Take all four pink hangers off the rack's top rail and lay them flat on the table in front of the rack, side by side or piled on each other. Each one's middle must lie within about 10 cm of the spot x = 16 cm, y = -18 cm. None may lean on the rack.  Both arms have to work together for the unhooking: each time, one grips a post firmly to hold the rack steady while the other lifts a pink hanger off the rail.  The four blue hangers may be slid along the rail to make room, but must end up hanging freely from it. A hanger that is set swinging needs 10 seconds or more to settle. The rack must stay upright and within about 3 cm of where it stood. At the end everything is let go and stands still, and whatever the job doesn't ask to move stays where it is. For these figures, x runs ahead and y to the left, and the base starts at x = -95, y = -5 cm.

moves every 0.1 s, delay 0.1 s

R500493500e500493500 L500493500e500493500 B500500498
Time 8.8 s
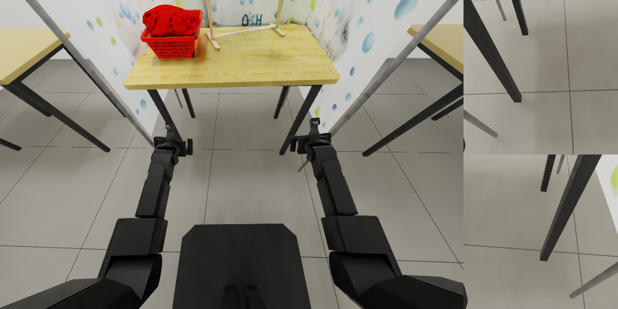C559 R574630350511554583599483498099e579607232 L435632348492554584599514501099e430607231

R500484501e500486501 L499485500e499486500
R500478501e500479501 L499479500e499479500
R500473501e500474501 L500474500e500474500
R500469501e500470501 L500469500e500470500
R500465501e500466501 L499466500e500466500
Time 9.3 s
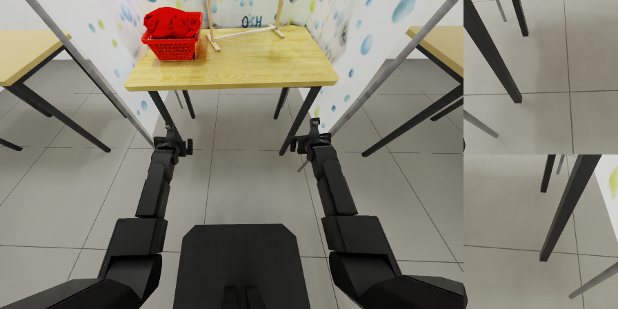C559 R579629349512554583599483497099e582606232 L440631349492554584599514500099e433606231

R500461501e500462500 L499462501e500462500
R500457502e500458500 L500458501e500458500
R500455502e499454500 L499457501e500454500
R500456502e498451500 L499456502e500450500
R499456502e497447500 L499457502e501446500
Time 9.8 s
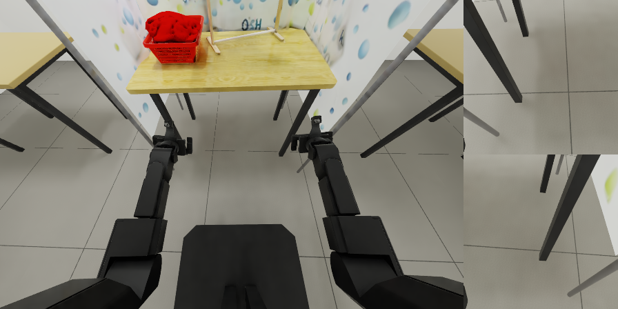C560 R577629349511555583599484498099e583608233 L439630347492555583599513501099e433608230

R500455502e496443500 L499456502e503443500
R500455503e495440499 L499455502e504439500
R500454503e494436499 L499455503e504435499
R499461504e493439499 L499462503e505438499
R499466504e491443499 L499468504e507442499
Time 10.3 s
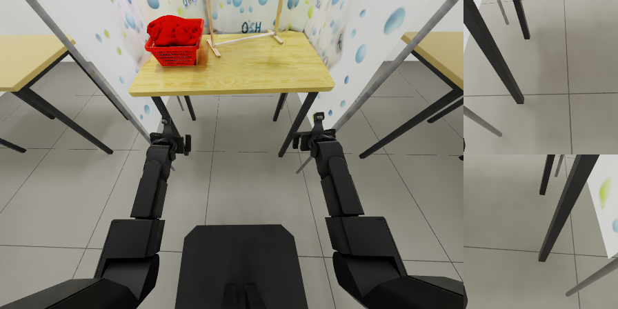C559 R577621348512556582599484497099e582603231 L438622348493555583599513500099e430603231

R499466504e490439499 L499466503e507438499
R500469503e490442499 L498469503e507441499
R500465504e490438499 L499465503e508437499
R500468503e490441499 L499468503e507440499
R500463504e490437499 L499464503e507436499
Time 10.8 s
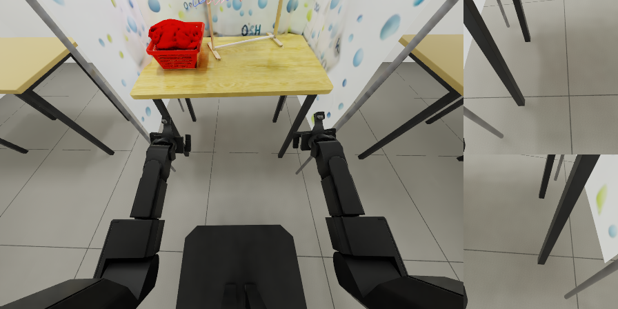C560 R582621344511555583599483498099e589603228 L443622342491555583599513501099e436604225

R500467503e490440499 L499467503e507439499
R500462504e490436499 L499463504e507435499
R500466504e490439499 L498467503e508438499
R500468504e490442499 L499469504e508441499
R500465504e490438499 L498466503e508437499
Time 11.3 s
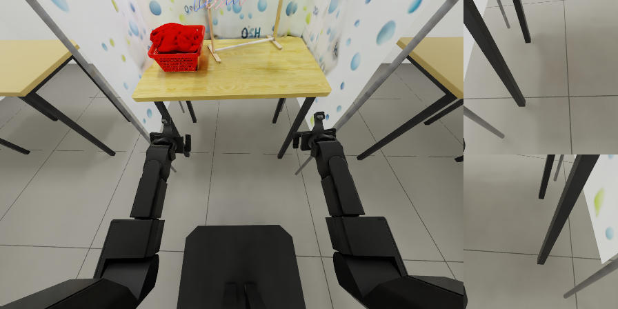C559 R578621349512555582599483497099e584604233 L440622349492555583599513500099e431604232

R500469503e490441499 L498469503e508440499
R500464504e490437499 L498465503e508436499
R500468503e490440499 L498468503e508439499
R500470504e490443499 L498471504e508442499
R500466504e490439499 L498467503e508438499
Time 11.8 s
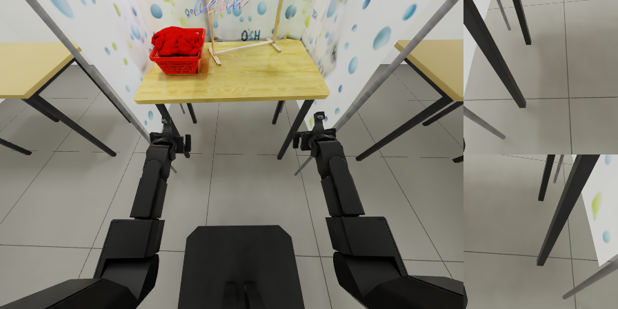C559 R576622348511555583599483498099e582605231 L437623347492555583599513501099e429605230

R500469503e490442499 L498470502e508441499
R500465503e490438499 L498466503e508437499
R500469503e490441499 L498469503e508440499
R500464504e490437499 L498465503e508436499
R500467503e490440499 L498468503e508439499
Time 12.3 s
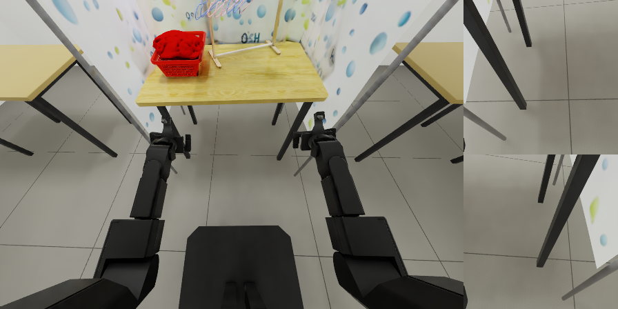C560 R577625345513555582599483496099e581608229 L438626346493555583599513499099e428608230

R500470504e490443499 L498471504e508442499
R500466504e490439499 L498467503e508438499
R500470503e490442499 L498470502e508441499
R500465503e490438499 L498466503e508437499
R500469503e490441499 L498469503e508440499
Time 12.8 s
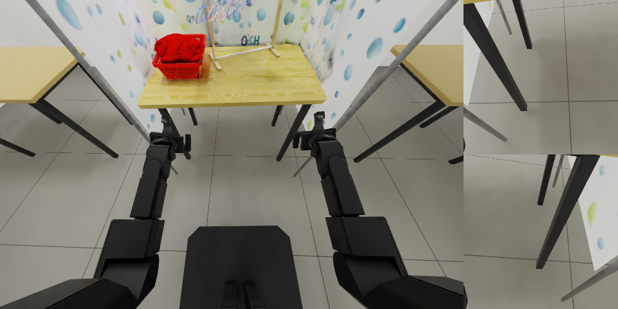C560 R579620346512555583599483497099e584603230 L440621346493555584599513500099e431604230

R500464504e490437499 L498465503e508436499
R500468503e490440499 L498468503e507439499
R500469504e490443499 L498471503e508442499
R500466503e490439499 L498467503e508438499
R500470503e490442499 L498470502e508441499
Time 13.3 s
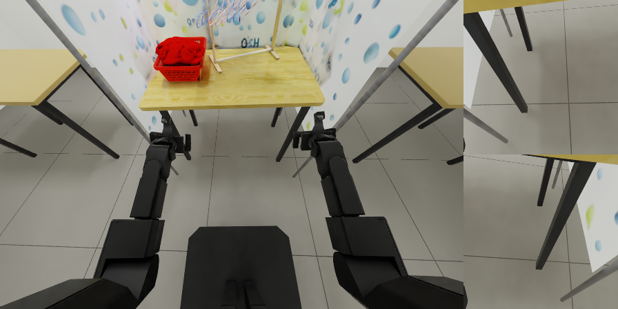C559 R578624346513555583599483496099e582607230 L439625348493554584599513499099e429607231

R500465504e490438499 L498466503e508437499
R500469503e490441499 L498470503e507440499
R500464504e490437499 L498465503e508436499
R500467503e490440499 L499468503e508439499
R500463504e490436499 L498464503e508435499
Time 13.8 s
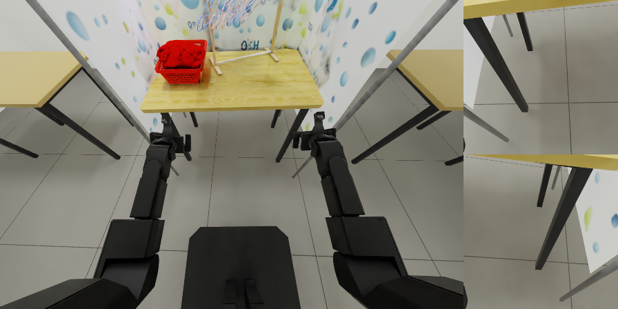C559 R578623351512555582599483497099e583606235 L439624351492555583599513500099e430606234

R500466504e490439499 L498467503e508438499
R500468504e490442499 L498469504e508441499
R500465504e490438499 L498466503e508437499
R500469503e490441499 L498469503e508440499
R500464504e490437499 L498465503e508436499
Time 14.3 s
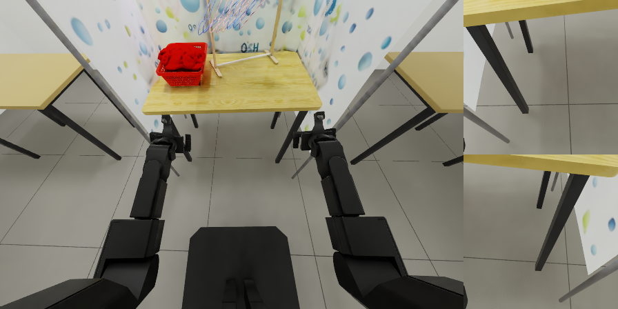C559 R575621348511555583599483498099e582604232 L436622346492555583599513501099e429605230

R500468503e490440499 L498469503e508439499
R500463504e490436499 L498464504e508435499
R500466503e490439499 L498468503e508438499
R500469504e490442499 L498470504e508441499
R500465504e490438499 L498466503e508437499
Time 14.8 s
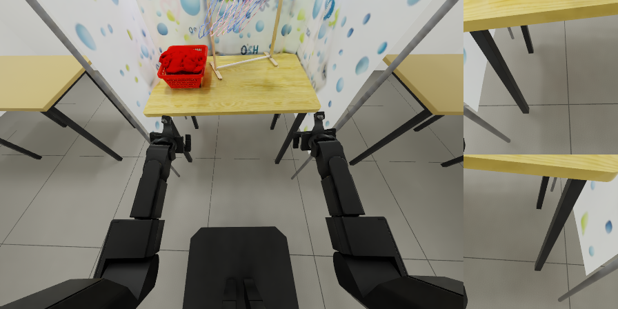C560 R576623346511555583599483498099e582606230 L437624345492555583599513501099e429606229

R500469503e490441499 L498470503e508440499
R500464503e490437499 L498466503e508436499
R500468503e490440499 L498469503e508439499
R500463504e490436499 L498464503e508435499
R500467504e490439499 L498468503e508438499
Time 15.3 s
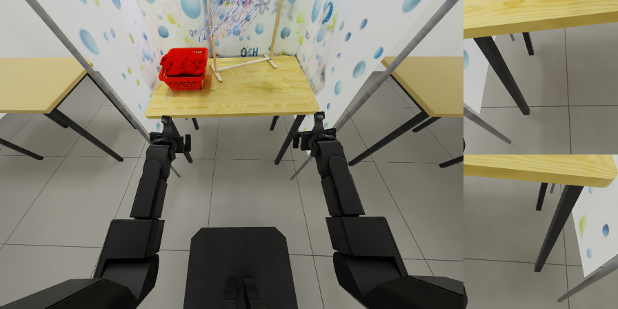C560 R578621346512556582599483497099e584604230 L439622345492555583599513500099e431605229

R500469504e490442499 L498470504e508441499
R500469504e490442499 L498471503e508441499
R500473503e490445499 L497474503e507444499
R500475503e490448499 L498477502e508447499
R500478502e491451499 L498480502e508450499
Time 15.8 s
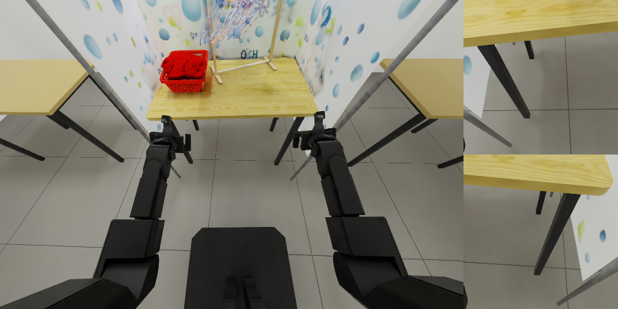C560 R577622349511554584599483498099e584605232 L439624347492554584599513501099e431606230

R500482502e491454499 L499481501e507453499
R500484501e491457499 L498482501e506456499
R499485501e491460499 L498483501e506459499
R499484501e492462499 L499483501e506462499
R500483501e494465499 L500482501e505465499
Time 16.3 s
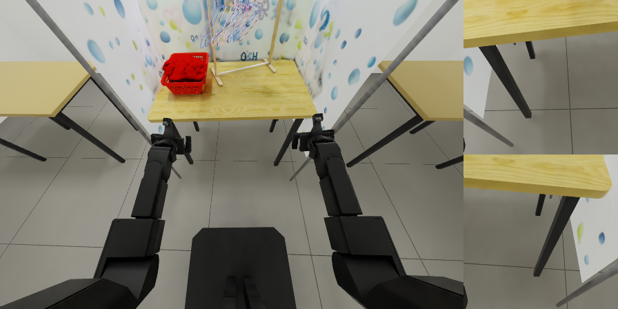C559 R573622347512554583599483496099e577602230 L434623347493554584599514499099e425602230

R501483500e495467499 L501482501e505468500
R500483500e496470499 L501482501e505471500
R499484500e497473500 L502484500e505474499
R500484500e497476500 L501483500e504476499
R500484500e498479500 L500484500e502479500
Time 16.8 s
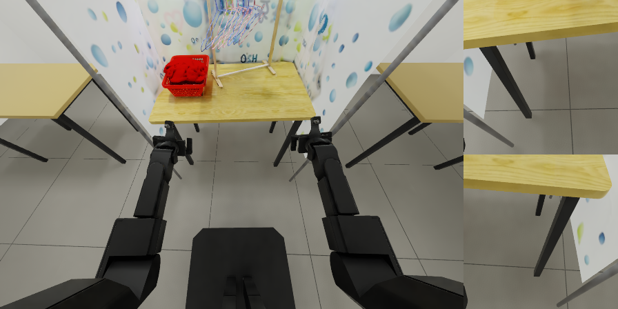C559 R578626349512554583599483497099e581603232 L439627349493554584599514499099e431603232

R500484500e499481500 L499484500e501481500
R500486500e500484500 L500486500e501484500
R500489500e500487500 L500489500e501487500
R500492500e500490500 L500492500e501490500
R500495500 L500495500
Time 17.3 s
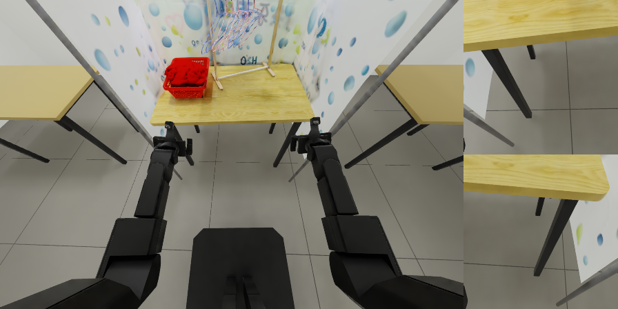C559 R577630352511554583599483497099e581607235 L438631351492554584599514500099e431607234

R500496501 L500497501
R499497501 L500498501
R500497501 L500498501
R499497501 L500498501
R499497501 L500498501
R500498501 L500498501
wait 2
R498492503502498501460 L500499500500500500460
R496486506503497501460 L500499500500500500460
R495475511504495502460 L500499500500500500460
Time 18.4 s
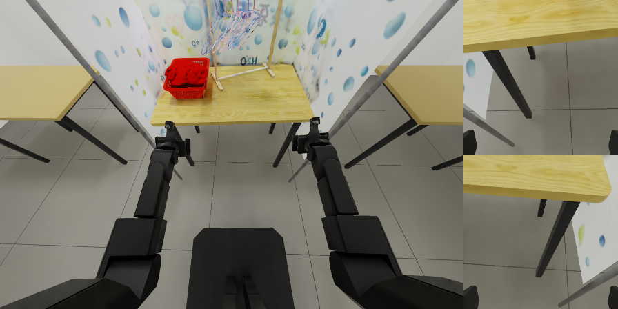C559 R576630352510554583599485498074e581607235 L438632351492554584599514500074e431607234

R493462516507493503477 L500499500500500500460
R494446523511492503492 L500499500500500500473
R490441524511490504500 L500499500500500500490
R490437525512489504500
R490435526513489504500
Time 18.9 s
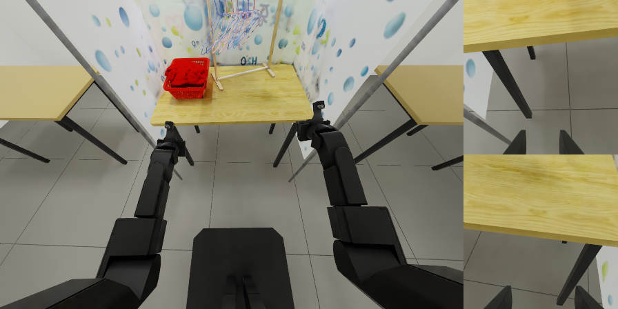C559 R568609362488543590599494516041e585604244 L438632351492554584599514500021e431607234

R491436526512489504500
R490436526512489505500
R492439525512490504500
R492445523510490504500
R495458520507492504500
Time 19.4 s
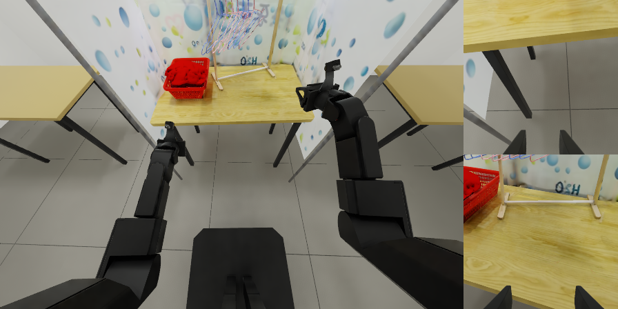C559 R560581372467523592594498534041e589599257 L438632351492554584599514500021e431607234

R497468518505494503500
R498480513503496502500
R500485511502497501500
R501494506
R503500504
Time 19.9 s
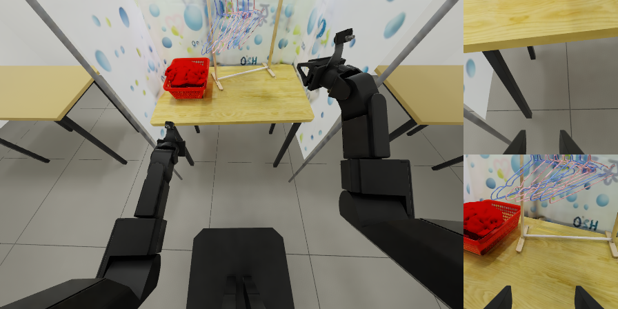C559 R557567378457513589590500543041e591594266 L438632351492554584599514500021e431607234

R503503502
R503503501
R503503501
R502503501
R502502501
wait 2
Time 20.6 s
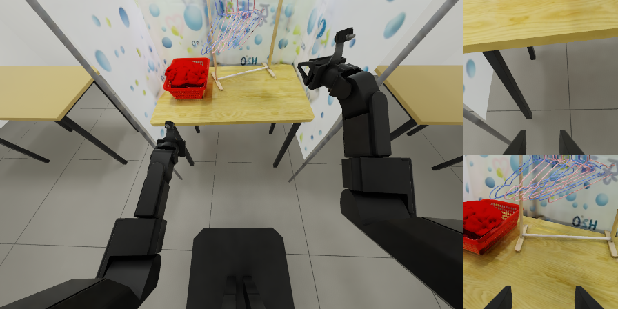C559 R558567379457514589590500543041e591593267 L438631351492554584599514500021e431607234

hold
L504496501e501499501
L515487505501501503500e503500506
L533471509504502506500e507500513
L556454512507503505500e512500521
L572439510510504504500e516500526
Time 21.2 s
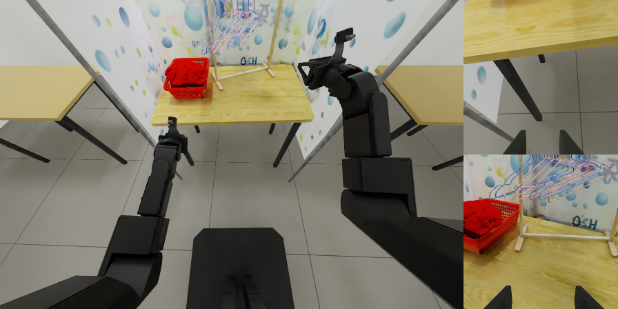C559 R558567379457514589590500543041e592593267 L442625353486552584598522502021e432607237

L578426504513504504500e518498529
L580417494515504501500e519497531
L581412482517504496500e521496531
L577412470518504492500e522494531
L571418461518506489500e523493529
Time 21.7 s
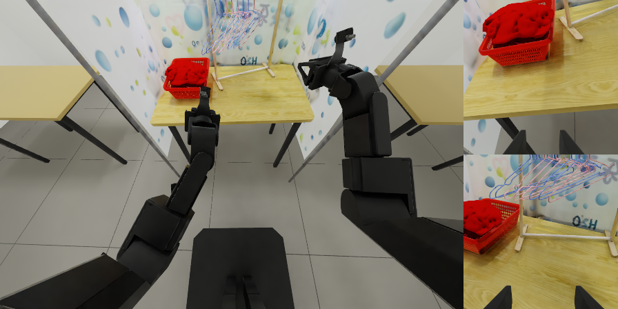C559 R558567379457514589590500543041e592593267 L479582349483528595597522510021e442605253

L561427455516507487500e521493526
L549440454513508485500e520493523
L538452459511509486500e517493519
L527466467507507489500e513494513
L517481479504505493500e509496508
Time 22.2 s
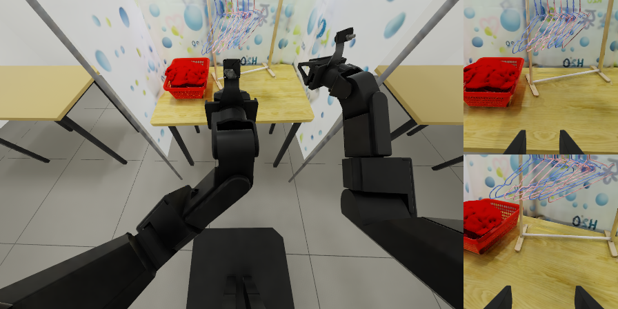C559 R558567379457514589590500543041e592593267 L499555330495509599600498505021e450603263

L511492490502504497500e504498503
L505499496
L504501498
L504501498
L504501498
L504501498
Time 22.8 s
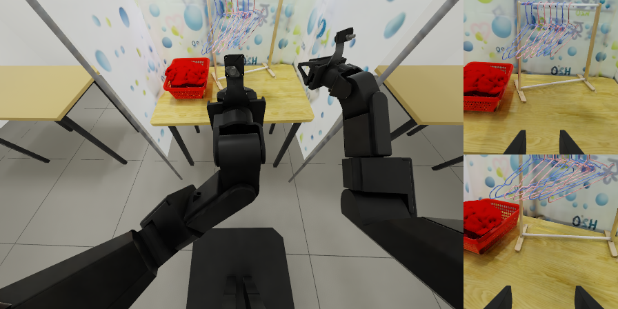C559 R558567379457514589590500543041e592593267 L501552328497507600600496503021e452602265

L503501499
hold
hold
B505500500
B510499500
B515499499
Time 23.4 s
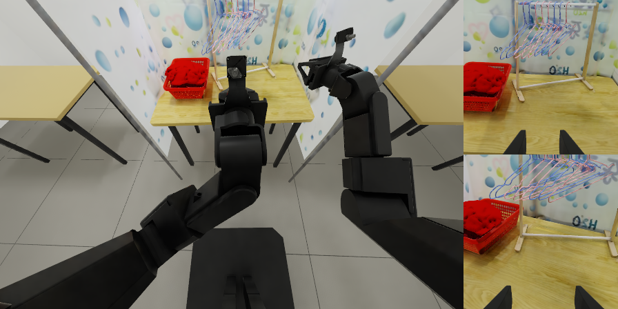C559 R558567379457514589590500543041e592593268 L501552327498507600600496502021e452602265

B518499499
B520499500
B520498499
B520498499
B520498499
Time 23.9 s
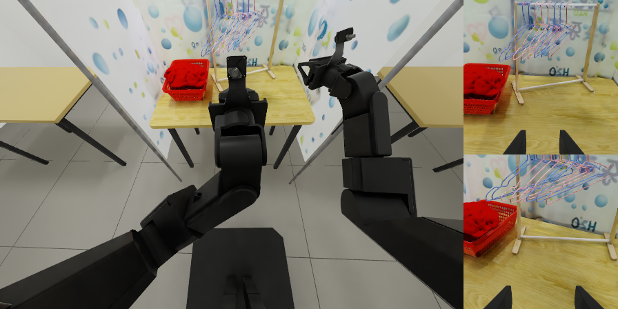C559 R557568378457514589590500544041e592594266 L501553325497507600600496503021e452603263

B520498499
B520498499
B520498499
B520497499
B520497500
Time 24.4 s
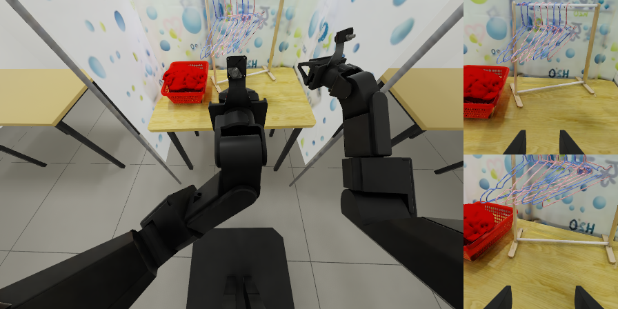C559 R558571381457514589590500544041e593597270 L502557329498507600600496503021e453606267

B520497499
B520498499
B520498499
B519498499
B519498499
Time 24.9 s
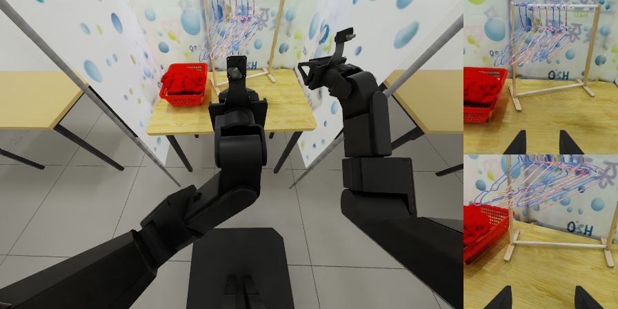C560 R559567376458514590590500543041e592593264 L502552324499507600600496502021e452602262

B519498499
B520497500
B520497499
B520497499
B520498499
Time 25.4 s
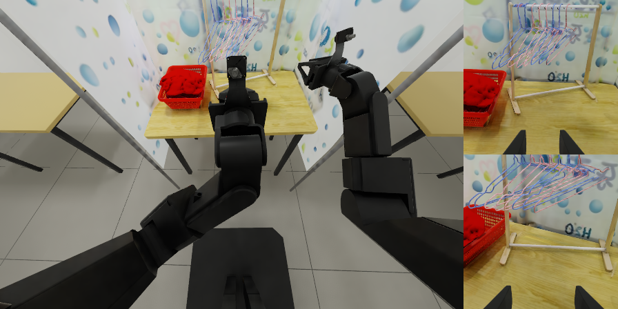C559 R556568378457514589590500544041e591594266 L500553325498507600600496503021e451603263

B520498499
B520498499
B520498500
B520498499
B520498499
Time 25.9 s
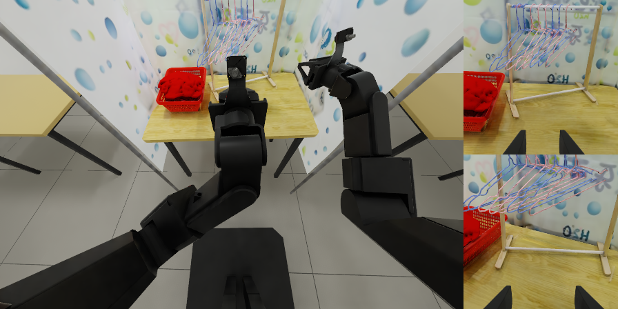C559 R557561378456514589589500545041e593587266 L501546325496507600600496504021e453596262

B520497499
B520497500
B520497499
B520498499
B520498499
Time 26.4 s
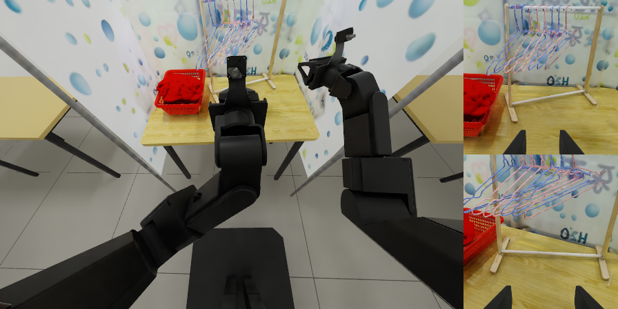C559 R557568376458514589590500543041e591594264 L501553324498507600600496502021e451603262

B519498499
B519498500
B519497499
B520497499
B520497499
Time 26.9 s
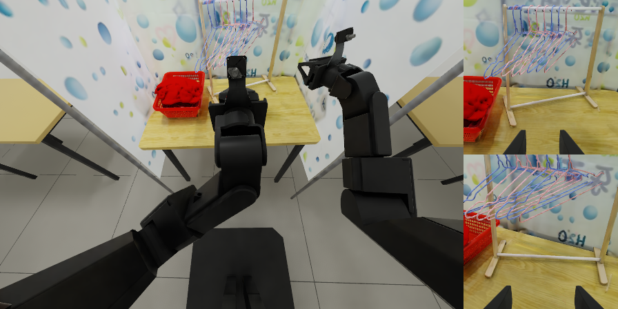C559 R558564373457514589590500543041e592590261 L502549320498507600600496502021e452599258

B520498499
B520498499
B520498499
B520498499
B520498499
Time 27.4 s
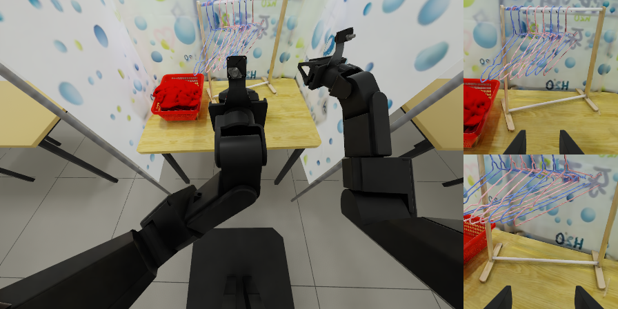C559 R556567378456514589590500544041e591593266 L500552325497507600600496503021e451602262

B520498499
B520498499
B520497500
B520497499
B520497499
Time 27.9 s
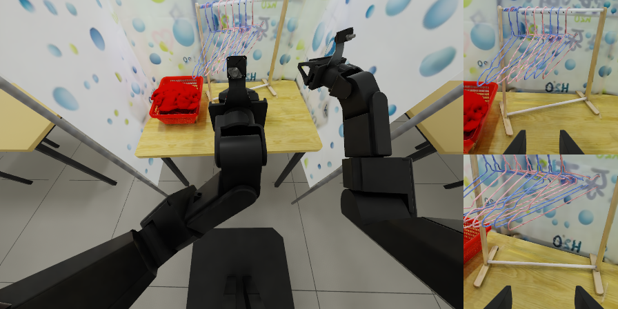C559 R559567380457514589590500543041e593593268 L503553328498507600600496502021e453602266

B520498499
B519498499
B519498499
B519498499
B520498499
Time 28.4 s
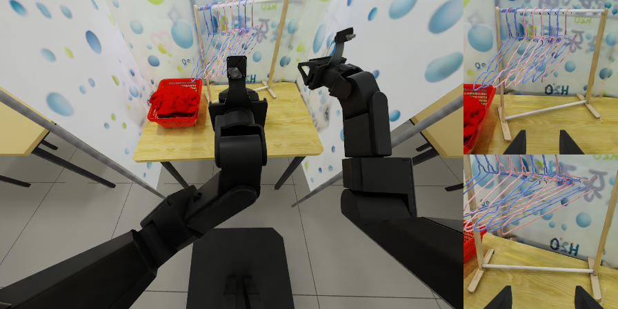C559 R558568378458514589590500543041e591594266 L501553326499507600600496502021e451603264

B520497499
B520497500
B520497500
B520498499
B520498499
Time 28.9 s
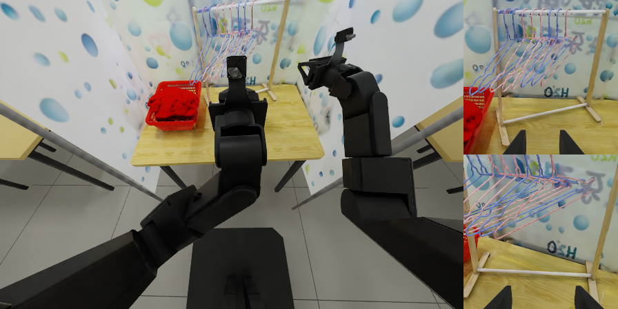C559 R556563378457514589590500543041e590589267 L500548326498507600600496502021e450598264

B520498499
B520498499
B520498499
B520498499
B520497500
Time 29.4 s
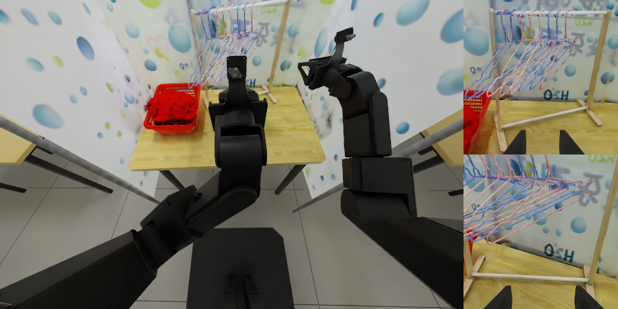C560 R557569378457514589590500543041e591595266 L501554326498507600600496502021e451604264

B520497499
B520497499
B520498499
B520498499
B519498499
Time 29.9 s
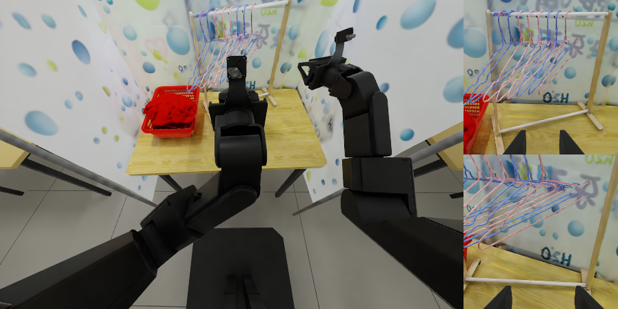C559 R559562379457514589590500544041e594588268 L503547327498507600600496503021e454597264

B519498499
B519498500
B520497499
B520497499
B520497499
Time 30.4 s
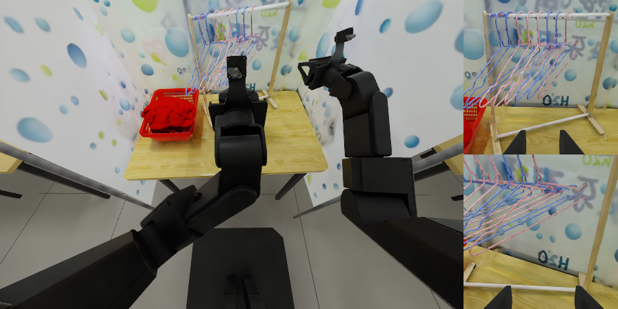C558 R559567380457514589590500543040e593593268 L503552328498507600600496502021e453601266

B520498499
B520498499
B520498499
B520498499
B520498499
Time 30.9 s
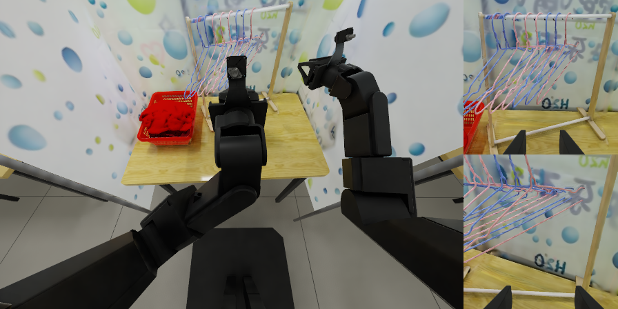C559 R558565379458514589590500543040e591591267 L501550327499507600600496502021e451600265

B520498499
B520497500
B520497499
B520497499
B520498499
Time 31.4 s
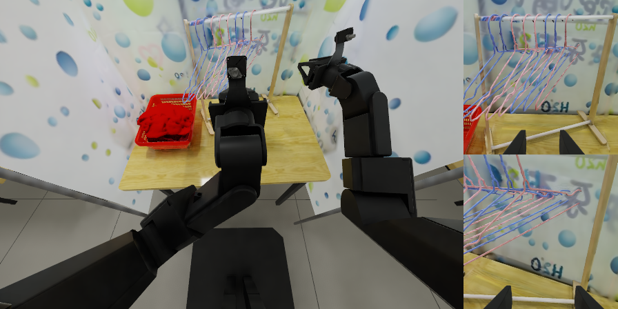C559 R558565380457514589590500544040e593591268 L502550327498507600600496503021e453599265

B520498499
B520498499
B520498499
B520498500
B519497500
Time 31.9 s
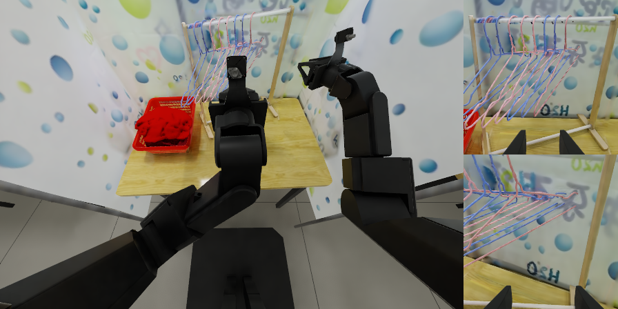C559 R561567376458514589590500543040e594593264 L504553325499507600600496502021e454602262

B519497499
B519497499
B520498499
B520498499
B520498499
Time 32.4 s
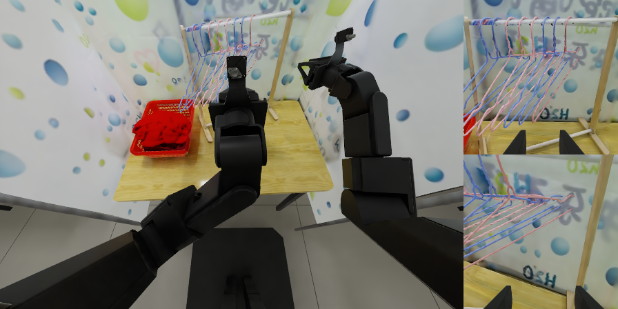C559 R557566377458514589590500543040e591592265 L501551325498507600600496502021e451601263

B520498499
B520498499
B520498499
B520498499
B520497500
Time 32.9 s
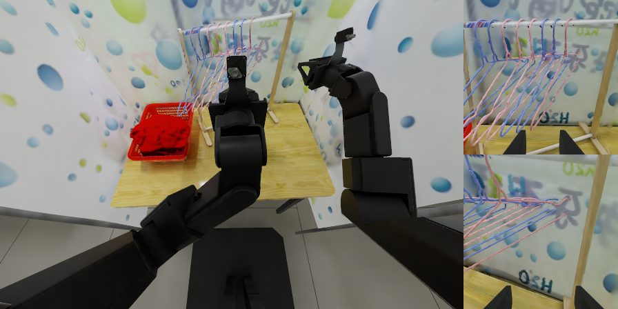C559 R561565376457514589590500543040e595591264 L504550324498507600600496502021e455600261

B520497500
B520497499
B520498499
B520498499
B520498499
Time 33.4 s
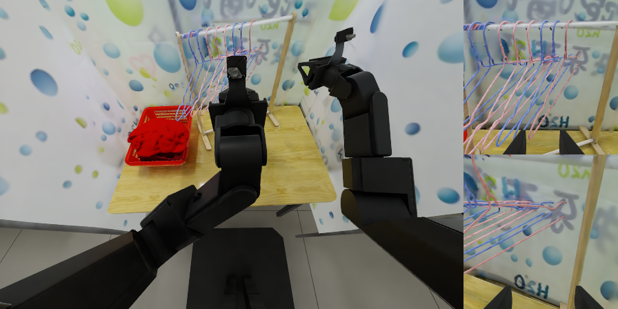C559 R557564378457514589590500543040e591590266 L501549326498507600600496502021e451599264

B520498499
B520498499
B519497499
B519497499
B519497499
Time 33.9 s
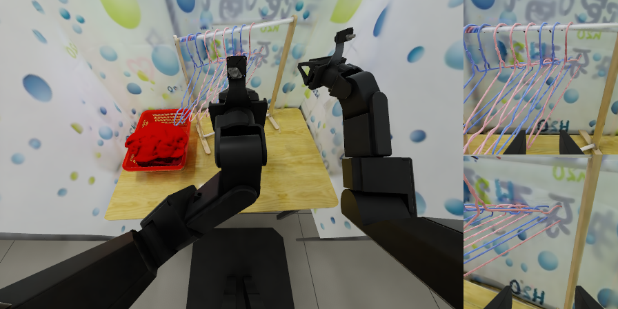C559 R558566378457514589590500543040e592592266 L502551326498507600600496502021e452601264

B520498499
B520498500
B520498499
B520498499
B520498499
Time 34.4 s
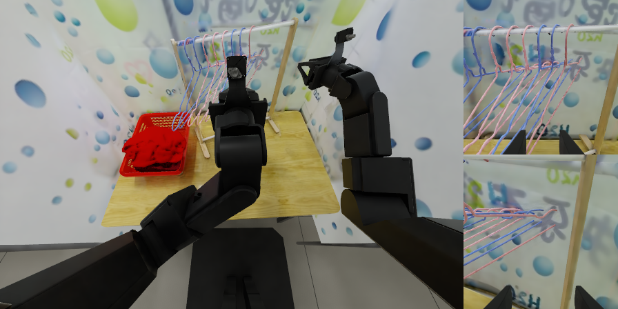C559 R561569377458514589590500543040e594595265 L504554325499507600600496502021e454604263

B520498499
B515498500
B510498500
B505498500
hold
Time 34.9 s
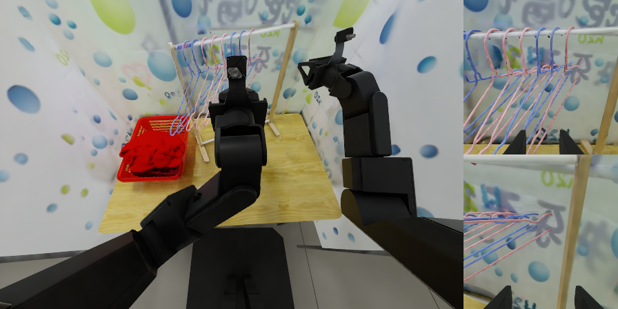C560 R559570372456514589590500544040e594596260 L503556319497507600600496503021e454605256

hold
hold
R500501507 L502501507
R501502513 L504502514499500499500
R503505525 L508505528498500498500
R505508533499501500500 L510503538499500497500
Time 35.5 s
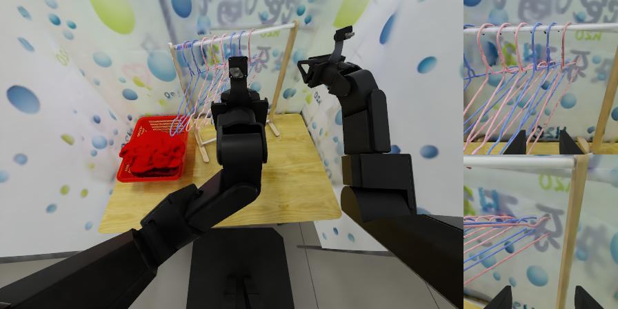C560 R559570375456513589590500545040e594595263 L505558322499509600600494501021e454604258

R505512539 L513505549498498498500
R502514541 L517507556497498497500
R496515536 L518509561498499498500e511474538
R492514530497500501500 L516510563498498498500e510472538
R486512521 L512508563
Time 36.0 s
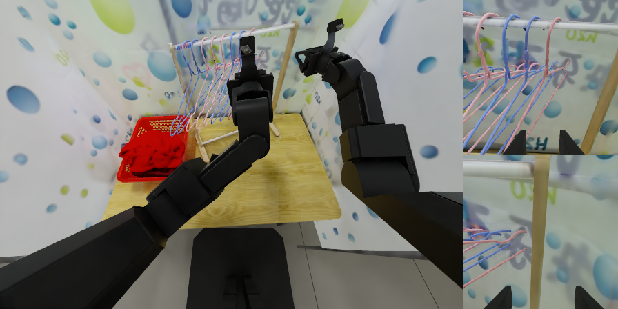C560 R561572393458512590590499543040e593586276 L512562347502512599599485500021e458596271

R484511517 L513511560498499501500
R488507509 L508510552497498500500
R492504504 L501507546498497500500
R494503500 L502505540e506479520
R494503500 L499504537e504477520
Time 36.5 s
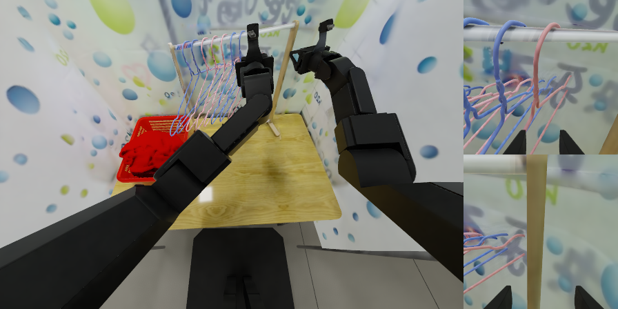C560 R559574399457513589590500543040e591582281 L517568374501514599599483501021e463587283

R494502500 L498499531501499503500
R494502500 L500503524
R494502500 L500503513
R496502500 L501498506
R498501500 L503494502
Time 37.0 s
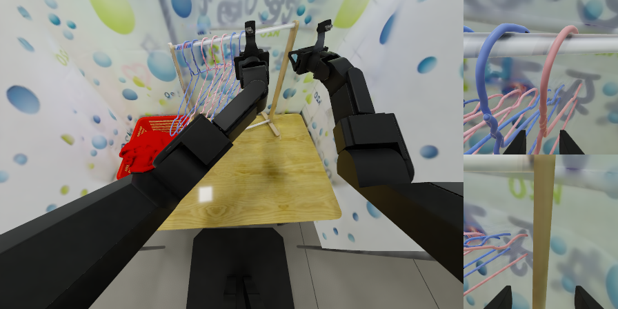C560 R557575399457513589590500544040e590582281 L515569383499514599599487502021e464581288

L503494502
L503494502
L503494502
L502496501
hold
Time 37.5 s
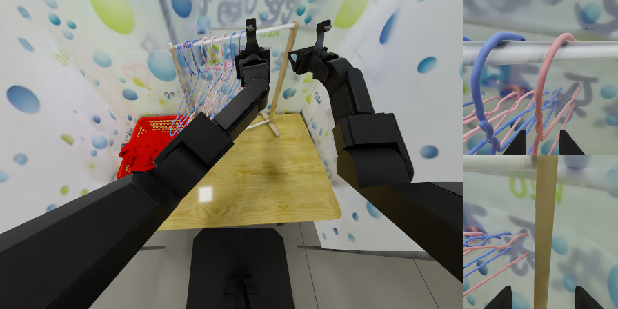C560 R557575399457513589590500544040e590582281 L516568384500513599599486502021e464581288

hold
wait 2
R498501505
R495502511
R493501514
R494498513
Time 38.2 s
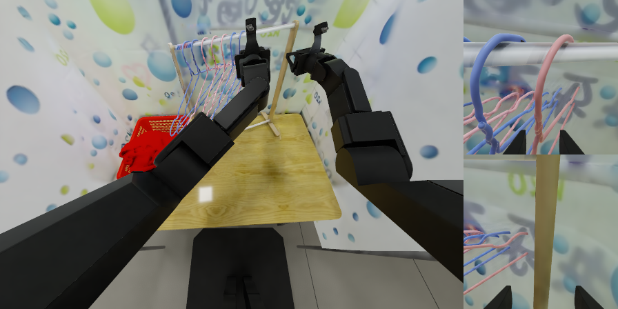C560 R556577401457514589590500544040e589581283 L516568384500514599599486502021e465581288

R497499511
R498501509
R497500508499501500488
R497498507500501500488
R496497507500500500494
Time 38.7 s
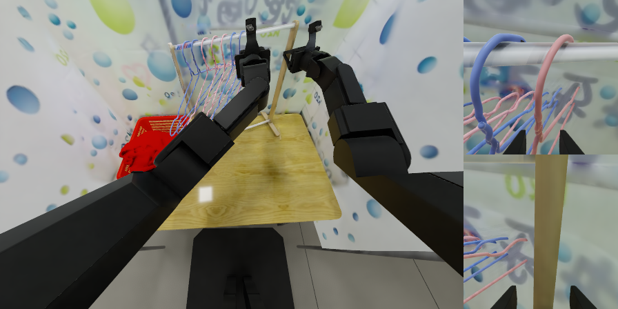C560 R553577405457514589590500543031e587578287 L516568384500514599599486502021e465581288

R498498508
R500497506500500500472
R500497502500500500472
R501497501501500500487
R501497501501500500490
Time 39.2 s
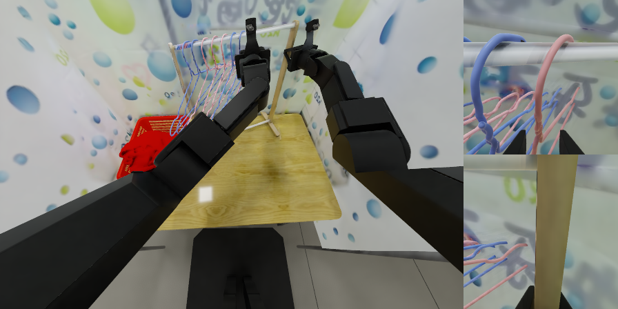C560 R552577407457514589590500543011e586576289 L516568384500514599599486502021e465581288

R501498501500500500490
R501497501500500500490
R502497501
R501497500
R501497500
R501497500
R501497500
R501497500
R501497500
R500497500
R500497500
R500498500
hold
L500500505500499499500
L499500509
L499500511
L497498510e496488510
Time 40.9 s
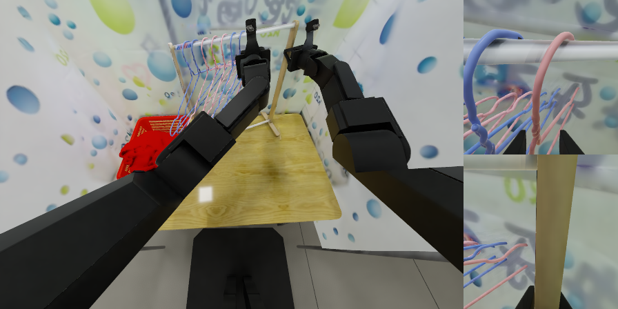C560 R552577407457514589590501544011e586576289 L516569386500514599599484503021e466580288

L498498509e496487510
L497495506501500503500
L496501506
L497503508
L495502509
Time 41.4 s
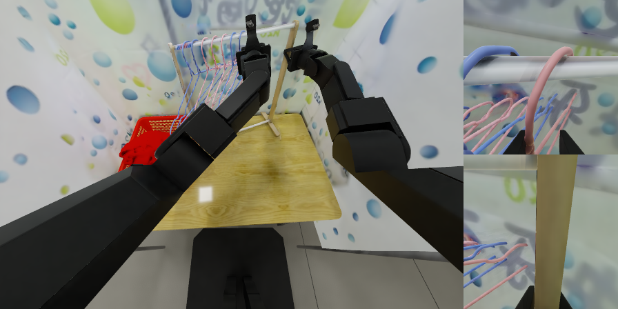C560 R552577407457514589590501544011e586576289 L517568389500515599598482503021e466577291

L494499506501499502479e494491507
L496498503501499501479e494493505
L497496501502500503492
L494499502
L494499502
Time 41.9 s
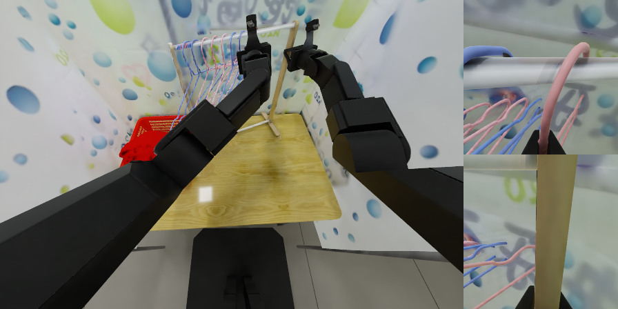C560 R552577407457514589590501544011e586576289 L517568390500515599598482502004e466575292

L494499502
L494499502
L495499502
L498499501
hold
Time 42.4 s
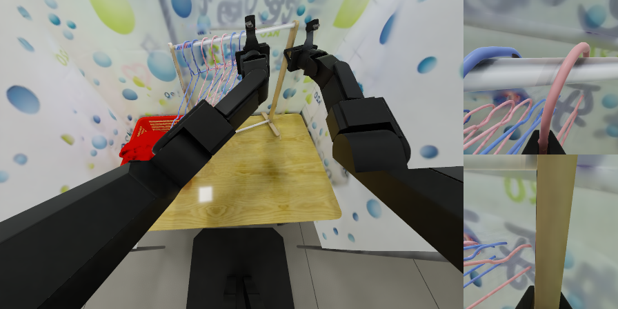C560 R552577407457514589590501544011e586576289 L516569391500514599599483503004e465575293

hold
L499492498
L498485496
L497475490
L499469484502502499496
L498468475503502498496
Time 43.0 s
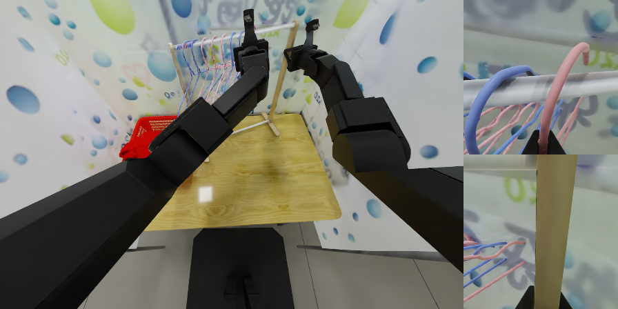C560 R552577407457514589590501544011e586576289 L514565389498517599599485504004e462574293

L494469468504502498496e478497502
L492472459505503497496e472501499
L488472453506503497496
L486472447509505495496
L487477444509507494496
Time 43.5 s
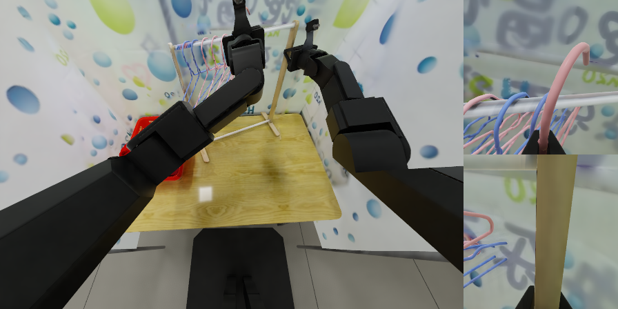C560 R552577407457514589590501544011e586576289 L506548370499507600598482502004e447575291

L476499447507510494496
L469510452509514494496
L465521456504513494496
L469518460502512494496
L483506468502512495496
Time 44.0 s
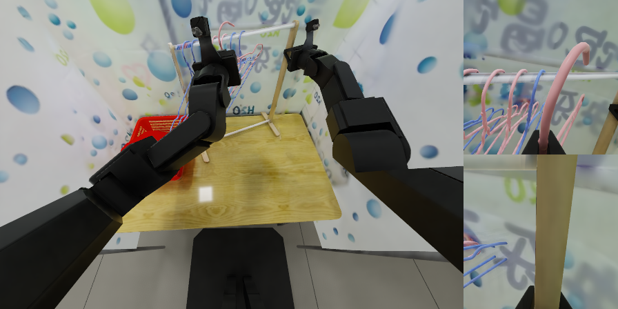C560 R552577407457514589590501544011e586576289 L494553349520495598595476479004e427585276

L486504474501508497496
L492502485501504498496
L496501492
L499500496
L500500496
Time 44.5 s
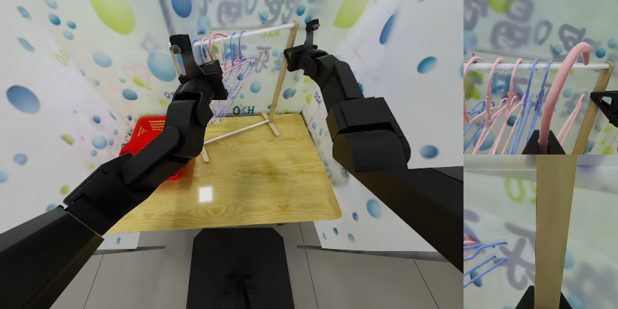C560 R552577407457514589590501544011e586576289 L491554343527493596593476472004e418588268

L500500496
L500501496
L501501498
L501500499
hold
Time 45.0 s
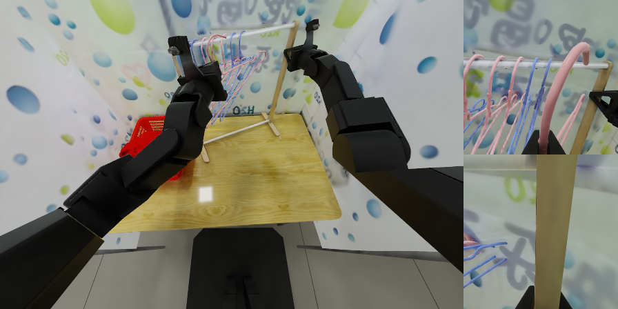C560 R552577407457514589590501544011e586576289 L491555343527493596593474472004e419589266

hold
L503507496497501498496
L505515492494501496496
L510528485490502493496
L516535480487503490496
L521545474483504488496
L522551471480504487496
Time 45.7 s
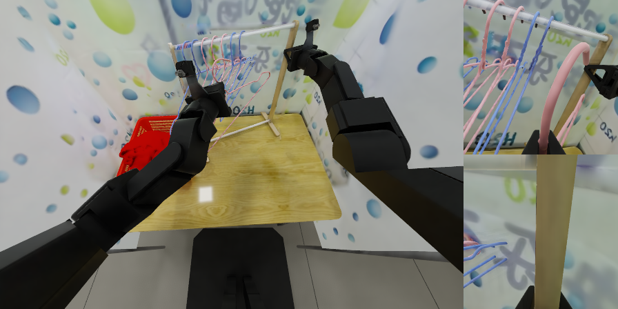C560 R552577407457514589590501544011e586576289 L495568336531506595588460474004e422595259

L524554474479504487496
L526554478478504487496
L527553487478503488496e531520470
L530556492477503490496e533517476
L531560496475503490496
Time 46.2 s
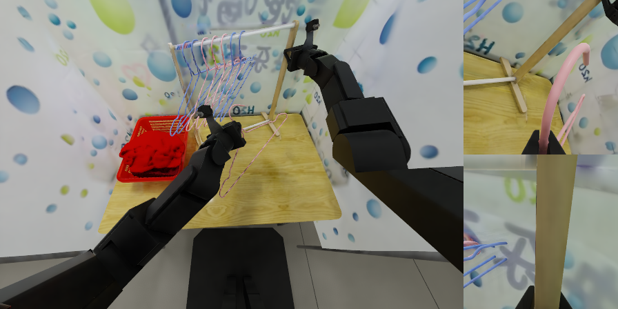C560 R552577407457514589590501544011e586576289 L509598324544535583571431491004e434607242

L531560499476504491496
L526564505477503491496
L524569508477504489496
L516571515477505488496
L509571521479505487496
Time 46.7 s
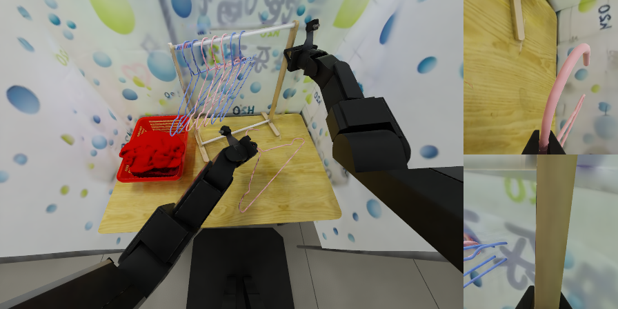C560 R552577407457514589590501544011e586576289 L523622324562548562554416511004e445610239

L502566528483505489496e513495523
L501560532486505490496
L502550525490502494496
L501546515493500500496
L504534506495501500496
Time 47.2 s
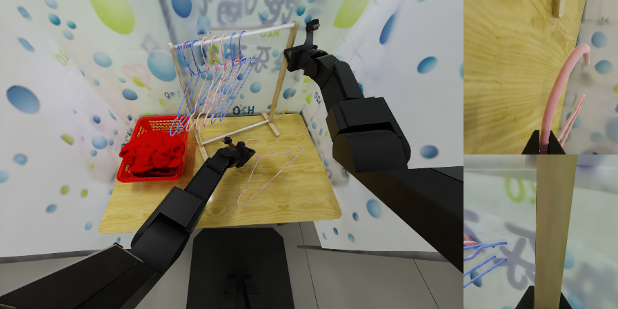C560 R552577407457514589590501544011e586576289 L525651334577545545537411525004e450608248

L505527505497500500496
L505518507
L505517507
L504509506
L503502505
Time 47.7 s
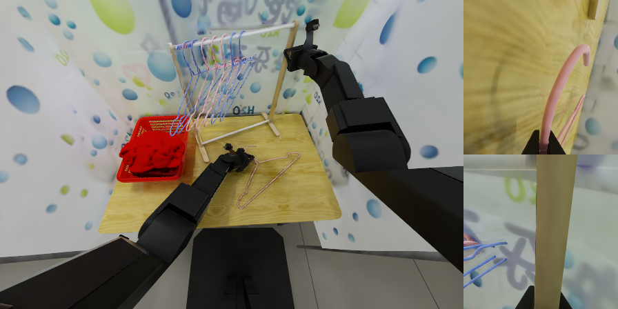C560 R552577407457514589590501544011e586576289 L526661334577546544537411527004e452607252

L503497505
L503497505e500496509
L503497505
L502498505501502502496
L500498504
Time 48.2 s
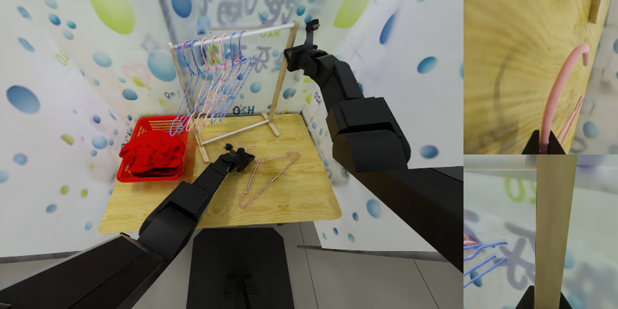C560 R552577407457514589590501544011e586576289 L526661336577545545536411528004e453607254

hold
hold
hold
hold
hold
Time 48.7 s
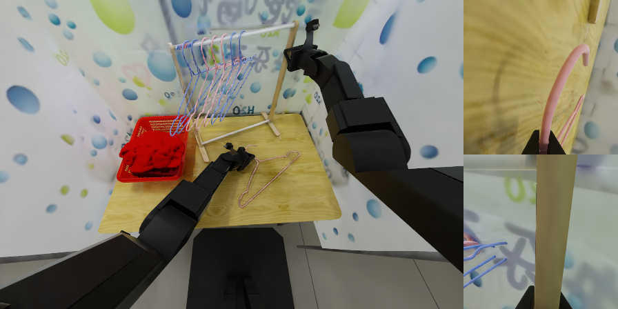C560 R552577407457514589590501544011e586576289 L526661336577545544537411528004e453606255

L500499501500500500514
L500499501500500500512
L500499500500500500509
hold
hold
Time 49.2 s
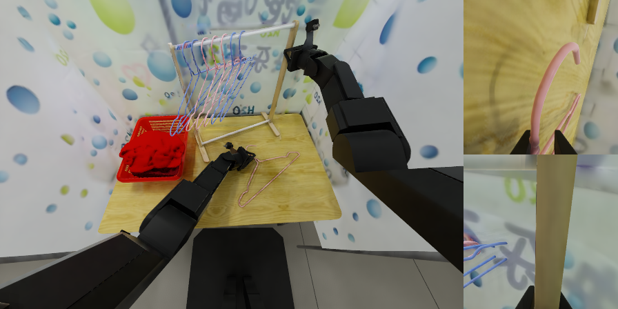C560 R552577407457514589590501544011e586576289 L526661336577545544537411527015e453606254

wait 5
L494496496
L487491492
L480482488502499501500
L473481483503498502500
L477466481511495506507
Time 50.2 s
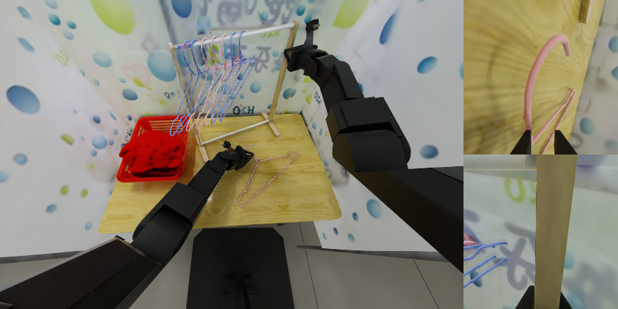C560 R552577407457514589590501544011e586576289 L521655333576546545538411527015e448608248

L482454483518492510507
L493442483521492509500
L498443485521492511500
L496442489520492512500
L492441492518492514500
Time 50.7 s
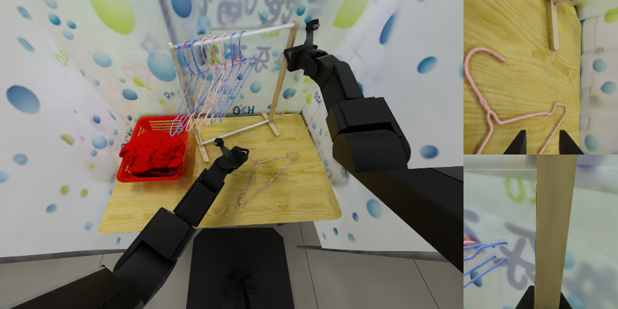C560 R552577407457514589590501544011e586576289 L515634328553545572557418509021e443611235

L490440499516492516500
L493440505515493517500e507498514
L495438514515493518500e510495530
L497433522514493516500
L501429527515494516500
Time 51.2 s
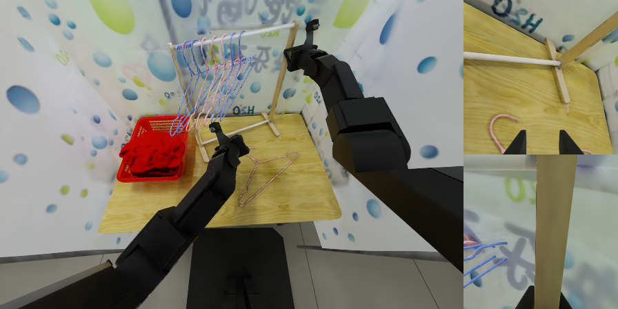C560 R552577407457514589590501544011e586576289 L506609332522542588583445506021e444608244

L498431529515492517500
L495434531514491516500
L494437533514491516500
L490444538513490516500e510467549
L488451542511489516500e510471538
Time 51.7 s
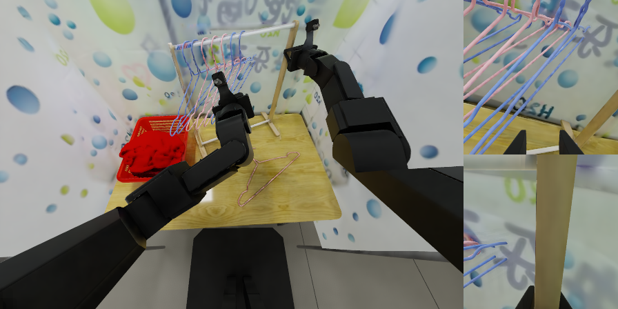C560 R552577407457514589590501544011e586576289 L501578346497523597594469510021e446596271

L488472543505491509500
L489478546504494505500
L487491542502495502500
L491501539
L493505531
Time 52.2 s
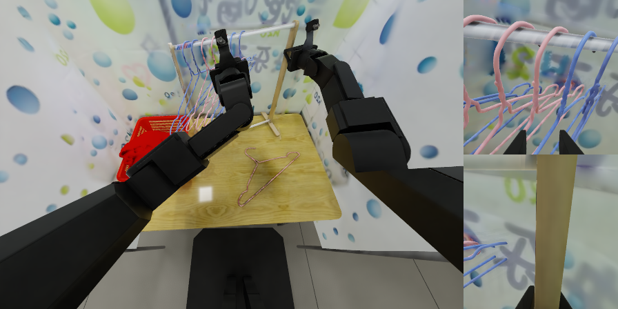C560 R552577407457514589590501544011e586576289 L496567367486513598597481516021e448585283

L493503527
L496500516
L498498506
L500497502
L500497502
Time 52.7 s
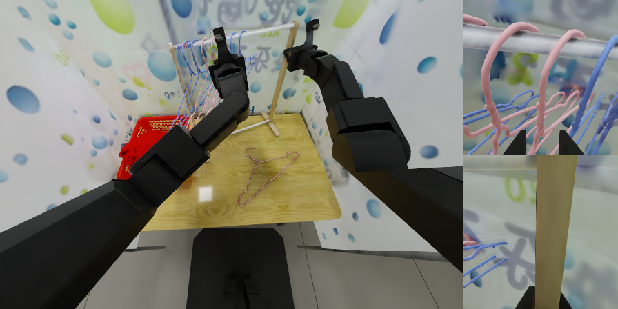C560 R552577407457514589590501544011e586576289 L494569374484514598597481518021e450585284

L500497502
L500497502
L500497501
L500497501
L499498501
hold
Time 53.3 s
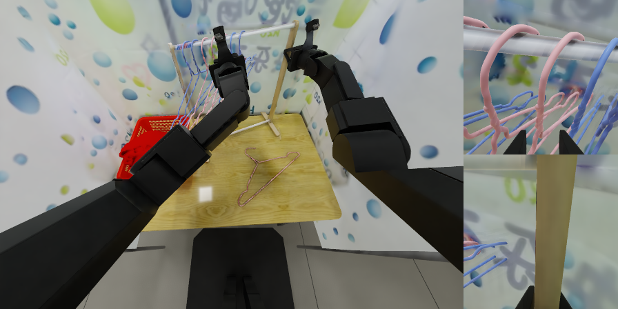C560 R552577407457514589590501544011e586576289 L494568374484514598596480518021e450584284

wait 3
L499499505500501500500
L498499510500502500500
L496500511
L495501510
L497502508
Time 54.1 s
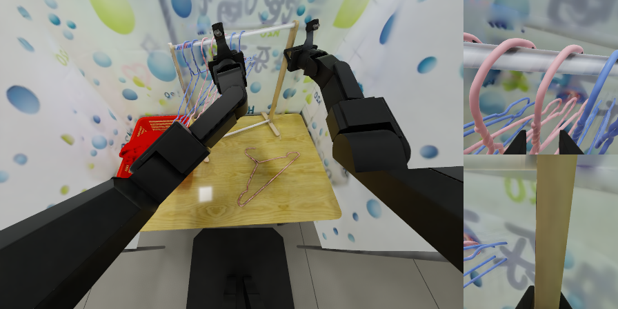C560 R552577407457514589590501544011e586576289 L493568378486513598597480516021e450584285

L498502505
L500501505
L500502506
L499501508
L499501505e497495504
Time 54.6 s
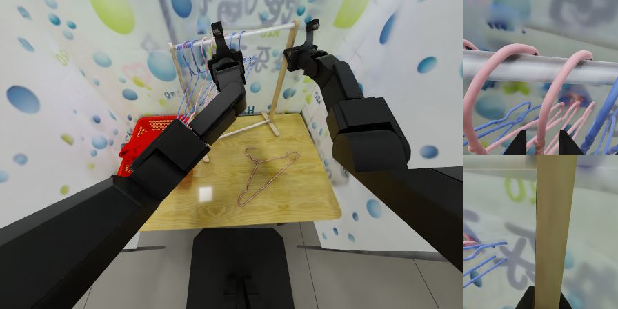C560 R552577407457514589590501544011e586576289 L493568381486513598597481517021e450583286

L499501502499501500479e496495503
L499499500500501501479
L499501499500500501492
hold
L499501499
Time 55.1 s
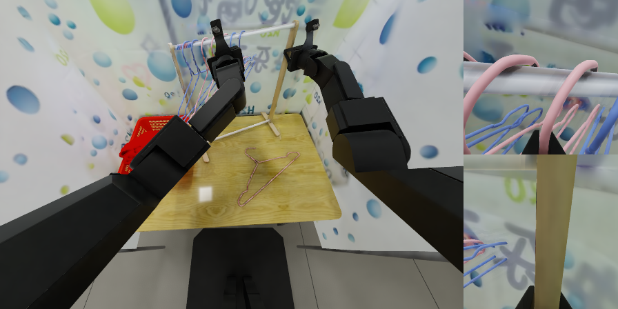C560 R552577407457514589590501544011e586576289 L493568382486514598596479516004e450582287

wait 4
L499502499
hold
hold
L498494498
L497487496
L495480490502500501496
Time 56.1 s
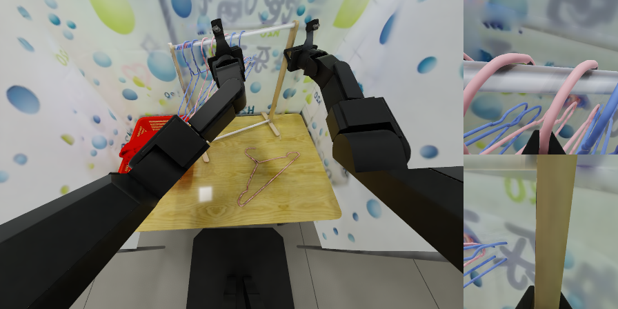C560 R552577407457514589590501544011e586576289 L493567381487516598597480516004e449581287

L493473487503500501496
L490469480504500500496
L489468474505500500496
L486469465505502499496
L482471460506502498496
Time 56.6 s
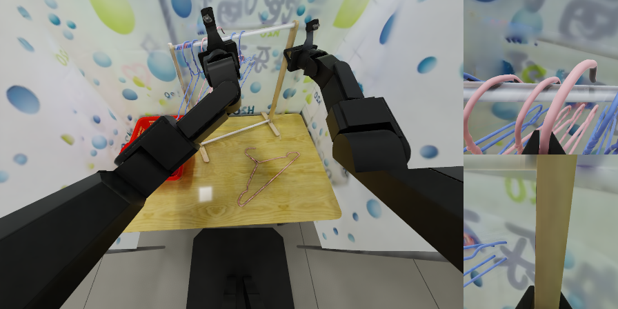C560 R552577407457514589590501544011e586576289 L488559371485515598597482518004e441579287

L478470455508502497496
L480473452508503496496
L474484452508506495496e468519469
L469492454508507494496e463525457
L456506456506508492496
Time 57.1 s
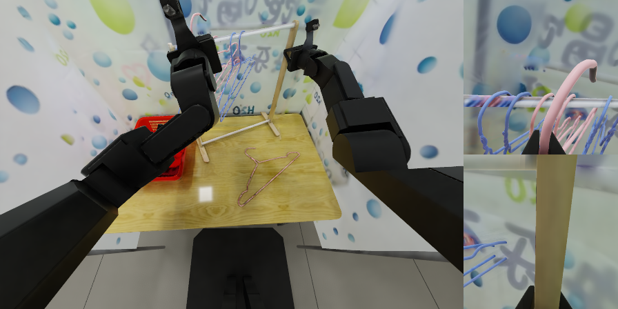C560 R552577407457514589590501544011e586576289 L475549348492502600597476508004e422581275

L454506460507510494496
L454505461506508496496
L466506464504510496496
L474500473504506498496
L477500480502503499496
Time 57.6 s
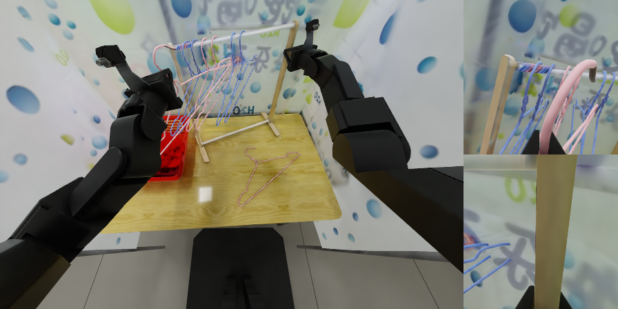C560 R552577407457514589590501544011e586576289 L461555332511496599594469488004e402587249

L489496490502503498496
L490496495
L496496499
L497496499
L497496499
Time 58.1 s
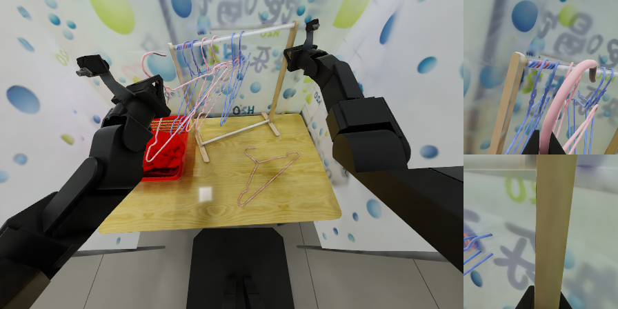C560 R552577407457514589590501544011e586576289 L457555329515494599594469484004e396586240

L497496499
L498497499
hold
hold
hold
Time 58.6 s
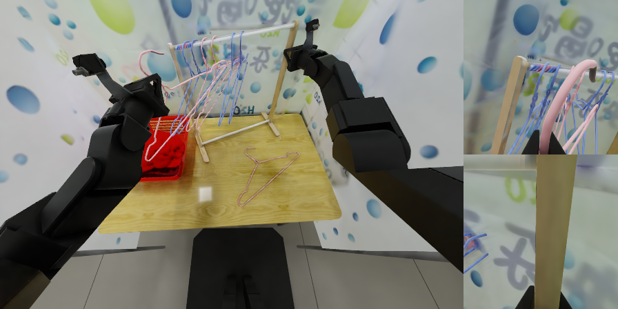C560 R552577407457514589590501544011e586576289 L457554328514493599594469485004e396586240

hold
hold
hold
hold
hold
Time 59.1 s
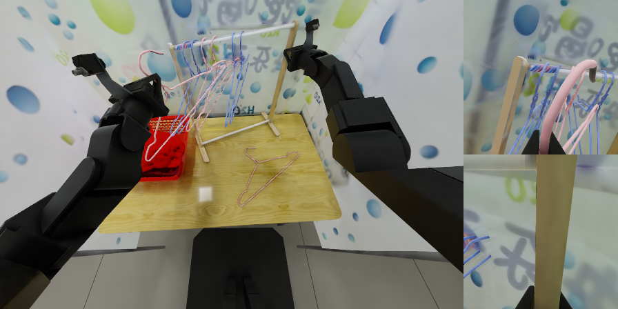C560 R552577407457514589590501544011e586576289 L457554328514493599594469485004e396586239

hold
hold
hold
hold
hold
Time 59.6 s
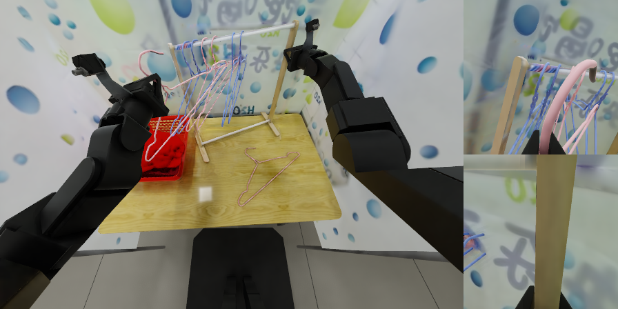C560 R552577407457514589590501544011e586576289 L457554328514493599594469485004e396586239

hold
hold
hold
hold
hold
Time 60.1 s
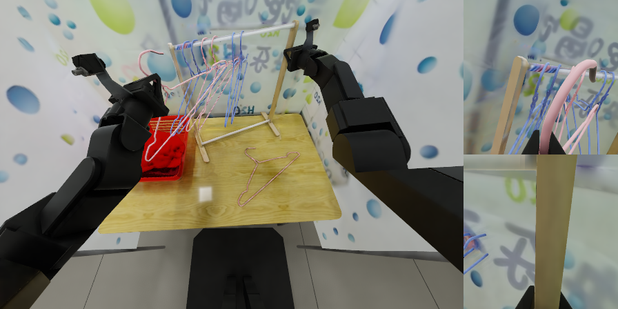C560 R552577407457514589590501544011e586576289 L457554328514493599594469485004e396586239

hold
hold
hold
hold
hold
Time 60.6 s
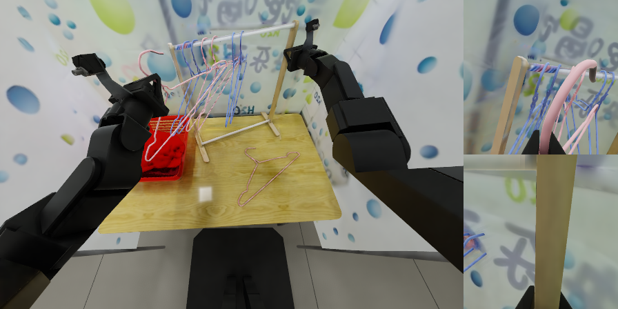C560 R552577407457514589590501544011e586576289 L457554328514493599594469485004e396586239

hold
hold
hold
hold
L505507498497502498496
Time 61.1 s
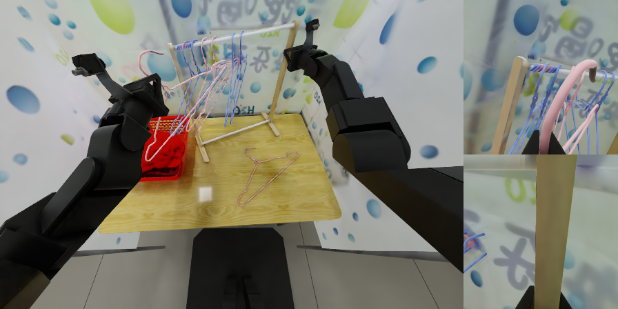C560 R552577407457514589590501544011e586576289 L457554328514493599594469485004e397586239

L511513495495504496496
L521524490492508493496
L529531486489512490496
L535541483486512488496
L537545483484511487496
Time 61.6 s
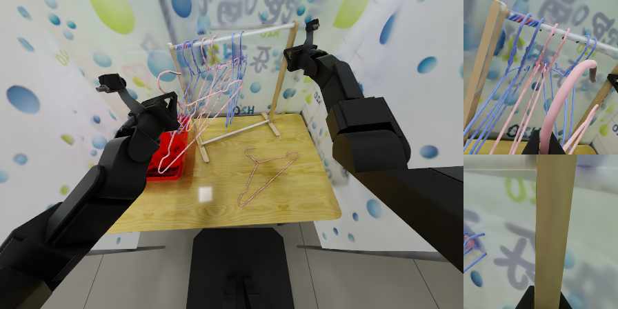C560 R552577407457514589590501544011e586576289 L467567323530507595586454477004e401591234

L542552486481509487496
L541558490480505489496e538529485
L546562493479504490496e544530489
L547565495479502490496
L546563499480503491496
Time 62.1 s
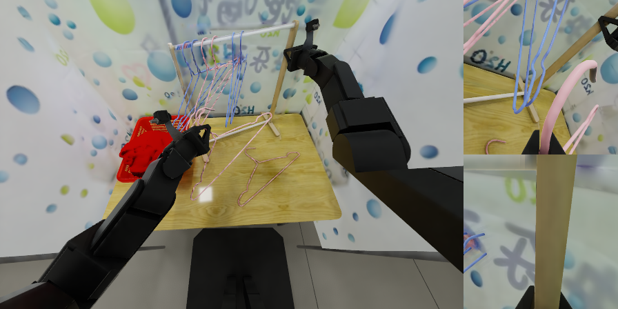C560 R552577407457514589590501544011e586576289 L488592318543526587570430486004e416603227

L544565501480503493496
L542567505479503493496
L543567508478503492496
L538564516477504492496
L536558523477504491496
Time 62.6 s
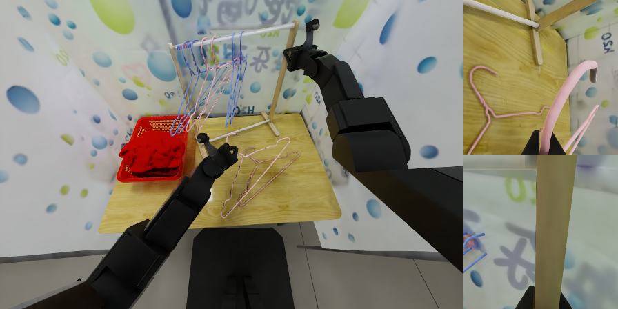C560 R552577407457514589590501544011e586576289 L507620318553546572558419509004e432609229

L528547534480503491496e536502533
L525544535479504490496e534498538
L522547534479504490496
L519549533481504492496
L512547525486502496496
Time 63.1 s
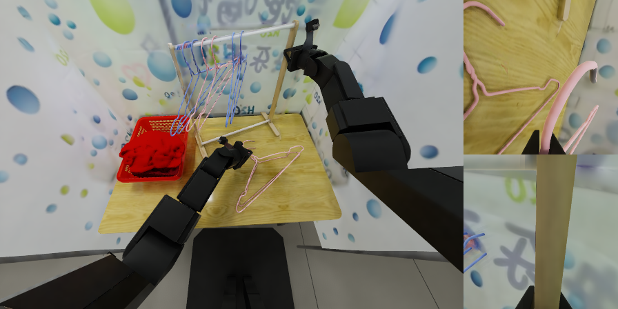C560 R552577407457514589590501544011e586576289 L522645332571554545541416535004e447609244

L508541516491500499496
L506533506495500500496
L504526505
L504519506
L505516507
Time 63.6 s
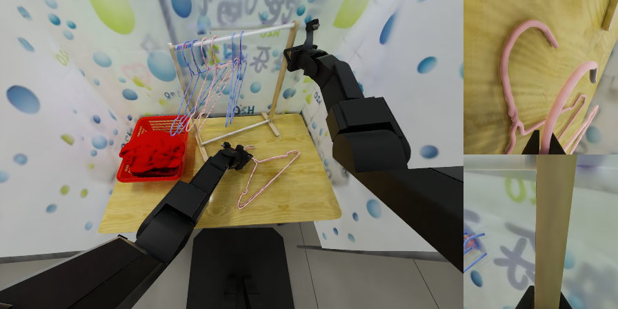C560 R552577407457514589590501544011e586576289 L523661335572556541540418541004e452607252

L505507507
L505501505
L505495506
L505494507
L505494507
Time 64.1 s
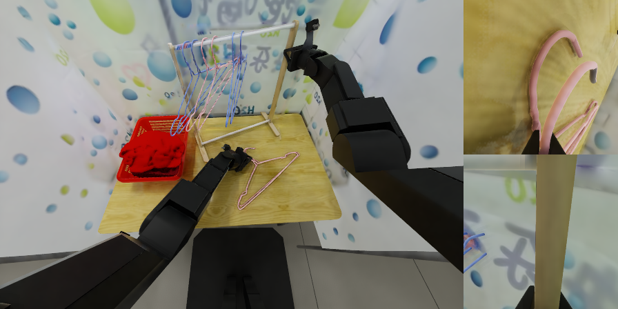C560 R552577407457514589590501544011e586576289 L523664335572557540541419542004e453606254

L504495505
L503497502
hold
L501500499499500500514
L501499500500500500512
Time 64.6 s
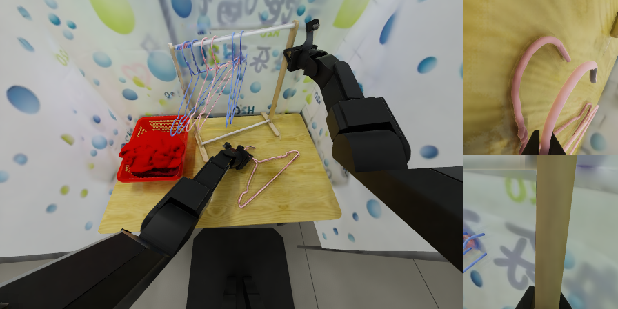C560 R552577407457514589590501544011e586576289 L524663337572556541540418541005e454606256

L501498500500500500509
hold
hold
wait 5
L494494498
L489489495
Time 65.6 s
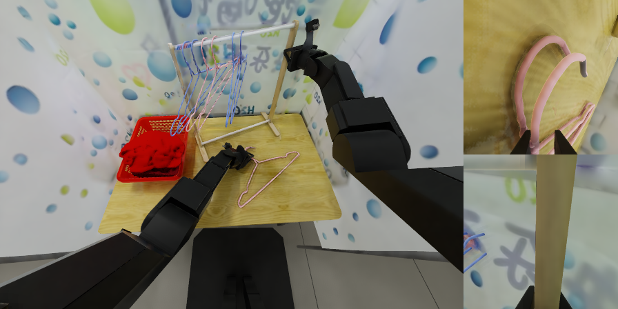C560 R552577407457514589590501544011e586576289 L524662337572557540540419542015e452606254

L481482490502500500500
L471485483
L464479477506496504507
L465466476512494506507
L475452473518494508500
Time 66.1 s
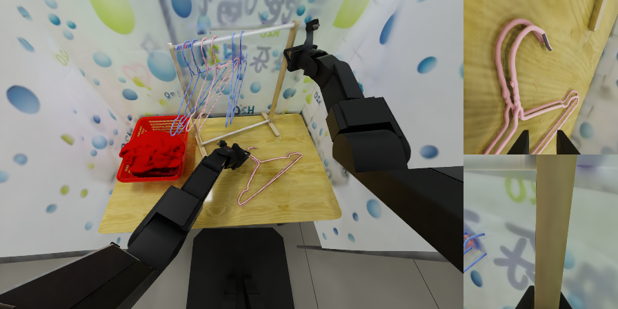C560 R552577407457514589590501544011e586576289 L517649330569555547542417537020e446609244

L478447475521492510500
L483444477521493510500
L487447478520494511500
L486447486518494513500
L484447492517493514500
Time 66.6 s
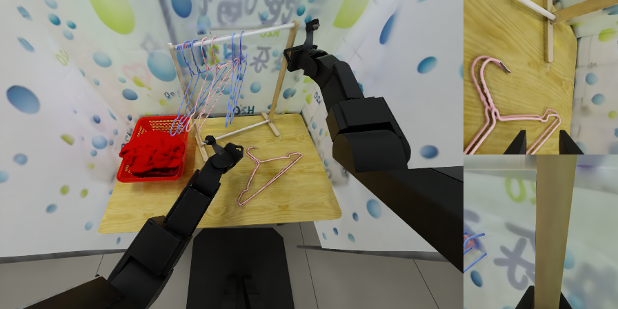C560 R552577407457514589590501544011e586576289 L508625324548548573554418517021e441611230

L485447502516493516500e499498510
L488451507514494518500e501496524
L494449516514494517500
L495448519514494518500
L495452523512494519500
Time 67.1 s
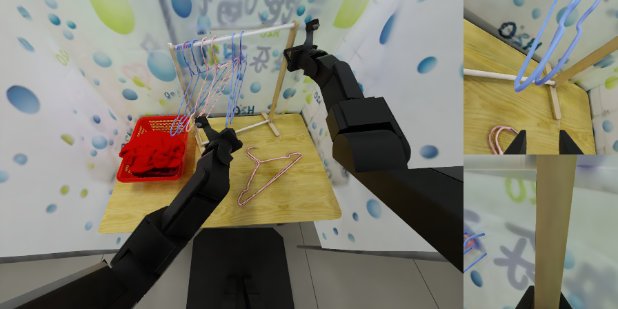C560 R552577407457514589590501544011e586576289 L499601328519539590577438511021e441609241

L495455525512494520500
L491455533512494521500
L485462539510492523500e494465555
L479464545510491523500e495467544
L482472545506491519500
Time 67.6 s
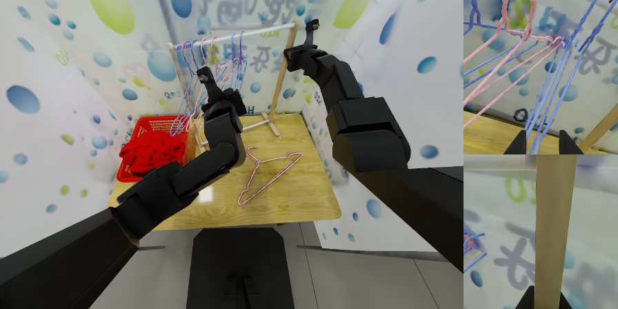C560 R552577407457514589590501544011e586576289 L494574343496521598593464512021e441595270

L483479544505493515500
L483487544503495510500e498485515
L481503539500495506500e500498502
L482512538498495502500
L490513530498498501500
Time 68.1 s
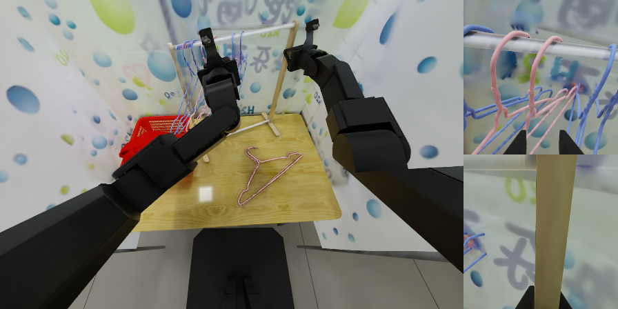C560 R552577407457514589590501544011e586576289 L489565363487512598597480515021e440585281

L492507525
L492504515
L494503507
L497502503
L497502502
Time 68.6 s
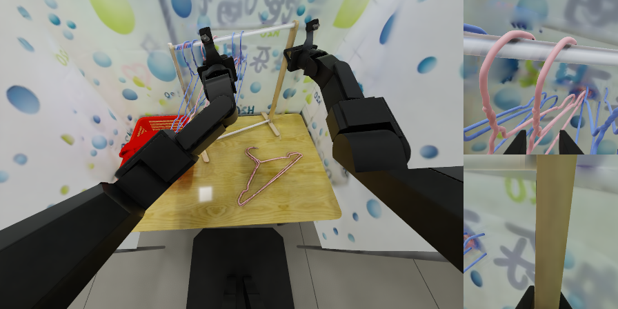C560 R552577407457514589590501544011e586576289 L487567370486513598597480517021e442585282

L498502502
L498501501
hold
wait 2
L499500505499498500500
L498501511499497500500
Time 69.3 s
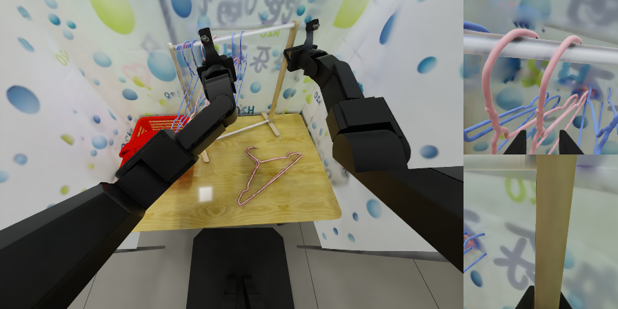C560 R552577407457514589590501544011e586576289 L486568371485514598597481517021e442585282

L499499513
L498500511500498500500
L497501509
L500501507
L499499507
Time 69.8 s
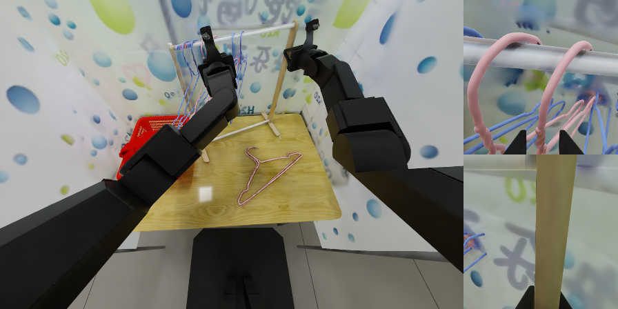C560 R552577407457514589590501544011e586576289 L486569376482514597596481521021e444584284

L499499507
L498499508
L499499506
L499499503500499500479
L501498501500500500479
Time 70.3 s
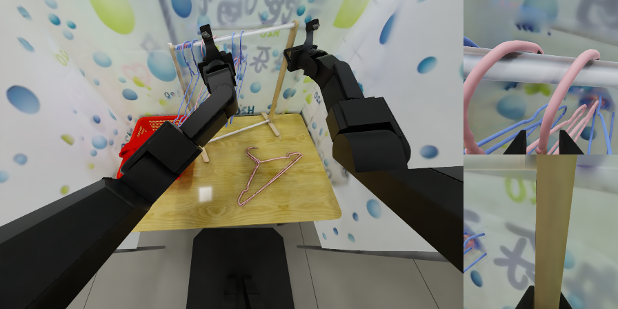C560 R552577407457514589590501544011e586576289 L485569379482514597596481521014e445583285

L501498500500500500492
hold
L501498500
L501498500
L501498500
L501498500
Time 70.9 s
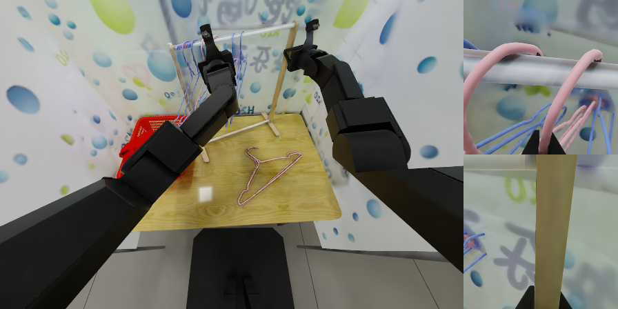C560 R552577407457514589590501544011e586576289 L485569379482514597596481521004e445583285

hold
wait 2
L500493498
L499487496
L498477491500501499496
L498472486
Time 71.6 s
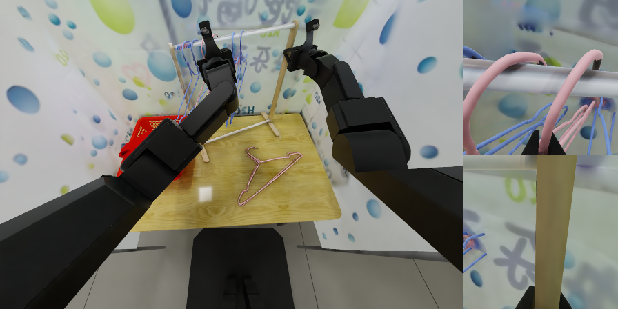C560 R552577407457514589590501544011e586576289 L485567378481518597595480522004e444582286

L493469478502502500496
L486473472
L482475464504501501496
L482477458505502500496
L479476453507503499496e471508483
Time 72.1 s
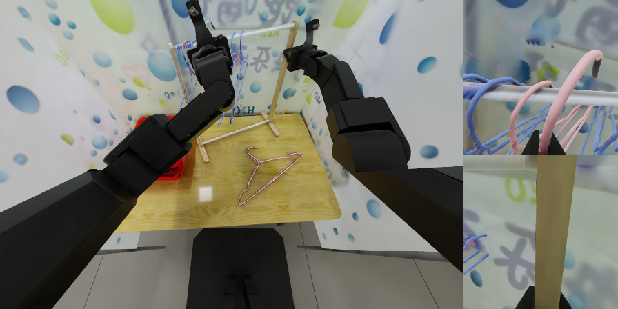C560 R552577407457514589590501544011e586576289 L482556365482518597595478522004e437578287

L477477451508503498496e472515476
L471494450506505494496
L461499452507506495496
L453507455507508497496
L455512457506511497496e440518427
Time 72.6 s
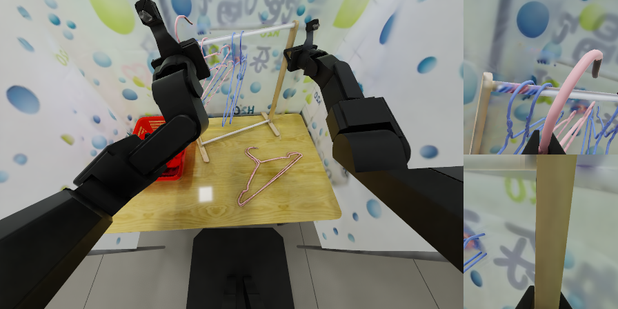C560 R552577407457514589590501544011e586576289 L471548344492505600595471509004e421583274

L459513457504509498496e448515423
L466511459502509497496
L476504469503508499496
L478503476502505501496
L489502486
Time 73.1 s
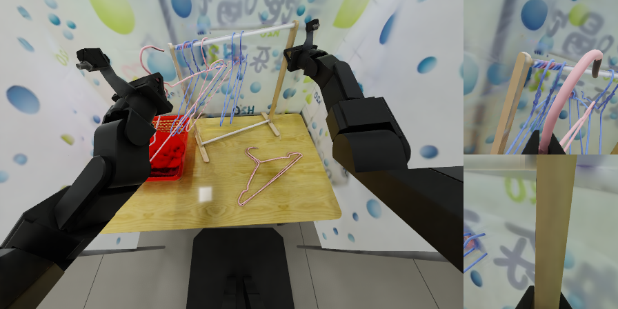C560 R552577407457514589590501544011e586576289 L457554328510498599594466490004e400588244

L492500492
L497498495
L497499495
L497499495
L497499495
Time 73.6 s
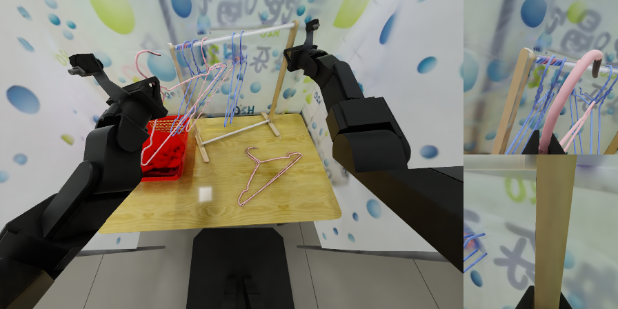C560 R552577407457514589590501544011e586576289 L456555327512499599593466488004e398587240

L497500496
L498500498
hold
hold
hold
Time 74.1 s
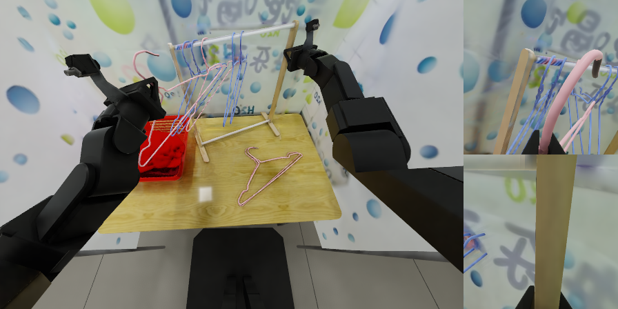C560 R552577407457514589590501544011e586576289 L455555326512499599594467488004e397586239

hold
hold
hold
hold
hold
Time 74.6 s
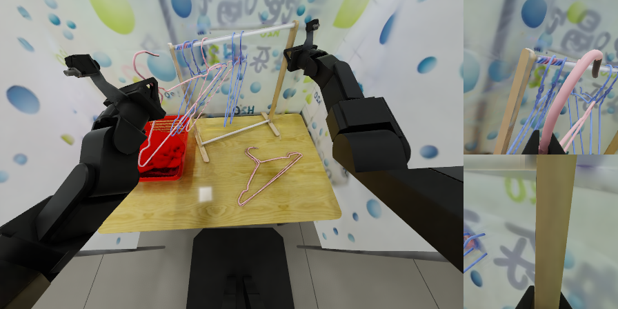C560 R552577407457514589590501544011e586576289 L455555325512499599594467488004e397586239

hold
hold
hold
hold
hold
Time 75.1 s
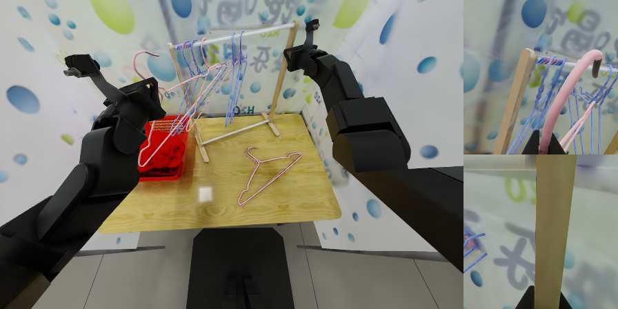C560 R552577407457514589590501544011e586576289 L455555325512499599594467488004e397586239

hold
hold
hold
hold
hold
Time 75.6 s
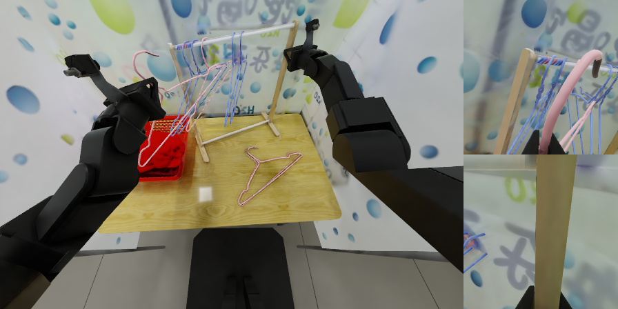C560 R552577407457514589590501544011e586576289 L455555325512499599594467488004e397587238

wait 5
L507505497498501497496
L514510494496501493496
L528519489493503487496
L542525485490506483496
L552536481485507481496
L554541480483507480496e556538485
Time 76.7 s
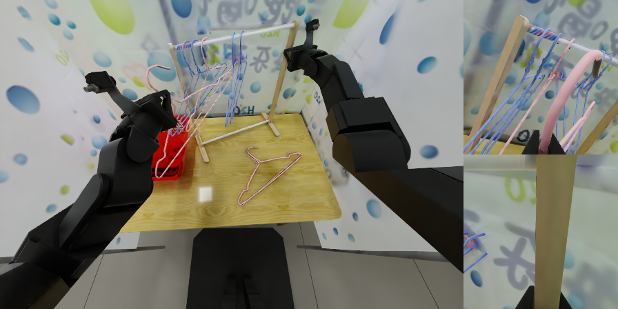C560 R552577407457514589590501544011e586576289 L465564321514509599585449492004e408596236

L554547480481507481496e555535478
L548554482478506483496
L543557488477506486496
L541560491476505487496
L539563495476505488496
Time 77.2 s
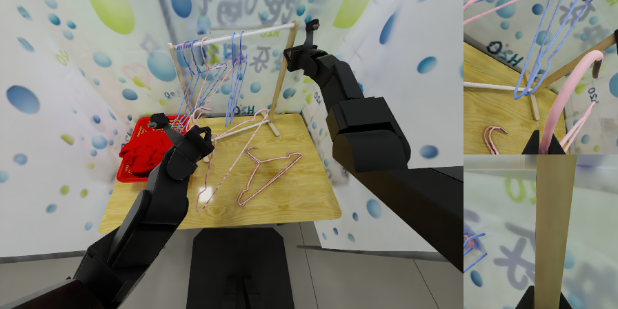C560 R552577407457514589590501544011e586576289 L486587313531534589568427504004e427608228

L537564499477505488496e539512480
L536563509478505488496e539510490
L541564515477506487496
L538560526479507488496
L538554535480508488496
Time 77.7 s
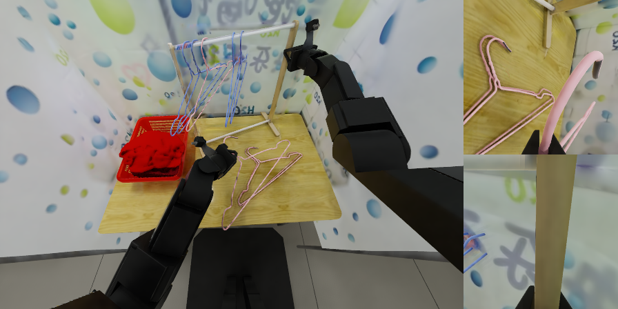C560 R552577407457514589590501544011e586576289 L505617313553554565551418527004e442612223

L536550542483507489496
L537552541484507489496
L530557533485506492496
L525556528487505494496
L518548517491503496496
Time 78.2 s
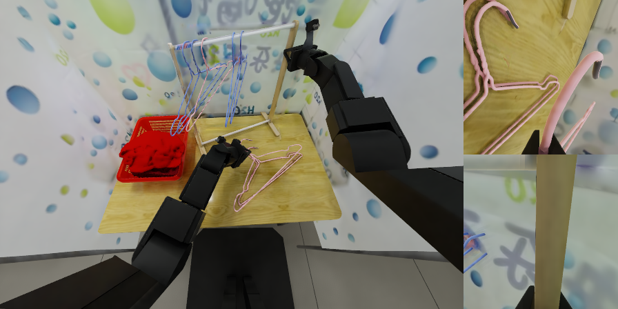C560 R552577407457514589590501544011e586576289 L520642330571555543539417540004e451611241

L515540511494501499496
L513529505496500499496
L513521505497500499496
L512514506e504493517
L512512506e504492519
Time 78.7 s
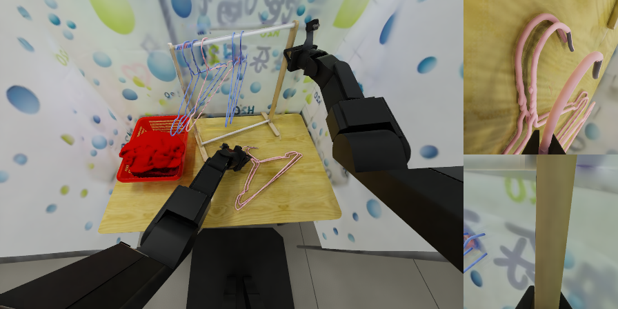C560 R552577407457514589590501544011e586576289 L522660334573555540536419546004e454609249

L509507504500503501496
L507503502
L508497503
L508495504
L508495504
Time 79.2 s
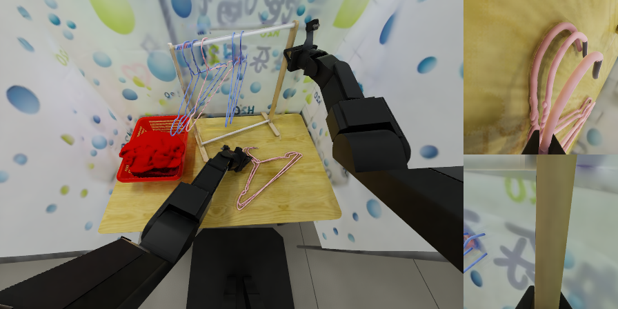C560 R552577407457514589590501544011e586576289 L523663334573556539537419546004e454608251

L509495504
L506495504
L504497501
L504498500
L504499499
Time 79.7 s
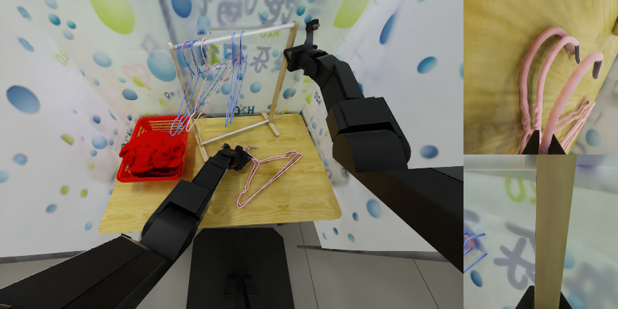C560 R552577407457514589590501544011e586576289 L523662335573556539538419545004e454607253

L503498500
L503498500
L502498500
L502499500
hold
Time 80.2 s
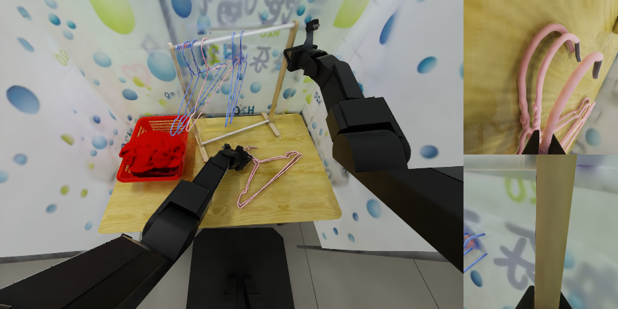C560 R552577407457514589590501544011e586576289 L524662335573556538538419545004e455607253

L501499500500500500514
L500499500500500500512
L500499500501500500509
hold
hold
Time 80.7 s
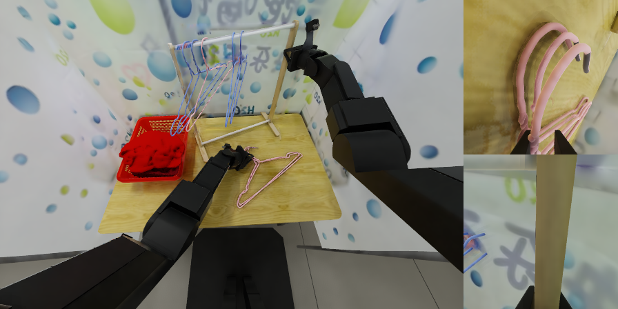C560 R552577407457514589590501544011e586576289 L524662335574555539537419545015e455607253

hold
hold
hold
hold
hold
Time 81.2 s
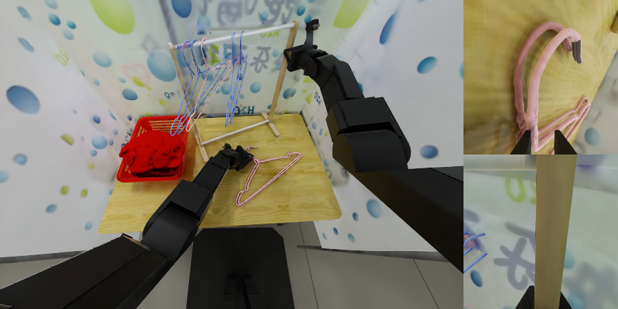C560 R552577407457514589590501544011e586576289 L524662335574555539537419545015e455607252

L493496496
L487491493
L480483490
L470484486
L463474484506496504507
L465461483512493506507
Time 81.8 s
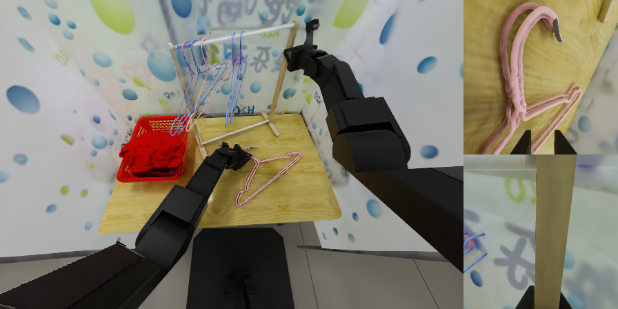C560 R552577407457514589590501544011e586576289 L518653331573556540538419544017e450609244

L471449481518492509500
L473445482521491511500
L475440486521492511500
L478441487520493512500
L478439493519494514500
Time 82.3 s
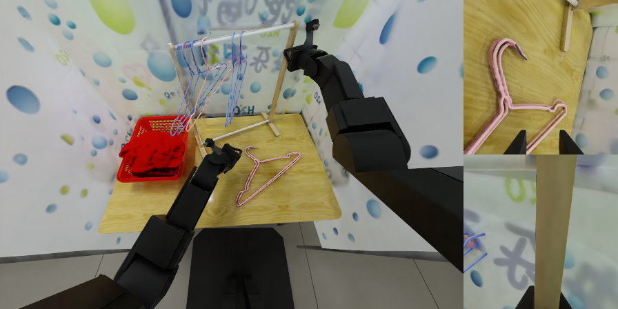C560 R552577407457514589590501544011e586576289 L506628325551552569551418525021e443612230

L478440495517494516500
L481439501517495517500
L485438507516496517500
L486435516517496518500e492488547
L487439517516496519500e491482553
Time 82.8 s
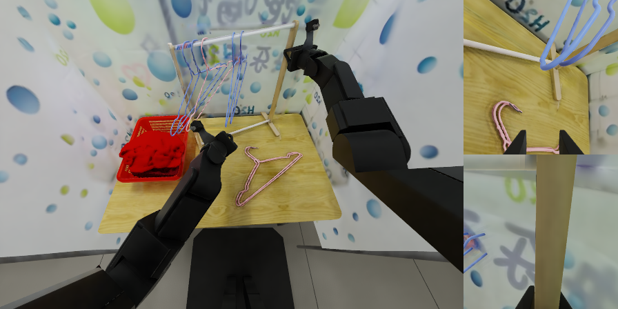C560 R552577407457514589590501544011e586576289 L496604325526547585572432515021e439609237

L488448519514495518500
L485449524514495520500
L483453531513494521500
L482458537514493522500e490467548
L479468541512491522500e495475531
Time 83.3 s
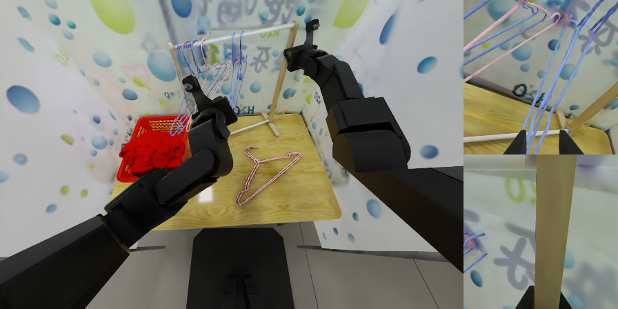C560 R552577407457514589590501544011e586576289 L490576337503528596590457510021e435596266

L477479541508490520500
L478481544507491515500
L480484545505494510500e498486514
L481500540500495505500e501497503
L482509538498495500500
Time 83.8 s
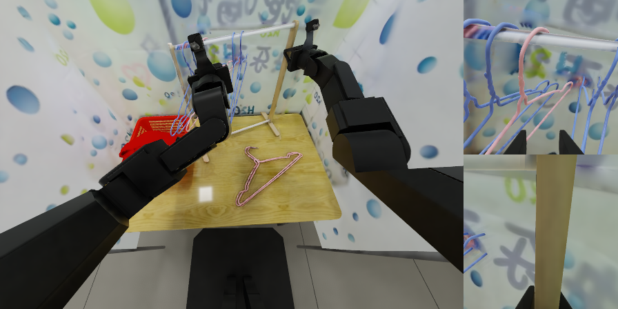C560 R552577407457514589590501544011e586576289 L482565358487514598597480516021e434587278

L490506531
L492502525
L492499515
L493499507
L496498504
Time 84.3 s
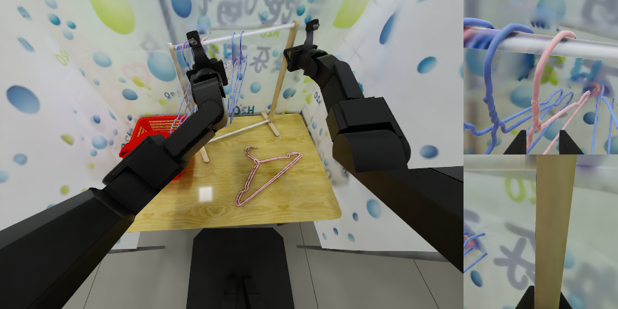C560 R552577407457514589590501544011e586576289 L480568366486514598597481517021e435586279

L496498503
L497498502
L499498501
hold
hold
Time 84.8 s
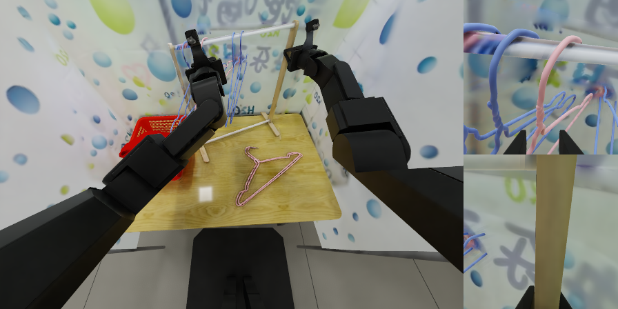C560 R552577407457514589590501544011e586576289 L479567367485514598596481518021e435586279

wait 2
L499501507500501500500
L498501513500502500500
L495501514
L495500512
L498502510
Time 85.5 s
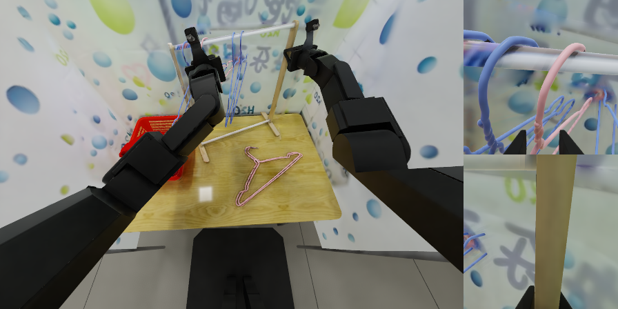C560 R552577407457514589590501544011e586576289 L479568371487514598597480516021e435586279

L498501507500500501500
L499501507
L498500507
L497501508
L499501507
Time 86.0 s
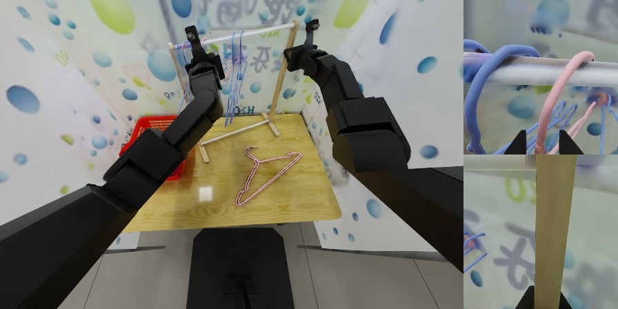C560 R552577407457514589590501544011e586576289 L478568375487514598597481516021e436585281

L499501504500500500479
L500499502500500500479
L499499500500500500492
hold
hold
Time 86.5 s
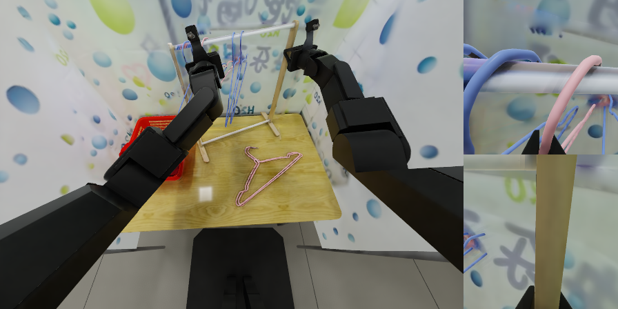C560 R552577407457514589590501544011e586576289 L478569377487514598597481516004e436584281

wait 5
L499492498
L498485496
L497476489502502500496
L497469483503503500496
L488469474504501501496
L486471467504501501496
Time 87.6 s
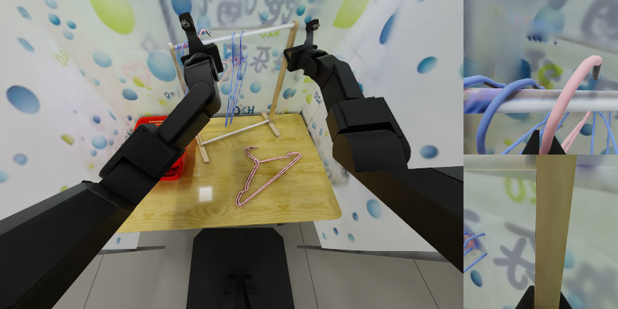C560 R552577407457514589590501544011e586576289 L477562372489516598596478515004e433583281

L485473458505502500496
L481473452507503500496
L476479448508504498496
L472486446508505497496
L465500449507508496496
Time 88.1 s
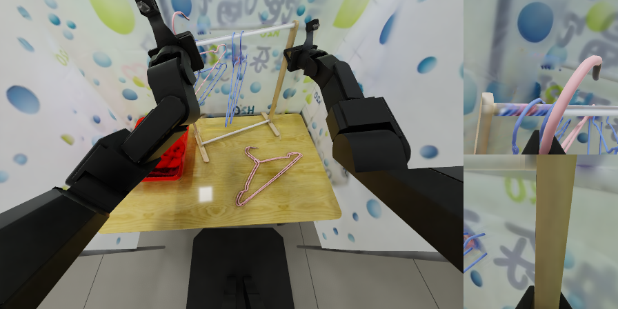C560 R552577407457514589590501544011e586576289 L467548352492506599596475509004e418581273

L456506453508511495496
L455514455506510498496
L462515458503510499496e456502415
L475509468502509499496e469496436
L480507476501505500496
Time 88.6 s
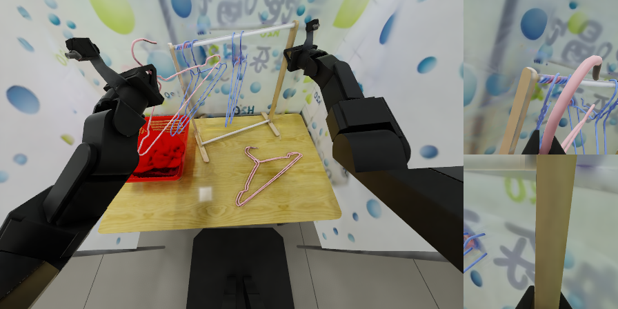C560 R552577407457514589590501544011e586576289 L451553331515495599593466485004e397586240

L490504487500503502496
L494502493
L499501497
L499501497
L499501497
L499501497
L500502497
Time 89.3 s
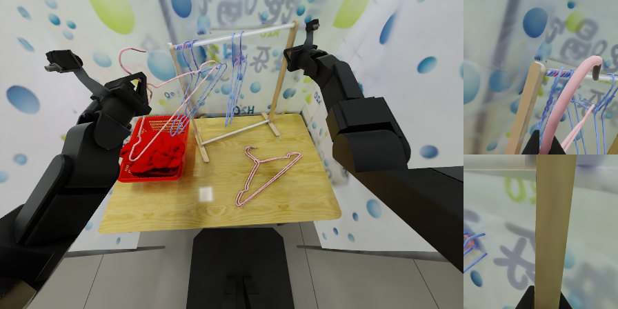C560 R552577407457514589590501544011e586576289 L448553328517495598593467482004e393584231

L500501498
hold
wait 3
L505505496498503498496
L511510493495505497496
L517517488491508495496
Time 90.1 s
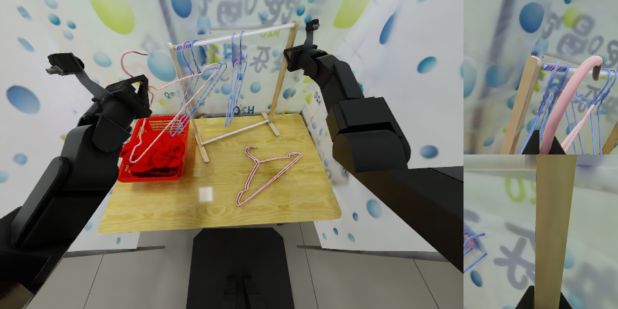C560 R552577407457514589590501544011e586576289 L450555327520497598592466480004e392584229

L525520484489511492496
L531528479486512491496
L538533477483513490496
L543540479482510489496e526526493
L547546481480508488496e534531496
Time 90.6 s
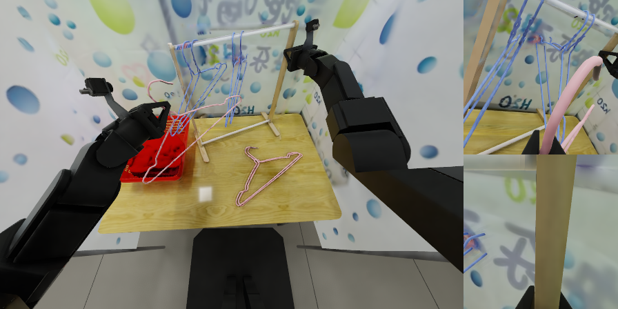C560 R552577407457514589590501544011e586576289 L462568318538516591582449474004e394587225

L547552486478507489496
L543554491479507491496
L540559498479506492496
L539563500478505492496
L539564504478503493496e539523503
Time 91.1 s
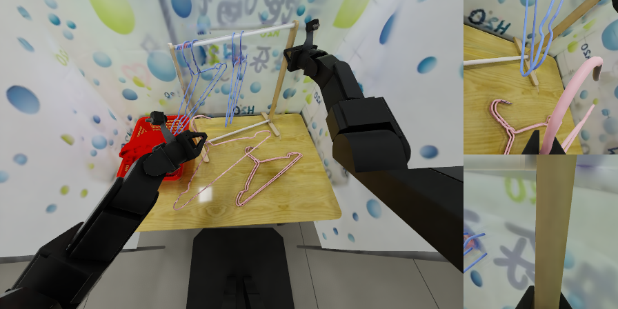C560 R552577407457514589590501544011e586576289 L482593313553538576569429486004e408598225

L539563506478503493496e542523506
L543560511479502491496
L541559516479501491496
L544552525479500490496
L546545532480499489496
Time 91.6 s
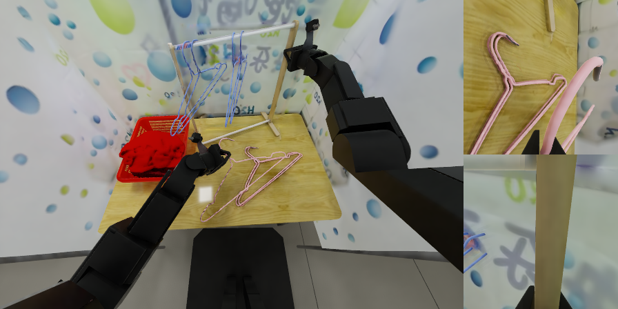C560 R552577407457514589590501544011e586576289 L500623316563553556557419513004e425607229

L546543536480499488496
L543545537480499489496
L532545534484498492496
L526543528488498494496e536495530
L518539516491499497496
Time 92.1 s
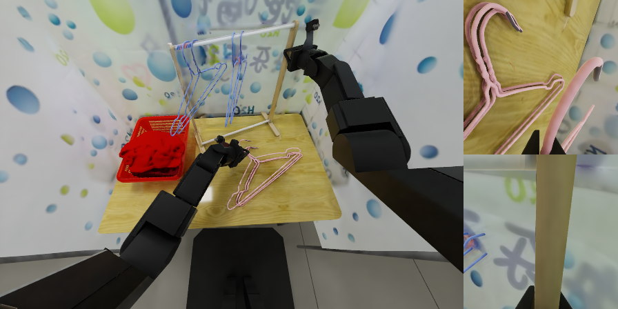C560 R552577407457514589590501544011e586576289 L518643331573554542541416536004e444609245

L514532510494499499496
L510523507497500499496
L510517507
L510514507
L511512507
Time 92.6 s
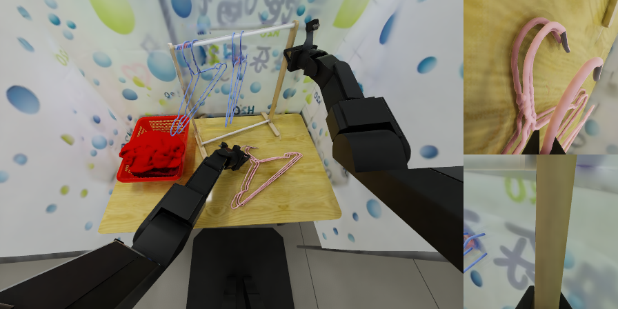C560 R552577407457514589590501544011e586576289 L520659333574555539540418541004e450608250

L510505506
L510498505
L510493506
L510493506
L510493506
L510493506
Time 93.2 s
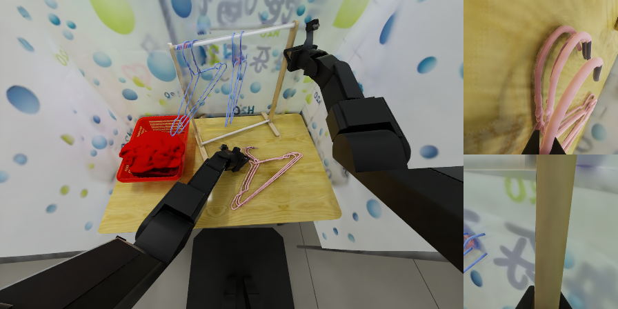C560 R552577407457514589590501544011e586576289 L521662334574556538540419542004e451607252

L509494504
L505496502
hold
hold
R500499500500500500530 L500499501500500500514
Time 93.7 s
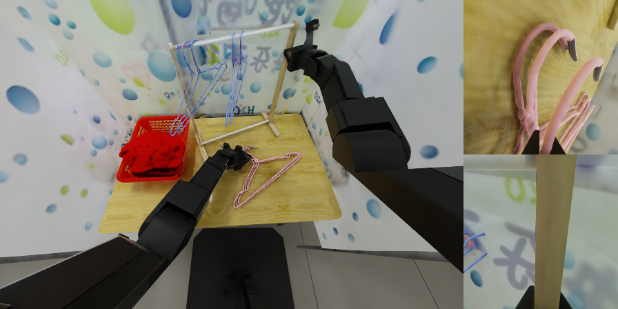C560 R552577407457514589590501544011e586576289 L523661335575555538539418542004e452607253

R500499500500500500530 L500499501500500500512
R500499500500500500524 L500499501500500500509
R500499500500500500506
hold
hold
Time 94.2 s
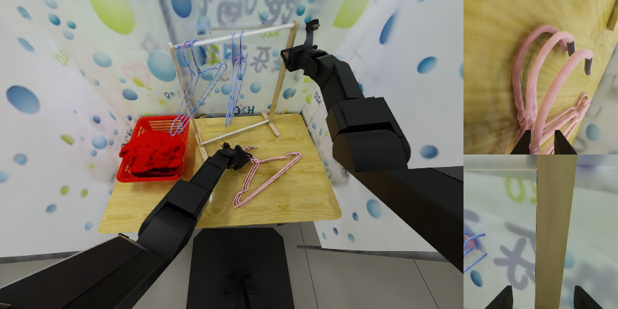C560 R552577407457514589590501544039e587576288 L523661335574555538539418542015e452607253

hold
R503498494 L496496498
R506497487 L492492496
R511493478 L486485493
R517502472 L482483488
R519503468 L479483479
R517497467 L483479475
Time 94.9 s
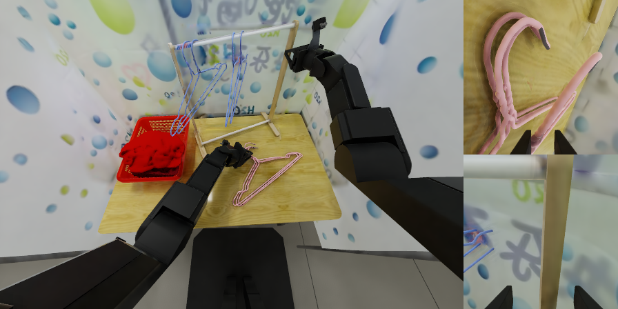C560 R556575399456515589590501544039e589582282 L520653332575555538538418543015e450608249

R514493472 L494471476
R513495477 L499470478503501500500
R508498487 L498478482
R505501493 L495487483
R502503496 L492498488
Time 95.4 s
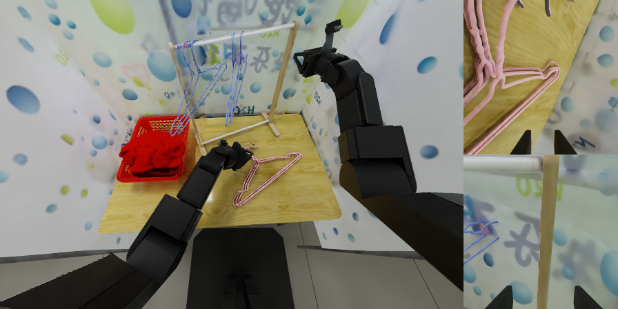C560 R560573391456513589590500544039e593587275 L521640325576552539536417542015e448610241

R503503496 L492503490
R502504496 L492507492
R503505497 L492507492
R503504497 L492507492
R503502498 L492507492
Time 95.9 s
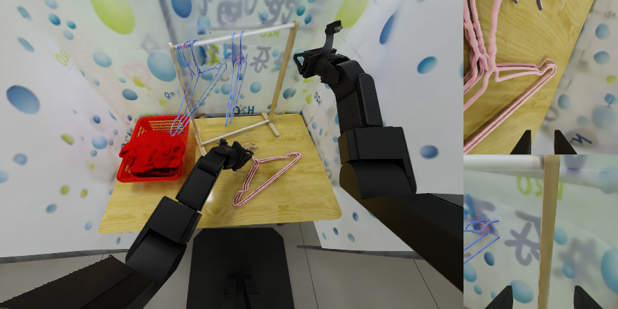C560 R560573390456514589590500544039e593588274 L521639325576552540536416541015e447611240

L495506493
L499502496
L500500498
hold
hold
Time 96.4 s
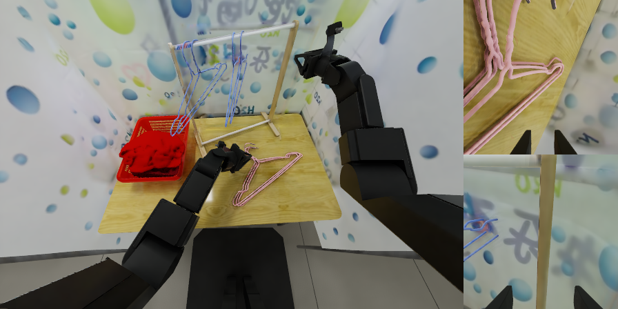C560 R561573390457514589590500544039e593588274 L519641323575554539538417542015e445611239

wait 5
L497504503502500502500
L494509507504500503500
L488518513504501504500
L482528517504501506500
L489528521502500505500
L501522522501499503500
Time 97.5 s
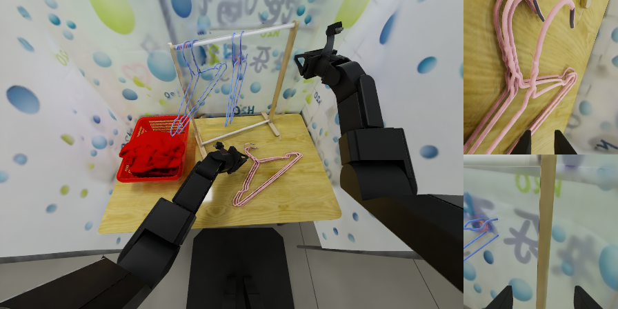C560 R561573390457514589590500544039e593588274 L515648326573554541543416534015e443610240

L513514518
L518509513
L519501508
L513495508
L507494508
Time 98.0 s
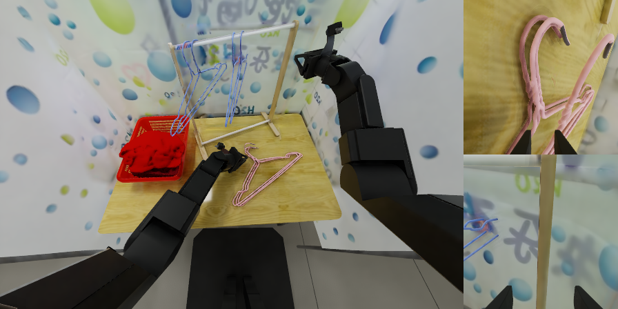C560 R561573390457514589590500544039e593588274 L516656330571557542545418535015e445609245

L507494508
L507494508
L507494508
L507493506
L505496503
L502499501
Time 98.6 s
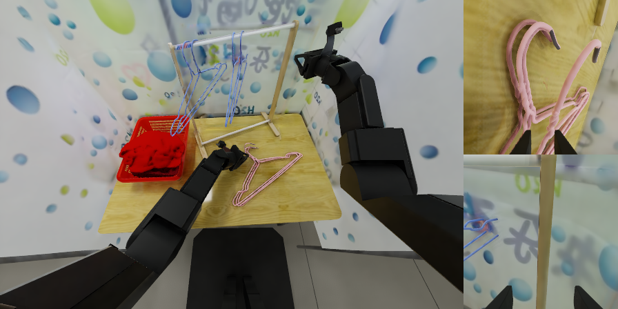C560 R561573390457514589590500544039e593588274 L518654332571556542545417534015e446609246

hold
hold
L501498501
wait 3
L501499502500500502505
L503499504501501504505
L507498506501502503500
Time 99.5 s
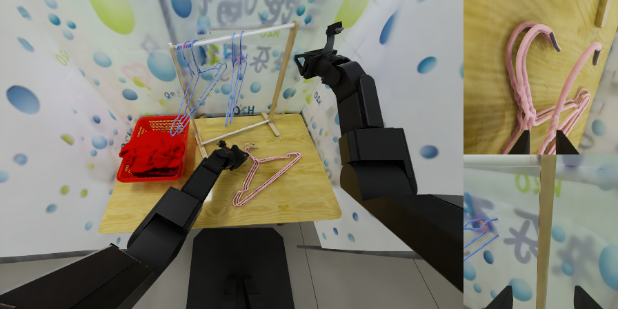C560 R561573390457514589590500544039e593588274 L518654333570557543547418533018e447608248

L509500505
L507503504500501502500
L504504500
L504504500
L505505501
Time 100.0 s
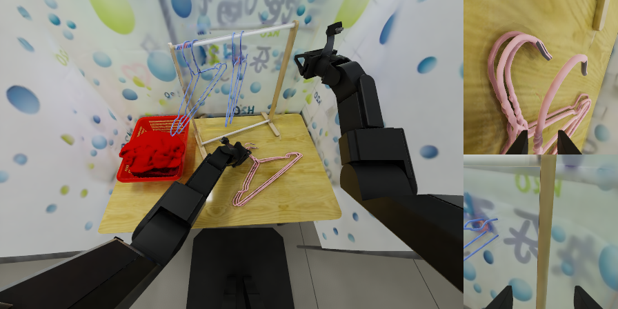C560 R561573390457514589590500544039e593588274 L520654335569559542549419532019e449607251

L507506501
L505504500
L503503498500501500481e497497505
L500502498500501500481e495497504
L497502498499501501494
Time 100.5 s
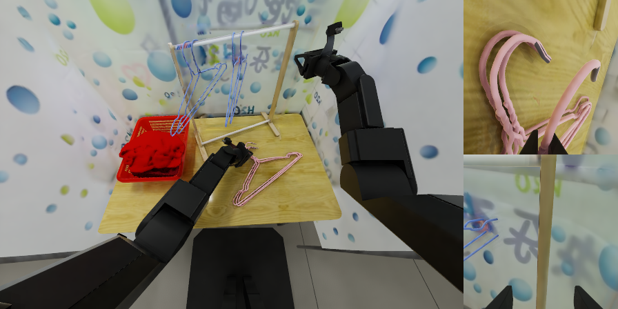C560 R561573390457514589590500544039e593588274 L524656336570558542549419532005e451607253

L494502500
L495501501
L495500501
L495501501
L495501500
L497500500
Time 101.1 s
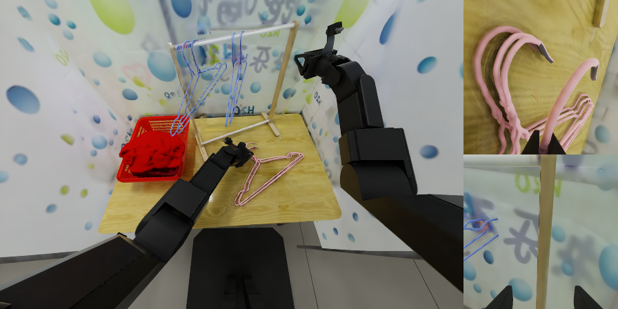C560 R561573390457514589590500544039e593588274 L523656336569558542549419532005e451606253

hold
hold
hold
L494498502
L488497504
L484496505500498499496
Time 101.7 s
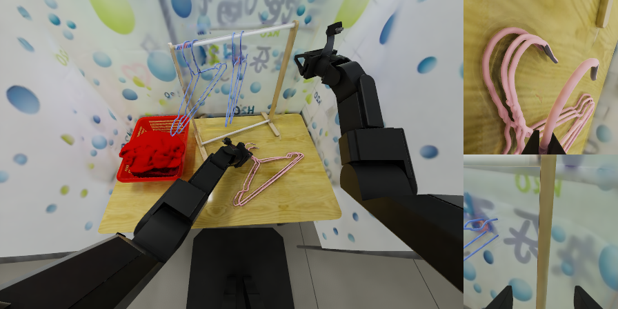C560 R561573390457514589590500544039e593588274 L522656336570559541549419533004e450606253

L485493505498496496496
L490495500495491492496
L491498496494486489496
L498504487495483491496
L503509480495482495496
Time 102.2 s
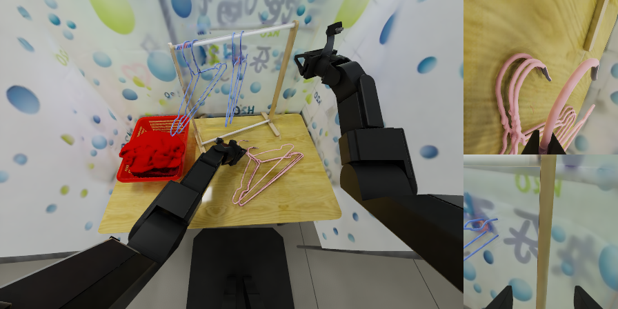C560 R561573390457514589590500544039e593588274 L514654338568555548537417543004e448607250

L515505479497487495496
L518500486499491494496
L511504493500495496496
L507509494499497498496e502500498
L506512491497499499496e500500499
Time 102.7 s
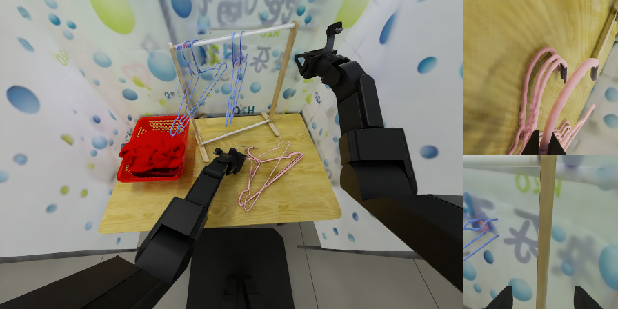C560 R561573390457514589590500544039e593588274 L515658334561553559524417550004e453611240

L505509491
L502505495
L502504496
L502504496
L502504496
L502503496
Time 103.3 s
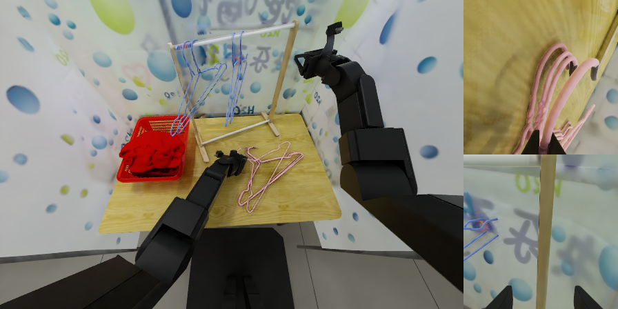C560 R561573390457514589590500544039e593588274 L517660333561554558523418552004e453611240

L502501497
L501501498
L500501498
L500501498
L500501498
L500501498
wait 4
L500500500500500500514
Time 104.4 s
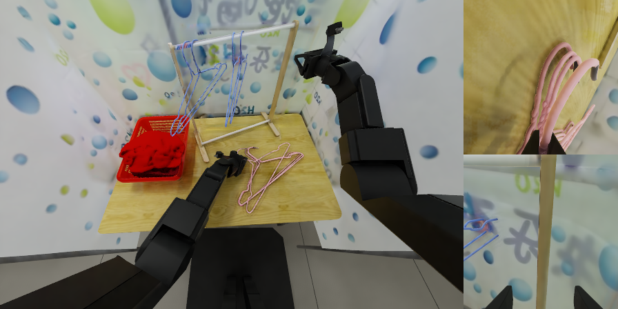C560 R561573390457514589590500544039e593588274 L517660332561554558524418552004e453611240

L500500500500500500512
L500500500500500500509
hold
hold
hold
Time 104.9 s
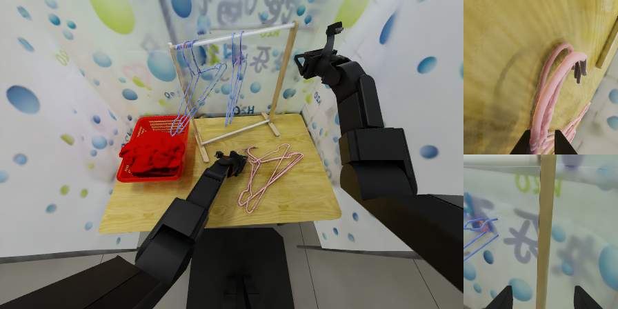C560 R561573390457514589590500544039e593588274 L517660332561554558524418552015e452611239

L496496497
L493492493
L491484490
L485478490
L484471487503499500500
L489465483503499499500
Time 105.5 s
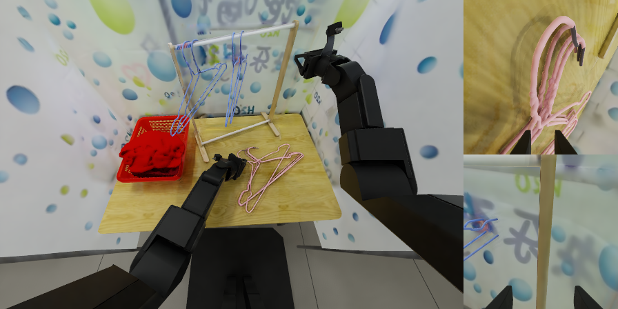C560 R561573390457514589590500544039e593588274 L514656325561556556524419554015e450612232

L495463483504500498500
L496463486504500499500
L496470491503499500500
L497475493504500499500
L497485497e492499497
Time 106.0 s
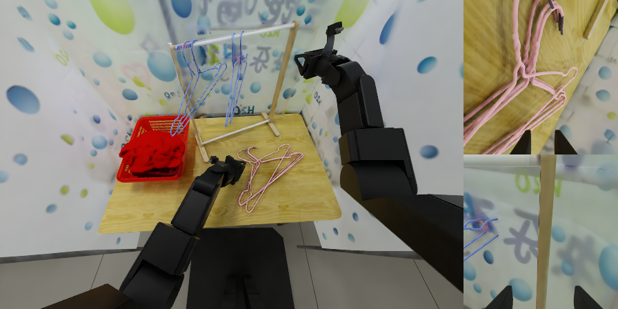C560 R561573390457514589590500544039e593588274 L513645317562554557523418553015e447613224

L496492500
L497495501
L500494501
L500494501
L500494501
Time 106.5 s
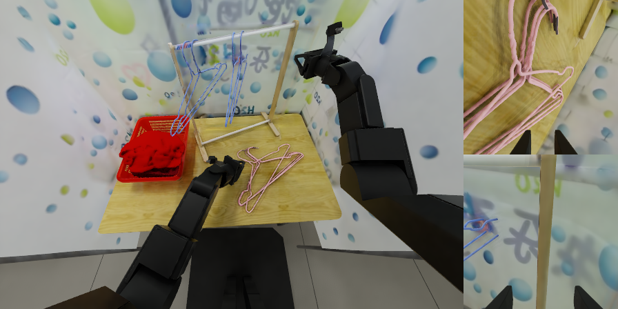C560 R561573390457514589590500544039e593588274 L512644317561554558523418552015e446613223

L500495502
L499497502
L500497501
L500498501
L500498501
hold
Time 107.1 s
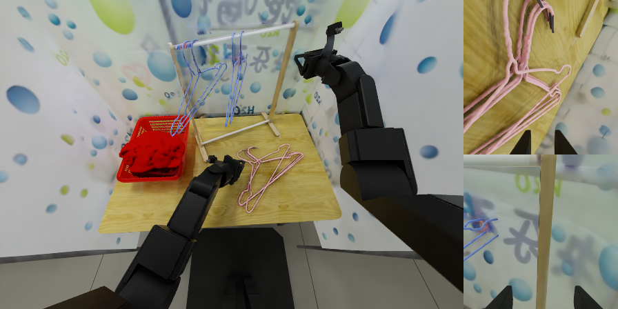C560 R561573390457514589590500544039e593588274 L512643317561553558523417551015e446613223

hold
hold
hold
hold
hold
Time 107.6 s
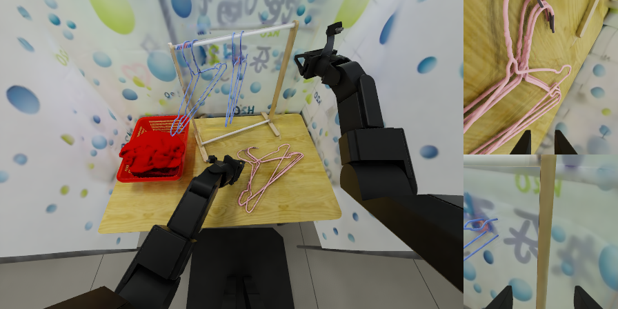C560 R561573390457514589590500544039e593588274 L512643317561553558523417551015e446613223

hold
hold
hold
hold
hold
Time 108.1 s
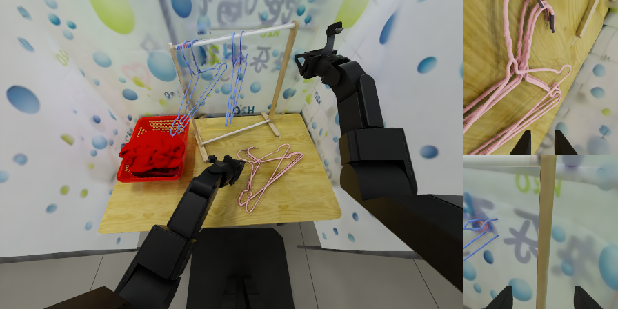C560 R561573390457514589590500544039e593588274 L512643317561553558523417551015e446613223

done
